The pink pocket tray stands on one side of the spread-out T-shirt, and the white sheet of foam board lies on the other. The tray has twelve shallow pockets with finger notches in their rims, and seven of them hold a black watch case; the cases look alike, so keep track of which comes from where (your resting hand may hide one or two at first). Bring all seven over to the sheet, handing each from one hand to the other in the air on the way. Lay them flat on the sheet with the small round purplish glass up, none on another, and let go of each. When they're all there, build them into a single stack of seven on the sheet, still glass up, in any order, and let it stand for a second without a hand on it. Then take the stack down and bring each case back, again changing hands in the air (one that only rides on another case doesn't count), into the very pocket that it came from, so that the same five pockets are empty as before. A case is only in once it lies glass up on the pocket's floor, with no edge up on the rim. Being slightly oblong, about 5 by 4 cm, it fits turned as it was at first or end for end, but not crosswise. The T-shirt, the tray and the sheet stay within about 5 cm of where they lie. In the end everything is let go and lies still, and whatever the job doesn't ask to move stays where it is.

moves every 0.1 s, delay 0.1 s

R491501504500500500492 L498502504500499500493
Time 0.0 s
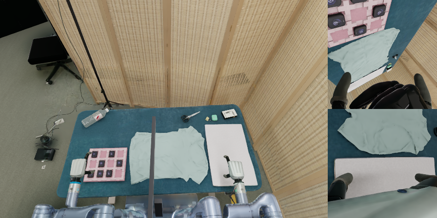C556 R592809343463583542507457590100e610735273 L385796348564557551481447583098e371730269

R483502507499499500492 L496504507499497499493
R473503511498498502491 L494507512498494498490
R470503513498498502495 L493508516497492497493
R467503514497497502492 L493509518496489496491
R467503514497496502494 L493509518496487495494
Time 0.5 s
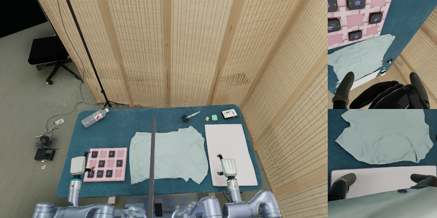C556 R580811348462584538504461592086e609736277 L381799354559557557469451581083e371732272

R467503514496496502491 L493509518496486494490
R467504513495496503495 L493510518495485494494
R467503514495495503493 L493510518495484493491
R468504514495495502495 L494509518495484493494
R467503514495495502492 L494509518495484493490
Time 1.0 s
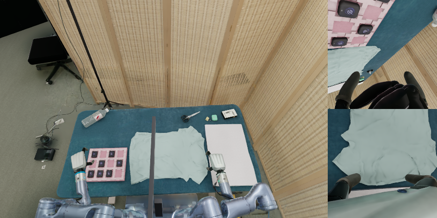C556 R565812354457586529498467595072e608737285 L377803362548557566446460574068e372735277

R467504513495495503495 L494509518496484493493
R467503513495495503492 L493510518496484494491
R467504513495495502494 L494510518495484494494
R466503514495495502500 L494511518495484494500
R466503513495495503500 L495512517495484493500
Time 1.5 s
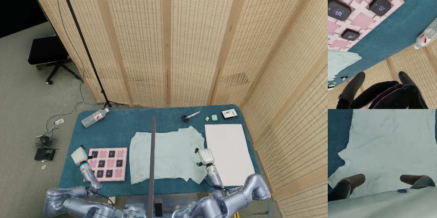C556 R549814360453587517490476596057e604738295 L372808371534560573423472558052e375740288

R466503513495495503500 L496515515495484493500
R467504513495495502500 L497516514496484494500
R467504514495495502500 L499519511496484494500
R467504513495495502500 L500521509495484494500
R467503513495495502500 L501522507495484494500
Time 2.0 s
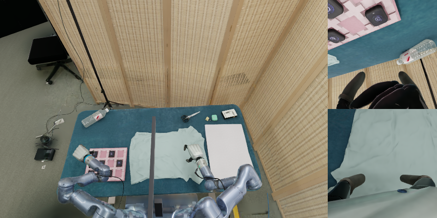C556 R532816366449586505482484597057e597737307 L368816377518563576407485535052e383746301

R467503513495495502500 L502522506495484494500
R468503514495495502500 L502522505495485494500
R467504513495494502500 L503521504495485494500
R467504513495495502500 L504520503496487495500
R467504513495495502500 L505518503497490495500
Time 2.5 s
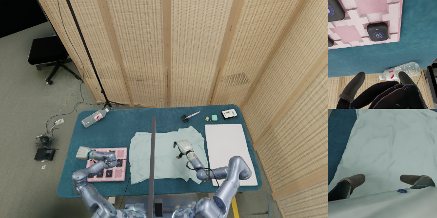C556 R516818373446584492474492596057e588736317 L367826379503568573400495508052e394753311

R467503513495495502500 L504516502498493496500
R468503512496496502500 L503513502498495498500
R479501507497497501500 L503509501
R482502505498498501500 L504507502
R483502508498499501500 L502508501
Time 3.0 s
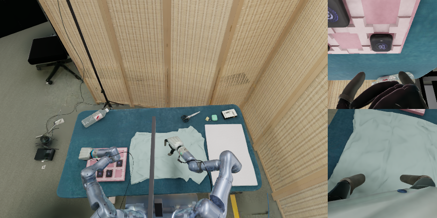C556 R501820378445582483467498594057e577736325 L367833380498571570400499498052e401757316

R484501506 L502507501
R487501505499499500500 L501505501
R488501504 L501505501
R490501503499499501500 L501505501
R492501503 L501504501
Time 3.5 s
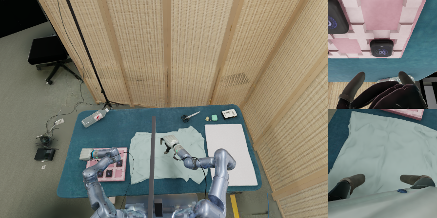C556 R495820380445581480465500594057e572736327 L367836380498571570400500498052e403759316

R493501504 L501503501
R492500503 L501504501
R495500502 L501503501
R495500502 L501503501
R494501503 L501503501
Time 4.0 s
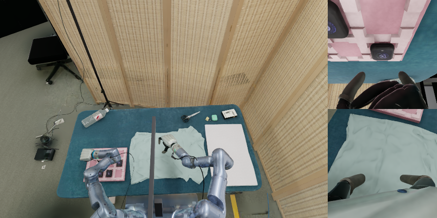C556 R492821382445581480465500594057e570736328 L367837380498571570400500498052e404760316

R495500502 L501503500
R498500501
hold
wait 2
L501508500
L501514500
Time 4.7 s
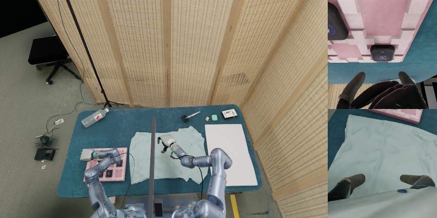C556 R491821382445581480465500594057e568737329 L367838380498571571400500498052e405760316

L502512500
L502509501
L501509501
L502509501
L502508501
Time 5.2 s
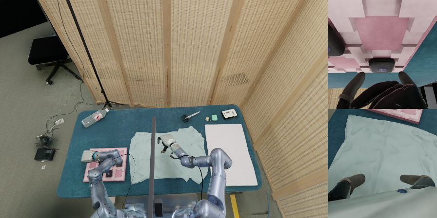C556 R491821382445581480465500594057e568737329 L367844380498571570400500498052e408764316

L501507501
L501506501
L501505501
L501504501
L501503501
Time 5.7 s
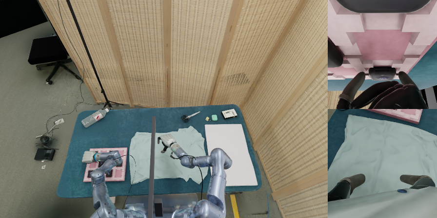C556 R491821382445581480465500594057e568737329 L367847380498571570400500498052e411766316

L501502501
hold
hold
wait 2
L501502500
L501503500
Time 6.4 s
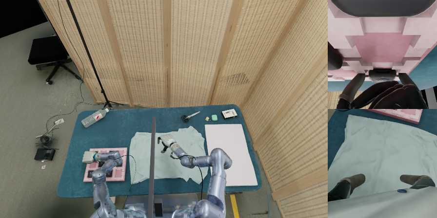C556 R491821382445581480465500594057e568737329 L368848380498571570400499498051e412766316

L501503500
L501503500
L501503500
L501503500
L501503500
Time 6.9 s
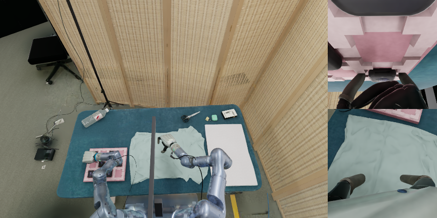C556 R491821382445581480465500594057e568737329 L367848380498571571400499498051e412766316

L501503500
L501503500
L501503500
L501503500
L501503500
L501503499
L501503499
L501503499
L501500500
L501496500
L501498500
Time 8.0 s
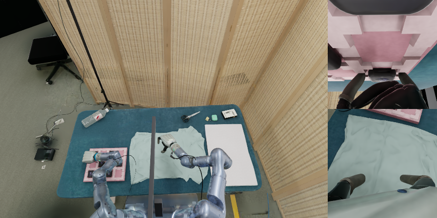C556 R491821382445581480465500594057e568737329 L368848380499571571400500499051e412766316

L497501499
L498502498500499500460
L501501500500500499460
L501499500500500499468
L500499500500499500468
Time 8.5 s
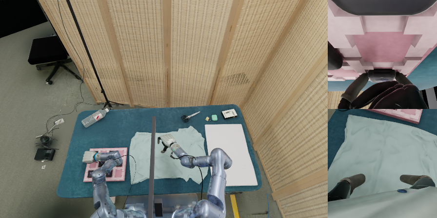C556 R491821382445581480465500594057e568737329 L368848380499571571400500498039e411766316

L499500499500499500468
L501496500
L500492500
L501484500
L502478499
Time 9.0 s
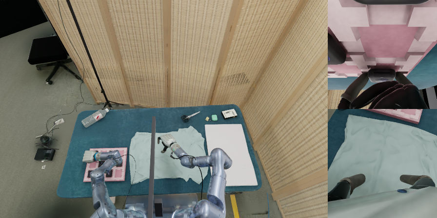C556 R491821382445581480465500594057e568737329 L369846380499571571400501499039e410765316

L514479498
L524483497
L532489498
L533492499
L535495499500502500490
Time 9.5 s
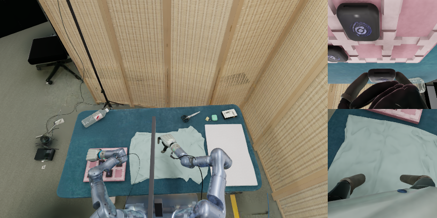C556 R491821382445581480465500594057e568737329 L379838380499571571400500498039e409761318

L536496499500504500490
L535496498500506500490
L535496498500508501490
L534496499500511501490
L534496499500513501490
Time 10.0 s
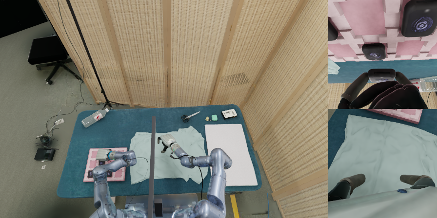C556 R491821382445581480465500594057e568737329 L400836379508571570401501511039e413762319

L532496499500514501490
L531496498500515500490
L532496498500515500490
L531495498501514501490
L532495499501514501490
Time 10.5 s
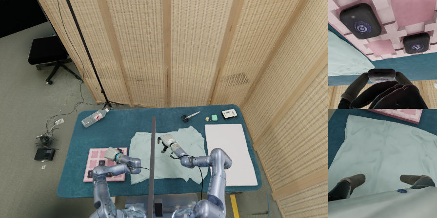C556 R491821382445581480465500594057e568737329 L415835379525571566406501534039e413762319

L534496499500515500490
L534496500500515501490
L533495500501515501490
L535495500501515500490
L535496500500515500490
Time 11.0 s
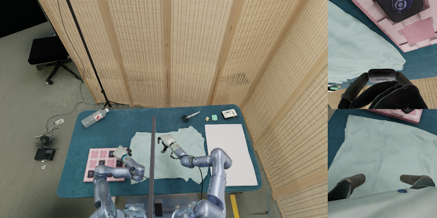C556 R491821382445581480465500594057e568737329 L432833378541571558418500558039e415762320

L535495500500515500490
L534495500501515500490
L534495501501515500490
L534495500501515500490
L535494500501515500490
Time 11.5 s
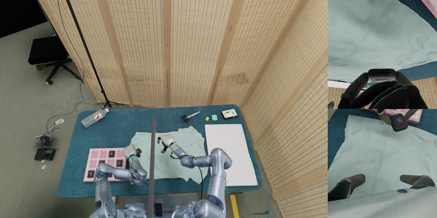C556 R491821382445581480465500594057e568737329 L450831378555571544437501577039e417760322

L534494500501516501490
L534490501501515500490
L532488501500513500490
L519491502501507500490
L516491501501505500490
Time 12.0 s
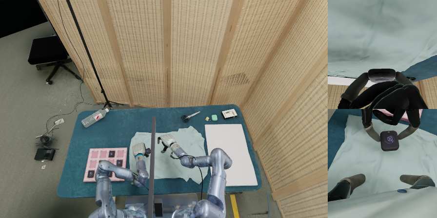C556 R491821382445581480465500594057e568737329 L466828378564571530457501590039e419756325

L517490501500506500490
L516491501500505500490
L513491501501503500490
L514490500
L516489500
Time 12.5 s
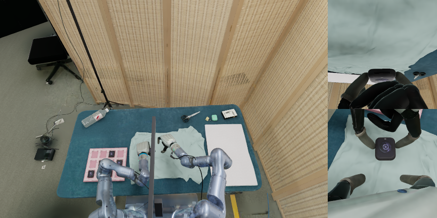C556 R491821382445581480465500594057e568737329 L474824378566571525464500593039e422754326

L516490500
L510494501
L503498501
hold
hold
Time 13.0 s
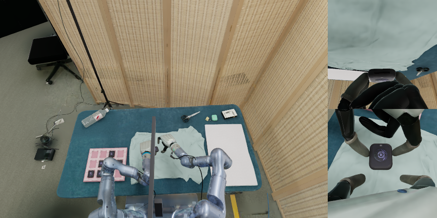C556 R491821382445581480465500594057e568737329 L479821378567570525465500594039e426753327

R495500497
R489500494
R487500492501499500500
R489500493
R493501496
R494501497
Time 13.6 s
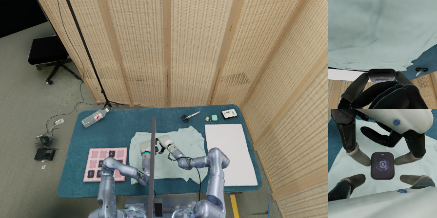C556 R486820380445581480465499594057e565737330 L479821378566571525465500594039e426753327

R496501498
R498500499
R500500499500500500460
R500500499500500500460
R500501499500500500468
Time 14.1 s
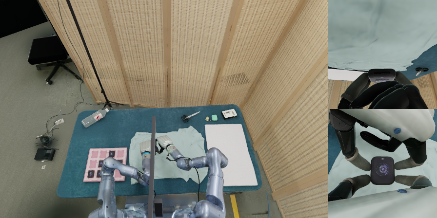C556 R485821380445581480465499594039e564738330 L479820378566571525465500594039e426753327

R500501499500500500468
R500500499500500500468
L500500500500501500522
L500500500500501500522
L500500500500500500517
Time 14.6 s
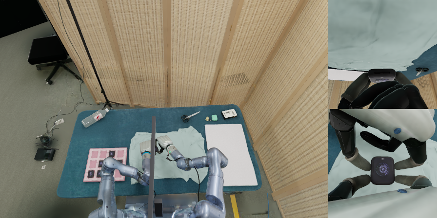C556 R485821379445581480465499594039e564738330 L479821378566571525465500594045e426753327

L500500500500500500506
hold
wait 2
R510500504 L494499498
R519500507 L488499496
R530502508 L479501495
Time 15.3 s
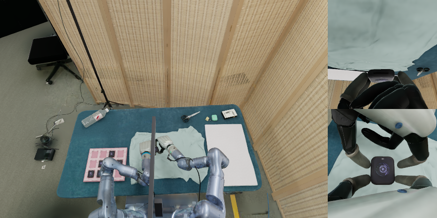C556 R487821380445581480464499593039e566738329 L478820377567571524466500594047e424753327

R535503506 L474502495
R537505504 L470504498
R537505503 L470505500
R537505500 L471506501
R537506499 L472507502
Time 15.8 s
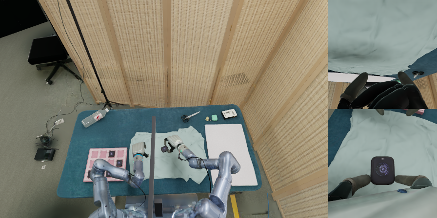C556 R504823381444581480465499594039e579738323 L465822375566571524465500594047e413752324

R537506499501503499490 L472507503500497500500
R537507499501504499490 L472507502500494500500
R535506498500507500490 L472507502500491500500
R536507498500509500490 L472508503500489500500
R536506498500512500490 L472509503500487500500
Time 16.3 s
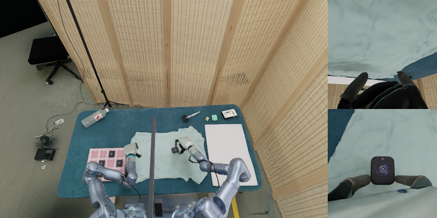C556 R522827380444581484472499596039e590741315 L451825376564570531457500590047e406752321

R537507497500513500490 L473509502499485500500
R536507497500514500490 L473509502499484500500
R537507497500514500490 L474508502500484500500
R536507497500514500490 L474509501500484500500
R537507497500514500490 L474509501499484500500
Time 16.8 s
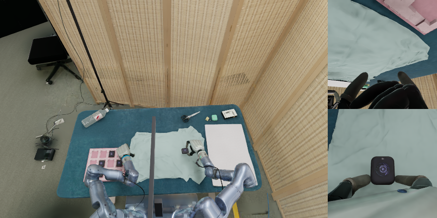C556 R540830379442581497494499600039e595742308 L437829378554570547435499576047e406757319

R536507496500514501490 L474509501499484500500
R535508496499514501490 L474508502500484500500
R535508496499514500490 L474509501499484500500
R535508496500514500490 L474509501499484500500
R535508496500514500490 L474509502500484499500
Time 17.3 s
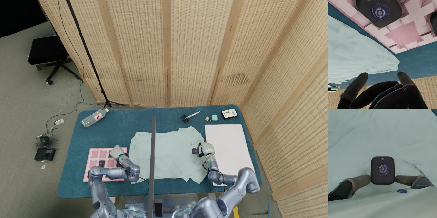C556 R560834378443581513520499598039e598745303 L422833379536571560415499552047e410762318

R536508496500514500490 L476508502500484499500
R536507497500514500490 L476509501500484500500
R536507497500515501490 L477509502500484500500
R536507498500515501490 L479509501499484499500
R535508497500514500490 L483509501499485499500
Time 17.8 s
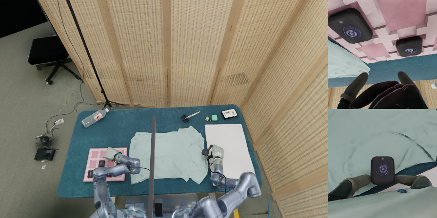C556 R578838376447581526544500590039e600748299 L409837380518571569403499525047e414765318

R521505499500508500490 L492506500500491499500
R517505499500508500490 L495505500500492499500
R519506500500509500490 L493505501500490500500
R518506499500508500490 L495505501500492500500
R514505500500507501490 L498505500500494499500
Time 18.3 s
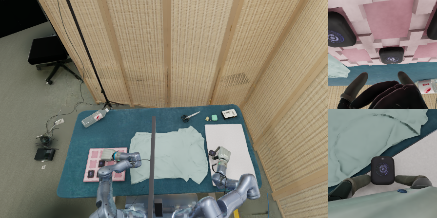C556 R588841375452581532556500583039e600750298 L403839380506570571400499509047e420766320

R512505500500506501490 L496504499499494499500
R511504500501505500490 L496504500500494499500
R509504500501504500490 L498504501500496500500
R508503500 L499503500
R507503500500502500490 L499503500500499499500
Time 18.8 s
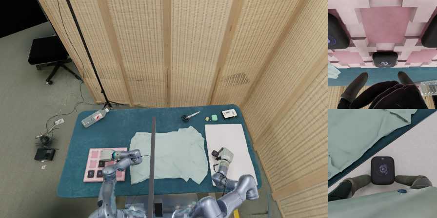C556 R593843375454581537562500578039e599752297 L401841380500571571400499500047e425766321

R505502500 L498503499
R505502500 L497503499
R506503500 L496503500e501497502
R505502501 L497502500e501496503
R502502500
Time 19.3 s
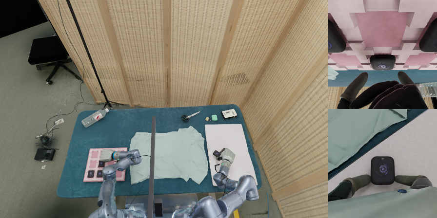C556 R596844375455581537563500577039e599753297 L399842380500571571400500500047e425766321

hold
hold
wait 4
R500506499 L500507500
R501511498501501499490 L500513500
R500512498 L502514499499499500500
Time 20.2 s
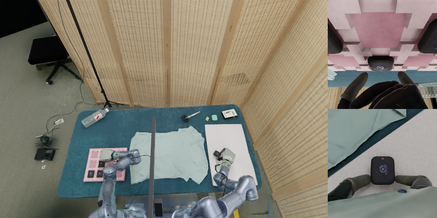C556 R596846375455581538564499577039e598754297 L399845380499571571400500499047e426766321

R499509499 L503511500
R500505500 L504507500
R499504500 L503505499
R500501500500500499528 L501503499500500500460
R500500500500500499528 L501502499500500500460
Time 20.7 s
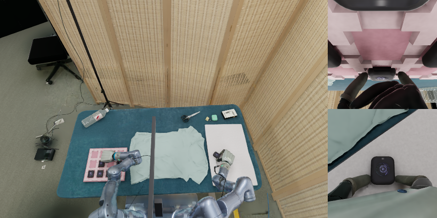C556 R596849375456581538564498577039e597758296 L399847381499571571400500498043e431768320

R500500501500500500522 L501501499500500500467
R499500501500500500507 L501501499500500500467
L501501499500501500467
hold
hold
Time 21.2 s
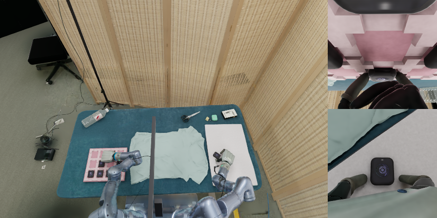C556 R596849375457582538564498577052e597758297 L400848381499570571400500499039e431768320

R499497500 L499496499
R499494500 L499492499
R501489501 L502483500
R502485501 L505476500
R495482502 L517479500
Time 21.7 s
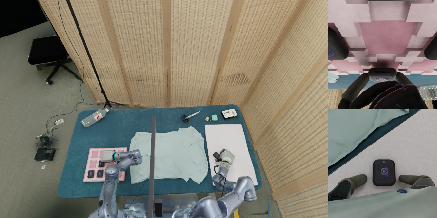C556 R596847374456582538564498577052e598756297 L401844380500571571400500499039e429766321

R489480503 L527484499
R481483504 L537490500
R479487504 L537492499
R475491504501497500500 L538494499500503500490
R474493504500495501500 L538495499500505500490
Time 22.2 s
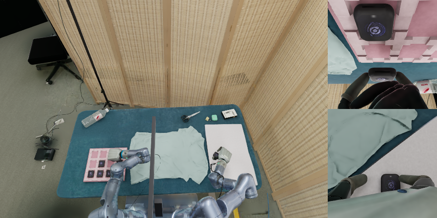C556 R587839375456582538563498577052e598752299 L415837380499571571400500499039e436763323

R474494504500493500500 L537496499500508500490
R474494504500492500500 L537496498500511500490e509494502
R475494504500489500500 L537495499501514500490e503494503
R474494504500487500500 L535494499500516501490
R475494504500486500500 L534494499501516501490
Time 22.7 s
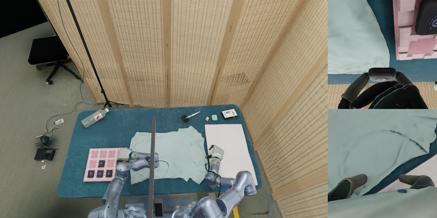C556 R574837377451581530551499586052e597751302 L435836379513571569401501517039e442762324

R473495504500486500500 L535493500501516500490
R474494504500486500500 L536494500501516500490
R473494503500486500500 L535494500501516500490
R475494503500486500500 L535494499501516501490
R474495503500486500500 L536494499501516501490e509490504
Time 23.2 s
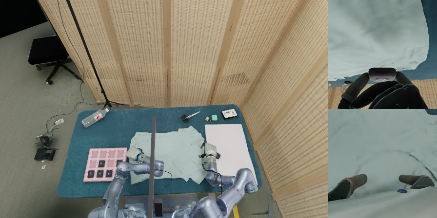C556 R559834378444581516526499597052e597746305 L454834379533571563411501546039e444760324

R474495504500486500500 L537495499501517500490e509489504
R475495504500487500500 L537495499500517500490
R476495504500487499500 L536494500500516500490
R476495504500486499500 L537494500501517500490
R475494505500486500500 L537494500501517500490
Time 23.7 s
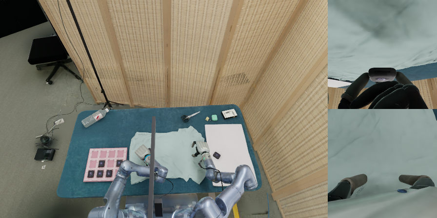C556 R546832379441581503505500600053e596743307 L471832379547571552426501567039e448757325

R475494504500486500500 L536494500501516500490
R475491505501486499500 L537493500501516499490
R477490505501486499500 L537493499501517499490
R478488505500487500500 L536490499501516500490
R480489504500487499500 L534487500501515500490e508484504
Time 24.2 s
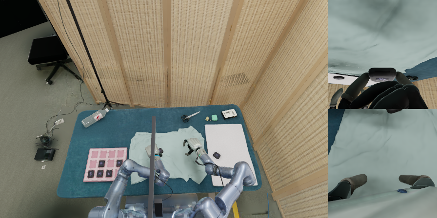C556 R533828381442581488481500598053e594740311 L489830378560571536448501585039e450754326

R488492503501492499500 L522490501501509499490e506487503
R491494502501495499500 L517490500501507500490
R491493502500495500500 L518490499500507500490
R491493503500495500500 L517490499500506500490
R493493504501497499500 L513491500500503500490
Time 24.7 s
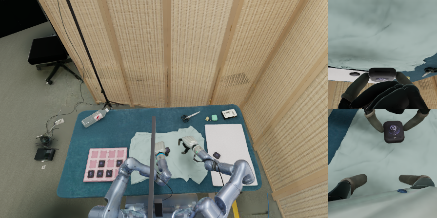C556 R526825381444580481468500595053e592738312 L500825378565571527462500592039e453749327

R491493503 L512492499500502500490
R490492502500498500500 L511492499501502499490
R494495500 L507495500
R497497501 L506496500
R497497501 L506495500
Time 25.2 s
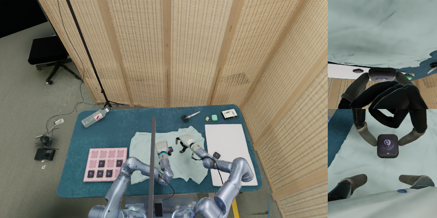C556 R522822382445581479465500594053e591736315 L505822379566570525464500593039e456747326

R497497501 L507495499
R497497501 L507495499
R497497501 L507495499e507492499
R498497500 L505497499e506492500
R499498501 L502497500
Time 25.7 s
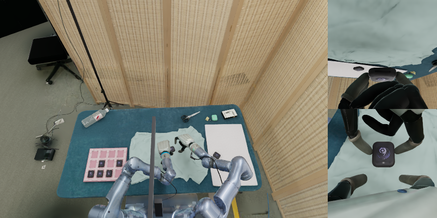C556 R520821382445581479465500594053e590735316 L508821378567570525464500593039e458746326

hold
hold
hold
hold
R495500498
R489501495
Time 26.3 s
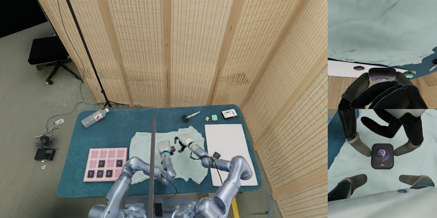C556 R520821382445581479465500594053e589734316 L508820378567570525465500594039e459745326

R486501494
R487501495
R490500496
R492500496
R495500498
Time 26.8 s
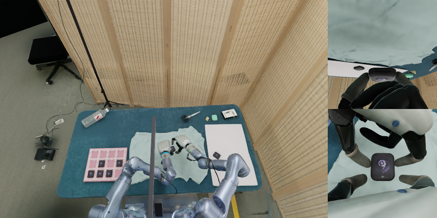C556 R515821380445581479465500594053e586734319 L508820378567570525465500594039e459745326

R496501498
R497501498500500501460
R498501498500500501460
R498500499500500500465
R498500499500499500469
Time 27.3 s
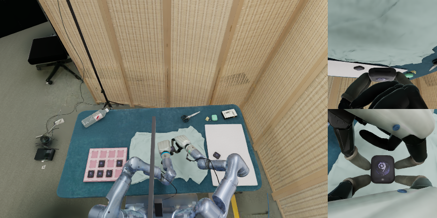C556 R514821380445581480465500594038e586734319 L508820378567570525465500594039e459745326

R499500499500499501469
R499500499500500500469
L500501500500500500522
L500500500500500500522
L501500500500501500517
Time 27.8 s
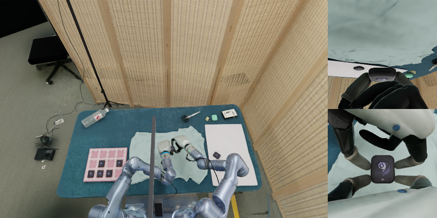C556 R514821380445581480465500594037e585734319 L508820378566570525465500594042e459745326

L500500500500500500506
hold
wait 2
R508500503 L491501496
R516500506 L482501493
R527501508 L470501494
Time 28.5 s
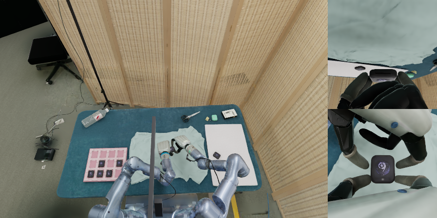C556 R516821380444581479465500594037e588735317 L505821376567570525465500594047e455744327

R531502506 L465501496
R534505503 L462503497
R534506501 L462503498
R534508500 L462504498
R534509498 L462504499
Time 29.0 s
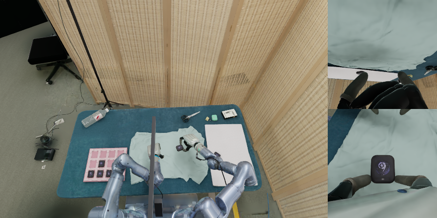C556 R530822383443580480466499594037e595738309 L490822373567570525465500594047e444744330

R534510497 L463505499
R534509497501500497490 L463505499500498501500
R534508498501502498490 L463505499500495501500
R533507498501505499490 L463505499500493500500
R534508497501508498490 L463505498500490500500
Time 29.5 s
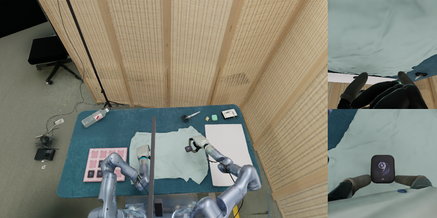C556 R546826382443580482468499595037e598738305 L472825372565570528461500592047e431744330

R533507497500510499490 L463505498500488500500
R531506497499512501490 L463506497500487501500
R531507497499512501490 L463507496500486501500
R530507497499513501490 L463507496500486500500
R531507497500513500490 L463507496499486500500
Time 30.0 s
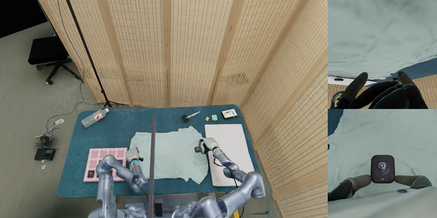C556 R565829381443582494488499599037e603741296 L452828370557570543440500580047e424748328

R529507497499513502490 L463506496499485501500
R530508497499513502490 L464505497500485501500
R531507498500513501490 L464506497500486500500
R532507497500513501490 L464507496500486500500
R532506498500513501490 L463506497500485500500
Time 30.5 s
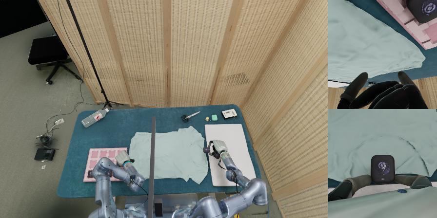C556 R580833380442581506510500599037e605744290 L434831368544570556422500562047e418752326

R532506498500513500490 L463505497500485500500
R532507498500513501490 L463505497500485500500
R532508497500513501490 L463505496500485500500
R532508496499512500490 L464506496499485500500
R531508497499512500490 L464506497499486500500
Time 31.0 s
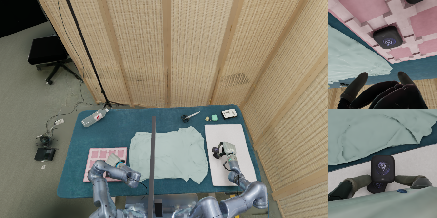C556 R596836380444581519532500595037e605746288 L416834366528571565408500540047e412753323

R532508497500513500490 L464506497500486500500
R531508497500513501490 L463506496500485500500
R530509497500512501490 L464507496500485500500
R529509497500512500490 L465506497500486500500
R516506498499507500490 L479504498500492500500
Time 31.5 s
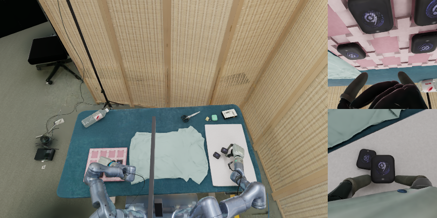C556 R612839379450581530552500586037e604749288 L398837364511571570401500516048e407754320

R512505499500506500490 L483505498500493500500
R514506499500507500490 L482507498500492500500
R513506498500506500490 L484506497499493500500
R509505499500505500490 L488506498499494499500
R509505500499504500490 L489505499500495499500
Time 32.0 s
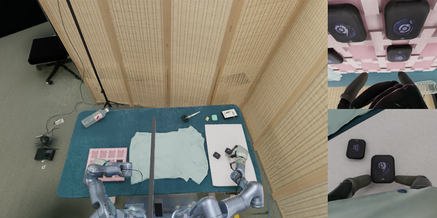C556 R618841379453581535559500580037e603751289 L390839363503571571400500505048e406755319

R508505500499504500490 L490505498500496500500
R507504499 L492505498500497500500
R505505499 L494505498
R505504499500501500490 L494504499500498500500
R503503499 L495502500
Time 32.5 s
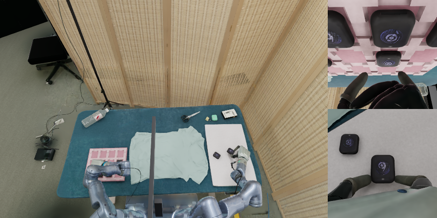C556 R622843379454581537563500578037e602752290 L385841362499570571400500499048e405756318

R504503500 L496503499
R506503500 L495504499
R503503499 L495502499
R500502499 L498501500
hold
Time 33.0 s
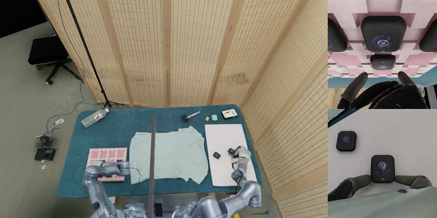C556 R623844379454581537563500577037e602754290 L384842362498570571400500498048e405757318

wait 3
R501507498 L500507501
R503514497500501499490 L500513501
R501515497 L502514500
R498511499500500499490 L501511500499499499500
R499505501 L501507500
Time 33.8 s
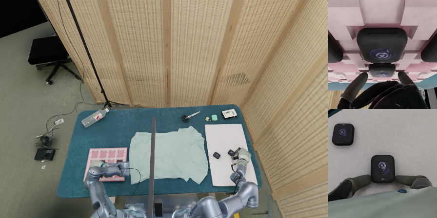C556 R624848377456581538564500577037e600758290 L384846362498571571400500498048e406760317

R499503501 L502504500
R500501501500500499531 L502502500500501500460
R499501500500500500531 L501501500500500500460
R499500500500500500525 L501500501500500500467
R499501500500499500507 L501500501500500500467
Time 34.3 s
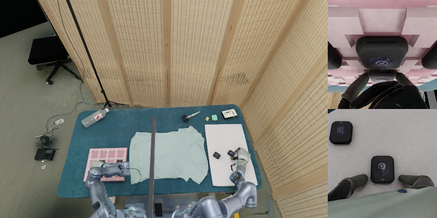C556 R624850378456582538564499577053e599759290 L383848362498571570400500497039e407761317

L501500500500500500467
hold
hold
R500496500 L501496500
R500492500 L500492500
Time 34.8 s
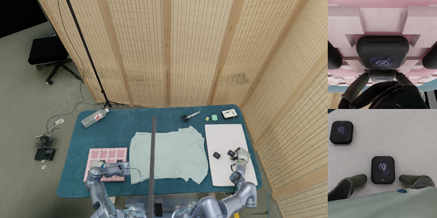C556 R623850377456582537564499577054e600758290 L384847362498571570400500497039e407760318

R499483501 L501484501
R497477500 L501479501
R485479502 L513480503
R475483502 L523483504
R467489503 L532489505
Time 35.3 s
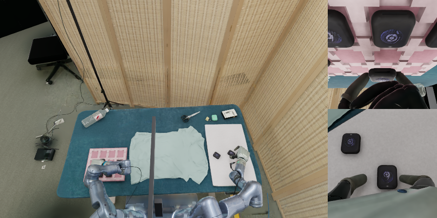C556 R616841377456582537563499577054e602751290 L389839363498571570400500497039e408757320

R469490504 L533493504
R468493503 L533495504500502500490
R467494504500499500500 L533496504
R467495503500496500500 L533496504500505500490
R465495504501494501500 L534497504500507500490
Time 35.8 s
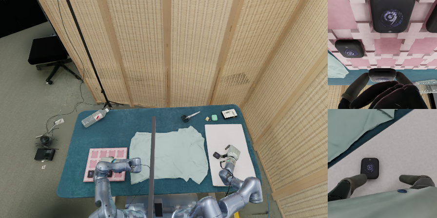C556 R602838378456582536562499578054e602749294 L404837365500571570400500500039e417757324

R466496503501492501500 L533497504500510500490
R465495504501490500500 L534496505501512500490
R465495503500489500500 L533495505501513500490
R465495504500488500500 L532496505500514500490
R466495504501487500500 L532496505500515500490
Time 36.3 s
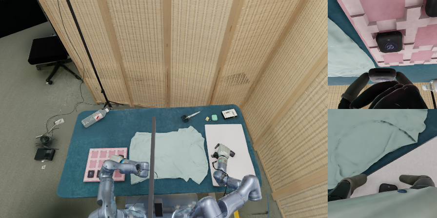C556 R584837379450582528550500587054e601749296 L421835367514571569402501519039e425757325

R465495503501487500500 L532496505501515500490
R465495503500487500500 L533496504501515500490
R465494504500487500500 L533496504500515500490e515492505
R465494504501487500500 L534496505500515500490e516491505
R464495503501487500500 L533496506500515501490
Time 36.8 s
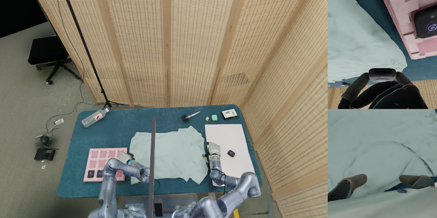C556 R567835380445582517529500596054e600747300 L437833370531571563410501543039e430755327

R464496502500487501500 L533496505500515501490
R463496502500487501500 L534496504501515500490
R464495503500487500500 L533496505501514499490
R464495503500487500500 L533497505500514500490
R464495502500487500500 L534496505500515500490
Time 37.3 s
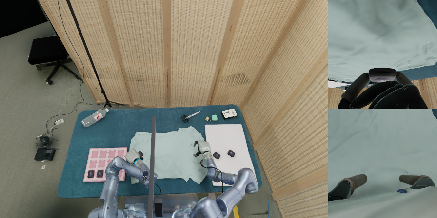C556 R549833380442581504507500600054e597746304 L454832372546571554424500565039e436752328

R466496503500488500500 L534496505501515500490
R466496503501488500500 L533496505501515500490
R465496503501487501500 L533496505500515500490
R464495503500487501500 L533494505500515499490
R465493503500487500500 L533492505501514499490
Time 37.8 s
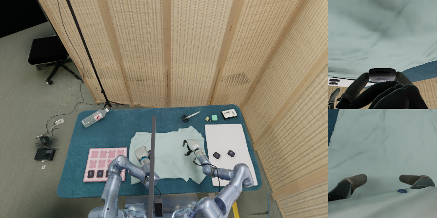C556 R530831381442581490483500599054e592745311 L472830375559571538445501584039e441748329

R464490503500488500500 L532490505501513500490
R467488503501490500500 L530488505501512500490
R480491503501494500500 L518491504501507500490
R485491503500496500500 L515491503500505500490
R484490503500496500500 L516491503500506500490
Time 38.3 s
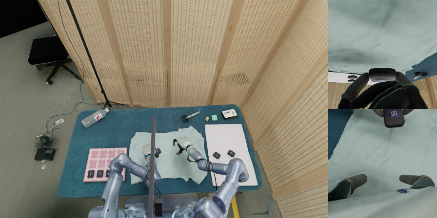C556 R517827381444581482469500595054e588742316 L483826376564571528459500591039e443744330

R486491502501497500500 L514491504501504499490
R488493500500498500500 L511493502500502499490
R489493501 L511493502500502500490
R490492502500499501500 L510493502
R494496501 L506495502
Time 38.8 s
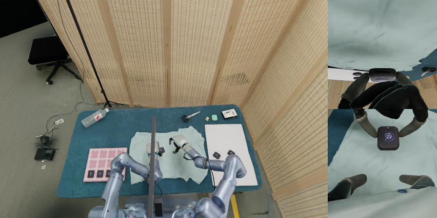C556 R510823382445581480466500594054e584739320 L490822377566571525465500594039e445741330

R491494501 L508494502e502501499
R486490502 L511492502e505500499
R490492501 L509494502
R498497501 L503498501
hold
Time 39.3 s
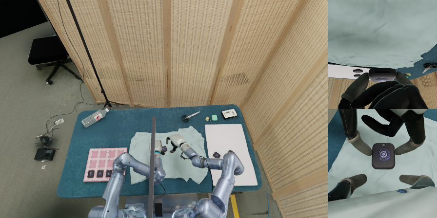C556 R506821382445581479465500594054e581736322 L494820378566571525465500594039e447741330

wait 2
R494498499
R487497497
R485498496
R487500496
R491500497
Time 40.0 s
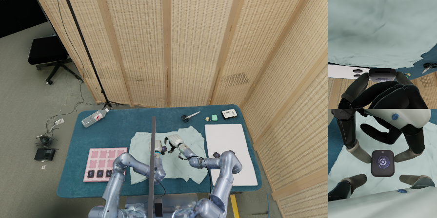C556 R502820381445581480466500594054e579736324 L494820378566571525465500594039e447741330

R492500497
R495500498
R496500498
R497500499500500500460
R498501499500499500460
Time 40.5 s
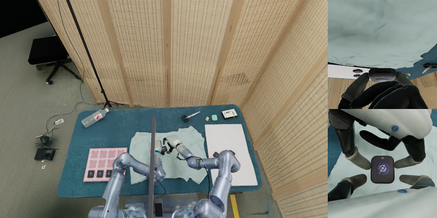C556 R500820380445581480466500594047e577736325 L494820378566571525465500594039e447741330

R498501499500499500464
R498500499500500500470
R498500499500500500470
R498500499500500500470
L500500500500500500522
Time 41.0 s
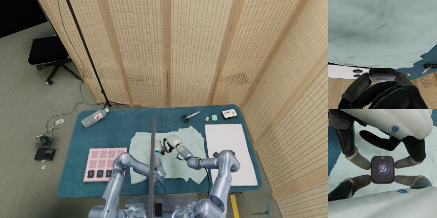C556 R500820380445581480466500594037e577736325 L493820378566571525465500594039e447741330

L500500500500500500522
L501500500500500500517
L500500500500500500506
hold
hold
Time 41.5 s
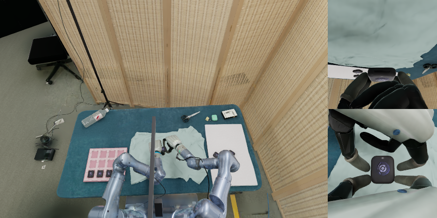C556 R499820380445581480465500594037e577736325 L494820378566571525465500594047e446741330

hold
R510500503 L494500498
R518500506 L488500496
R530501508 L479500496
R534502506 L475500495
R537505502 L472502495
R537505499 L472504496
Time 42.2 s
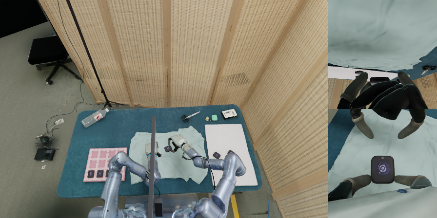C556 R512821381445581479465500594037e586737318 L485821375567571524465501594047e440741331

R537506496 L472506497
R537506495 L473506497
R537507494500501499490 L473506497500498500500
R537508494500503499490 L472506497500496500500
R537508494501505499490 L472507497500493500500
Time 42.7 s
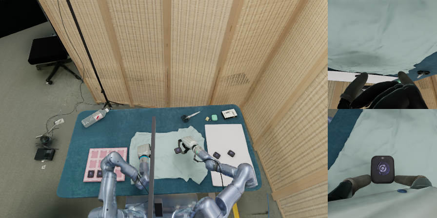C556 R527824379444580480466500594037e596741307 L474823373566570525464501593047e432741331

R535508493501507499490 L473508497501491501500
R535508493500510499490 L474508496500489501500
R534507493500512500490 L474508496500487500500
R536507493500513500490 L473508496500485500500
R536508492500513500490 L473509495499485501500
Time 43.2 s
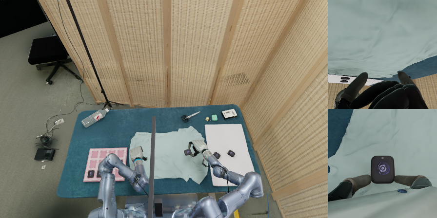C556 R544828376442581489482500598037e602743298 L461826371561570538447500585047e429746330

R535507492500513500490 L474509495499484501500
R535507492499513500490 L474508495500484500500e497516495
R535507492499513500490 L474509494500485500500e496515495
R536507492500513499490 L473509495499484500500
R535508491500513500490 L474508495499484500500
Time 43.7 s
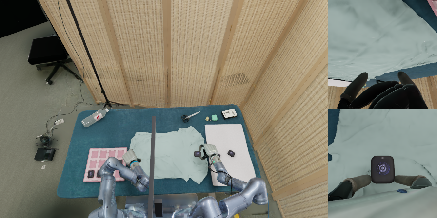C556 R563832372441581504506500600037e605743290 L447831369547570554425500566047e428753327

R534508492500513500490 L474508495499485500500
R535509491500513500490 L474509494499485501500
R536508492500514500490 L474508495500484501500
R536508492499514499490 L475508495500484500500
R535508492500513499490 L474509494499485500500
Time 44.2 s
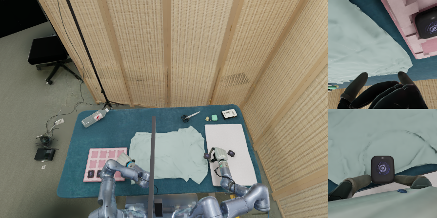C556 R579835369443581516527500596037e606745285 L435834367532570563411500545047e427757326

R535508491500513500490 L475509494499485500500e501501500
R535508491500513500490 L476509495499484500500e503500500
R535508492500513500490 L480508496499485500500
R533508493500513500490 L483507496500486500500
R521505496500508500490 L490506496500491500500
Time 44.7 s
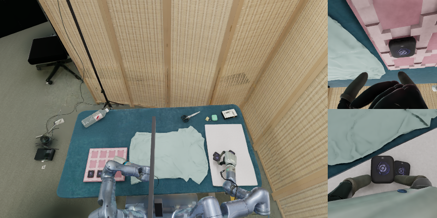C556 R595839365448581528548500588037e606748281 L424838365514571569402500520047e427759325

R517505497500507500490 L492505497500491500500
R519505497500508500490 L492505497499490500500
R517505496500507500490 L494504498499493500500e508497502
R514504498500506499490 L496504498500494499500e507496503
R512505498500506500490 L495503499500494500500
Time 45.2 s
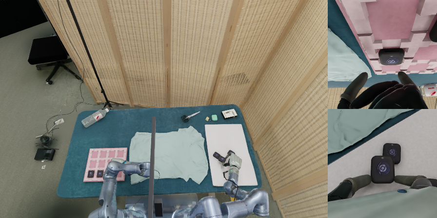C556 R604841364452581534558501581037e606750280 L419840363504571571400500505048e430760325

R511504499500505500490 L494502499500495500500
R509503499 L497503498
R509502499 L496503498500498500500
R508503499500502500490 L495503498
R505502499 L497502498
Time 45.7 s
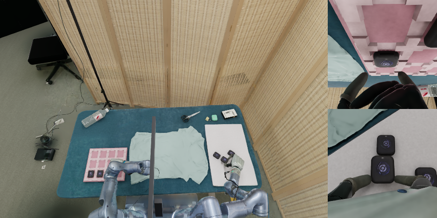C556 R608843363454581536563501578037e605751280 L417841363500570571400500499048e431760325

R505502499 L496502498e501496502
R507502500 L496502499e501496502
R506502500 L497501500
R503501500
hold
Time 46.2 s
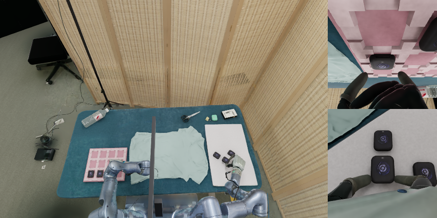C556 R610844363454581537564501577037e605752280 L416842363499570571400500499048e430759325

hold
hold
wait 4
R501505499501500499490 L501507500500499500500
R502511497 L501513500
R500512497500501498490 L503514499
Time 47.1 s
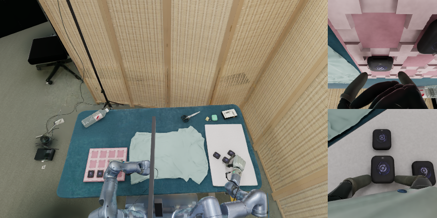C556 R611846363455581538564500577037e605753280 L415844363498570571400500497048e431760325

R499510498 L503511500
R499506500 L502506501
R501503500 L502503501
R499502500500500499532 L501501501500500500460
R499501500500500499532 L501500501500500500460
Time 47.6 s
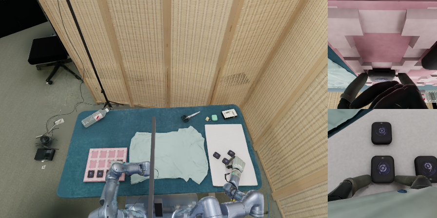C556 R611849362457582538565498576037e603757280 L415848362498571571400500497039e433763323

R499501500500500500525 L502500500500500500467
R500500500500500500507 L502500500500500500467
L502500500500500500467
hold
hold
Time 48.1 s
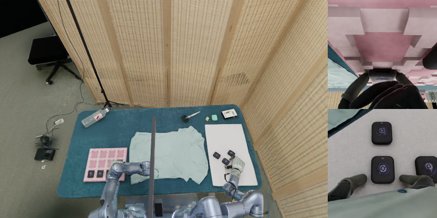C556 R611849362457582539565498576054e603757280 L416848363498570571400500497039e433763324

R500496500 L500497500
R500492500 L500493500
R498484500 L500485501
R496478501 L501480501
R486479505 L512480504
R476483507 L522482505
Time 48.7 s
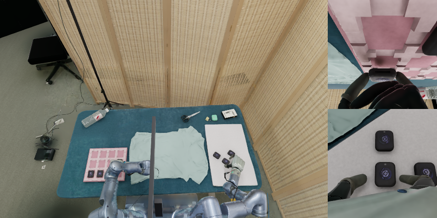C556 R608842363458582538565498576054e605753281 L418841363498571571400500497039e434759325

R468488509 L530487506500501500490
R469490509501499501500 L531491505
R467493509501496501500 L533494505500505500490
R466495508500494501500 L533495504500508500490e525492499
R466496507500492500500 L532495505500511500490e520491500
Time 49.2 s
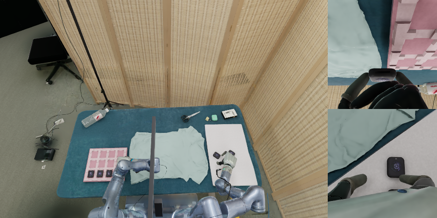C556 R591838366455582536561498580054e604752285 L433837365502571570400500503039e444757326

R465496508500489501500 L532495506501513500490
R465495508500487501500 L532495505501515500490
R466494508500486500500 L532495506501517500490
R466495508500485500500 L532495507500518500490
R466495508500485500500 L532495507500517500490
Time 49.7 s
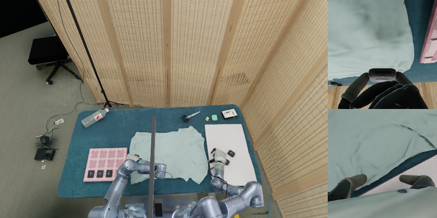C556 R576836370448582526544499590054e603751290 L448835368519571568404500526039e450754326

R466495508500485500500 L532494507501517500490
R466495508500485500500 L532495507501517500490
R466495508499485500500 L531495507501517500490
R468495508500486500500 L532494507501517500490
R468494508500486500500 L532494507501517500490
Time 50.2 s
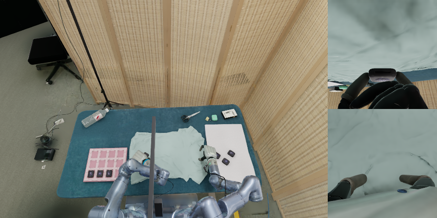C556 R556833373443581510517499599054e601748296 L465833371540571558417500556039e454750326

R467495508500485500500 L532494507501517499490
R467495509500485500500 L532494507501517499490
R468495508500485500500 L532494507501517500490
R467494508500485500500 L532493507501518500490
R467493509500485500500 L532492507501518499490
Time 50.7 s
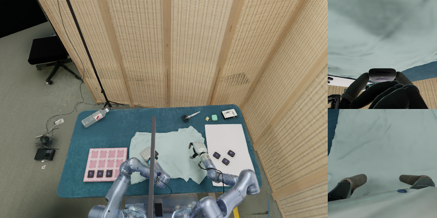C556 R541831376442581496493500600054e598745303 L480831373554571545436501577039e456747326

R467490509500486500500 L531489507501517499490
R468488509500486500500 L530487507501516500490
R471487508500488500500 L527486506501514500490
R477488507501491500500 L522488505501510499490
R485491504501495500500 L514492504500506499490
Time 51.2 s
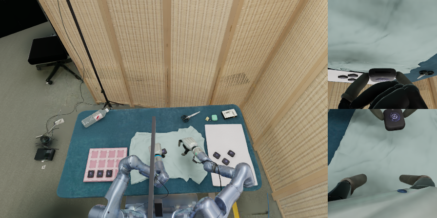C556 R524826380444581482469500595054e593742310 L495825376565571528460500592039e456741328

R489492504500497500500 L512492503500504500490
R489492503 L512491503501503500490
R489493503500498500500 L511492503
R492495501 L508495502500502500490
R494496501 L507495502
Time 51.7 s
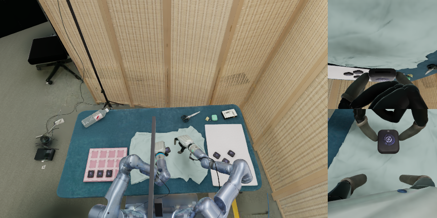C556 R519823381445581480466500594054e591739314 L500823377566571525465500594039e457738328

R495496501 L506495502
R494495501 L506495502
R494496501 L506496502
R494496502 L506496501
R496497501 L504498500
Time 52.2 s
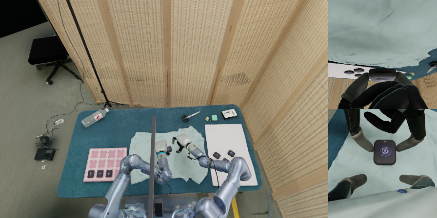C556 R516821382445581480465500594054e589737316 L503821378566571524465500594039e458737327

R498498500
hold
hold
hold
R494500497
R488500495
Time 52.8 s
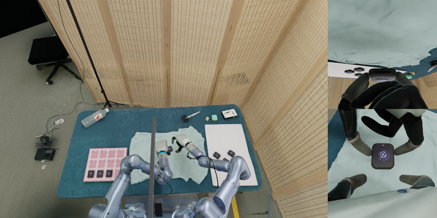C556 R515820382445581480465500594054e588737317 L503820378566571524465500594039e459737327

R486500495
R488500496
R491501497
R492501497
R495501497
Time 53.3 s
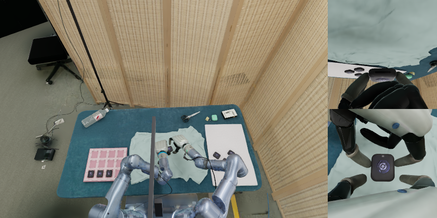C556 R510820380445581480465500594054e585736319 L503820378566571524465500594039e459737327

R496500498
R498500499500500501460
R498500499500500501460
R499500499500500501464
R499500499500500500468
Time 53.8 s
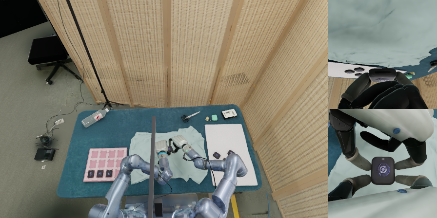C556 R509820380445581480466500594039e585736320 L503820378566571524465500594039e459737327

R499500499500500500468
R499500499500500501468
L500499501500500500521
L500499501500499500521
L500500501500499500517
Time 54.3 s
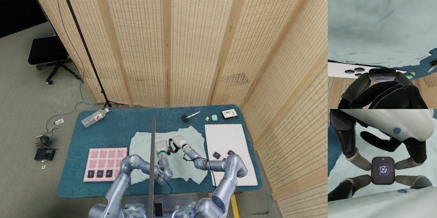C556 R509820379444581480466499594039e585737319 L503820378566571524465500594044e459737327

L500500500500500500506
hold
hold
hold
R506500503 L490500497
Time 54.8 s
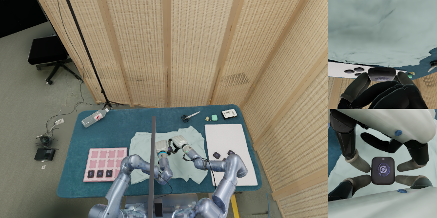C556 R509820379444581480465499594039e586737319 L503820378566571524465500594046e458737328

R512500505 L481500494
R521501507 L470501493
R526501506 L466501493
R529503502 L463503493
R529505498 L464503493
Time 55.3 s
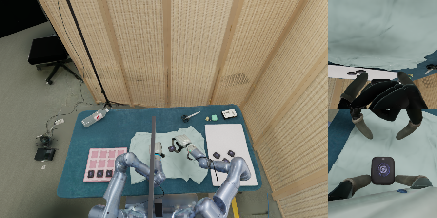C556 R516821381443580480465499594039e590738315 L492821374567570524465501594046e451736330

R528506494 L464504493
R528506493 L464504494
R527506492 L464505494
R527507491 L464505493e473506502
R525508489500502499490 L464505493500497500500e474508501
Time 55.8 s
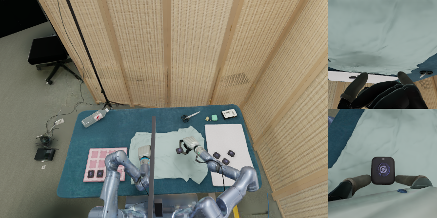C556 R529823377443580480466499594039e598742304 L475823370567571524465501594047e439736332

R526508490500504498490 L464505493500495500500
R524507489500506499490 L464505493500493500500
R525506489500507499490 L464505493500492500500
R526507488500509500490 L464505492500490501500
R526507489500510500490 L465505492500488501500
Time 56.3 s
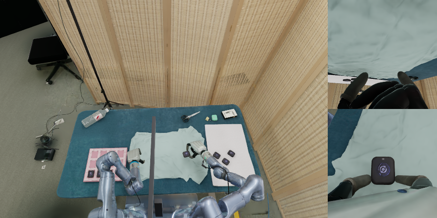C556 R541826372443581485474499597039e603744295 L457826366564570532455500589047e429739331

R525507489499511500490 L465506491500487501500
R525506489499512500490 L464507491500487500500
R525507489500512500490 L464507491499487500500
R526508488500512500490 L464506490499486501500
R524507488499511500490 L465505491500486501500
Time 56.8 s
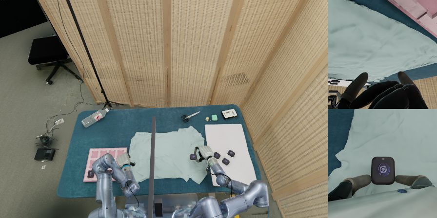C556 R554830367441581498495499600039e606744287 L437828361554570547434500575047e421745329

R524507488499511500490 L465506491500487500500
R525507489500511500490 L465506491499487500500
R525508488500512500490 L463506492499486501500
R523508487499511500490 L464505492500486500500
R523507488499511500490 L464505491500486500500
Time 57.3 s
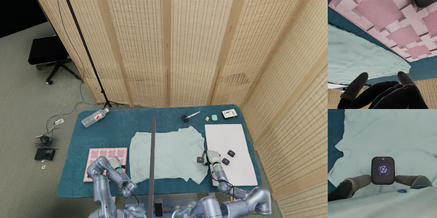C556 R565833362441580508512500599039e607746281 L422831357543571557420500560047e415747326

R524507488500512499490 L464505492500486500500
R523508487500512500490 L465505492500486500500
R523508487499511500490 L465506491499487500500
R524507488499511500490 L465506491499487500500
R524507488500511500490 L464505492500486500500
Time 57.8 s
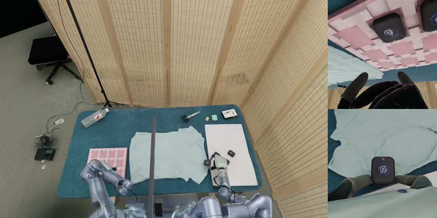C556 R576836357444581519531500595039e607749274 L404834353528571565408500540047e407748323

R523508487500511500490 L465505492500486500500
R524509488499512500490 L465505492500486500500
R524509488499512500490 L465506491500486500500
R522508490499511499490 L465506491500486500500
R519507492500511499490 L466506491500487500500
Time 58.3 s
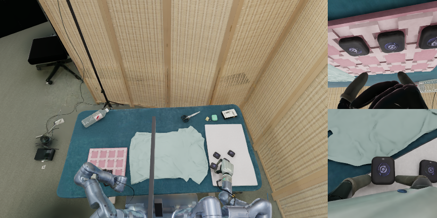C556 R588840351449581530551501586039e606752269 L385836348510570570401500514047e399748318

R511504496500507500490 L480504495500492500500
R510505496500506500490 L483505495499494500500
R511504496500506499490 L483507496499493499500
R510504496499505499490 L484505495500494499500
R508503497500504500490 L488505496500495499500
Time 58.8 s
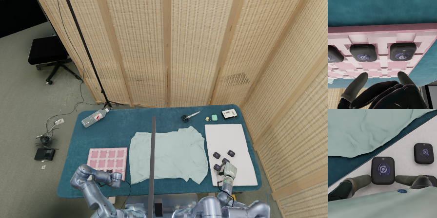C556 R593842349453581535560500580039e605755268 L375839346501571571400500501047e396748316

R508503497500503500490 L488505497500496500500
R508504497500503499490 L490504497500496500500
R507503498 L493504497
R506503498 L494505497
R506502498 L494504498
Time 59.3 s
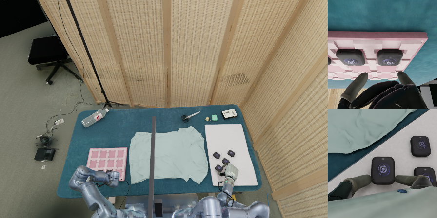C556 R595843348454581537563500578039e604756267 L371841345498571571400500496047e394748314

R504502498 L496503498
R504502498 L496502499
R506503497 L494503499
R505503497 L496502499
R503502498 L498501499
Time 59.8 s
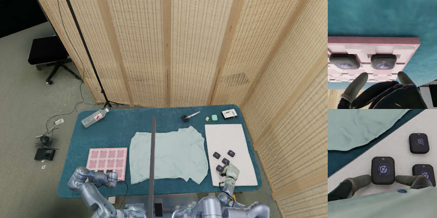C556 R597844348454580538563500577039e604756267 L368842344498571571400500496047e393748313

R502501499
R502501499
R502501499
R502501499
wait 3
R501506499 L500507500
R501512498500501499490 L501513500
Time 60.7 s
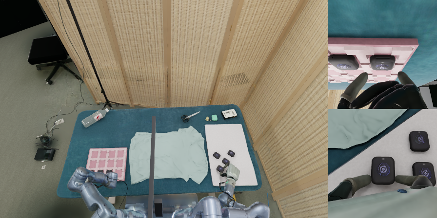C556 R598844348455581537563500577039e604756267 L368843344497571571400500496047e393749313

R499512498500501498490 L503514499
R498509500501500498490 L502512499
R499505501 L501507500
R498504500 L501505499
R499501501501500500530 L501502500500500500460
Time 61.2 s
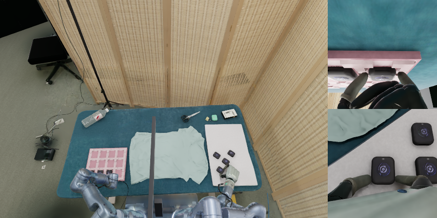C556 R598849347457582538564498577039e602760267 L368847344497571571400500496047e395753313

R499500500500500500530 L501501500500500500460
R499500500500500500523 L501501500500500500467
R499500500500500501506 L501500500500500500467
L501500500500500500467
hold
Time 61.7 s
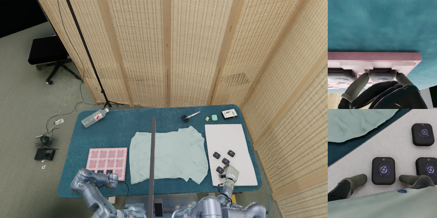C556 R598849347457582538564498577053e602761267 L368848344497571571400500496040e395753313

hold
R500497500 L501496500
R500495500 L501492500
R500491500 L502483501
R501488500 L504477502
R496484503 L516479506
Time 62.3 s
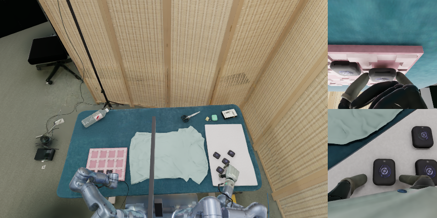C556 R597846347456582538563498578053e603759267 L370843344498571570400501497040e396750314

R491482504 L526484508
R484485508 L534491510
R481489510 L534494509
R476492511 L535496508
R475493511 L535496508
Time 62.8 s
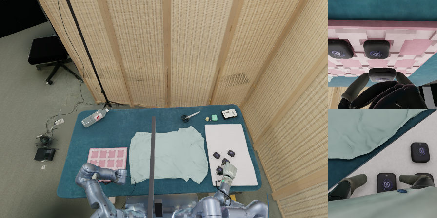C556 R591840350457582538563497577053e604758269 L383838348497571571400500496040e402749319

R475495511501499501500 L535497508500503500490
R475496511501497501500 L535497509500505500490
R475496510500495501500 L535497508500507500490
R475496510500493501500 L535497508500508500490
R475497510500492501500 L535497508500510500490
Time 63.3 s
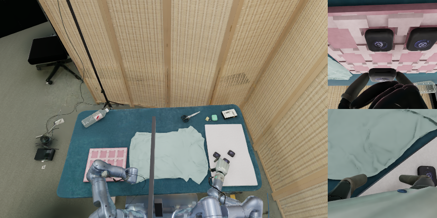C556 R579837355455582536559497581053e602761275 L401836352503571571400500504040e413752324

R474497510499490501500 L535497508500512500490
R474497510499489501500 L535497509500513500490
R475497510500489500500 L534497509500514500490
R475497510500489500500 L535496509500514500490
R476496510500488500500 L535496509500513501490e524494506
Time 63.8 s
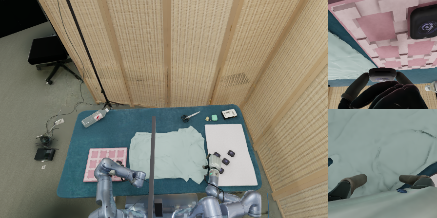C556 R566836360449582527544498590053e602759281 L418835357518571568403501525039e422752327

R477496510499488500500 L535496509501513501490e525492506
R477497510499489500500 L535497509500514500490
R477497510500489500500 L535497508500514500490
R477497510500489500500 L535497509501514500490
R477497510499489500500 L535497508500514500490
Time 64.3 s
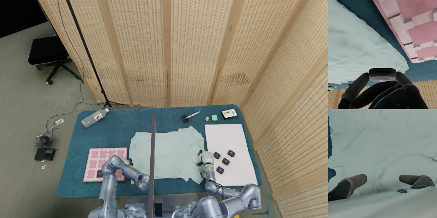C556 R554834365445582516525498597053e601756288 L436833361533571562412500547039e433750329

R476497510499489501500 L535497509500513500490
R477496511500489501500 L536496510500513499490
R477496511500489500500 L536497509500514499490
R476496511500489500500 L535496509501514500490
R476496511500489500500 L535496509501513500490
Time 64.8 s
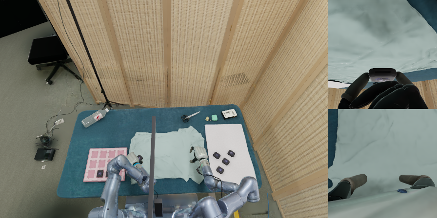C556 R542832369442582504505499600053e600752296 L453832366547571552425501566039e440747330

R477496511500489500500 L535497509501513500490
R477495511500489501500 L535497509501513499490
R476494511500488501500 L535497509500514499490
R476494511500488500500 L535496509500514500490
R477492510500489500500 L535494511501513500490
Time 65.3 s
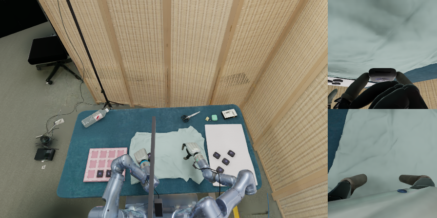C556 R530830374442581492485500599053e597749303 L470831370558571540443501582039e446744330

R477490510500489500500 L535494510501513500490
R479489510500490500500 L534491510501511500490
R481489509500492500500 L533488509501509499490
R489494505500496500500 L521491506500505499490
R491494505500497500500 L517491506500504500490
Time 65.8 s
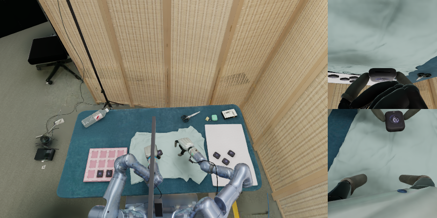C556 R520826378445581482469500595053e593745310 L487827375565571528460500592039e451740329

R491494505499497500500 L517490506500504500490e501496500
R491494504 L516490505501503499490e500498500
R490493505500498500500 L513491505
R487492506 L514491505500501500490
R490493505 L513492503
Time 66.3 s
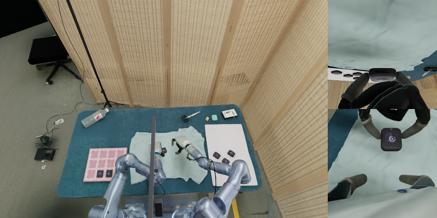C556 R514823380445581479465500594053e590742314 L494823377566571525464500593039e452739329

R495496502 L508494502
R497498501 L505495502
R496498501 L506495502
R496498501 L506495503
R498498500 L504496502
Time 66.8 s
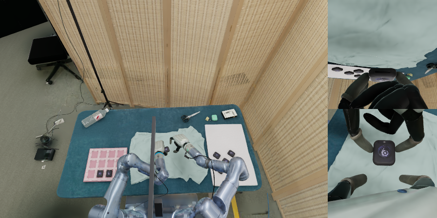C556 R512821382446581479465500594053e588740317 L498821378566571524465500594039e454737329

L502498501
hold
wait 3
R493501498
R487501496
R484501494
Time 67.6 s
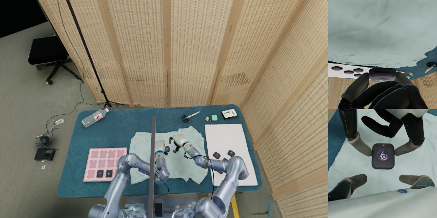C556 R510820382446582480465500594053e587739318 L499820378566571525465500594039e455737329

R487501495500501501500
R491500497
R492500497
R495500498
R496501498
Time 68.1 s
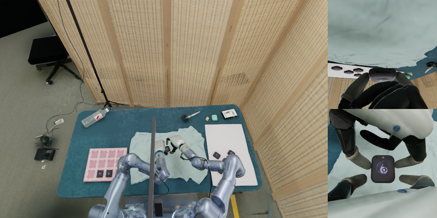C556 R505820380445581480466500594053e584739320 L499820378566571525465500594039e455737329

R498501499500500501460
R498501499500500501460
R499500500500500500465
R499500500500500500467
R499500500500500500467
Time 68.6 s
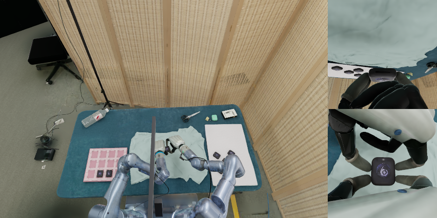C556 R505820379445581480466499594040e583740320 L499820378566571524465501594040e455737329

R500500500500500500467
L500500500500500500522
L500500500500500500522
L500500500500500500517
L500500500500500500505
hold
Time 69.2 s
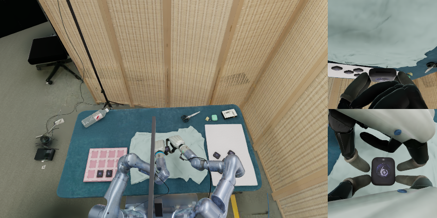C556 R505820379445581480466499594040e584740320 L499820378566571525465501594047e455736329

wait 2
R509500503 L492500498
R518500506 L484500495
R532501509 L473501493
R536502506 L468502492
R539504502 L466504492
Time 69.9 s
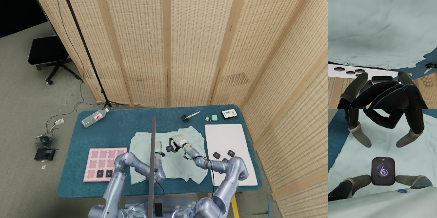C556 R512821381444581480465500594040e588740316 L492820375567570524465501594047e450736330

R538505499 L466504492
R538506497 L467505492
R537506496 L466505493
R536506495 L467505493
R537507495500501500490 L467505493500499500500
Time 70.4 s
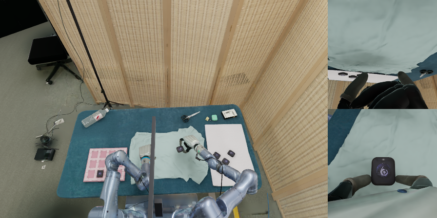C556 R530823381445581480465499594040e598747301 L476823371567570524465501594047e439736332

R537507494499504500490 L467506492500496500500e478510500
R537507493499505500490 L466506492500494501500e480512499
R536506495500507500490 L467507491500492501500
R536507494500509501490 L468507491500490500500
R536507494500510500490 L468507490500488500500
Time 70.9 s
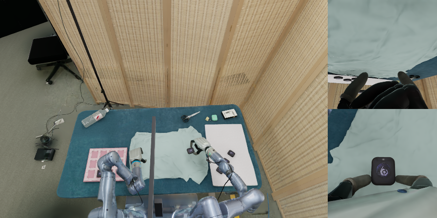C556 R550826378444581485474499596040e601760283 L459825366564570532455500589047e429740331

R537506494499512501490 L467507490499487501500
R537506495500512500490 L467508490499487501500
R537505495500512500490 L468507490499486500500
R536505495500512500490 L467507489499486500500
R537506495500512500490 L467507490499486501500
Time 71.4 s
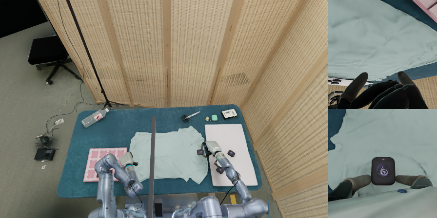C556 R568830375441581496494500600040e602761274 L443828362555570546435500576047e424746329

R539506495500512500490 L467507490499486501500
R538506495500512500490 L468507490500486500500
R536506494500512500490 L468507490500486500500
R536506494500513500490 L468507490499486501500
R537505495500513500490 L468506490499486500500e492501497
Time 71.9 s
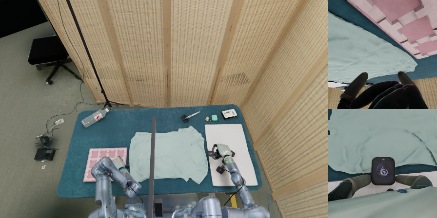C556 R584832373441581507512500599040e601762268 L428831357543570557420500560047e419750327

R538506494500512499490 L468506490499486500500e492500498
R538506493500512500490 L467507490499486501500
R537506494500512500490 L467507491499485500500
R537506494500512500490 L467507490499486500500
R536506494500512500490 L467506491500486500500
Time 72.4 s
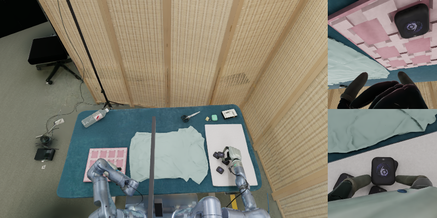C556 R604836371445581520535500594040e601762265 L411834352526570566407500536047e413751325

R537506494500512500490 L468506490499486500500e490498497
R536506494500512500490 L468506490499486500500e490496497
R536506495500512500490 L468507490499486500500
R534506495500511500490 L470508490500486500500
R521504497500507500490 L482505494500491500500
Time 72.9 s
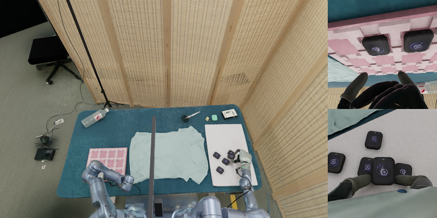C556 R621838368449581530552500586040e601763266 L397837348511571570401500515047e408751322

R517504498500506500490 L486505495499493500500
R518506498500506500490 L486506495499492500500
R518506497500505500490 L487505495500493500500
R513505499500504500490 L490505495500495500500
R512505499500504500490 L491506495499496499500
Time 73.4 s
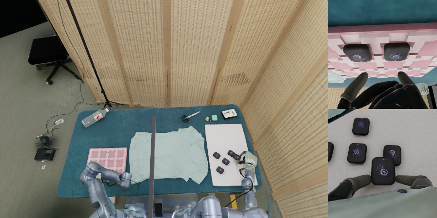C556 R630841367453581535560500580040e599766267 L389839346501570571400500502047e405751321

R511504498500503500490 L492506495499496499500
R509503498 L493504497500497500500
R507503499500501500490 L494504497
R506504499 L495504497500499500500
R504503500 L496503498
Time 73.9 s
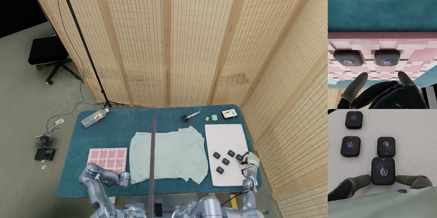C556 R634843367454581537563500578040e596770268 L386841345499570571400500498047e404752320

R505503499 L496503498
R506503499e490511504 L495504497
R503502499e494506503 L496503498
R500500502501502502490 L498501499
hold
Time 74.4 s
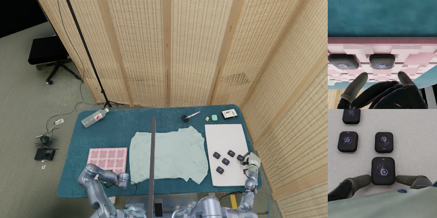C556 R636844367454581537563501577040e592775270 L384842344498570571400500498047e403753319

hold
R501498500
hold
Re497503500
Re496504500
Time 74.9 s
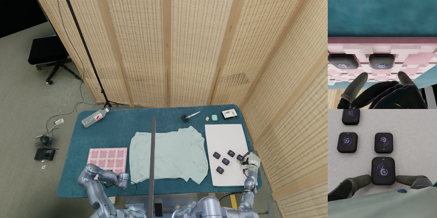C556 R636844367454581537564500577039e592774270 L384842344498570571400500498048e403753319

R500502499
hold
hold
hold
hold
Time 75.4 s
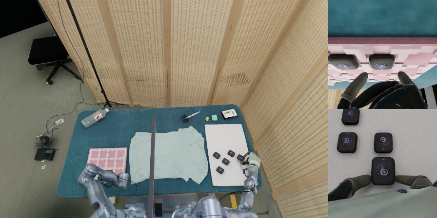C556 R637844367454581537564500577039e592775270 L384842344498570571400500498048e403753319

hold
hold
hold
R499506500 L501507500
R499512500501500499490 L501513500
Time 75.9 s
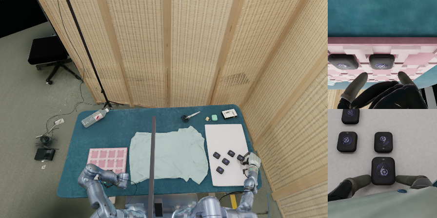C556 R637844367455582536563500577040e591776270 L384842344498570571400500498048e403753319

R497512501 L502514499
R496508503503502502490 L502512499
R499504502 L501508500
R498503502 L501505500
R500500501501500500530 L500501500500499500460
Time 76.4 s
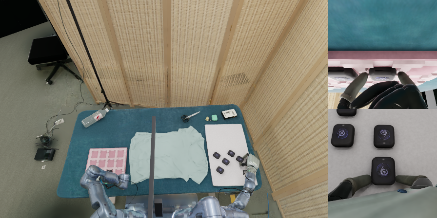C556 R637849366456582538564498577040e584781274 L384847344498570571400500498048e405757318

R500500501500500500530 L501501499500499500460
R500500500500500500523 L501501499500500500467
R501500500500500499506 L501500500499500500467
L500500500499500499467
hold
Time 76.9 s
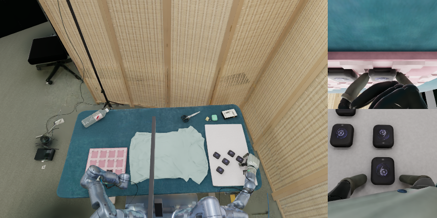C556 R636849367457581538564498577054e584782274 L384847344498571571400500497040e405757318

hold
R500496499 L500497500
R500492499 L500493500
R500484499 L501484501
R497479500 L503477502
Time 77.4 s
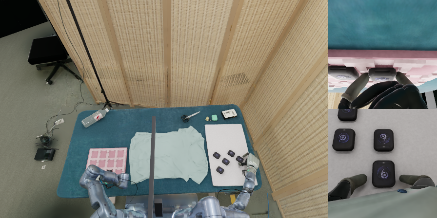C556 R635846368454579541566499576054e588777272 L385845344499571570400501497040e405755319

R487482499497498496500e551443487 L514479506
R477487499497498496500e543444497 L524483509
R469494496497502500500e527460502 L533489510
R469499494497503501500 L533492509
R468496502 L533495509
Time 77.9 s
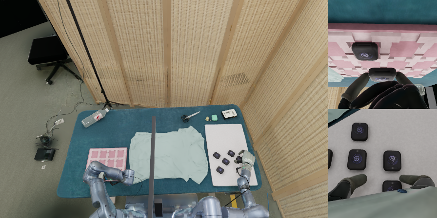C556 R624839368456582538563498578054e602762268 L395838347498571571400501497040e409752322

R468495506500500500500 L533496510500502501490
R466496506500497501500 L534496509500504500490
R467496505500495500500 L534496509500506500490
R467496505500493500500 L533496509500508500490
R466496505501492500500 L534496509500510500490e528494507
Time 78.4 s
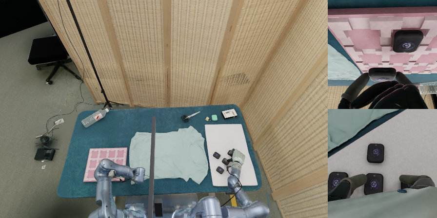C556 R607838370454582535560499580054e603760270 L411836352502571571400501503039e421754326

R465496505500490500500 L534496510500512500490e527492507
R465496505500489500500e503494508 L534496510500514500490
R465495506500488500500 L534496509500515500490
R466495506500488499500 L534496510500515500490
R465496506500488500500 L533496510501514500490
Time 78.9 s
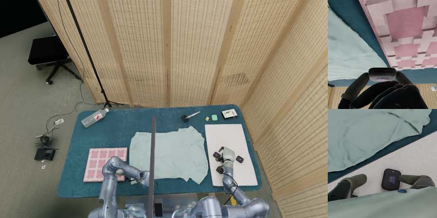C556 R590836372449582527545499589054e603758273 L428835356518571568403501524039e433752328

R464496506500488500500 L533496510501514500490e523492502
R465495506500487500500 L534496510500515501490e523490502
R464495506500487500500 L534496510500515500490
R465496505500488500500 L534496510501514500490
R463496505500488500500 L534496510500514500490
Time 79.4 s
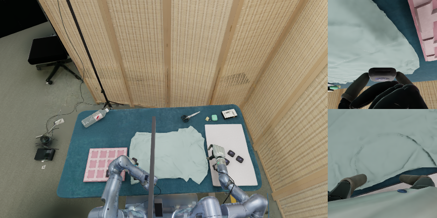C556 R573834375444581515525499597054e603757278 L444833361534571562412500547039e442749329

R465495505500488500500 L534496510500514500490
R464495505500487500500 L534495510501514500490
R465496505500487500500e499493520 L534495510501514500490
R465496505500488500500e498493522 L534496510501514500490
R467496506500488499500 L533495510501514500490
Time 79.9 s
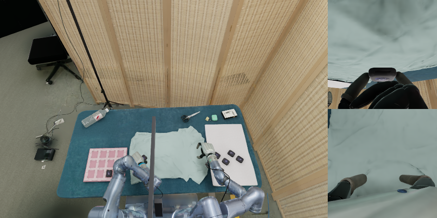C556 R553832377441581502502499600054e602755286 L462832367549571551428500569039e449745329

R466496506500488500500 L534495510500515499490
R466496505500488500500 L534495511500514499490
R465496505500488499500 L533495511501514500490
R464495505500488500500 L533494510501514500490
R465495505500488500500 L533492510501514500490
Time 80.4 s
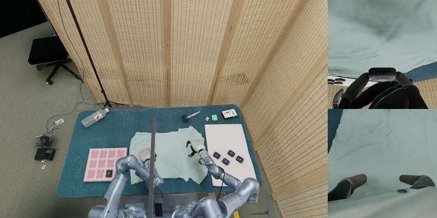C556 R538830379443581491483500599054e599754295 L477830371559571539445501583039e453742328

R466492505500489500500 L533489511501513499490
R466489504500490500500 L531487511501511499490e500492501
R481492503500494500500 L519490508501506500490e499496501
R486492503500496500500 L516490506500504499490
R485491504500497500500 L516490505500504500490
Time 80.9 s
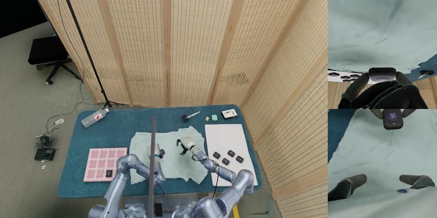C556 R523827381444581481468500595054e595750305 L491826375565571527461501592039e454739328

R485491503500497500500 L514490505501504500490
R487493501 L511492504
R489493501 L511492504
R489493501500498500500 L511492504
R493495501 L507495502500501499490
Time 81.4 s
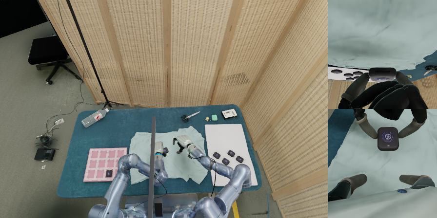C556 R516823381445581479465500594054e592746310 L497823377566571525464500593039e456736328

R491494501 L508493502
R487492501 L512490504
R490493501 L510492504
R497497500 L504497502
L500499500
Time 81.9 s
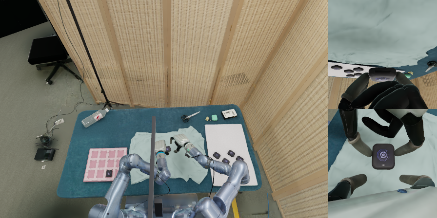C556 R513820382445581479465500594054e590743314 L501820378567570525465500594039e458735328

hold
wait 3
R493500498
R487500496
R484500495
R487501495
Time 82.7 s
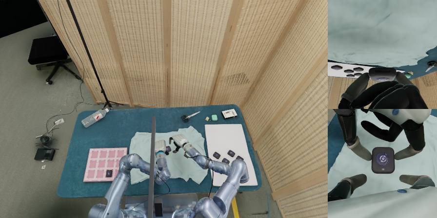C556 R510820381445581479465500594054e589743315 L501820378567570525465500594039e458735328

R490501496
R492500497
R494500498
R496500499
R497501499500499500460
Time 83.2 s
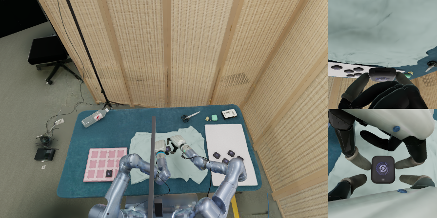C556 R507820380445581479465500594054e587743316 L501820378567570525465500594039e458735328

R498500499500499500460
R498500499500500500464
R498500499500500500468
R499500499500500500468
R499500499500500500468
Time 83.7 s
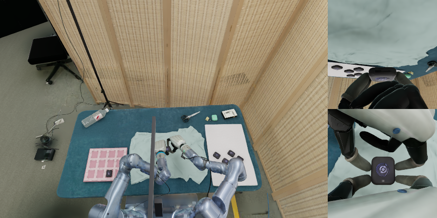C556 R506820380446581479465500594039e587743317 L501820378567570525465500594039e458735328

L500500500500500500522
L500500500500500500522
L500500501500500500517
L500500500500500500506
L500500500
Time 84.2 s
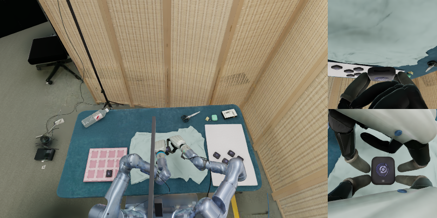C556 R506820379446581479465500594039e587743316 L501820378567570525465500594047e457735328

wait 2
R509500504 L492501497
R518500507 L485501495
R531501508 L475501494
R535502504 L471500493
R537504499 L469502492
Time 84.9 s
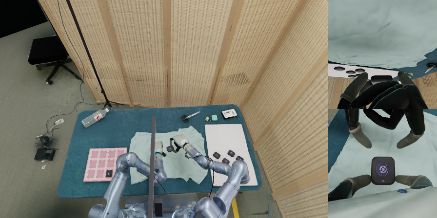C556 R513821381445581479464500593039e591744312 L494820375567570524465501594047e453734329

R537504496 L470503493
R537505493 L469505493
R536506492 L469505492
R535507490 L469505492500499501500
R535507490500502500490 L470505492500498501500
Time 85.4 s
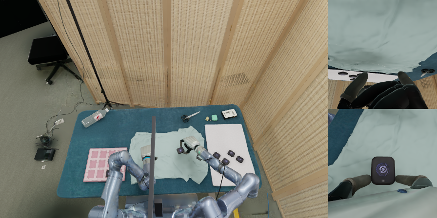C556 R533824377446581479464500593039e600750296 L478823370567570525465501594047e443735331

R535507490499505500490 L470506493500495500500e483511501
R534507490499506500490 L470506492500493500500e484514500
R535506490500508500490 L470507491500490500500
R535507490500510500490 L471507490500489500500
R534506489500512500490 L471507489500487500500
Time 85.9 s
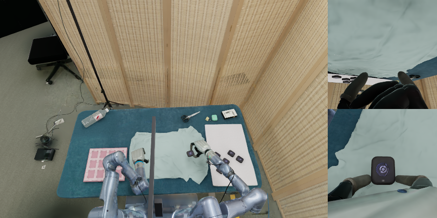C556 R548827373444581484474501596039e603755283 L464825366563570533454500589047e437739331

R534506490501512500490 L470507490500486501500
R535506490501513500490 L471508490499486501500
R535506490500513500490e500501477 L471507490499485500500
R534506490500512500490 L470507490500485500500
R535506490500512498490 L470507490500485500500
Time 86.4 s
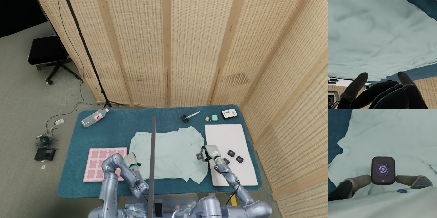C556 R565830368441580497495501600039e604757270 L449828361553570547433500575047e434746330

R534506489500513499490 L470507490500486500500
R534506489500512500490 L471507490500486500500
R535506489500513500490 L470507490499485500500
R536507489500513500490 L471507489499485500500e496502499
R535507489500513500490 L470507490500485500500e497500500
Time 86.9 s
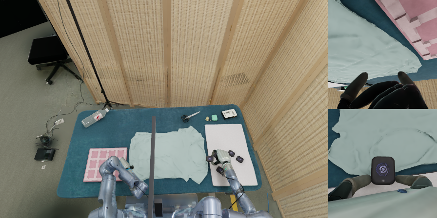C556 R582833363442581510517500599039e602759260 L435832356540570559417501555047e429751328

R535507489500512500490 L471507491499486501500
R536506490500513500490 L470506491499486501500
R536506489500513500490 L470506490500486500500
R535506489500513500490 L470507490500485500500
R535507488500513499490 L470507490500485500500e491498499
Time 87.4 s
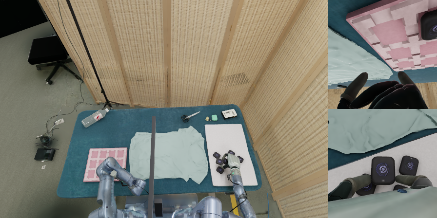C556 R598836359445581522538501593039e600761254 L420835351523571567405500533047e425752328

R535507489500513500490 L472507491500485499500e493497500
R534507489500512500490 L474507492499486500500
R522504493500508500490 L484505496500491500500
R518504495500507500490e501499501 L488505496500492500500
R518506495500507500490 L488506495500492500500
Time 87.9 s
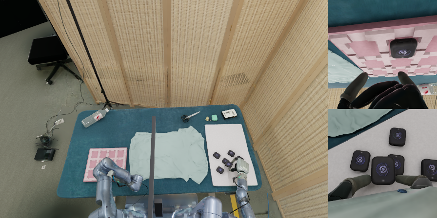C556 R613840355449580533555501583039e598763251 L408838347507570571401500510047e421752327

R518506494499505498490 L490505495500493500500
R513504496500505499490 L492505496500494499500
R513504497500505500490 L492505497500495499500
R512504497500504500490 L492504497500495500500e500498501
R510503498 L494503497500497500500e502498501
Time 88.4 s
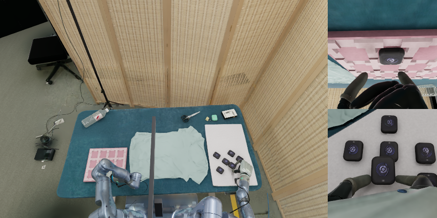C556 R619842353453581536562501579039e597764252 L403840345501570571400500500047e419753326

R508503498500502500490 L496503499
R508503497 L495503499500499500500
R506501499 L496502499
R506502499 L496502499
R507503498 L496503499
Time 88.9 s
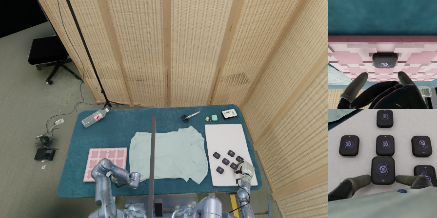C556 R622844352454581537563501577039e597765252 L401841344499571571400500498048e419753326

R506502498 L497502499
R503500498
R502500499
R502500499
R502500499
R502500499
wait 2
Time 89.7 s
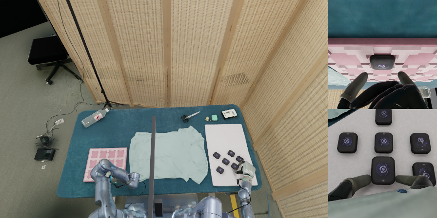C556 R624844352454581537563501577039e595768252 L400842344499570571400500498048e418754325

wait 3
R500506500501500499490 L500507501
R501512499 L501513501
R499514498500500498490 L502514500
R499510500 L501512499
R499506501 L500507499
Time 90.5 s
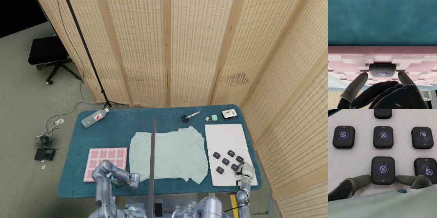C556 R624848351456581538564499577039e590773251 L400846345499570571400500498048e419756325

R500503501 L501504499
R499501501500500499530 L501502500499500500460
R499500501500500499530 L501501500499500500460
R498499501500500500523 L500501500500500500467
R499499501500499500506 L501500500500500500467
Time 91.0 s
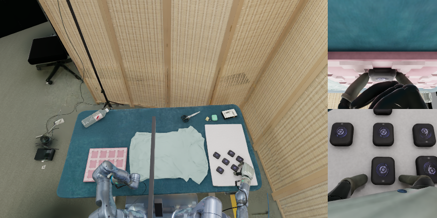C556 R624850351457582538564498577053e588776252 L400847344499571571400500498039e420757324

L501500500500500500467
hold
hold
R500496500 L500496500
R500491500 L500493499
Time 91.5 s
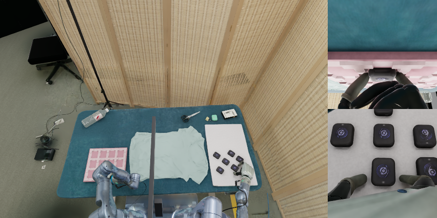C556 R624849351457582537564498577054e588774252 L400847344499571571400500498039e420757325

R497482502 L501484501
R494478502 L503478502
R484481505 L514479507
R475486507 L524483510
R467490510 L531489511
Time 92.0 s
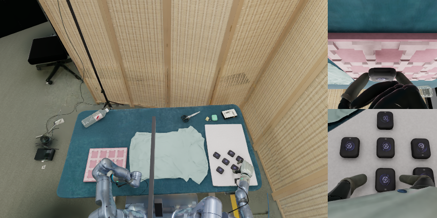C556 R617841353457582537563498577054e597765252 L406839346499571571400500498039e422752327

R467492511 L532492510
R467494511501499501500 L533495510500502500490
R466494512501498501500 L533496510500504500490
R465495511501495500500 L532496510500507500490
R464495512501493501500 L533496510500509500490
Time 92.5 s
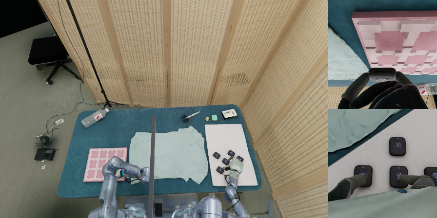C556 R602838357456582536561498579054e598765255 L420837351502571570400500502039e433752328

R466495512500490500500e507495513 L533495510501511500490
R465494513500488501500e508493515 L533495511501513500490
R467494512500487500500 L532496510500515500490e523491500
R465495512501487500500 L533496511501516500490e522490500
R464494512501487500500 L533496511501515500490
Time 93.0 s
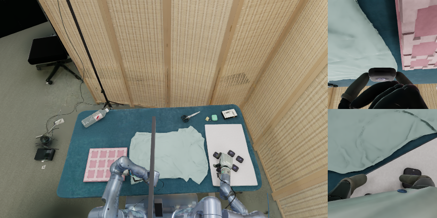C556 R583836362449582526544499590054e600763262 L438835357519571568403501526039e444749328

R464494512500487501500e506493518 L533496511501515500490
R465494512500486501500e507492520 L533496511500516500490
R465494511500486500500 L533496510500516500490
R465494511500487500500 L533495511501515500490
R465494512501487501500 L533496511501515500490
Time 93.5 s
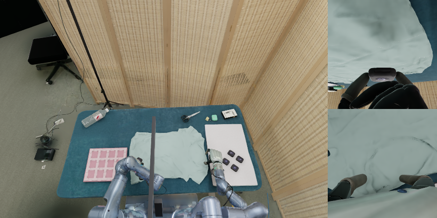C556 R567834367445582514524500597054e602761270 L453833362534571561412500548039e451747328

R464494512501486501500 L533496511501516500490
R466495511500487500500 L533496510501516500490
R466495511500487500500 L533495511500515499490
R466495511500487500500 L533495512500515499490
R466495511500487500500 L533495512501515500490
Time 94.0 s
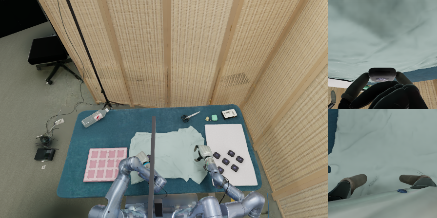C556 R550832372442582501502500600054e602759281 L469832367550571550429501570039e456743327

R465495512500486501500 L533495511501515500490
R466495511500486501500 L533494512501515499490
R465493511500487500500 L532492512501515499490
R465490511500488500500e492487531 L531489511501515500490
R467488510500488501500 L530487511501514500490e497492502
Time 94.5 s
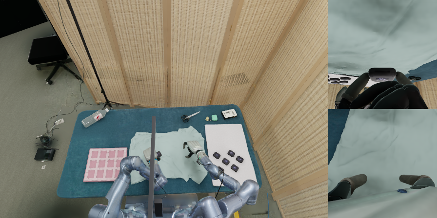C556 R530829377443581486477501597054e598755295 L487829373562571533452501588039e459739327

R481492506501493500500 L519491508501508499490e496496502
R484491505501495500500 L515492506500504498490
R483490506500495500500 L514491505500505500490
R484490506500495500500 L514490506501505500490
R488493504 L512492505501503500490
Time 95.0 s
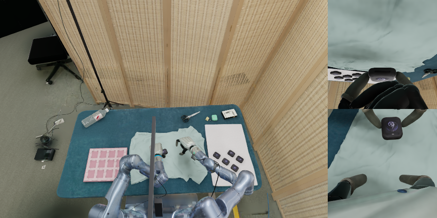C556 R522825380445581481467500595054e596751304 L495825375565571526462500593039e458736327

R489493503500498500500 L511493505
R489493503 L510493504500501499490
R492495502 L506495502
R490493503 L508493503
R486490504 L511491505
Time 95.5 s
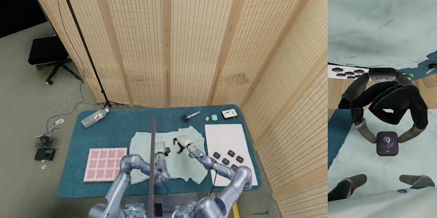C556 R518823381446581479466501594054e593748308 L500822377566571525465500594039e460734327

R489492503 L509493504
R495497500 L503497502
hold
R499498500
R499498500
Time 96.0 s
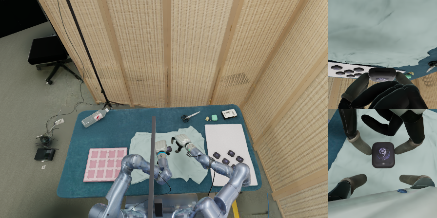C556 R514820382446581479465500594054e591746311 L502820378566570525465500594039e461733326

R498499500
R498499500
R498499500
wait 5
R494500498
R487500497500499501500
R486501495
R490502496
R493502497
R494501497500499500500
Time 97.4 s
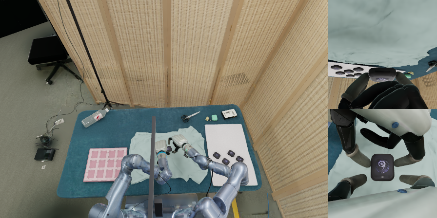C556 R509820380445581479464500593054e590747313 L502820378566570525465500594039e461733326

R497501498
R498501498
R500501499500500499460
R501501500500500499460
R501501500500501500464
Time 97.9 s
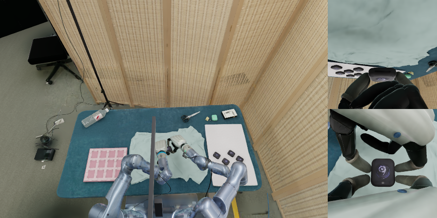C556 R507820380445581479463500593040e589747313 L502820378566570525465500594039e461733326

R502501500500501500468
R502501500500500500468
R501501500500500499468
L500500500500500500521
L500500500500500500521
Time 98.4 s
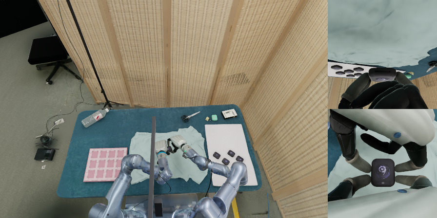C556 R507820379445581479463500593039e589747313 L502820378566570525465500594040e461733326

L500500500500500500517
L500500500500500500506
hold
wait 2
R509499504 L495500498
R518499507 L490500496
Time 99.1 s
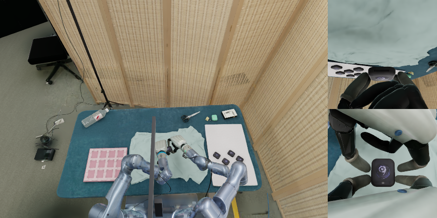C556 R508821379446581478463500593039e590747312 L502820378567570525465501594046e460733327

R528501505 L484501496
R531502499 L482500496
R533505493 L483500496
R533505490 L485500496
R532506486 L487500497
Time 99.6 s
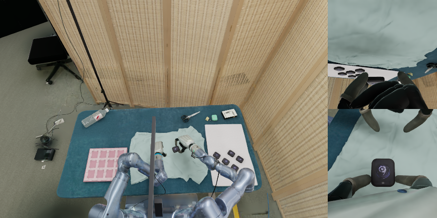C556 R522822379446581479464500593039e596748304 L495820375567570525465501594046e457732328

R531506486 L488500497
R530507485500502501490 L489500498
R529507484500503501490 L490501498
R529507483500505501490 L492500498
R528506483500507501490 L493500498
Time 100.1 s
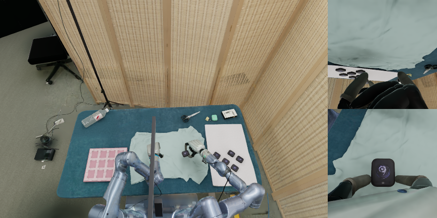C556 R539825372445581481467500594039e603753287 L491820374567570525465500594046e454731329

R528506483500510501490 L494500499
R529506484500512500490 L494501499
R529506484500513500490 L496501499
R529506484500513500490 L498500499
R529506484500513500490 L499500500
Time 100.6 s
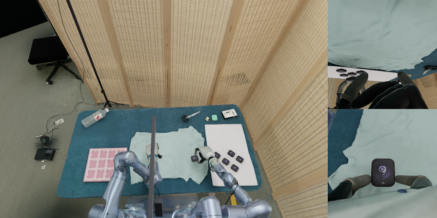C556 R556829363442581492488500599039e604757268 L488820373567570525465500594047e452731330

R529506485501513500490
R529505485501513501490
R529505484500513501490
R530506485500513500490e491503475
R529506485500513500490
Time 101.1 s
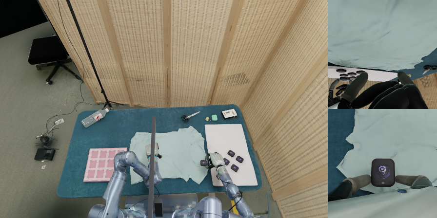C556 R570832356441581505509500600039e600760254 L488820373567570525465500594047e452731330

R530506484501512499490
R529505484501513500490
R530506484500513501490
R530506485500513500490
R531507484500513500490
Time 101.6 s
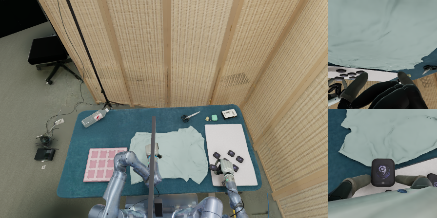C556 R585836348444581518531500595039e594763243 L488820373567570525465500594047e452731330

R530507484500514500490
R531507484500514500490
R528507486500513500490
R519504491500508500490
R515504493501507500490
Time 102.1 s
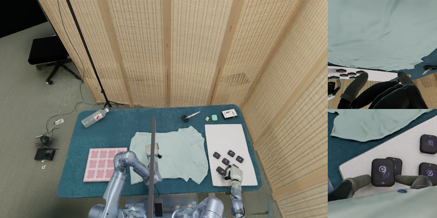C556 R600839341449581529551501586039e588765236 L488820373567570525465500594047e452731330

R516505493501508500490
R513506493500507500490e499501499
R511504495500506500490e502499501
R510505495499504499490
R510504496500504500490
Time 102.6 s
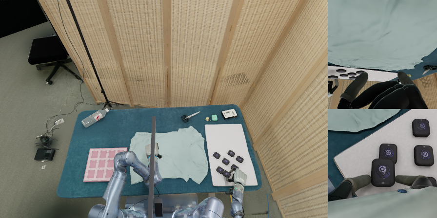C556 R606842338453581535560500580039e586767235 L488820373567570525465500594047e452731330

R507503497
R506503498500502500490
R506503498
R504502499
R504502499
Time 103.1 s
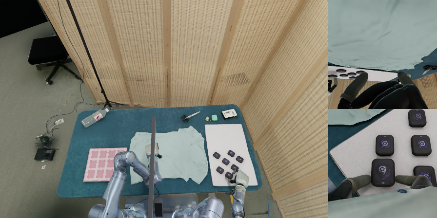C556 R610843337454581536563501578039e585768235 L488820373567570525465500594047e452731330

R504502498
R504502498
hold
hold
hold
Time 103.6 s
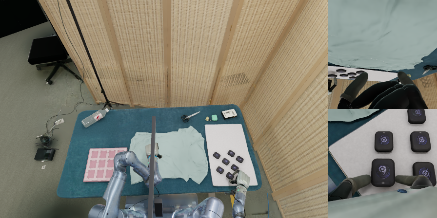C556 R611844336454581536563501578039e583769235 L488820373567570525465500594047e452731330

hold
R499505501501501499490
R498511501
R497512501501500499490
R499509501501500498490
R500506500
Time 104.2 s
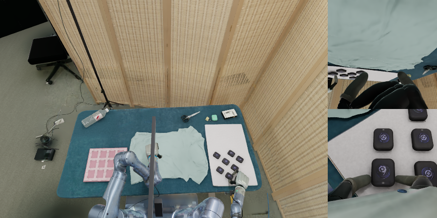C556 R611848336456581538564498577039e577775235 L488820373567570525465500594047e452731330

R500503500e499502501
R500501500500500500530e505497500
R500501499499498498530
R500500500499499499523
R501501500499500500506
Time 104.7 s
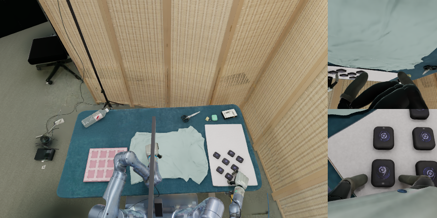C556 R611849336457582538563498577053e574777236 L488820373567570525465500594047e452731330

Re499501500
Re495503500
hold
R500496499
R500491500
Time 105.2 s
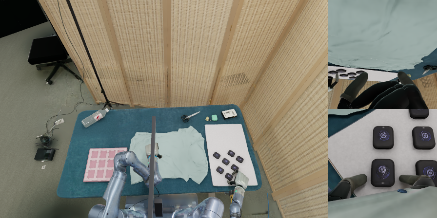C556 R611849336456581538564498577053e576776236 L488820373567570525465500594047e452731330

R501483503
R503478506
R506484519
R508492529
R508499535
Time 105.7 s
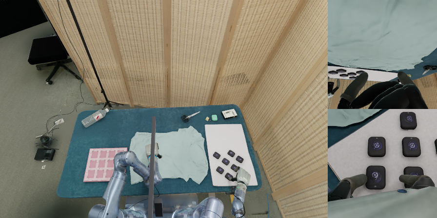C556 R612841342456582538564498577053e588767239 L488820373567570525465500594047e452731330

R509503534
R509504534e518499537
R508503535500500501500e516497538
R509503535
R508503534
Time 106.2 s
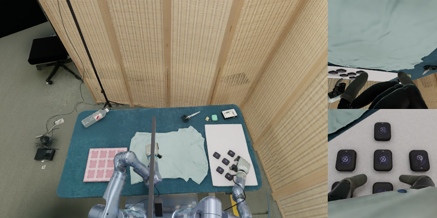C556 R617842359456581539564498577053e597767256 L488820373567570525465500594047e452731330

R503502521
R503502518
R505504519498500501500
R502502518
R500501514
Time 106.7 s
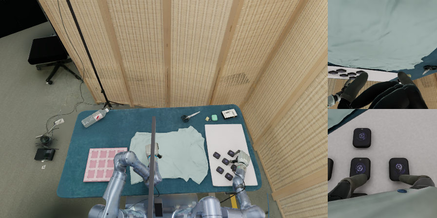C556 R620843371456581538564499577053e598767269 L488820373567570525465500594047e452731330

R502503511
R502503511
R500502510
R499502508500500502500
R499502507
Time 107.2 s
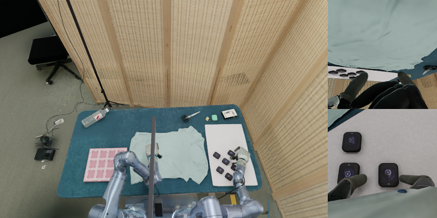C556 R621843377456581538564499577053e598767275 L488820373567570525465500594047e452731330

R499503504
R498503505
R499503506
R499502505
R497502502
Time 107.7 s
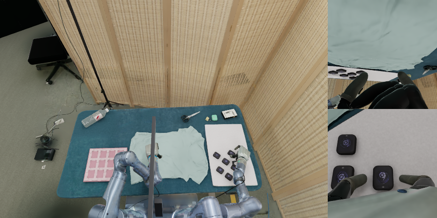C556 R622843380455581538565500576053e597767278 L488820373567570525465500594047e452731330

R498502500
R498502499
R498502499
R498502499
R498502500
hold
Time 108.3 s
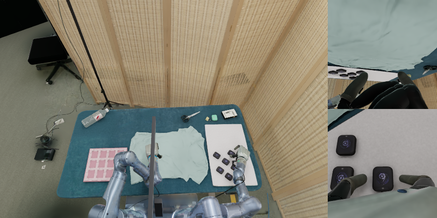C556 R621843380455581538564500577053e597767278 L488820373567570525465500594047e452731330

hold
hold
hold
R500505500
R500509500
R499509500
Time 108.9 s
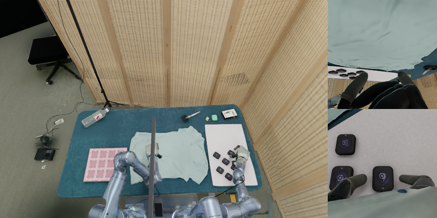C556 R621845380455581538565500576054e596769278 L488820373567570525465500594047e452731330

R499507501
R499507501
R499506500
R499505500
R500505501
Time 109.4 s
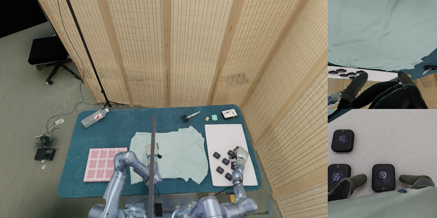C556 R621848380454581538564500576054e593772279 L488820373567570525465500594047e452731330

R499504501
R499502500
hold
hold
hold
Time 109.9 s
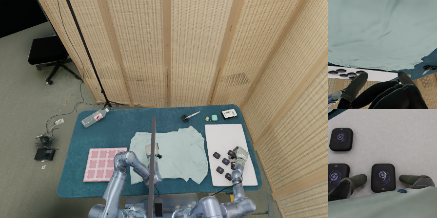C556 R621850380454581538564500577054e592774279 L488820373567570525465500594047e452731330

hold
R500499500
R500497500
R500498500
R501501500
R501501500500499500460
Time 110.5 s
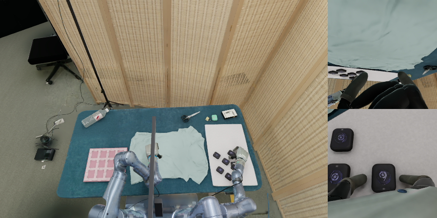C556 R621849380455581538564500577054e592773279 L488820373567570525465500594047e452731330

R499501501499499500460
R499500501500500500465
R500499501500500499468
R500499500500500499468
R499499501500500500468
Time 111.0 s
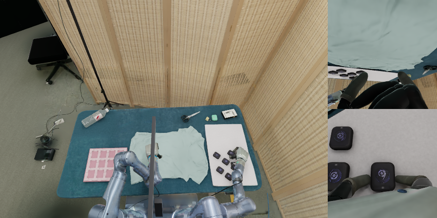C556 R621850380455581537564501577039e592773279 L488820373567570525465500594047e452731330

R500496501
R501493501
R501487500
R501483499
R501482499
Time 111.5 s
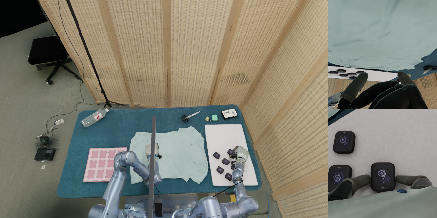C556 R621846380454581537563500577039e595770279 L488820373567570525465500594047e452731330

R501485499
R502492499
R501498499
hold
hold
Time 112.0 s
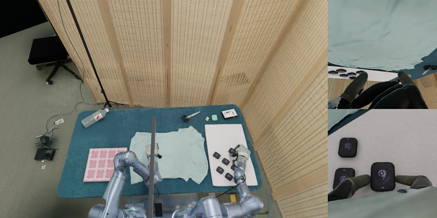C556 R621841380455581537564500577039e599765278 L488820373567570525465500594048e452731330

R492500498
R484500497
R476500497
R473500495
R469501495
R469502495
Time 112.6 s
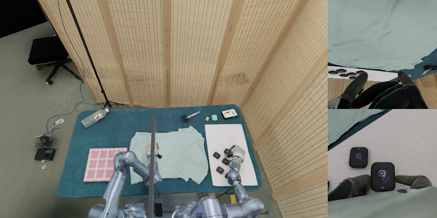C556 R611840379455581537564500577039e599765277 L488820373567570525465500594048e452731330

R469502495
R469502495
R473503495
R477503496e497503503
R487508497e497503504
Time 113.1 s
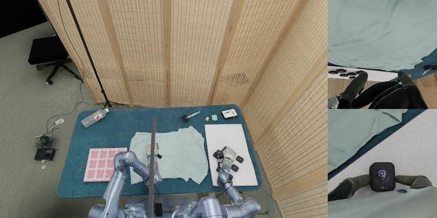C556 R596841376454581537564500577039e596769276 L488820373567570525465500594048e452731330

R494512500
R500513500
R498511500
R498507500
R498504499
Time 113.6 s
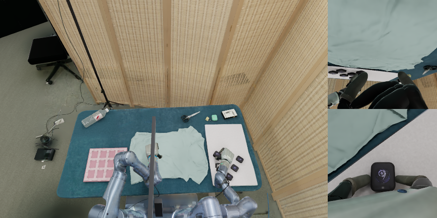C556 R594846376455581537564500577039e595771277 L488820373567570525465500594048e452731330

R499502500500500501530
R499502499500500501530
R500501499500500500523
R500501499500500500507
R500501500500500500505
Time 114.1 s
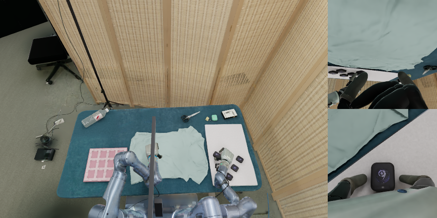C556 R594846376454581537564501577054e594771277 L488820373567570525465500594048e452731330

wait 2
R499496500
R499492500
R502483499
R505476498
R515480490
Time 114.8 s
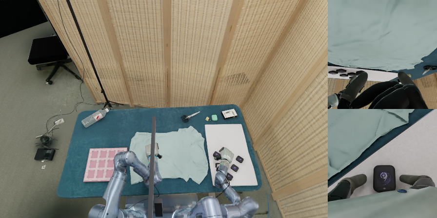C556 R593842376454581537563501577054e596769276 L488820373567570525465500594048e452731330

R523488482
R519496485
R514501490
R512505490
R515505490
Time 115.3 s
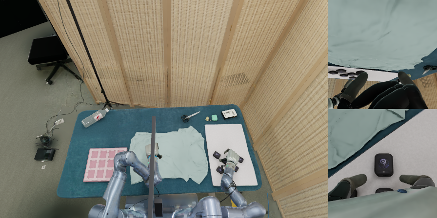C556 R601839370454580537564501577054e600765270 L488820373567570525465500594048e452731330

R511505493
R509505494
R508506493
R505505496
R505504497
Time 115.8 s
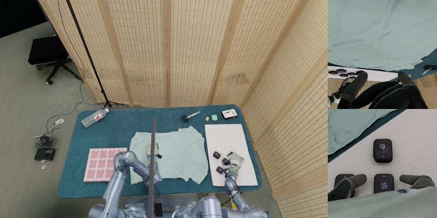C556 R606842366454581537564501577054e600765266 L488820373567570525465500594048e452731330

R505504496
R504503497
R504503498
R504503498
R503503497
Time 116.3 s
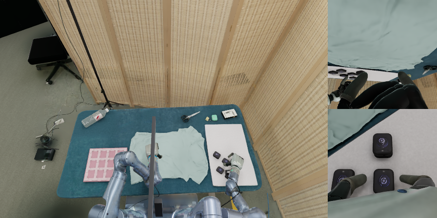C556 R608843365454581537564501577055e599766265 L488820373567570525465500594048e452731330

R502501499
hold
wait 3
R500506500
R500513500
R499514500
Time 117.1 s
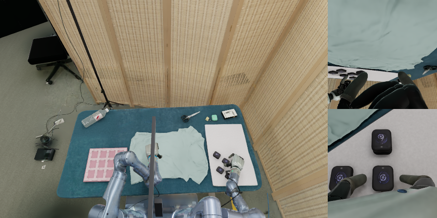C556 R609846364454581538564501577055e598767264 L488820373567570525465500594048e452731330

R499511501
R499506501
R498504501
R499501501500500500460
R500501500500500500460
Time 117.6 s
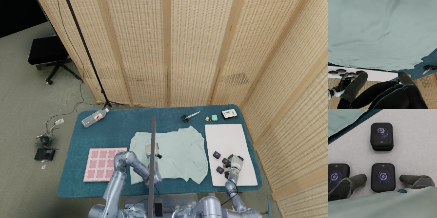C556 R608850364454581537564501577042e596770265 L488820373567570525465500594048e452731330

R500500500500500500463
R500500500500500499468
R500500500500500500468
R499500500500500500468
R499497500
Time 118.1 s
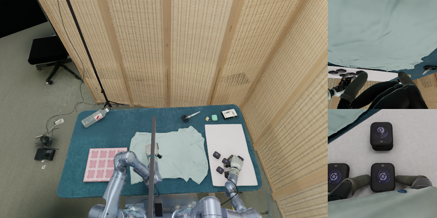C556 R608850364454581537564500577039e596770265 L488820373567570525465500594048e452731330

R500493500
R500487499
R502483499
R502483499
R502485499
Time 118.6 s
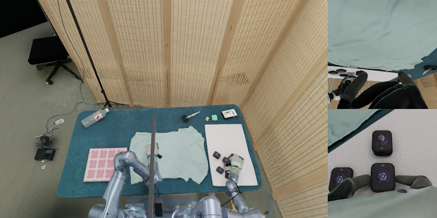C556 R608843365455581538564500577039e598767264 L488820373567570525465500594048e452731330

R501492499
R501498499
hold
hold
R495497503
R491493507
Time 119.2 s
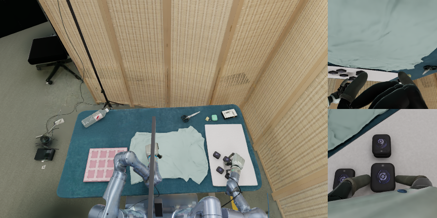C556 R608841365455581538564500577039e600764265 L488820373567570525465500594048e452731330

R483492514
R481493516
R477496518
R476499519499500501490
R478500517
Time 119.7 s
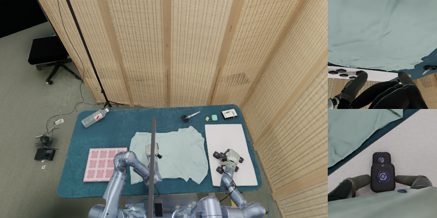C556 R599838373455581537564501577039e599765272 L488820373567570525465500594048e452731330

R481500514
R490507507
R496514502
R500514499
R498510500
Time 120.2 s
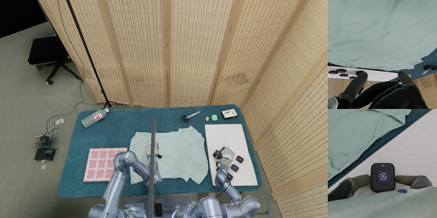C556 R594841376454581537564501576039e597768277 L488820373567570525465500594048e452731330

R498506501
R499504500
R499502500500500500530
R500501500500500500530
R500501500500500500523
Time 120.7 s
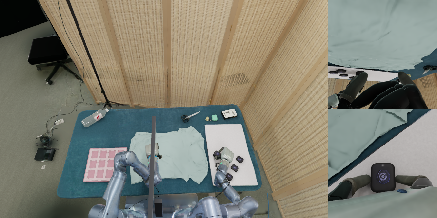C556 R593843376454581537564501577052e596770277 L488820373567570525465500594048e452731330

R500501500500500500506
hold
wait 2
R500496500
R500492500
R501485496
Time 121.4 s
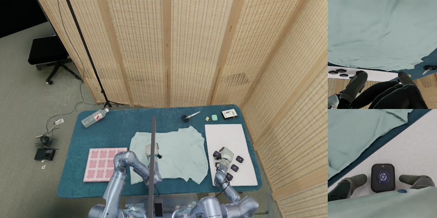C556 R593842376454581537564502577054e596769276 L488820373567570525465500594048e452731330

R502481491
R504487479
R505495470e508490475
R506504465e504493472
R504507467
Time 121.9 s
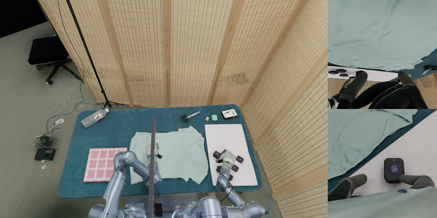C556 R594838365454581537564501577054e599765269 L488820373567570525465500594048e452731330

R502505479
R500506484
R499506484
R500506485
R500504489
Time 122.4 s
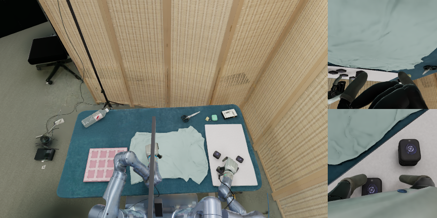C556 R596841356455581537564501576054e599765259 L488820373567570525465500594048e452731330

R499504490
R499505489
R500503491
R501503493
R500503494
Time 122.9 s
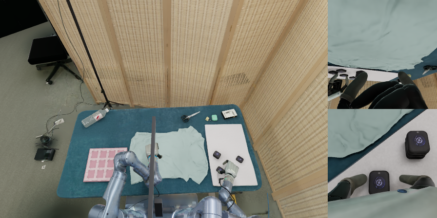C556 R596843352454581537564501577054e598765255 L488820373567570525465500594048e452731330

R500502495
R500502495501500499500
R500502494
R500503495e502497499
R501501498e504496502
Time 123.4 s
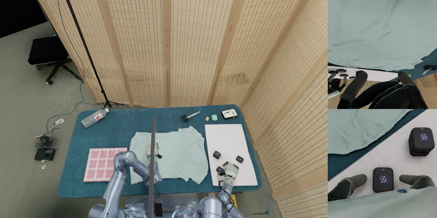C556 R595844349454580538564501577054e596766253 L488820373567570525465500594048e452731330

R502499500
R502499500
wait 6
R500507500
R500514500
R499515500
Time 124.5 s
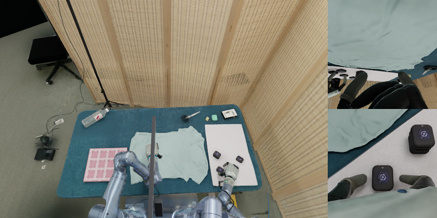C556 R596845349455581538564500576054e597766254 L488820373567570525465500594048e452731330

R498511501
R498507501
R498504500
R498502500500499501460
R499502500499499501460
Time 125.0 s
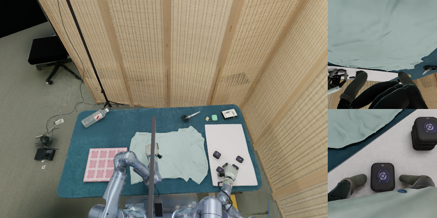C556 R596849349455581538564500577047e595768254 L488820373567570525465500594048e452731330

R500501499499500500464
R500501499500500500468
R500501499500500500468
R500501500500500500468
R499497500
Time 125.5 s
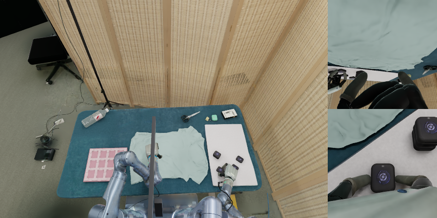C556 R596849349454581537564500577039e595768254 L488820373567570525465500594049e452731330

R499494500
R500487500
R502482500
R503481501
R503483501
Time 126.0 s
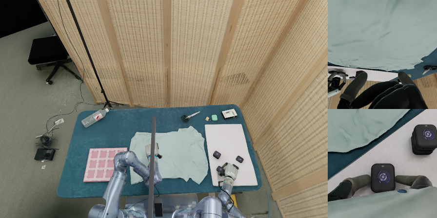C556 R595845349454581537563501577039e597766254 L488820373567570525465500594049e452731330

R502490500
R501496500
hold
R500498501
hold
hold
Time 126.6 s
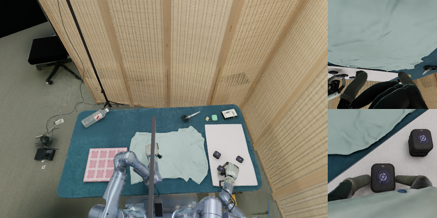C556 R596842349454581537564501577039e599763254 L488820373567570525465500594049e452731330

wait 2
R500496508
R500492515
R499488524
R499487528
R497488531
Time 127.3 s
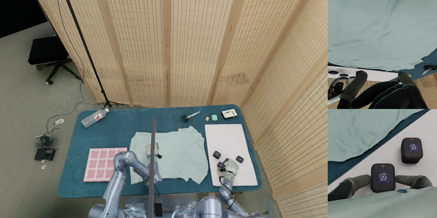C556 R596838356455581537564501577039e600763260 L488820373567570525465500594049e452731330

R497490531
R499495532500501499490
R500497533
R497500529
R497501525
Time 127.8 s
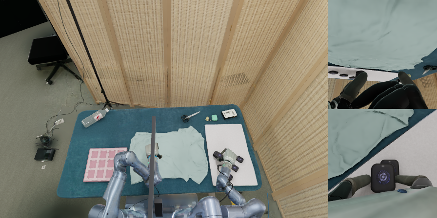C556 R594834373456581538564499577039e600763274 L488820373567570525465500594049e452731330

R498508513
R498513504
R498514499
R498511500
R498507500
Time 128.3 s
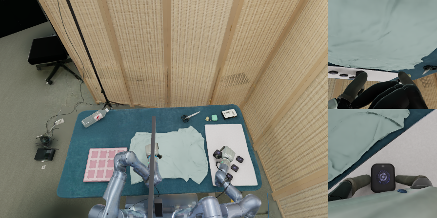C556 R594838376456581538565500576039e598766279 L488820373567570525465500594049e452731330

R499505499
R498503500500499500530
R499503499500500500530
R499503499500500500523
R500502499499500500506e502497503
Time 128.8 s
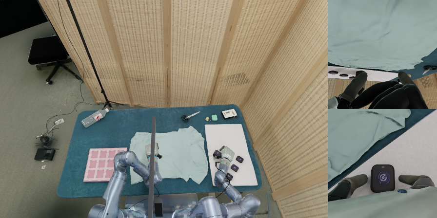C556 R593839377455581538564499577053e598766279 L488820373567570525465500594049e452731330

R501502499e502496503
hold
hold
R499496500
R499492500
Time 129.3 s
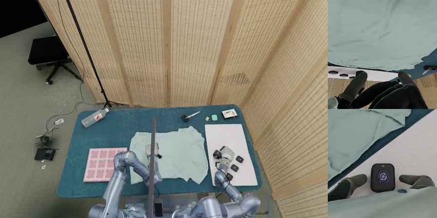C556 R594840376455581537564500577053e598765279 L488820373567570525465500594049e452731330

R505486499
R511481498
R523487496
R530495494
R535502492
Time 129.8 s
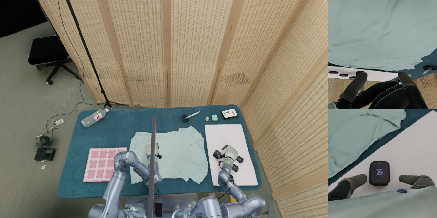C556 R599834375455581537564500577053e602761277 L488820373567570525465500594049e452731330

R534504493
R533508493
R533509493
R532510493
R529510494
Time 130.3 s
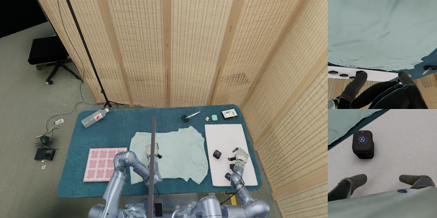C556 R617838372456581538564500576053e603759272 L488820373567570525465500594049e452731330

R517507496e500501500
R513505497e499501501
R515506498
R516504497
R510504498
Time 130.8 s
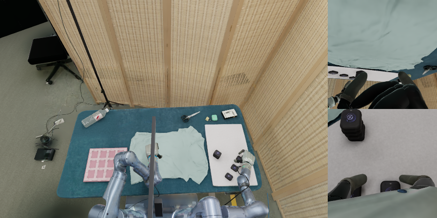C556 R628841370456581537564500577054e601762271 L488820373567570525465500594049e452731330

R509503499
R509503498500500501500
R507503499
R507502499
R506502499
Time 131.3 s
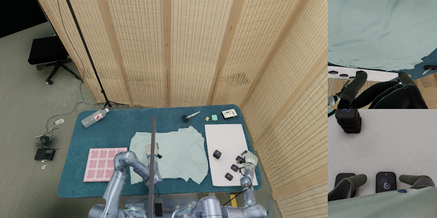C556 R632843369455581537564500577054e599765271 L488820373567570525465500594049e452731330

R504501500
R504501500
R505501500
R503501500
hold
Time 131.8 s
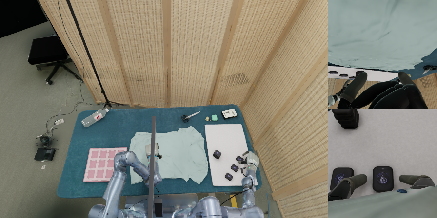C556 R634844368455581537564501577054e596770271 L488820373567570525465500594049e452731330

hold
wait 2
R501506501
R501513501
R497515500
R495512501
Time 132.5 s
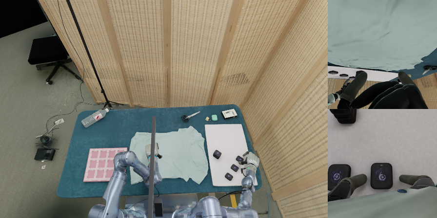C556 R636847368456582536564500577054e591775272 L488820373567570525465500594049e452731330

R497506502502500503500
R497503503
R498500503501500501460
R498500502500500500460
R499500501500500500464
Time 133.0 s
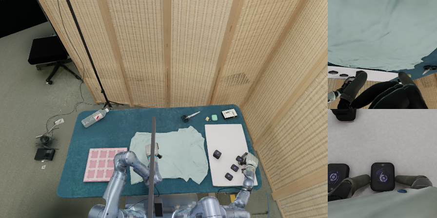C556 R635850368454581537564501577040e585780275 L488820373567570525465500594049e452731330

R500499500500500500468
R500499500500500500468
R500500500500500499468
R500496500
R500493500
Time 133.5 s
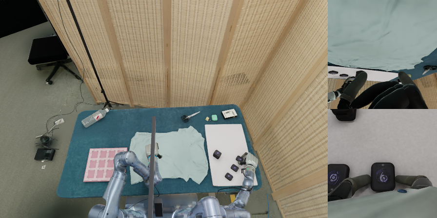C556 R634849369454581537564501577039e586779274 L488820373567570525465500594049e452731330

R502488499
R502483499
R503484498498498497490
R503486497498499497490
R502491498e519473501
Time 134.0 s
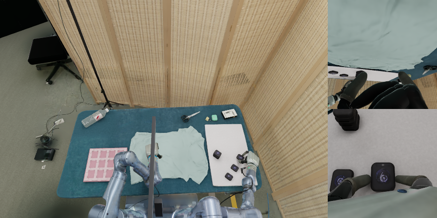C556 R634843369454580537563500577039e596770270 L488820373567570525465500594049e452731330

R502497498
hold
hold
hold
R491497501
R484495503
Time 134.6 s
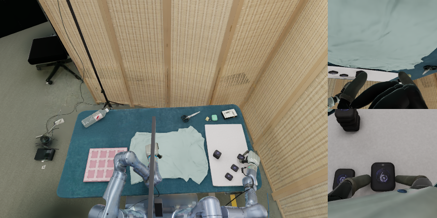C556 R634841369455581537564500577039e601763271 L488820373567570525465500594049e452731330

R477492505
R473490506
R470489507
R472489506
R472489506
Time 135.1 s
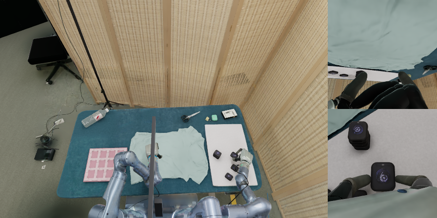C556 R620836371455581537563500577039e605755274 L488820373567570525465500594049e452731330

R471489506
R470491507e501492514
R470493507e500495516
R470496507
R469498507
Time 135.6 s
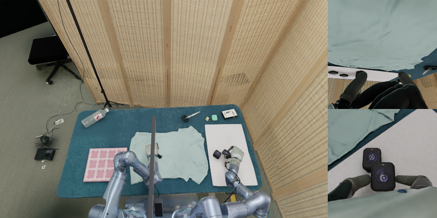C556 R605832374455581537564500577039e605752279 L488820373567570525465500594049e452731330

R471500506
R473501505
R485508502
R493514501
R500514500
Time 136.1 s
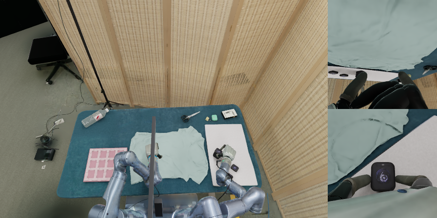C556 R594834376455581537564500577039e603756284 L488820373567570525465500594049e452731330

R498510500
R498506500
R499504500
R500502500500501500530
R499502500499500500530
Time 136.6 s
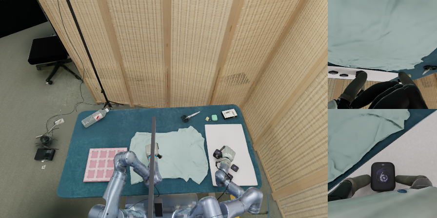C556 R594837376455581537564500577039e601758284 L488820373567570525465500594049e452731330

R499501500499500500524
R500500500500500500507
hold
hold
hold
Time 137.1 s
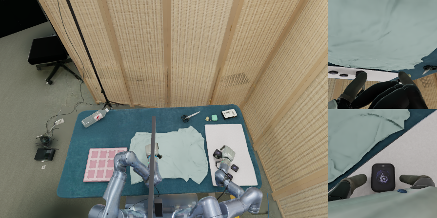C556 R594837376455581537564500577054e602758284 L488820373567570525465500594049e452731330

R500497500
R500493500
R502486499
R505481497
R516486488
R523493482
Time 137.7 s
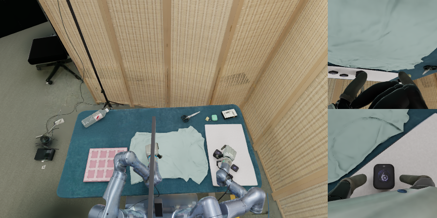C556 R596831374455581537564501577054e604754282 L488820373567570525465500594049e452731330

R526502478
R523506480
R524511479
R524513479
R522515480
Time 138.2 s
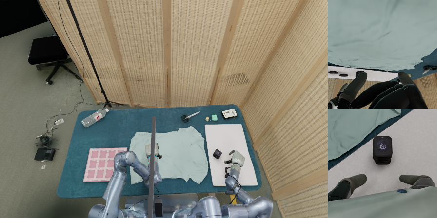C556 R608834365455581537564501576055e606751272 L488820373567570525465500594049e452731330

R519514483
R511509490
R509507491
R510507491
R510507491
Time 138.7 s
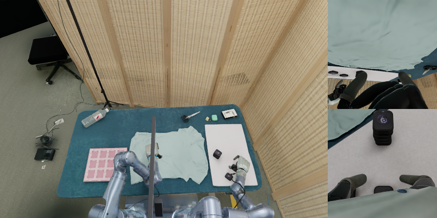C556 R617840357455581537564501576055e605754265 L488820373567570525465500594049e452731330

R506505494
R506504495e500501499
R507504495e500500499
R506504495
R505503496
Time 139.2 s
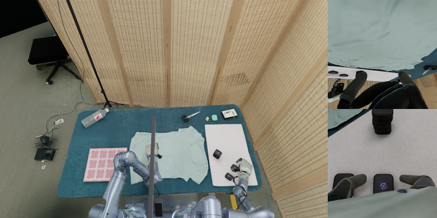C556 R620842355455581537564501577055e605755263 L488820373567570525465500594049e452731330

R505503496
R504503497
R504504496
R502502498
hold
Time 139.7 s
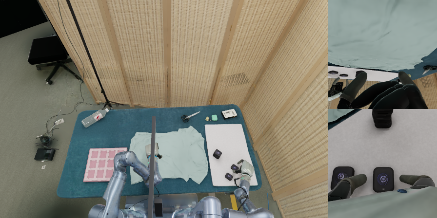C556 R622844353455581537564501577055e604756262 L488820373567570525465500594049e452731330

hold
hold
R500506501
R500514501
R499514500
R498510501
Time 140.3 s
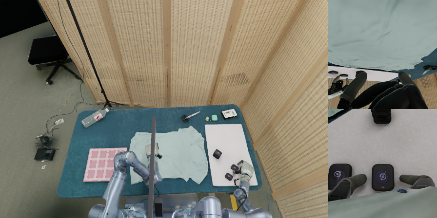C556 R622847353455581537564501576055e603758262 L488820373567570525465500594049e452731330

R500506501
R499504501
R500501501500501500460
R500500501500501501460
R499500501501500501463
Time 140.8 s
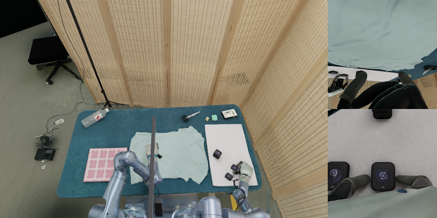C556 R622850353455581537565501576040e602761263 L488820373567570525465500594049e452731330

R499500501501499500468
R500500500500500500468
R500500500500501500468
R499495501
R499492501
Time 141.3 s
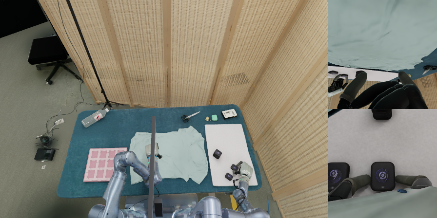C556 R622850353455581538565501576039e602760262 L488820373567570525465500594050e452731330

R501487500
R502484499
R502483499
R501485499
R501492499
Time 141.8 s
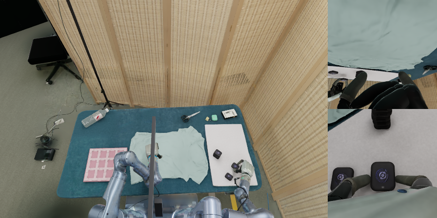C556 R622842353455581538565500576039e604756261 L488820373567570525465500594050e452731330

R501498498
hold
hold
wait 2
R493496505
R486491511
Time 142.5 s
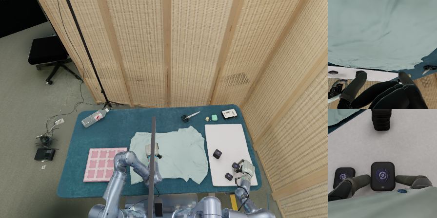C556 R622841353455581538565500576039e605753262 L488820373567570525465500594050e452731330

R480486519
R479484520
R477483521500500501490
R478483521
R477484522
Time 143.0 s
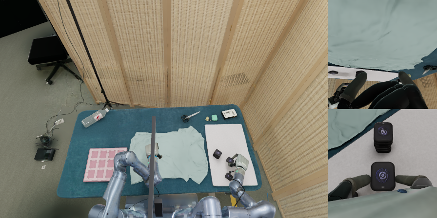C556 R611834362455581537564501577039e607750269 L488820373567570525465500594050e452731330

R476486522
R474492522500499500490
R474495523
R475499521
R477501519
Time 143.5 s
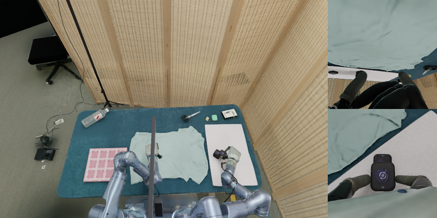C556 R597829374455581536563501577039e606750281 L488820373567570525465500594050e452731330

R487508510e494507516
R496513503e495508509
R501514499
R499510501
R498506501
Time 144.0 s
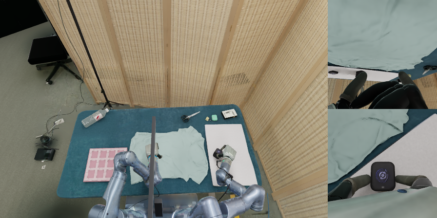C556 R594833376455581537564501577039e603753286 L488820373567570525465500594050e452731330

R499504500
R500502500500500500530
R500502500499500500530
R500501500499500500523
R500501500500500500506
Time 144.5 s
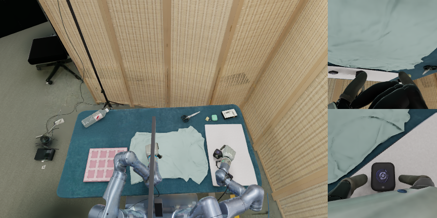C556 R594834376454581536564501577053e603754286 L488820373567570525465500594050e452731330

hold
hold
hold
R500496500
R500492500
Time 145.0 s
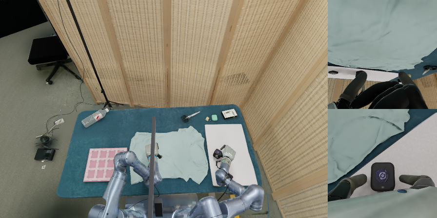C556 R594834376455581536564501577054e603753286 L488820373567570525465500594050e452731330

R502484496
R505480491
R510487480
R513496471
R514506467
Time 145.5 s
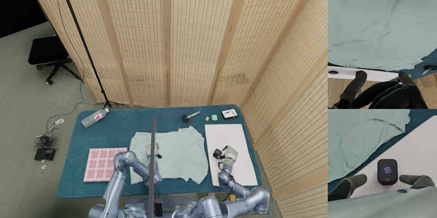C556 R596828370454581536564501577054e606749281 L488820373567570525465500594050e452731330

R512510468
R510513469
R509516470
R510517470500501500500
R511517470
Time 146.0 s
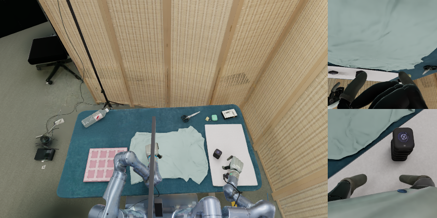C556 R602834355454581537564501577054e607749267 L488820373567570525465500594050e452731330

R506510482
R505509485
R504508486
R505509485
R503507489
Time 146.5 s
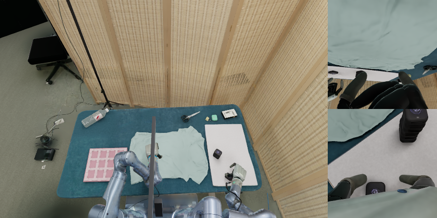C556 R606840345455581537565501576054e605751259 L488820373567570525465500594050e452731330

R503506490
R503506490
R502504492
R502504493
R502504494
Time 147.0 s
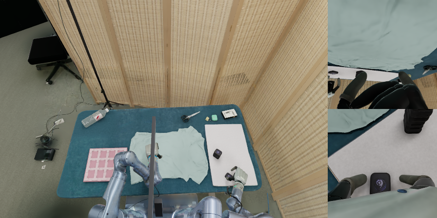C556 R608842340455581537565501576054e604752255 L488820373567570525465500594050e452731330

R501503496
R501502496
R501503495
R501503495
R500501498
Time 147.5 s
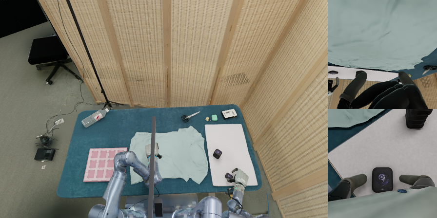C556 R609844338455581537565501576054e604753254 L488820373567570525465500594050e452731330

hold
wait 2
R500507500
R501513500
R498514500
R498511501
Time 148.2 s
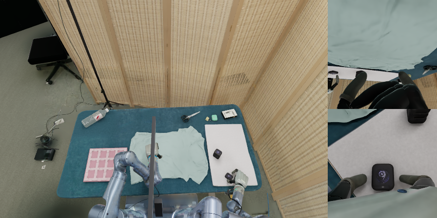C556 R610847337455581537565501576054e603755254 L488820373567570525465500594050e452731330

R498507501
R498504501
R498501501501500500460
R499500501501500500460
R499500500500500500464
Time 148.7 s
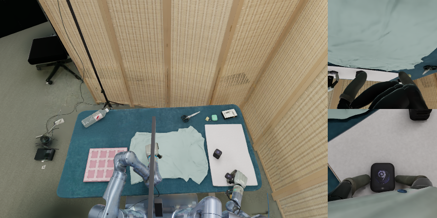C556 R609850338455581538565501576040e602757254 L488820373567570525465500594050e452731330

R500501500500500500468
R499500501500500500468
R499500500500500500468
R499496501
R500493500
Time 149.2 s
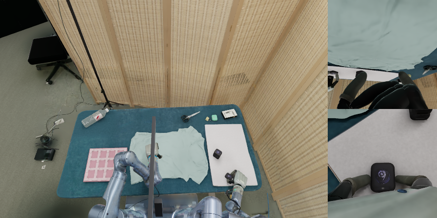C556 R609850338455581537565501576039e602757254 L488820373567570525465500594050e452731330

R502487500
R502482500
R502481501
R503484500
R503491500
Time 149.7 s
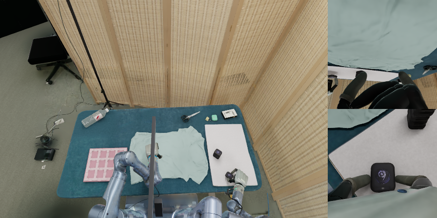C556 R608843338455581537565501576039e604752253 L488820373567570525465500594050e452731330

R502496500
hold
R502499500
R502499500
R502499500
hold
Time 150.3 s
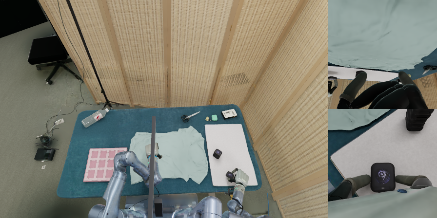C556 R609841338455581538565501576039e605751254 L488820373567570525465500594050e452731330

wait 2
R498496508
R495491515
R490485525
R489484528
R488482530
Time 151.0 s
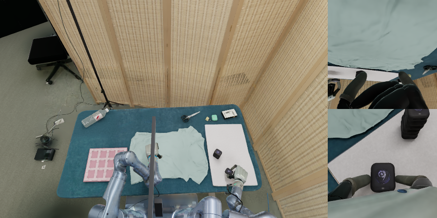C556 R607837344455582537565501576039e606750258 L488820373567570525465500594050e452731330

R488482530
R489483530
R489483530
R488484530
R487486531
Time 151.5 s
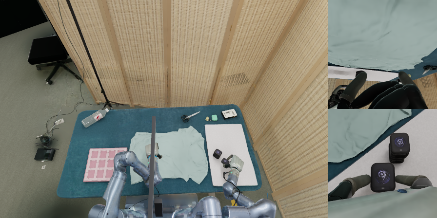C556 R601829359455581537565501576039e607747271 L488820373567570525465500594050e452731330

R486491532
R487495533
R488499529e494501530
R488501525e494501527
R493508513
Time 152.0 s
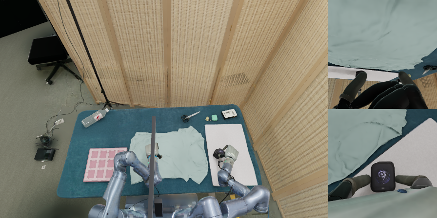C556 R595825374455581538565500576039e606748284 L488820373567570525465500594050e452731330

R496514504
R498515499
R497511500
R498507500
R498504500
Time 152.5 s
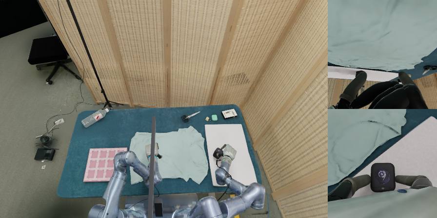C556 R594830376455581538565500576039e604751288 L488820373567570525465500594050e452731330

R498502500500500500530
R499502500499500500530
R499502500499499500523
R500501500500500500507
hold
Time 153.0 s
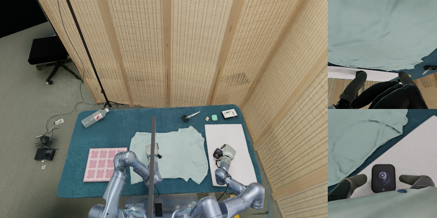C556 R593831376455581537565501576054e603751288 L488820373567570525465500594050e452731330

hold
hold
R499497500
R499494500
R500487500
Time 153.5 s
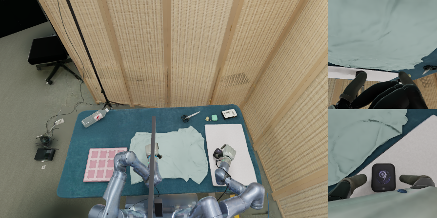C556 R593831376455581537565501576054e604751288 L488820373567570525465500594050e452731330

R501483500501499500500
R504478499
R507475496
R506477497
R505483497
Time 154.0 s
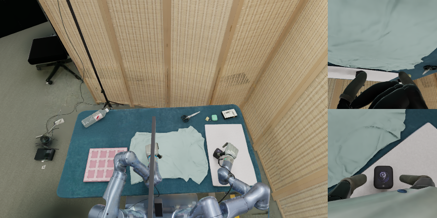C556 R595821375455581537564501577054e606744286 L488820373567570525465500594050e452731330

R502491499
R501497500
hold
hold
hold
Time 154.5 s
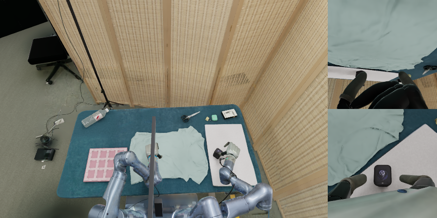C556 R596818375455581538565500576054e607740285 L488820373567570525465500594050e452731330

hold
hold
hold
hold
hold
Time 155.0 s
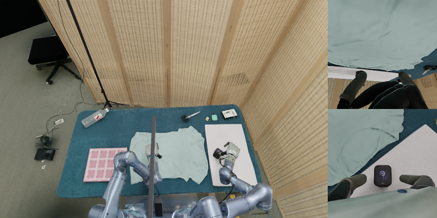C556 R596818375455581538564500576054e607741285 L488820373567570525465500594050e452731330

hold
hold
R499510500
R499521500
R499525498
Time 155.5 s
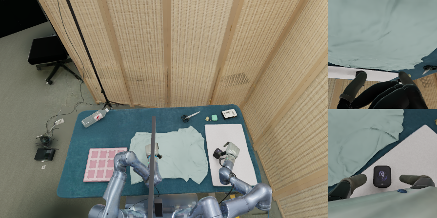C556 R596822375455581538564500577054e606743285 L488820373567570525465500594050e452731330

R500522499
R500518500
R500516499
R500512499
R501509499
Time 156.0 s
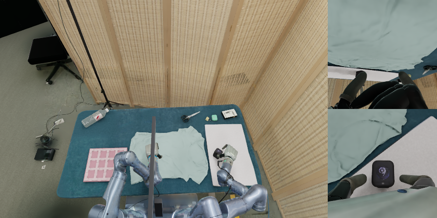C556 R595829375455581538564500577054e605750285 L488820373567570525465500594050e452731330

R501506499
R500504499
R500503499500500500460
R501502499500501500460
R502502499499501500463
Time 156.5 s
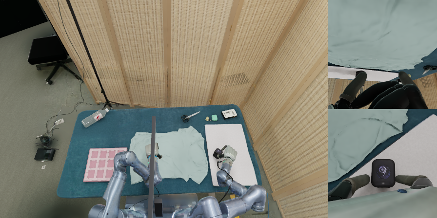C556 R595831375455581538564500577040e604751285 L488820373567570525465500594050e452731330

R501501499499500500468
R501501500500500500468
R501501499500500500468
R501497499 L500500502
R500492499 L500500503
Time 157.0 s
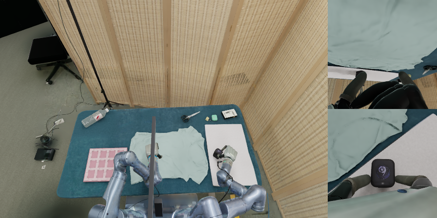C556 R595831375455581538564501576039e604751286 L488820373567570525465500594050e452731330

R496483501 L500501504500500500505
R493477502 L499501504500500500505
R481480504 L499501504
R472486504 L499501504
R464492505 L500500504
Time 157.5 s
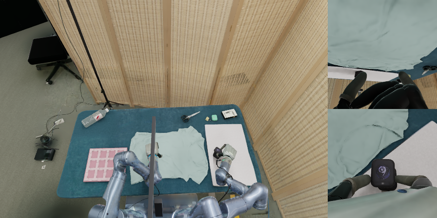C556 R589824374455581537564501577039e604748289 L488821375567570525465501594050e452731330

R463495504 L500500504
R462497504500496500490 L500500502
R462497504500494500490e491505517
R464498504501491500490
R462498503501488501490
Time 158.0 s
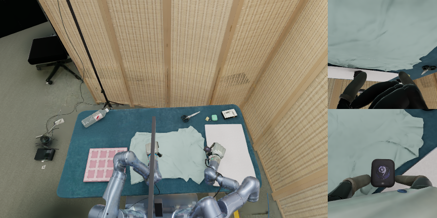C556 R570822376453581534558500581039e600752296 L488821376567570525465501594050e452731330

R463498503500487501490
R462498504500486500490
R462498504501485500490
R461498503501485501490
R462498503500485500490
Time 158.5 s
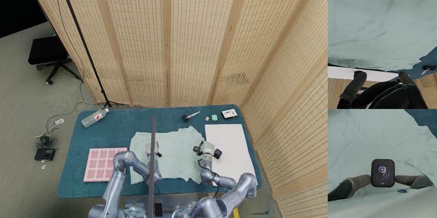C556 R554822377446581523540500592039e598752300 L488821376567570525465500594050e452731330

R462498503500485500490
R463497504501485500490
R465498504501485500490
R464498504500485500490
R464498504500485500490e492491516
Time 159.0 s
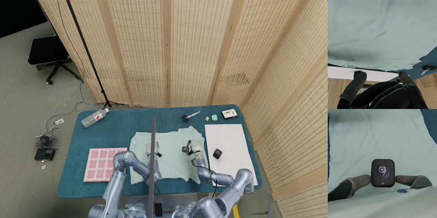C556 R533822377442581506511501599039e594750306 L488821376567570525465500594050e452731330

R464497504501485500490
R465497504501485500490
R464498504501485500490
R465498503500486500490
R477498501500491500490
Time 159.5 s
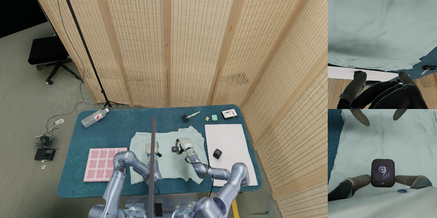C556 R517821379442581493488500599039e590747312 L488821376567570525465500594051e452731330

R480499501500491500490
R481500503500490500490
R481498501500491500490
R484498501501493500490
R486498502501494500490
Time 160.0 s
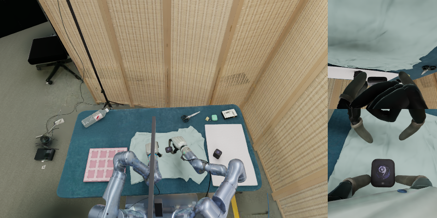C556 R508821379444581484473501596039e587745316 L488821376567570525465500594051e452731330

R488498502500494500490
R489498501500496500490
R492498502501497500490
R492499502
R494499501
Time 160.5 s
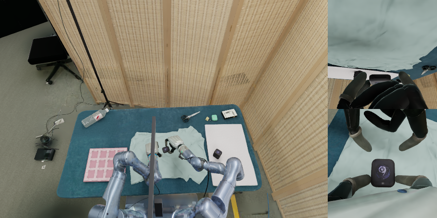C556 R503821379446582480466500594039e585745318 L488821376567570525465500594051e452731330

R493498500
R493499501
R494499500
R497500500
hold
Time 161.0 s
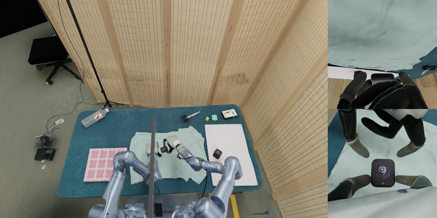C556 R500820379446581480465500594039e583745319 L488821376567570525465500594051e452731330

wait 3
L506500503
L512501505
L515501504500501499500
L513501502
L510500501500501499500
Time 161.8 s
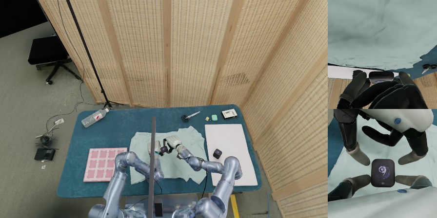C556 R500820379446581480465500594039e583745319 L492821378567570525465500594051e454732329

L509500501
L506500500
L504500500
L502500499500501500460
L502500499500501500460
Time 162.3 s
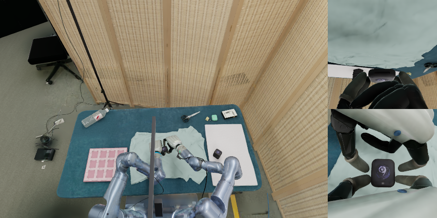C556 R500820379445581480465500594039e583745319 L494821378567570524466500594040e455732329

L502500500500501499467
L502500500500501499467
L502500500500500500467
R500499500500499500530
R500499500500499501530
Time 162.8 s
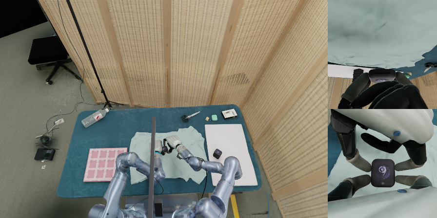C556 R500821380446582480465500594039e583745319 L494821378568570524466500594039e455732329

R500499500500500501523
R501500501500500500506
hold
hold
hold
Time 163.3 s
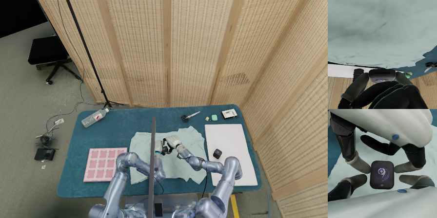C556 R500820379445581480465500594053e583745319 L495821378568569524466500594039e455732329

R509500503 L490500497
R517500506 L481500494
R527500507 L470501493
R531500505 L466502492
R534501503 L464504491
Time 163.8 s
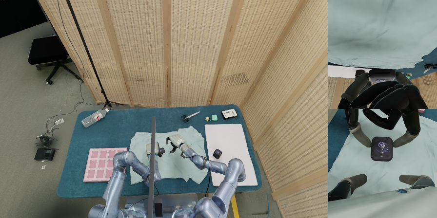C556 R507821381445581479464500593053e587745315 L488821375568569524466501594039e450731330

R534501500 L465505491
R533501498 L465506491e474507504
R534501497500501500500 L464507491e474509503
R533501497500504500500 L464507491500495500490
R533502496500506500500 L465507490500492500490
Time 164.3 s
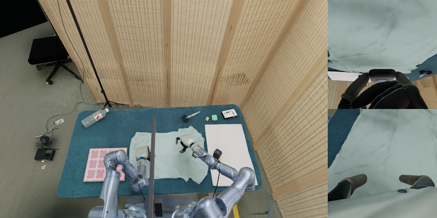C556 R524821382445581480466500594053e596746305 L471824369568569525465500594039e440734332

R532501495500509500500 L466508489500489501490
R532501495500511500500 L465509488499487501490
R533502495500513500500 L466508488499485501490
R533503495499514500500 L465508488499483501490
R533502495499514500500e506493489 L466509488499483500490
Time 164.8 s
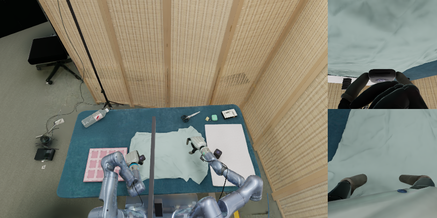C556 R541822380443581491484500599053e602746295 L454828364561569539446500584039e435741331

R533501495500514500500 L465509488499483500490e487518496
R533502495500514500500 L465509488499483501490
R532503495500514501500 L465508488500482501490
R533502495500514500500 L466508488500482501490
R532501495500514500500e503496493 L466509488499483501490
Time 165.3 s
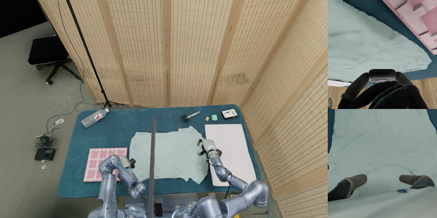C556 R558823378442581505509500600053e605745289 L438831358546569555423500564039e430748329

R531501495500514500500e502496495 L466509488499483500490
R533503495500514500500 L465508487499482500490
R532503495499514500500 L465508487499482501490e493502498
R532502495499515500500 L466508488499483501490e493500499
R530502496500514501500 L467508489499484501490
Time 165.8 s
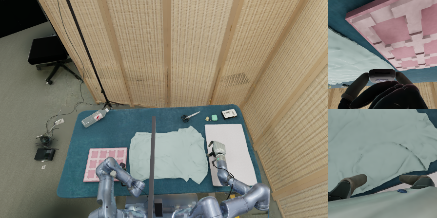C556 R575824376445581519534500594053e606745286 L421835352527570566407501537039e424752327

R530504496500514501500 L467508489500483500490
R518503498500509500500 L479506492500489500490
R514503499500508500500 L482506493499490500490
R514504499500509501500 L482507494499488500490e497499500
R513504499500508500500 L484505494499489500490e499498501
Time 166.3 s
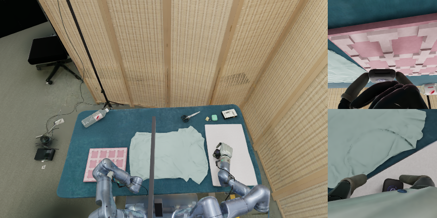C556 R588826375450581530553501585053e606747284 L408839347509571570401500513039e420753326

R510504499500507500500 L488504496500492500490
R508504500501506500500 L489504497500492500490
R508504500500506501500 L489505496500493500490
R506503500500504501500 L492505496500495500490
R506502500 L493505495499497500490
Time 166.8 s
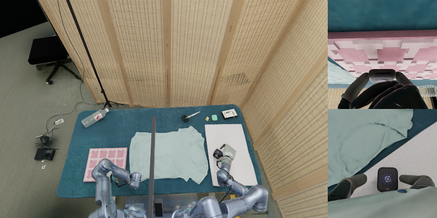C556 R593828375454581535562501579054e605749285 L403841346501570571400500501039e419754326

R505502500500502500500 L493504496499497500490
R503502500 L494502497
R502502501 L494502498
R504503501 L494503497
R503502500 L495502498
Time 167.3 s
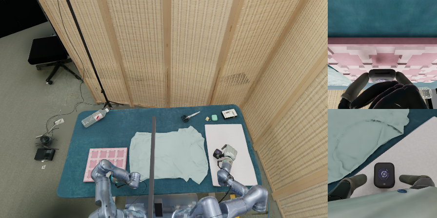C556 R595829375454581536563501578054e605750285 L401842344499571571400500498039e418754325

L497501499
hold
R498500501
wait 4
R499506500 L500506500
R500513500 L501512499500499501490
R500514499 L502513498
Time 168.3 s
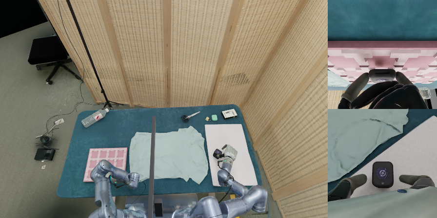C556 R595831375454581537563501578054e604751285 L400845344498571571400499497039e418756324

R500511499 L502511498
R500507499 L501507500
R500505499 L500504499
R500502499500500500460 L500502499500500501522
R501501499500500500460 L501501499499499501522
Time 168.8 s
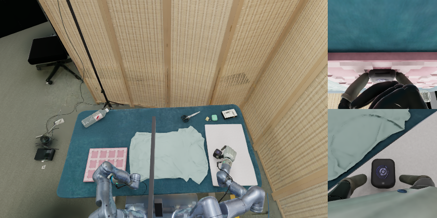C556 R595835375454581537563501578040e603754285 L400848344497570571400499497039e420758324

R501501499500500500464 L501501499499499500517
R501501499500500499468 L501501499500500500505
R501501499500501499468
R501500499500500500468
hold
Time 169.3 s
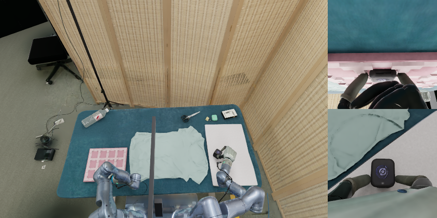C556 R595835375454581537563500577039e603754284 L400848344497570571400498497047e420759324

R500496499 L501497499
R500492500 L501494499
R498484501 L500488499
R495477502 L499483501
R482480503 L508480507
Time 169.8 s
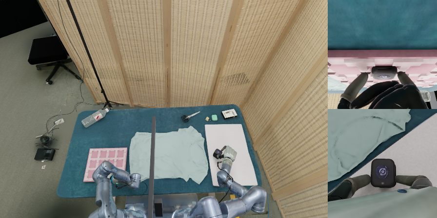C556 R594831374454581536563501578039e604752285 L401845343497571570400499497047e420757324

R473486504 L517480510
R465493504 L524485512
R464496504 L526488512
R464498503500498500490 L528492512500503500500
R464499503500496500490 L528493512500505500500
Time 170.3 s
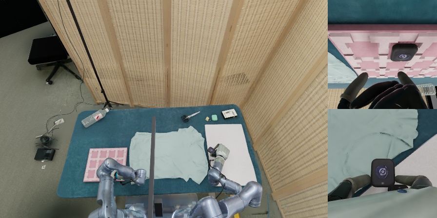C556 R580826375454581536562500578039e601754291 L410838347497571570400499497047e425753327

R464499503500493501490 L528494512501508500500
R463499503501491501490 L528494512501511500500
R464499503501489500490 L528495512501514500500e521490504
R463499503500487500490e495497512 L528494512501516500500e520488504
R463498504500486500490e496494513 L529495512501517500500
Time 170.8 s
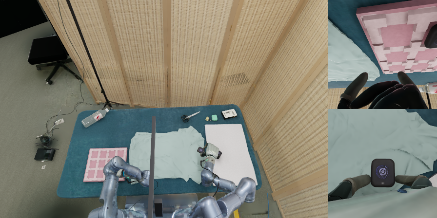C556 R562826376449581529550501586039e597757296 L424836353510572569401499515047e435751329

R464498504501486500490 L528494513501516500500
R464498503501486500490 L529495513501516499500
R464499503500486500490 L529494513501517499500
R464499503500486501490 L528494513501517500505
R465499503501487500490 L528494513501516500505
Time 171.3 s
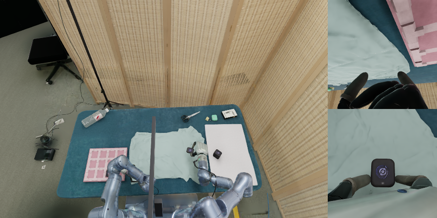C556 R542826377443581514525501597039e595755302 L439834359532572562411500545047e441747330

R466499504501487500490 L529494513501516499505
R464499504500486500490 L529494513501517499500
R464499503500486500490 L528494513501517500500
R465499503500487500490 L529494513501516500500
R465499503501487500490 L529493513502516499500
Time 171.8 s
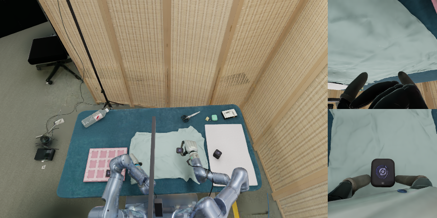C556 R526826378442581502504501600039e591754308 L452832364547572551426500567048e445743330

R464499502500486500490 L529493513502516499500
R464500502500486500490e487492518 L528492513501516499505
R464499503500486500490 L529490513501516499505
R466497503501487500490 L527487513501516499500
R468495503501488500490 L525486512501515499500
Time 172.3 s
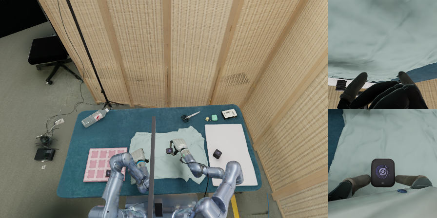C556 R508826379443581488480501598039e585751315 L466829369560571536447501585049e446738331

R480496502500492500490 L515490509501509500500
R483494502500494501490 L514491507501507500500
R484493503500495500490 L515490506501507499500e495493501
R487493502501496500490 L512491506501506499500e495495501
R491494502501497500490 L509493506
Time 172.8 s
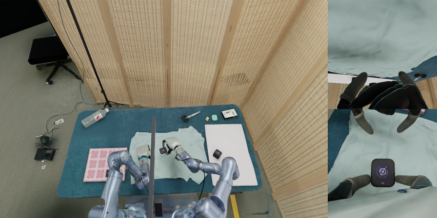C556 R498824379445581481468501595039e580749320 L474825372565571526462501592049e445732331

R494495502 L509493505501502500500
R493495502 L510491506
R495496502500499500490 L508493505
R496497501 L506495504
R495495502 L507494504
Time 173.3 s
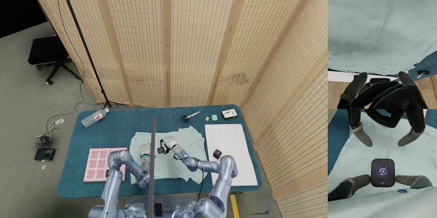C556 R494822379446581479465501594039e578747322 L477823374566571525464500593049e446730331

R491493502 L510492505
R493494502 L508493504
R497497500 L504496502
L501498502
L501498502
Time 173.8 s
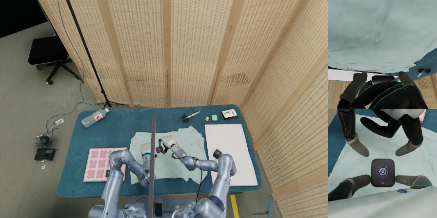C556 R492821379446581479465500594039e577746323 L480821375566571525464500593049e447729331

L501498502
L501498501
L501498501
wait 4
L506499502500501499500
L512499504
L514500505
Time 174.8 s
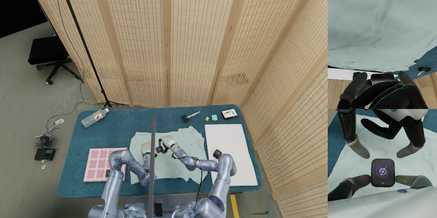C556 R492820379446581479465500594039e577746323 L482820377567570525465500594049e448729331

L513501503
L509502501
L507501500500501499500
L504502500
L503502500
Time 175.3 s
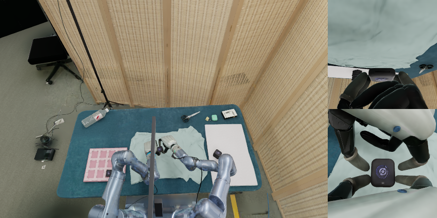C556 R492820379446581479465500594039e577746323 L486820378568569525465500594049e450729330

L501502499500500500460
L500501499500500500460
L500501500500500500467
L500501500500500500467
L500501499500500500467
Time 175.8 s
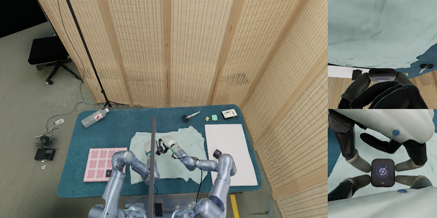C556 R492820379446581479465500594039e577746323 L487820378568569525465500594039e450730330

R500500500500500501530
R500500500500500501530
R499500500500500500523
R499501500500500500507
R500502500500500500505
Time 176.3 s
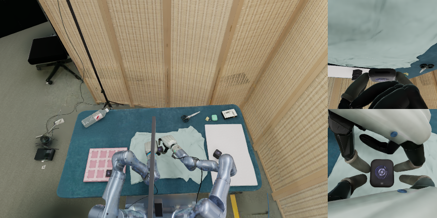C556 R492820380445581480465500594054e577746323 L487820378568569525465500594039e450730330

hold
hold
R508500502 L491500497
R517500505 L482500494
R528500508 L472500494
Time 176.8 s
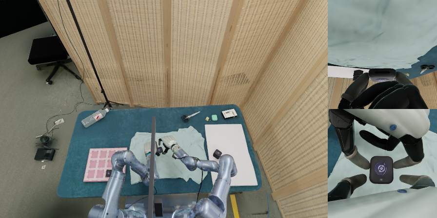C556 R494821380445581479464500593054e578746322 L485821376568569525465501594039e449730330

R533500507 L468500493
R535501504 L465503492
R535501502 L465504492
R535502499 L466505492
R535502499 L466505492
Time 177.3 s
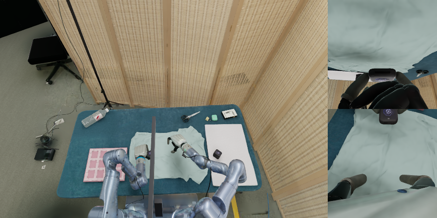C556 R510821382445581479465500594054e588746314 L469823371568569525465500594039e439730332

R535502498500503499500 L466505492500497500490e475510501
R535502498500505500500 L466505492500495501490e476512500
R533502496500507500500 L466505492501491500490
R534502496500509500500 L466506491501489500490
R533501497501511500500 L467508490500487500490
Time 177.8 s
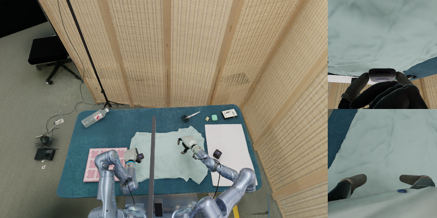C556 R527823380444581483472501596055e597747304 L452826366565569531457500590039e429735331

R535502497501513500500 L466507490499485500490
R534502497500513500500e508495488 L467507490499484500490
R534502497500514500500e507494490 L467507490500484501490
R534502496501513498500 L467507490500484501490
R534503495500514499500 L466507490500484500490
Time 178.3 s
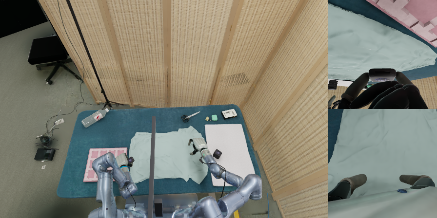C556 R544824379441581497495500600055e602746296 L435829361554570547435500576039e424742330

R535503496500514500500 L466507490500484500490
R534503496500514500500 L466507490499484500490
R534502496500514500500 L467507490500484500490
R532501496500514500500 L466506491500483500490
R533502496500514500500 L466507490500483501490
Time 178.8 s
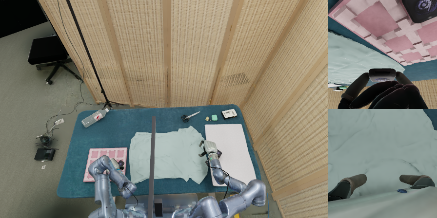C556 R561826377443581511519500598055e604747290 L419833355539570560416501554039e418747327

R533502497500513500500 L466506491500484500490
R533502497500514501500 L466507490500484500490
R534502497500514500500 L466506490500483500490
R534504496500514500500 L467507490500483500490
R532505497500514500500 L468507491500484500490
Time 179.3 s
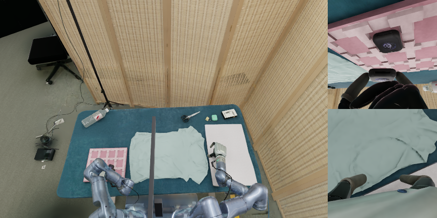C556 R579827376447581526544501590055e605748286 L400837349518570569403500525039e411749324

R519503498500509500500 L480505495500490500490
R515503499500508500500 L483505496500491500490
R516504499500509501500 L482506495500490500490
R515504499500508500500 L484505495500491500490
R511503499501506500500 L488504497500493500490
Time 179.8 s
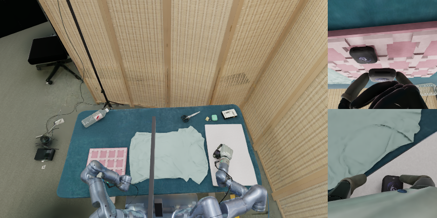C556 R588829375452581533557501582055e604750285 L391839346507571570400500509039e407750322

R510504500500505500500 L489504498500493500490
R510503500500505500500e499500505 L490504497500494500490
R508502500500504500500 L493504498500496499490
R507503499 L494504498500497499490
R508503500500502499500 L493503499
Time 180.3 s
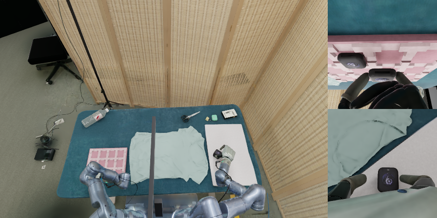C556 R592831375454581537563501577055e604752286 L387841345500571570400500500039e406751321

R504502500 L495501499
R504502500 L495501500
R505502500 L494502500
R504502499 L495502500
R502501499 L497500501
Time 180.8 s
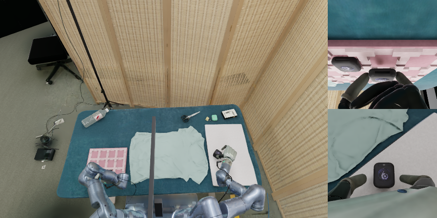C556 R595832375455581537565501576055e604752286 L384843343500571570400501499039e404751320

L499499502
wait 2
R501506500 L500505502
R501513500 L500511502
R499514500 L501513500
R499510500 L501511499500500500490
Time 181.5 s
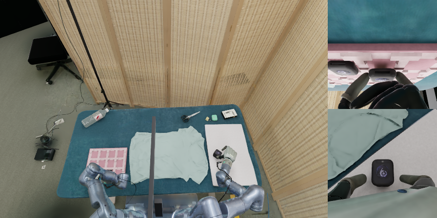C556 R596836375455581537565501576055e603754286 L384846344499571571400500499039e405753320

R499506500 L501507499
R499504500 L501504500
R499502500500499501460 L500501500501500500522
R500500500500500500460 L500501500500500500522
R501499500500500500463 L500501499500500500517
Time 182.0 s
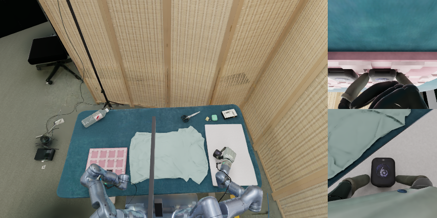C556 R596838375455581537564501577039e602756286 L384848344499570571400500499045e406755319

R500499501500500500468 L500500500500500500506
R499500501500500500468
R500500500500500500468
hold
R500496500 L500497500
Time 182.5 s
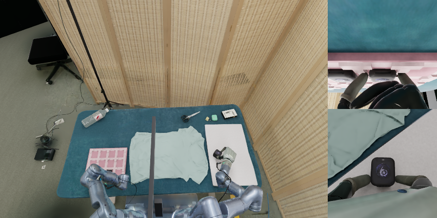C556 R596838375455581537564501577039e602755286 L384848344499570571400500499047e406755319

R500491500 L500494500
R498483501 L500487501
R495479501 L501482502
R483482502 L509481505
R472487503 L518482508
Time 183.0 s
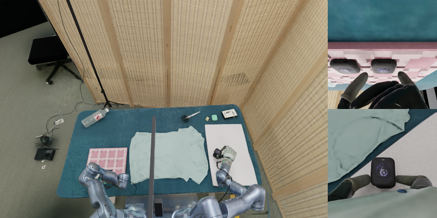C556 R593832374455581537564501577039e603752287 L385843344499571571400500499047e405752320

R465493503 L526487510
R464497503 L527490510
R464499503500499500490 L529494510500502500500
R463500503500497500490 L529495510500504500500
R464501502500494501490 L530496509500506500500
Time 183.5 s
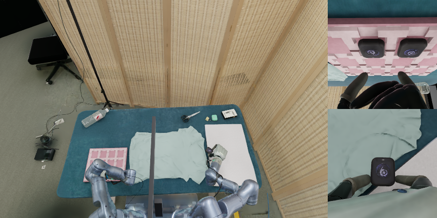C556 R577829376455581537563500577039e599756293 L397837349500570571400500500047e412750324

R464501502500492501490 L530496509500508500500
R464500502501490500490 L530496510500511500500
R463500502501489500490 L530496510500514500500
R463500502500487500490 L529496510500515500500
R463500503500487500490e495495513 L529496510500515500500
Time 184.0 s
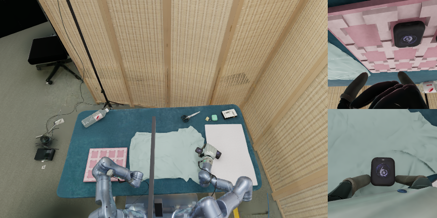C556 R559829376449581529550500586039e595759298 L412835354513571570402500518047e420750327

R463500503500487500490 L529496511501516500500
R465499503500486500490 L529496511501516500500
R465499502500486500490 L529497510500515500500
R466500502500487500490 L530497510500515500500
R465500503500487500490 L530496510500515500505
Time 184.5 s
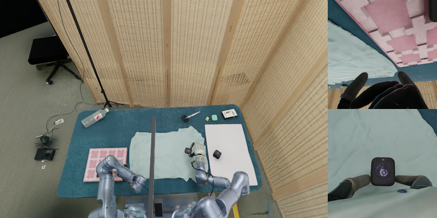C556 R541829377444581516529501596039e592758304 L426834359531571564410500544047e426748329

R465500503500487500490 L530496510500516500505
R464500502500487500490 L530496510500516500505
R464501502500487500490 L529496510501515500500
R464501502500487500490 L530496511501515499500
R464500502500487500490 L530496510500515499500
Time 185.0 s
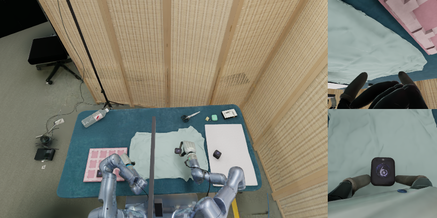C556 R522829378442581502504500600039e587756310 L442832365548571552427500568049e432745330

R464500502500486500490 L529495511500515500500
R464501502500486500490 L529495511500515500500
R465500501500487500490 L529494510500515499505
R464499501500487500490 L529492510501516499505
R464495501500487500490 L528489510501515500500
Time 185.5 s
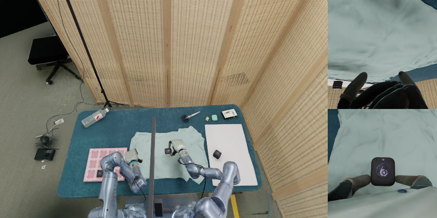C556 R506829379442581490483500599039e582754316 L454830369559571538445501584050e434740331

R466492501500488500490 L526488510500513500500
R479493501500493501490 L516492507500508500500
R485493503500496500490 L513492506501506500500
R484492503500496500490e489488511 L514492505500506500500
R485492502500496500490 L513492505500505499500
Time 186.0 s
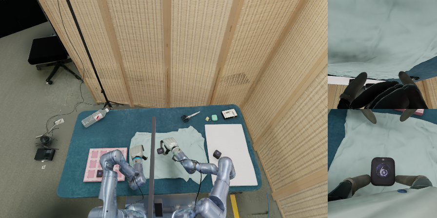C556 R493825379444581481469500595039e576751321 L464826373565571528460500592050e435734332

R491495501 L511493504
R492496501500499499490 L511493503500502500500
R492495501500498500490 L511492504
R494496501 L508494504
R496497502 L506496503
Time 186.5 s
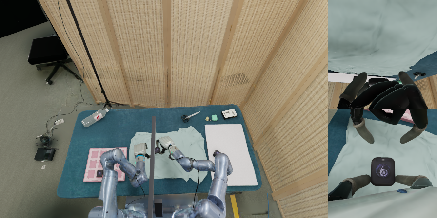C556 R487823379445581479465501594039e572747325 L469822375566571525465501593050e437730332

R494496501 L505497502
R494495502 L505496502
R493495501 L506496502
R494495501 L506496502
R496497500 L504497501
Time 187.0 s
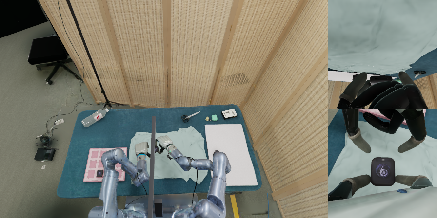C556 R485821379445581479465501594039e570746326 L471821375566571525464501593050e438729332

R498498500 L501499501
hold
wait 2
L506499503
L513498505501501499500
L516499504
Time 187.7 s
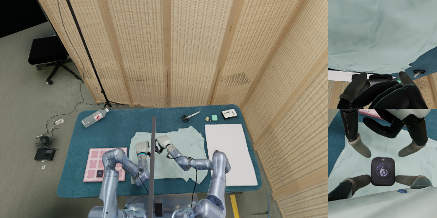C556 R484820379445581479465501594039e570746326 L474820377566570525465500593050e439729332

L513500503
L510500502
L508500501
L506501500
L504501499
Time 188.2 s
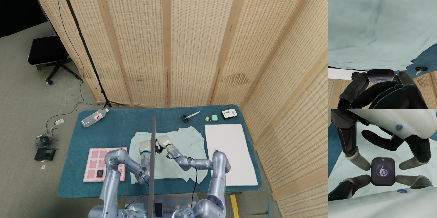C556 R484820379445581479465500594039e570746326 L478820378567570525465500594050e442729332

L502501499500501500460
L501500499500501500460
L501500500500500500467
L501500500500500500467
L501500500500500500467
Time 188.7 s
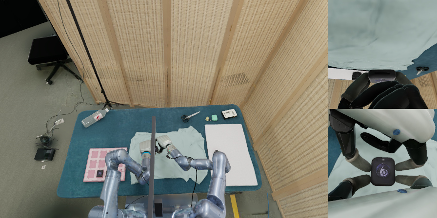C556 R484820380445581479465500594039e570746326 L479820378567570525466500594039e442730332

R500501500500500500530
R500501500500500500530
R500501500500500500523
R500501500500500500506
hold
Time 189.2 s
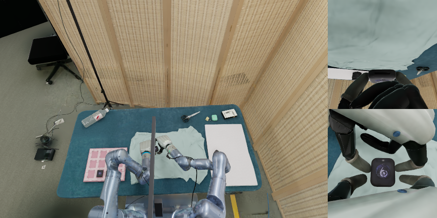C556 R484820379445581479465500594054e571746326 L479820378567570524466500594039e442729332

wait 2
R509500503 L491500497
R517500506 L482500494
R528500508 L470501493
R533500506 L465501492
R535501503 L463503491
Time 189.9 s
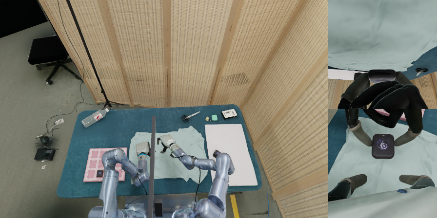C556 R492821381445581479465501594054e575745324 L472821375568570524466500594039e437729332

R534501501 L464505492
R533502498 L464506492
R533502498 L464506491e469506497
R533502497500501500500 L464505491500498500490e471507496
R534502497501503500500 L464506491500496500490
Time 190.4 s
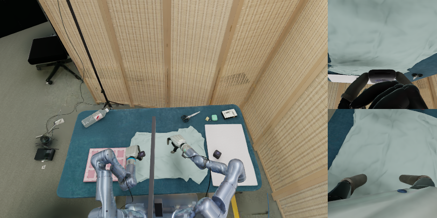C556 R509823381445581479465501594054e588746315 L454823370567570524466500594039e425731331

R535502497501506500500 L464506492500493500490
R533503496500507500500e515498483 L465506491500491500490
R534502498500509500500e512496485 L464506491500489501490
R535503497501511499500 L465507490500487501490
R534503496500513499500 L465508489499485500490
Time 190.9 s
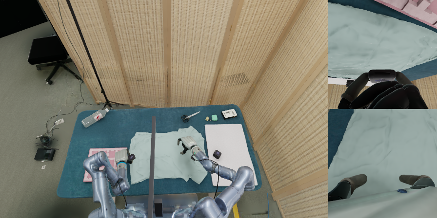C556 R526824380443581486477500597054e596746306 L437826366563570534452500588039e416735329

R534503496500513500500 L465508489499484500490
R535503497500513500500 L465507490500484500490
R535503497500513500500 L465507490500485500490e483513492
R533502497500512500500 L465507489500485500490e482512491
R534502497500513500500 L464507489500484500490
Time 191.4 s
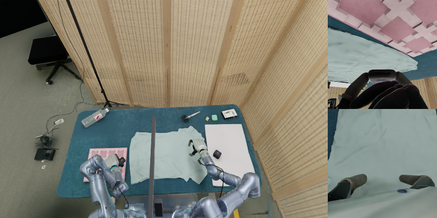C556 R543827379441581499500501600054e600747298 L420830360552570549431500572039e410741326

R534502497500513500500 L465507489499484501490
R534502497500513500500 L465507490499484501490
R534502497501513500500 L466507490500485500490
R533502497501513500500 L465507490500485500490
R532503496500513500500e502499494 L464507490500484500490
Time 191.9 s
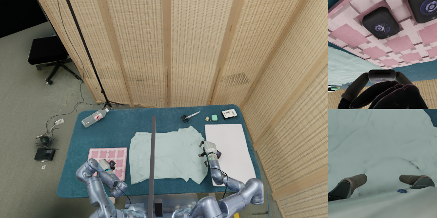C556 R561828377443581513523500597054e603748292 L403833355536570561414500551039e404744322

R532502497500513500500e502498496 L465506490500484500490
R534503496500512499500 L465506489499484500490
R535503496500513500500 L465506490500484500490
R535504497500514500500 L465507490500485500490e485504488
R532505498500513500500 L466508489500485500490e485504488
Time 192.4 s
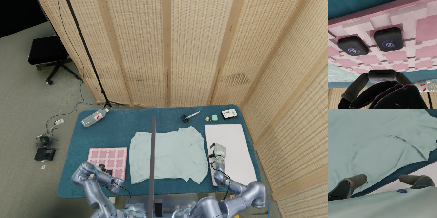C556 R578830376447581525544500590054e604749288 L386836350518570569403500526039e399745319

R519503499500508500500 L478505492500490500490
R516503499500507500500 L483505494499491500490
R516504499500508501500 L482506495500490500490
R515504499500507500500 L484505495500492500490
R511503499500505500500 L488506495500494500490
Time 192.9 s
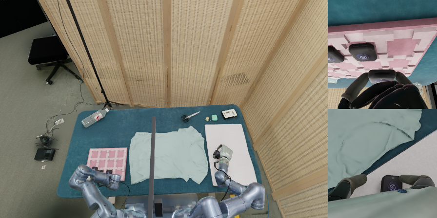C556 R588832375452581533557501582054e604751287 L375839347505571571400500508039e395747315

R510503500500505500500 L489505496500494500490
R510503500500505500500 L490505495500495500490
R507503500501503500500 L492505496500497499490
R506502501 L493504496500497499490
R506502500500501500500 L492503497
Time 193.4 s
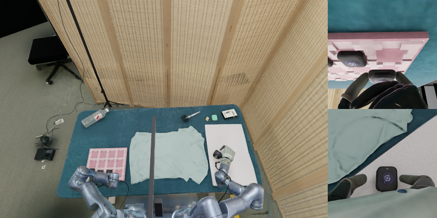C556 R593834375454581536563500578054e603753287 L371841345500570571400500500039e394748314

R504501500 L494502498
R504501500 L494502498
R506502501 L493502499
R505501501 L494502499
L497501499
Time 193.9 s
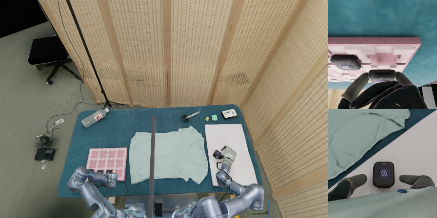C556 R595836375455581537563501577054e603753287 L368842344499570571400501498039e393748313

hold
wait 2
R500506500 L500506499499500501490
R500512500 L500512498
R499514499 L502513499499499500490
R499511499 L501511499
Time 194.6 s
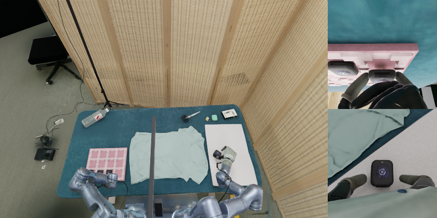C556 R596839375455581537564500577054e602755287 L368846344498571570400499498039e394751313

R499507499 L501507499
R499504500 L501504500
R500502500500500500460 L500501500500500501522
R500501500500500500460 L500500500500500501522
R499501499500500500464 L500500500500500500517
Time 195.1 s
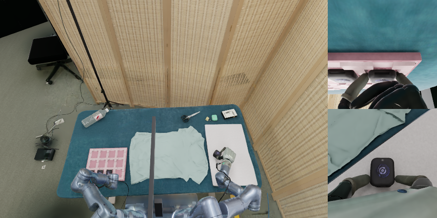C556 R596841375454581537564500577040e601757287 L368848344498571570400499497042e395753313

R500501499500500500468 L499500500500500500506
R500501499500500500468
R500501500499500500468
hold
R500498499 L500496500
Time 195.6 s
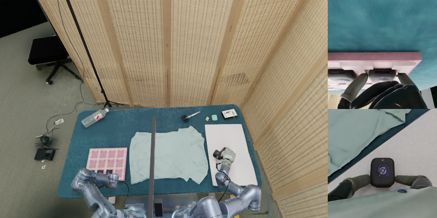C556 R596841375455581537564500577039e601757287 L368848344498571570400499497047e395753313

R500496499 L500492500
R500491500 L502484501
R501487501 L505478503
R497483502 L516479506
R492482502 L527484508
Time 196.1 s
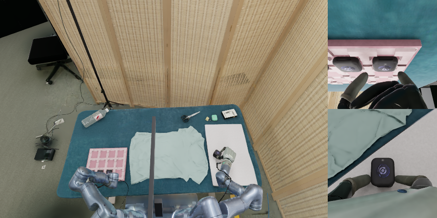C556 R595837374454581536563501577039e602754287 L371841344497571570400499497047e396749315

R484485503 L535491509
R479488504 L535494509
R476492504 L535496508
R474495504 L535496508
R475497503501498500490 L536497508500503500500
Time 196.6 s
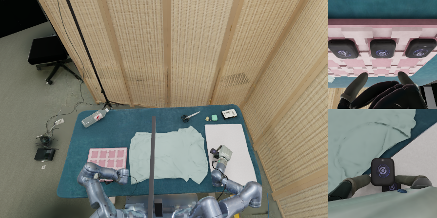C556 R586832375455581536564501577039e602754290 L386837348497571570400499497047e404750320

R474497503501496501490 L536497509500505500500
R474497502500494500490 L536498508500507499500
R474497503500493500490 L536498508500508499500
R474498503500491500490 L535497508500510500500
R474499503500490500490 L536497508500512500500
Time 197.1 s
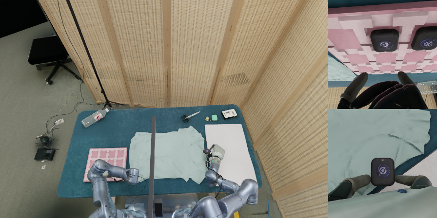C556 R573831376451581532555501583039e599756294 L405836353506571570400499509047e415752325

R473498503501489500490 L536497508500514500500
R474497503501489500490 L535497508500514500500
R474498502500488500490 L535497509500514500500
R474498503500488500490 L535497509500514500500e523493506
R475497503500489500490 L536496508501513499500e524492506
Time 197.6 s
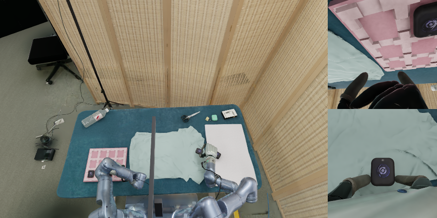C556 R561831377446581523540501592039e599755295 L420835357521572567405499530047e423752327

R475497503500489500490 L536497508500513499500
R475497503501488499490 L536498507500514500505
R475498503501488499490 L536497508500514500505
R476498503500489500490e497493512 L536497508500514499505
R476498503500489500490e496492513 L536497509501514499500
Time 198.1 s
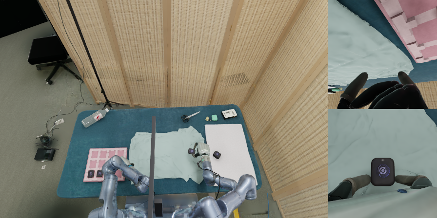C556 R548831377442581512521501598039e598753299 L437833361536572560414500551048e433750329

R476498504501489499490 L536497508500514500500
R476498503501489499490 L536497507500514500500
R475498503500488500490 L536496508501513499500
R475498503500488500490 L536497508500513499500
R476497504501489499490 L536497509500514499505
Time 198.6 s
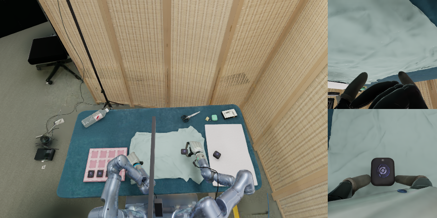C556 R535830378441581500501501600039e596751304 L454832365549571550428500570049e440747330

R475497503501489500490 L535497509501514499505
R475496502500489500490 L535496509501513499500
R475493503500489500490 L536496508500513500500
R476490504501489500490 L536495508500513499500
R478489504501489500490 L536494509501513499500
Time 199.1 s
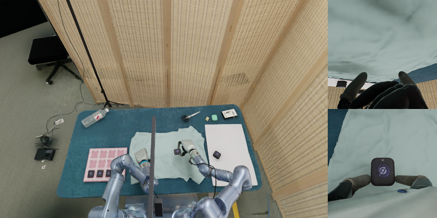C556 R523829378442581488481501598039e593749308 L471831369559571537447501585050e446744330

R480489504501490500490 L534491509501512499500
R483489504501492500490 L533488508501510499500
R490492503501495500490 L520491505501505499500
R492493503500497500490 L518491504500504499500
R492493503500497499490e495491508 L518490504500504500500
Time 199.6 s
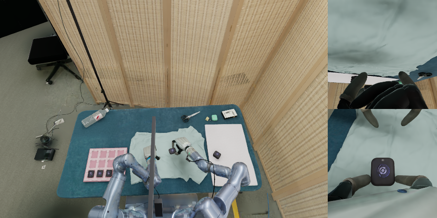C556 R515825379444581481468500595039e591746312 L485827373565571528461500592050e450740330

R493494502 L517490505500503499500
R493494502501498500490 L513493503
R491494501 L511493502500501500500
R491493501 L511493502
R494495501 L507496502e500501500
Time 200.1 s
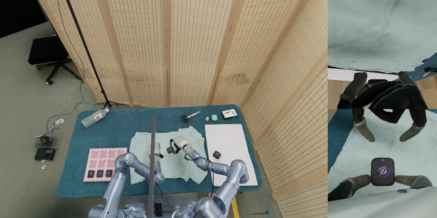C556 R511823379445581479465500594039e589744315 L491823375566571525464501593050e452737329

R497496502 L506496501e499502500
R496496501 L506496501
R496496501 L506496502
R496496500 L507496501
R496496501 L507496500
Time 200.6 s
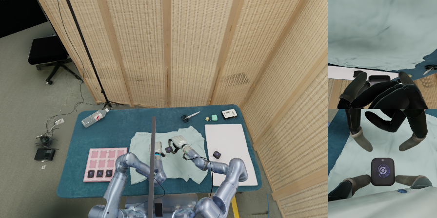C556 R509821379445581479465500594039e588742316 L494821376566571525464500593050e452737329

R497497501 L506497500
R499498501 L503499500
hold
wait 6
L506501501
L513501503
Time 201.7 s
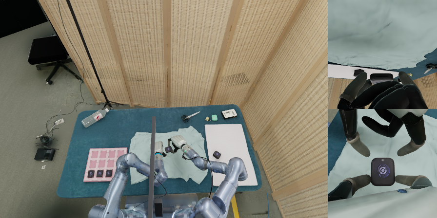C556 R508821380445581480465500594039e587742317 L496821376566571525464500593050e454737329

L515501503
L512501503501500499500
L508501502
L507500502
L505499502
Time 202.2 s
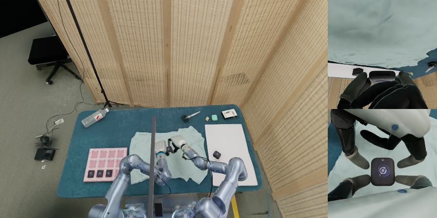C556 R508821380445581480465500594039e587742317 L501821378567570526464500593050e458738328

L503500501
L501500500500500499460
L500500499500500499460
L500500500500500500467
L500500500500500500467
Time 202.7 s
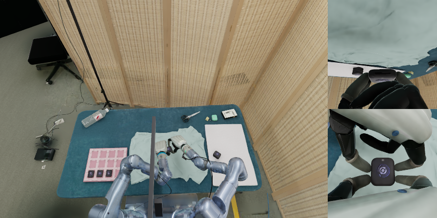C556 R508821379445581480465500594039e587742317 L502821378567570526464500593040e458738327

L500500500500500500467
R500500500500500500530
R500500500500500500530
R500500500500500500523
R500500500500500500507
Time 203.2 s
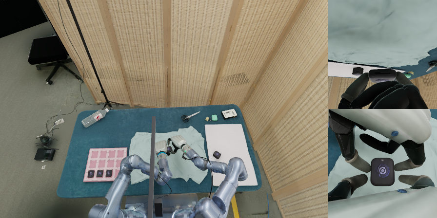C556 R508821380445581480465500594052e587742317 L503821378567570526464500593040e458738327

hold
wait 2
R509500503 L491500497
R518500506 L481500494
R530502507 L470501494
R534504504 L465502495
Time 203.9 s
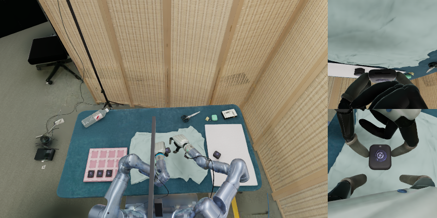C556 R513820381445581480465500594054e590742314 L498821376568569525465501594039e455738328

R536506500 L463505496
R536507497 L463506497
R534508495499501500500 L463507497500498501490
R534508494499503500500 L463507497500496501490
R533508494499507500500 L464507497500492500490e480513501
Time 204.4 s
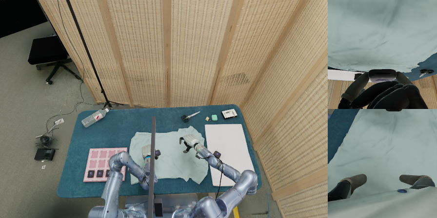C556 R531823382445581480466500594054e598748301 L481824372567570526463501593039e444738331

R534508494500510500500 L464508497500488500490e483516500
R534507493500513500500 L464509496500484500490
R535507494500515500500 L465510494500482501490
R535508494499516500500 L465510495500481501490
R535508493499517500500 L465510494499481500490
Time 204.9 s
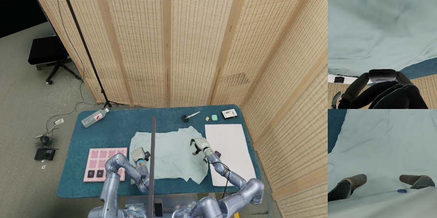C556 R550827380442581494490500599054e603749292 L461829370557569545438500579039e437745330

R534508493500517500500 L464510494499481500490
R535508493500516500500 L464510495499481501490
R534508493499516501500e502499493 L464510495499481501490
R532508493499516501500e502500495 L465509494499481500490
R534508494500516500500 L464509494499481500490
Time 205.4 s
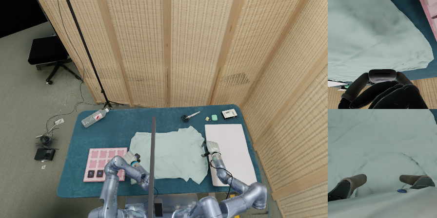C556 R566829378442581509516500599054e605748287 L445833368541570559418501557039e435751329

R534508493500517500500 L464509495500481501490
R533509493499516500500 L465510494500480501490
R531509493499516501500 L467510494499481500490
R519507495499510501500 L480507496499489500490
R516507496500510500500 L483507497499489500490
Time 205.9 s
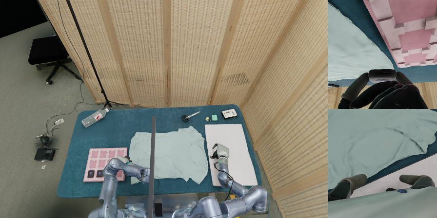C556 R583833375447581525543501590054e604751284 L428837365519570569404500526039e431756327

R517507497500511500500 L482508496500486500490
R515507497500510501500 L484507496500488500490
R513506498500509500500 L488506496499490500490
R511506498500509500500e497505505 L489506497499490500490
R510505498500508501500 L490506498500491499490
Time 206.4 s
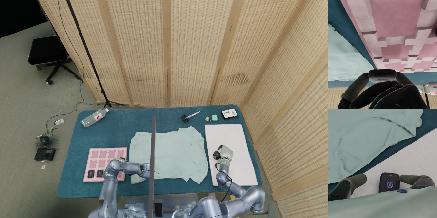C556 R591836375452581534558500581054e603754284 L420840364504570571400500506039e431758326

R507505498499505500500 L493505498500494499490
R506506498499504500500 L493504498499496500490e503498501
R505505499500503500500 L494504498499497500490e503498501
R503503499 L496502500
R504503499 L496502500
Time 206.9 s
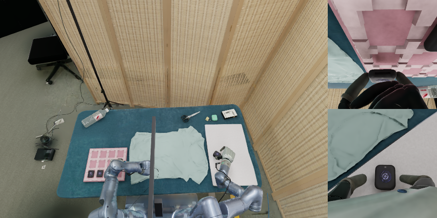C556 R594837375454581537563500578054e602756286 L417842363500571571400500499039e432758326

R505504499 L494503499
R504504499 L495502500
R500502499 L497500501
hold
hold
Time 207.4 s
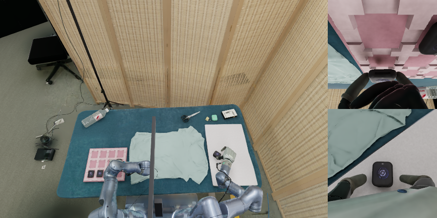C556 R595838375455581537563500577055e602756285 L415843362499571571400500499039e431759326

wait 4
R499507500 L501506500500499500490
R499514500 L502513499
R500514499 L503513499500500501490
R499511500499501500500 L503510499
R500506500 L502506500
R500504500 L502504500
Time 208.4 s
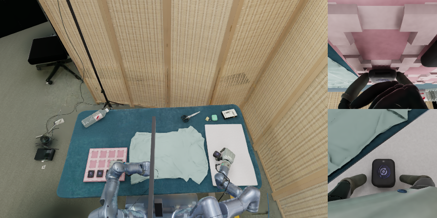C556 R595843374454581537564501577055e600760286 L415847362498571571400499498039e434762324

R502502500500500500460 L501502501500500501522
R501501500500500500460 L501501500500500500522
R501501499500500499463 L502500500500500500517
R502501499500500499468 L501500500500500500506
R501501500500500500468
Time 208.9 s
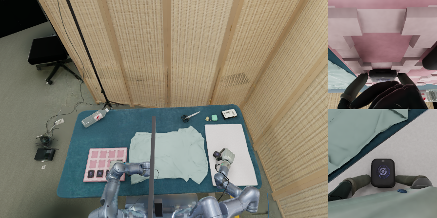C556 R595844374455581537564500577039e600760286 L416848363497570571400499498047e435763324

R501501499500500500468
hold
R501496499 L501498499
R500492500 L500495499
R498484501 L499491500
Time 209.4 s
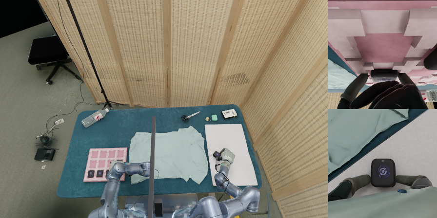C556 R595843374455581537564501577039e600760286 L416848362498571571400499498047e435762324

R495477502 L498488501
R484479504 L502485501
R473484504 L506482502
R465490504 L513483504
R465493504 L518486505
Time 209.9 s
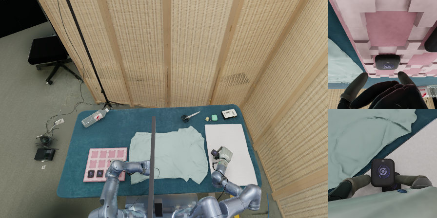C556 R585835374455582537564501577039e600758289 L419840363498571571400499498047e435758326

R465494505501498501490 L522490505500503500500
R464495505501496501490 L523492504500506500500
R464496504500493500490 L523494503500508500500
R463497503500490500490 L523494504500510500500e512490503
R464496504501488501490 L524494505500514500500e510489503
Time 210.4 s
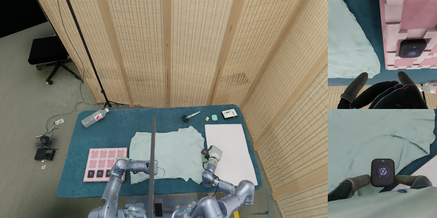C556 R568834375452582532557501582039e596761294 L430837365505571571400499508047e440755327

R464496504501487501490 L523494506500516500500
R464496504501486500490 L523495506500516500500
R464496504501486500490e497493513 L523494506501516500500
R464496504500486500490e497492514 L523494506501516500500
R464495504500486500490 L522494506500516500500
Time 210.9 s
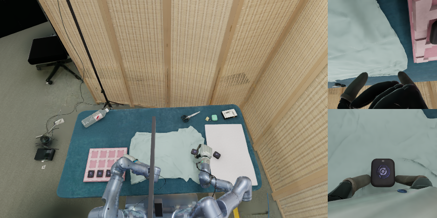C556 R550833376445581520536501593039e594760299 L442834367525571566407500536047e443751328

R465495503501486500490 L523494506500516500505
R465496503501486500490 L523494506501516500505
R465496504501486500490 L523495506501516500505
R465496504501486500490 L523495506500516500500
R465496504501486500490 L524494506500516500500
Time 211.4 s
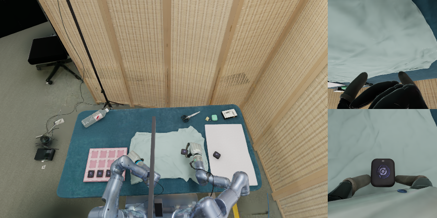C556 R534832377442581508515501599039e592758304 L453833369541571557419500558049e444748329

R466496504500486500490 L524493507501516500500
R466496504500486500490 L523492506501516500500
R466496504501486500490 L522492506501516500500
R465496503501486500490 L522490506500516499505
R465495503500486500490e487490519 L522489506500516499505
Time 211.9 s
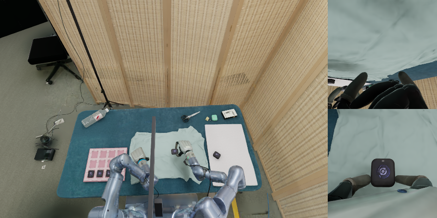C556 R517830378442581494490500600039e588755311 L465830372556571543439500579049e444743330

R464491502500487500490e487487520 L519488507501515500500
R468488503501487500490 L517489505501515500500
R481492502501492500490 L510493504501509500500
R485491503501495500490 L508494504500506500500
R483489503500495500490 L510494503500507500500
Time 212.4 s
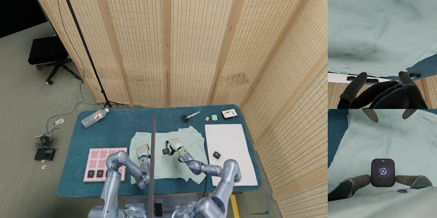C556 R502827379444581483471500596039e582750318 L473825374564571529458501591050e442736331

R485490502500495500490 L508493503501506500500
R487491503501497500490 L509493503501504500500
R485490503501497500490 L513491503500503500500
R487490502 L512492503
R492492502 L506494503
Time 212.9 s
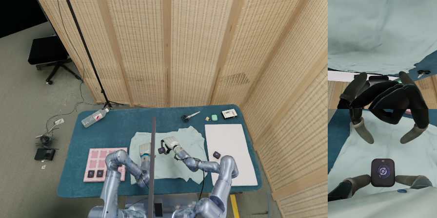C556 R495823379445581479464500593039e578747322 L479822375567571524465501594050e442733332

R494494502 L503497502
R492494501 L503497502
R492494501 L504497501
R495496500 L502498501
R498498500 L501498501
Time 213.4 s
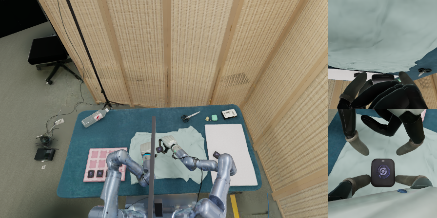C556 R492821379445581479465500594039e576745323 L480821375567571524465501594050e443732331

hold
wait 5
L506500503
L512501505
L515502504500500499500
L513502502
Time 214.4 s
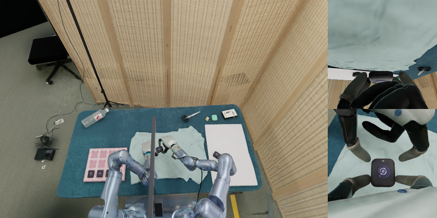C556 R492821379445581479464500593039e576745324 L483820377566570525465500594050e445732331

L509501501
L507501501500500499500
L505501500
L504501500
L502501499500500499460
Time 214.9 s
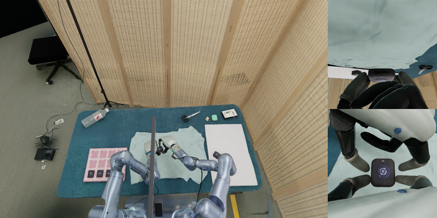C556 R492821379445581479464500593039e576745324 L487820378567570526464500593050e447733331

L500501499500500500460
L500501499500500500467
L500502499500500500467
L500502499500500500467
R500500500500501500530
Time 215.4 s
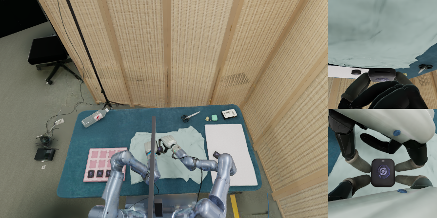C556 R492821379445581479464500593039e576745324 L487820378567569526464500593039e447733331

R500500500500501500530
R500500500500500500523
R499500499499500500506
hold
hold
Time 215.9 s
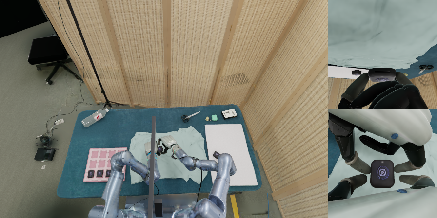C556 R492820379445581479465500594054e576745324 L487821378567569526464500593039e447733331

hold
R510501503 L490499497
R519501506 L481499494
R530502508 L471500495
R534502506 L467501495
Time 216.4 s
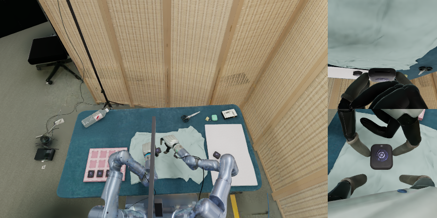C556 R498821381445581479465500594054e581744321 L481821375568569525464501593039e443733331

R537504503 L463503496
R537505500 L463504497
R537506498 L464505497
R536507497 L464506497
R536507497500504500500 L464506498500496501490e473506498
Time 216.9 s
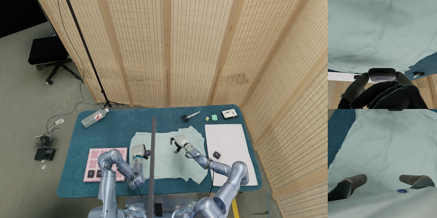C556 R515823381445581479465500594054e591746312 L464824372568569526464501593039e432733332

R536507496500506500500 L464506498500493501490e475508497
R535506496500509500500 L465505498500489499490
R534506496500511500500 L464506497500487500490
R535506496500513501500 L464506497500485501490
R536506496500515501500 L465507496500484500490
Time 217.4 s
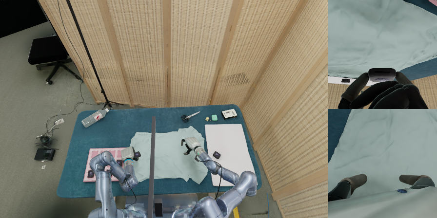C556 R533827380443581487479500598054e598749301 L446827370562570536449501586039e422737330

R535506496500515500500e506499488 L465507497500483500490
R533507495500514500500e505498490 L464507496500483501490
R536507496500514499500 L465507496500483500490
R536507495500515500500 L465507496500483500490
R535507495500515500500 L465507497500483500490
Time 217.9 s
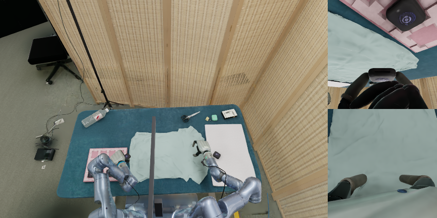C556 R551830379442581503505500600054e602750293 L428831368548570553426501567039e418742328

R534508495499515500500 L465507496500483500490
R533508495499515501500 L464507496500483500490
R533508494500515501500 L464507496499483501490
R534507495500515501500 L465507496499483500490e486509493
R536507496500515500500 L466507496500483500490e486509492
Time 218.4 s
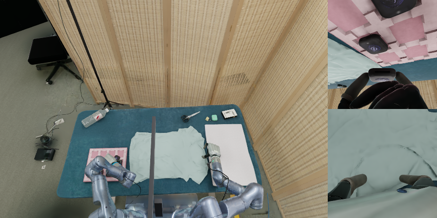C556 R570834376444581519533500594054e603753287 L409835366529571565408501540039e412746326

R536508496500515500500 L464508496500483500490
R534508496500514500500 L466508496500484500490
R520505498500509501500 L480505498500490500490
R517505498500509501500 L483505498500490500490
R518507498500510501500e497504504 L483507498500489500490
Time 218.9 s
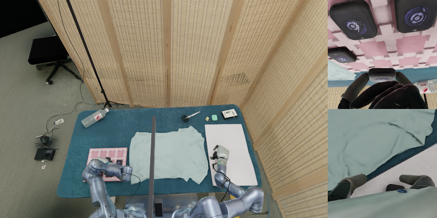C556 R583836375449581529550500587054e603756285 L395838364513570570402500518039e408748323

R517507498499509500500e497503505 L484506497500491500490
R512506499499507500500 L489506498500492499490
R510505500500507501500 L489505499500492500490
R511505499500506500500 L490505499500493500490
R507504500500504500500 L493505499500496499490
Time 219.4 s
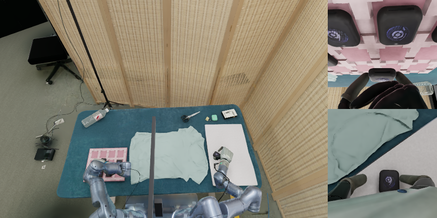C556 R591839375454581536562501578054e601758285 L387840363501570571400500501039e408751323

R506504500 L494504499500497499490
R506503500500502501500 L494503499
R504502500 L496502500
R504503500 L496502500
R505504500 L494502500
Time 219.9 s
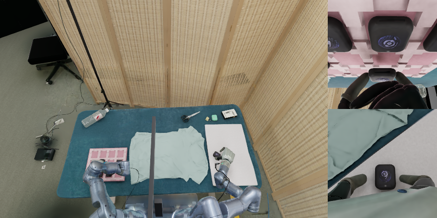C556 R594840375455581537564501577054e601759285 L385842362499571571400501498039e408752322

R504503500 L495502500
L497500501
L499499502
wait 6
R501506500 L501506500500499501490
R501513500 L501512500
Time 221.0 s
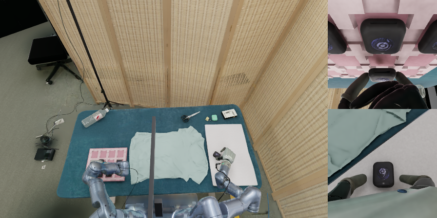C556 R595842375455581537565501576054e601759285 L383843362499570571400500498039e407752321

R499514499500499499500 L504514500
R497511499 L503511500
R499506500 L502506500
R500504500 L501504499
R499502500500499500460 L501502499500500500523
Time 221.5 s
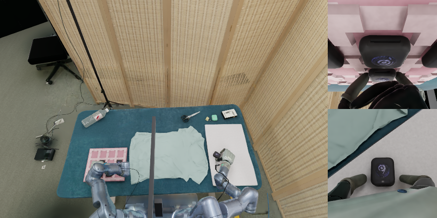C556 R596846375455581538564500576054e599763285 L384847362498570571400500498039e410756321

R498501500500499500460 L501501499500500500523
R499500499500499500464 L501501500500500500517
R500501499500499500468 L500500500500500500505
R500501499499500500468
R500500499499500500468
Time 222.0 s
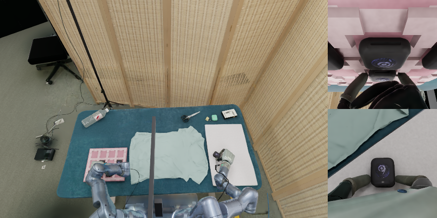C556 R595847375454581537564500577039e599763285 L384848362498570571400500498047e410757321

hold
R500497499 L500496500
R500493500 L500492500
R499485501 L503484501
R499479501 L506478501
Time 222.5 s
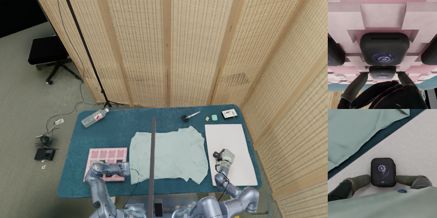C556 R595845374454581536563501577039e599761285 L384846362498571571400500498047e410755322

R488480503 L517479503
R478483503 L527484504
R468487504 L536491505
R468491504 L537494503
R467494504501498500490 L537496503500503499500
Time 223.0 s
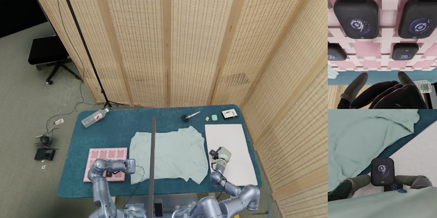C556 R586837375455581536563501577039e600759288 L395838364498570571400499498047e414751325

R467494504501496500490 L537497503500505500500
R467495503500493500490 L537497503499508500500
R466496504500491501490 L537497503499511500500
R466496504500489501490 L536496503500514500500e511502501
R465496503500487500490 L536496504500515500500e510502501
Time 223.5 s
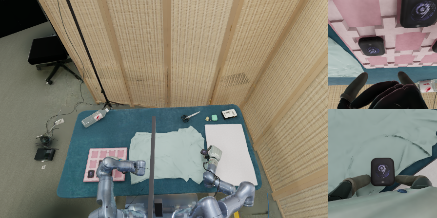C556 R569835376451581532555501584039e597761292 L413836366508571570401500511047e424752327

R466495503500486500490 L536497504500516499500
R468495503501486500490 L536497504500516499500
R467495504501486500490 L535497503500516500500
R467495503500486500490e498490514 L536496504500517500500
R467494504500486500490e498489516 L536496504500517500505
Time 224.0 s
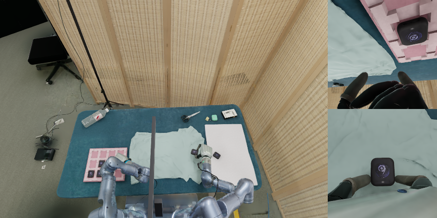C556 R553834376444581519533501594039e596759296 L431834368527571566407500538047e429751328

R467495503500486499490 L536496504500516500505
R467495503500486500490 L537497504500516500505
R467495504501486500490 L537497504500516500500
R469495504501486499490 L537497503500517500505
R468496503500486500490 L537497503500517499500
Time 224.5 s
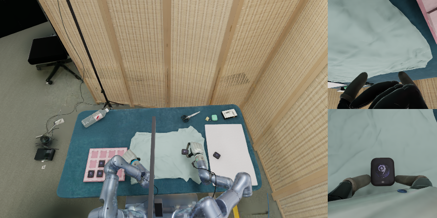C556 R534832377441581504507501600039e594755303 L450832371546571554424500565049e436749329

R468495504500487500490 L536497503500516499500
R468495504501487500490 L535496504500516500500
R468494503500486500490 L536495504500516500500
R468493503500486500490 L536494505500516499500
R469489504501487500490 L535491504500516499500
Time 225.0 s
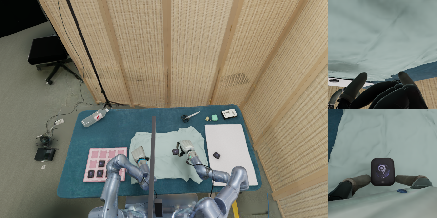C556 R519830378442581491485501599039e591753309 L466830373558571540443500582050e440745330

R471487504501488500490 L533488504500515500500
R483490504501493500490e493488513 L521491503500509500500
R486491503500495500490e493489511 L518491503501506499500
R487492503500494498490 L518491501500507500500e500496501
R487491503500495500490 L517492501500506500500
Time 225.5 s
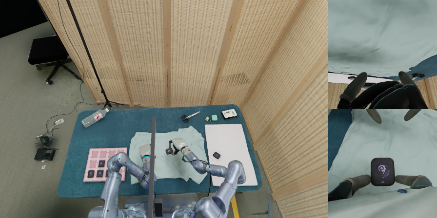C556 R507825378445581481468501595039e587748315 L479825375565571527461500592050e442740331

R489492503 L513493502500503499500
R490492503501499500490 L511494501
R490492502501498500490 L511493501500502500500
R494495501 L507496501
R495496501 L506496501
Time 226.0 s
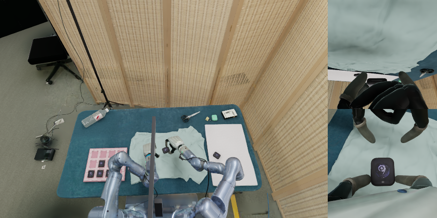C556 R503823379445581479465500594039e584745318 L484823375566571525465500594050e443739331

R495496501 L506497500
R494495501 L507496501
R494495500 L506496501
R494495501 L507496500
R495496501 L505498500
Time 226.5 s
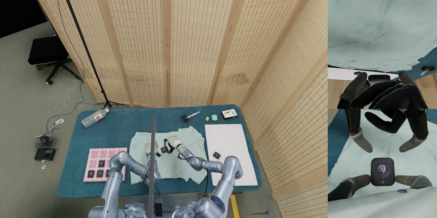C556 R501821379445581479465500594039e583744320 L487821376566571525465500594050e444738331

R498497501 L502499499
hold
hold
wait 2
L507500501
L514501503500499499500
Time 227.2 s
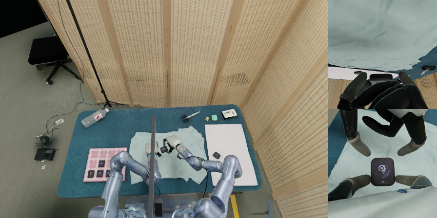C556 R500820379445581479465500594039e582743320 L488820376566571525465500594050e445737331

L516501503
L513501501
L509500502500499499500
L507501502
L505501501
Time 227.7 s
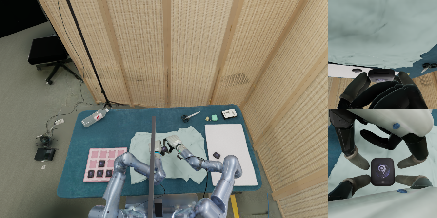C556 R500820379445581479465500594039e582743320 L494820378567570526463500593050e449738330

L504501500
L502500499500500500460
L501501499500500500460
L500501500500500500467
L500501500500500500467
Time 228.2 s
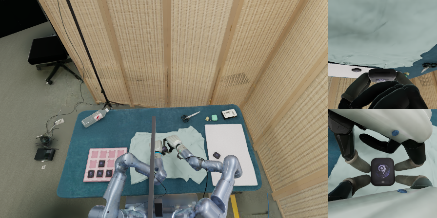C556 R500820379445581479465500594039e582743320 L495820378567570526463500593039e450739330

L500500500500500500467
R500500500500500500530
R500500500500500500530
R500500500500500500523
R500500500500500500506
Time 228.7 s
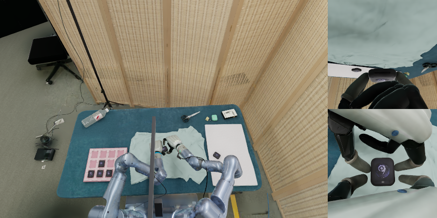C556 R500820380445581479465500594052e582743320 L495820378567569526463500593039e450739330

R500500500
hold
R500501500
R509501503 L491500497
R519500506 L481500493
R531502507 L469501496
R535504505 L465502498
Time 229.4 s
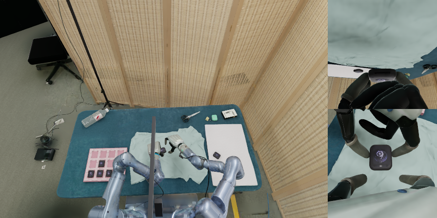C556 R506820381445581479465500594053e586744317 L489821375567569526464501593039e445738330

R537507501 L462504501
R537508499 L462505503
R537509497 L462506504
R536509497500502500500 L464507504500498500490
R535510495499505500500 L464507505500494500490
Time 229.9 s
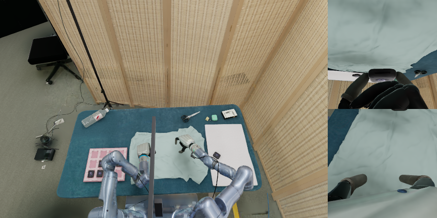C556 R523823382445581480465500594053e595747306 L472824375567570526463501593039e434738331

R535510494499508500500 L464507505500491500490e479509498
R535510495500511500500 L464507504500487501490e484512497
R534509495500513500500 L463507504500484500490
R534509495500515500500 L464508503500482500490
R535510494500516500500 L463509504500482501490
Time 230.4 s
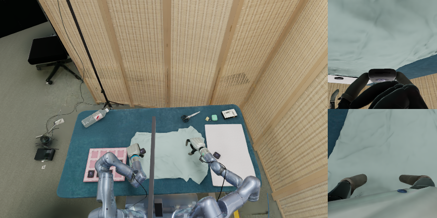C556 R541828380442581490482500598054e601751295 L454827377560570539445501583039e426742330

R536510494500516500500 L465509503500482500490
R535511494499515500500e504501489 L465508503500482500490
R534511494499515500500e503500491 L464508503499482500490
R535510494500515500500 L464508503499482500490
R535509494500515500500 L464509502500482500490
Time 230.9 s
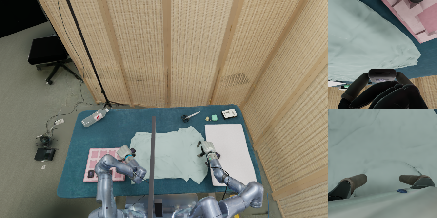C556 R559832378442581506510500600054e603752289 L436831378545570556421501562039e423747329

R534510494499515500500 L465509502500482500490
R535510495500516500500 L465509502500482500490
R535511494500516501500 L465508503500482500490
R536510494500516501500 L466509502499482500490
R535510495499515500500e498504498 L467509502499483500490
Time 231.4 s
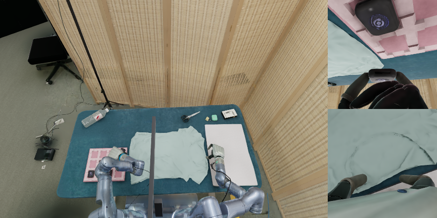C556 R578837376446581523539500592054e603756284 L417836380522570568405500531039e422751327

R521507497499509500500e499502502 L480507500500490500490e498510496
R516507497500509500500 L484507500500490500490e502511496
R518508497500511500500 L481508501500488500490
R517508497499510500500 L484506501500489500490
R514506498500508500500 L490506500499491499490
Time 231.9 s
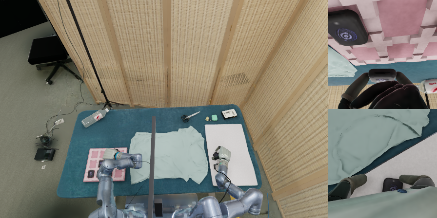C556 R588840375450581531554500584054e602759283 L407839380509570570401500512039e424755326

R511506499500507500500 L491505501500492499490
R511506498500507500500 L491505501500493500490
R508505499500505500500 L494504500500495500490
R506504499500503501500 L496504500500496500490
R506504499500503501500 L495504500
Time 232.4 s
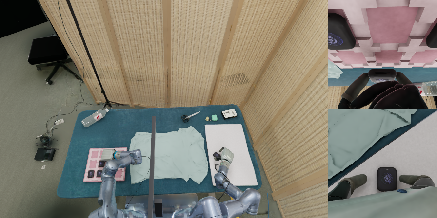C556 R593842375454581536562500578054e600761283 L402841380500571571400500500039e427758325

R505503499 L497502501500498499490
R505504499 L496502500
R506504499 L494503500
R504503499 L495502500
R501502499 L497501500
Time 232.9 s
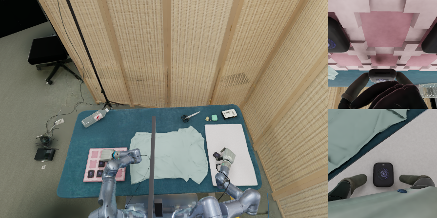C556 R596843375454581537564500577054e600762283 L400843380499571571400501498039e428759325

hold
hold
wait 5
R500507500 L500506500
R500514500 L500512500500501501490
R499515500 L503512500
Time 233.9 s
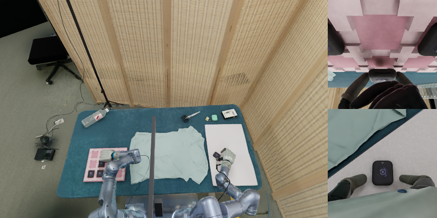C556 R596845375455581538564500577054e599763283 L399844380498571571400500497039e429760325

R498512500 L504510501
R498507500 L502505501
R498504500 L502503501
R498502500500499500460 L501501501500501500523
R499501500500499500460 L502500501500501500523
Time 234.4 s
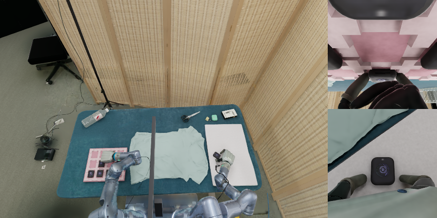C556 R596849375454581538564500577047e597766283 L399848380499571570400500499039e432763323

R499501500499500499464 L501500501500500500518
R500501499499500499468 L500500500501500500506
R500501499500500500468
R500501499500500500468
hold
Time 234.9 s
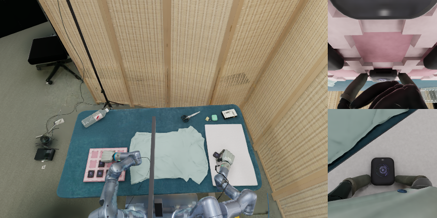C556 R596850375454581537564500577039e597766283 L400848380499571571400500500048e432763323

R500496500 L499497500
R500492499 L500495500
R497484500 L499491500
R496478501 L499489500
R485478503 L503484500
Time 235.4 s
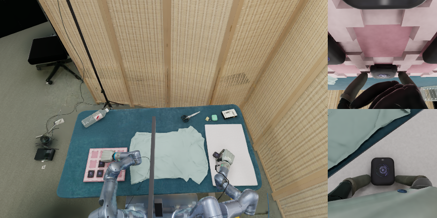C556 R595846374455581536563501577039e598764284 L400846380500571571400500500048e430762324

R476482504 L507481499
R466487505 L515483499
R465491504 L520487499
R465493504501499501490 L524491499500502500500
R465494504500497501490 L525493498500503500500
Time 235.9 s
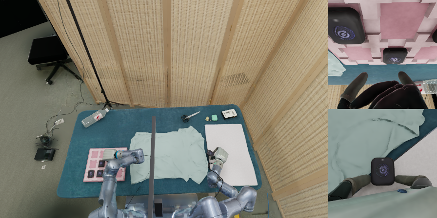C556 R579839375455581537563500578039e597764288 L407838380500571571400499500048e430757326

R465495503500495500490e493502514 L526494498500506499500
R464495503501493500490 L526495498500509499500
R464495503501490500490 L524494499500512500500
R464494504500488501490 L523493499501513501500
R464494504500487501490 L523494499501514501500
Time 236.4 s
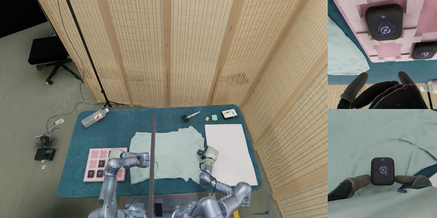C556 R562837376450581529551501586039e594766293 L420836379512571569401501517049e431755327

R465493504501487500490 L522494499501515501500
R465493503501487500490 L522494499501515500500
R465493504501487500490 L522494499500515500500
R466494504501487500490 L522495499500515500500
R465494504501487500490 L523494499501515500500
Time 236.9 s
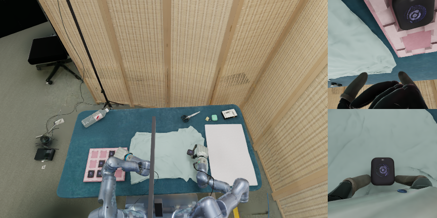C556 R546835376444581519533501594039e592764297 L431834378528571564408501540049e429752328

R464493503500487500490 L525494499501515500500
R464493503500487500490 L525494499501515500500
R465494503501487500490 L525495499501515500505
R465495504501487500490 L524495499501515500505
R466494504501487500490e492490519 L525495499501515499505e496497501
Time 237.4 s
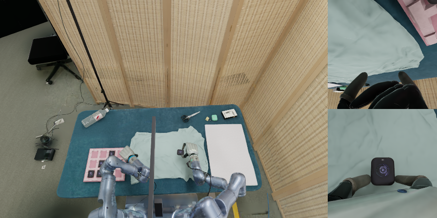C556 R528833377442581506511501599039e589762304 L443832377544571555422500562049e429750329

R465494503500487500490e491489519 L525494499500515499500e495496501
R467495504500487499490 L524494499500515499500
R466494504500487500490 L523492499501515500500
R466492504501487501490 L524490499501515500500
R465492504501487501490 L524489499501516499500
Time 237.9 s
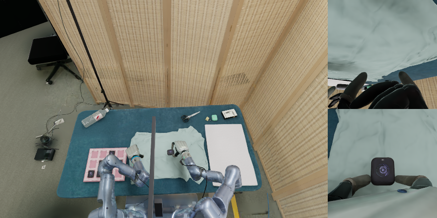C556 R510831378442581492488501599039e584758312 L455830376557571541441501581050e427746330

R466490505501488500490 L522489499501515499500
R466487504501488500490 L519489499500513500500
R470485504501491500490 L517489499500511500500
R475486504500494500490 L514491500501508499500
R484490503500496500490 L509494500501505499500
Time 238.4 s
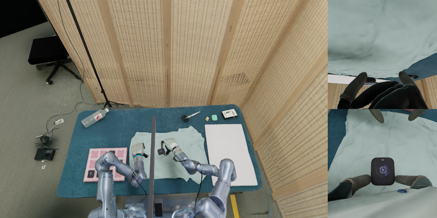C556 R494826378445581481469501595039e578753319 L465825376565571528460501592050e426740331

R488491503 L509494499500503500500
R489491503501499500490 L510493499
R488491503 L511493499500502499500
R491493502 L507495499
R493494501 L505496499
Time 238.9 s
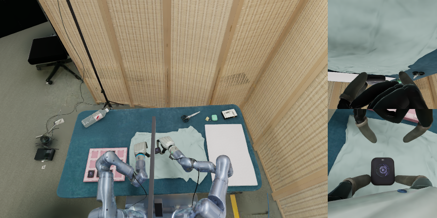C556 R488823379446581480466500594039e574750323 L469822376566571525464501593050e427738331

R493494501 L505497499
R492493501e494492505 L504497499
R492493501 L504497499
R493495501 L505497499
R495496500 L504498499
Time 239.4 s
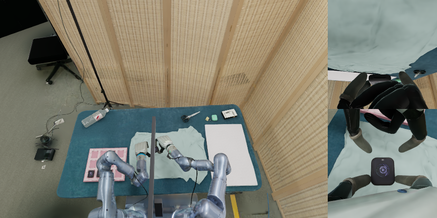C556 R485821379445581480466500594039e571748325 L471821376567570525465501594050e428738331

R498497500 L502499499
hold
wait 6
L507499501
L513499503
L514499504
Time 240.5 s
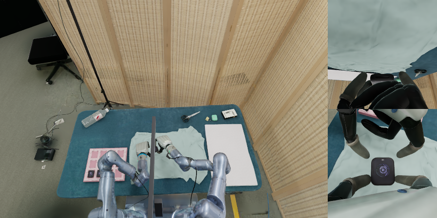C556 R484820379445581480466500594039e570747326 L474820376567570525465500594050e430738331

L512500503
L509501502500500499500
L507501502
L504500501
L503499501
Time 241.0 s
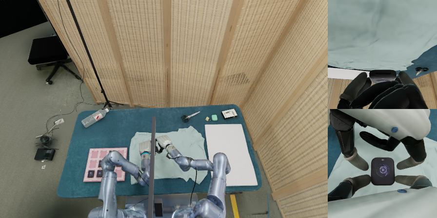C556 R484820379445581480466500594039e570747326 L478820377567570525465501594050e433738331

L501500500500500500460
L501500501500500500460
L501500500500500500467
L501500500500500500467
L501501500500500500467
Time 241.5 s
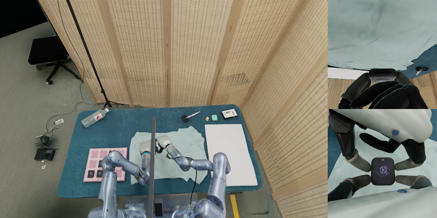C556 R484820379445581480466500594039e570747326 L478820378567570525464501593040e434738331

R500501500500499500531
R500501500500499500531
R500500500500499500524
R501500501500500500506
hold
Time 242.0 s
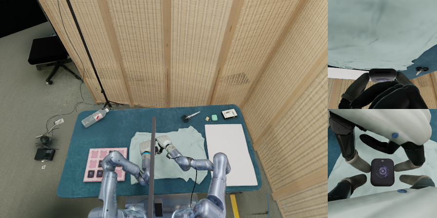C556 R484820379445581480465500594054e571747325 L479820378567570525464501593040e434739331

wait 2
R509500503 L490499497
R518500506 L481499494
R530499508 L468501495
R534499505 L463503497
R536498501 L460504500
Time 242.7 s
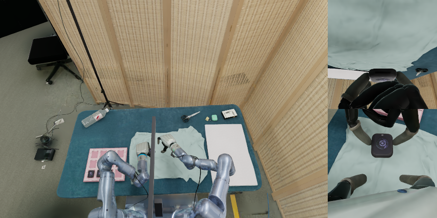C556 R495820382445581480465500594054e578746322 L469821375568569525465501594040e426737331

R535497498 L461505501
R535496497 L461506503
R535496496 L461507503
R534496495500502500500 L461506503500497500490
R535496495500504500500 L462507503500494500490
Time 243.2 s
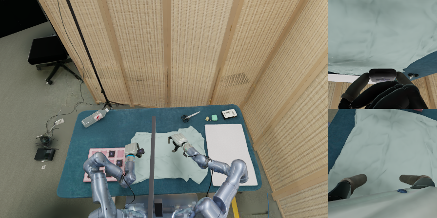C556 R511818382445581480466500594054e590743314 L453824375567569525464501593040e414736328

R535496495500507500500 L462507503500491500490
R536496496500509500500 L462507503500489501490
R535496496500511500500 L462507504500487501490
R536496496500513500500 L461507503500484500490e488509493
R535496496500513500500e510490487 L462507502500483500490e489510493
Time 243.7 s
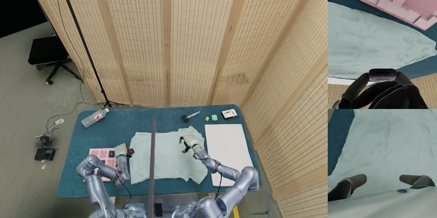C556 R529816380443581489480500598054e599741304 L435827377562569537449500586040e406737325

R536497496500514500500e508490488 L462508502499483500490
R537497496500513499508 L462508502499484500490
R536498495500513500508 L462507502500484500490
R536497495500514500510 L463508501500483501490
R535496495500514500509 L463507502499483501490
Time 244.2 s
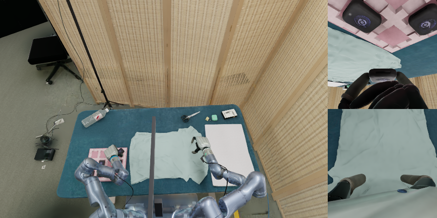C556 R547815379441581503505500600059e603737297 L416830378549570553427500568040e403741322

R536496496500513500511 L464508502499484500490
R536496496500513500509 L463508502500484500490
R535496496500514500510 L463508501500483500490
R535496496500514500508 L464508501499483500490
R535497495500513500511 L465508501499484500490
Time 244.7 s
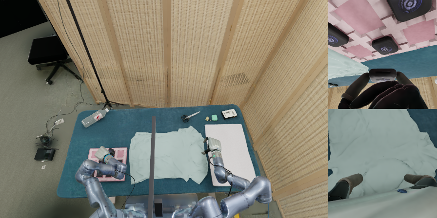C556 R567813377444581518531500595070e606734291 L396834379529570565409500541040e402745321

R535496495500513500509 L465508501500484499490
R534496495500514500510e501491498 L464509500500484499490
R534496496500513500508e501491499 L465509500499484500490
R520499497499507499506 L480506499499490500490
R518499498500507499508 L485506500500491499490
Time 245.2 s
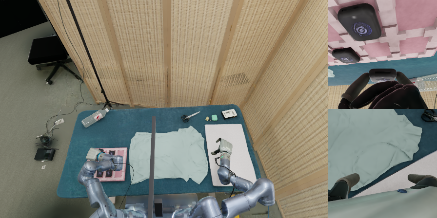C556 R584811375449581530550500586081e607732288 L379837379512571570402500518040e403748321

R519498498500509500508 L483508501500490499490
R517498498500508500506 L484506501500491500490
R514498498500506500508 L489506500500493499490
R513498499500505500508 L490506500500493499490
R513499499500505500505 L490506500500494500490
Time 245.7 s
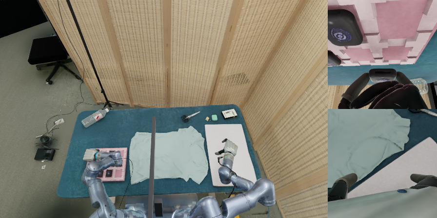C556 R591810375453581535560500580090e607731288 L371840380502571571400500503040e406752321

R510499499500504500500 L494505500500496500490
R508499499 L495504500
R508499499500502500505 L494504500500498499490
R506499499 L495503500
R505499499 L495503499
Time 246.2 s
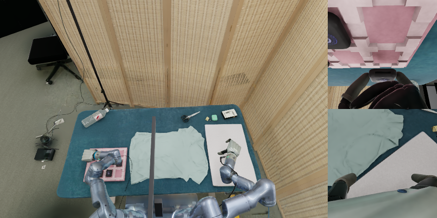C556 R595810374455581538564500577091e607730287 L369841380500571571400500499040e408755321

R506499500 L494504498
R505500500 L495503498
R502500500 L497502499
hold
hold
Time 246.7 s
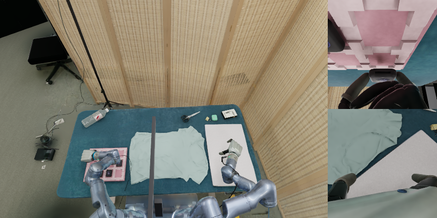C556 R597810374455581538564500577091e607730287 L367842380500571571400501499040e409756321

hold
hold
L500506499
L500513498
L502514498500500501490
L502511499
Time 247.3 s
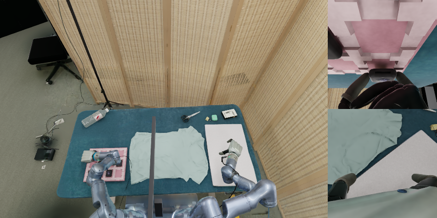C556 R597810374455581538564500577091e607730287 L367845380499571571400500498040e410758320

L502506501
L502503501
L501501501500501500523
L501501501500501500523
L500500500500500500517
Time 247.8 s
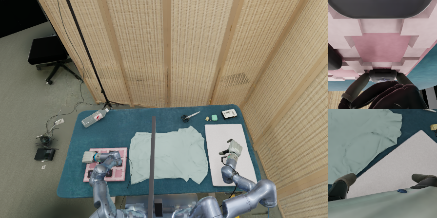C556 R597810374455581538564500577091e607730287 L368848380499571571400500499046e412760320

L499500499500500500506
hold
hold
hold
L499498500
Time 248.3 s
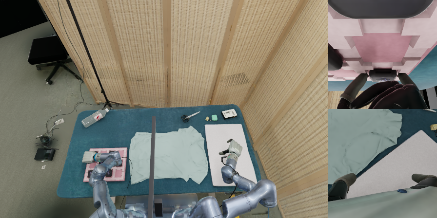C556 R597810374455581538564500577091e607730287 L368848380499571571400500499048e412760320

L499497500
L500495500
L500495500
L500493500
L500491500
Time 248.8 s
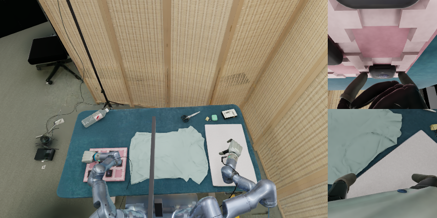C556 R597810374455581538564500577091e607730287 L367846380499571571400499499048e410758320

L500489499
L500487499500501500500
L501484496501504502500
L502481494503507503500
L502479490504511504500
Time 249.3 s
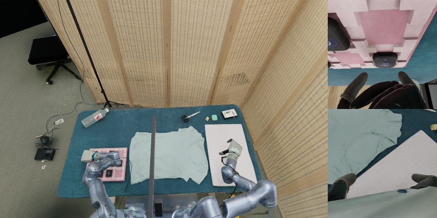C556 R597810374455581538564500577091e607730287 L369840379501570572400499503048e405753320

L502477489504514505500
L502477486504516507500
L503477486505517507500
L505478485505518507505
L505477485506518507505
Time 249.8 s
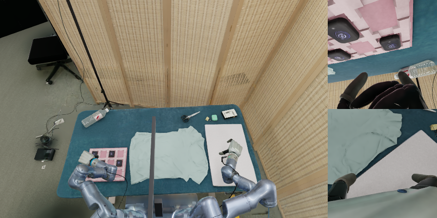C556 R597810374455581538564500577091e607730287 L372828372517564575406487532049e393744314

L505478485506518506510e480494482
L506479485505518506510
L506479484506518506512
L507479484506518506510
L506479484506518507512
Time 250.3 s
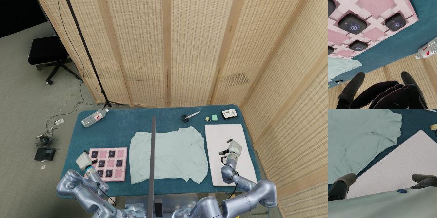C556 R597810374455581538564500577091e607730287 L376818364535559573423473558061e385741306

L507479485506518507510
L507479484506518506512
L508479484505518506510
L507479485505518506512
L507479486506519506509
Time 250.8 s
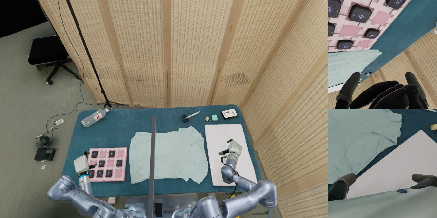C556 R597810374455581538564500577091e607730287 L380807357551557565449459576075e380738299

L506482486506518506512
L506484487506517506510e490495481
L506485489505515505512e490493481
L504487489504512504509
L504490491502508503508
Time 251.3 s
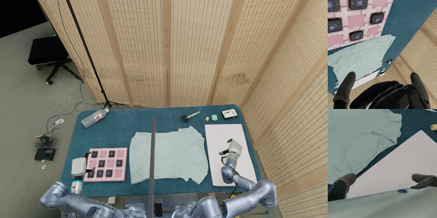C556 R597810374455581538564500577091e607730287 L383800351562556555474448582088e376736292

L504491493501505502505
L503492495501503501500
L502494496e495492488
L501497498e495494489
hold
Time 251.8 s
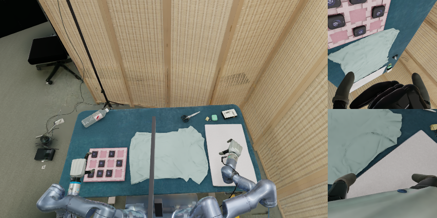C556 R597810374455581538564500577091e607730287 L385796348564557552481446582090e375733289

hold
hold
hold
hold
hold
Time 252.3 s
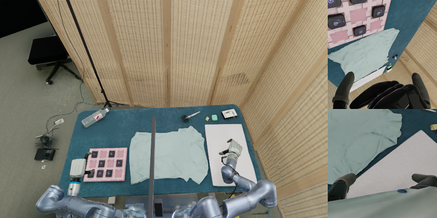C556 R597810374455581538564500577091e607730287 L385796348564557552481446582090e375733288

hold
hold
hold
hold
hold
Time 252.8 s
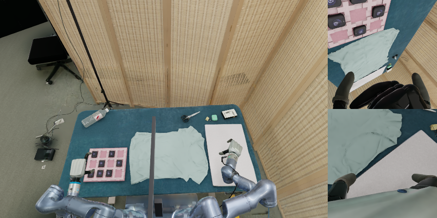C556 R597810374455581538564500577091e607730287 L385796348564557552481446582091e375733288

hold
hold
hold
hold
hold
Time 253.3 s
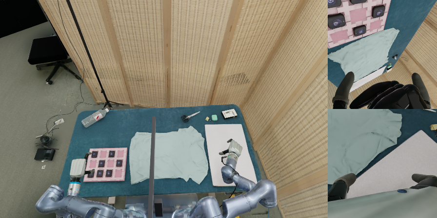C556 R597810374455581538564500577091e607730287 L385796348564557552481446582091e375733288

done
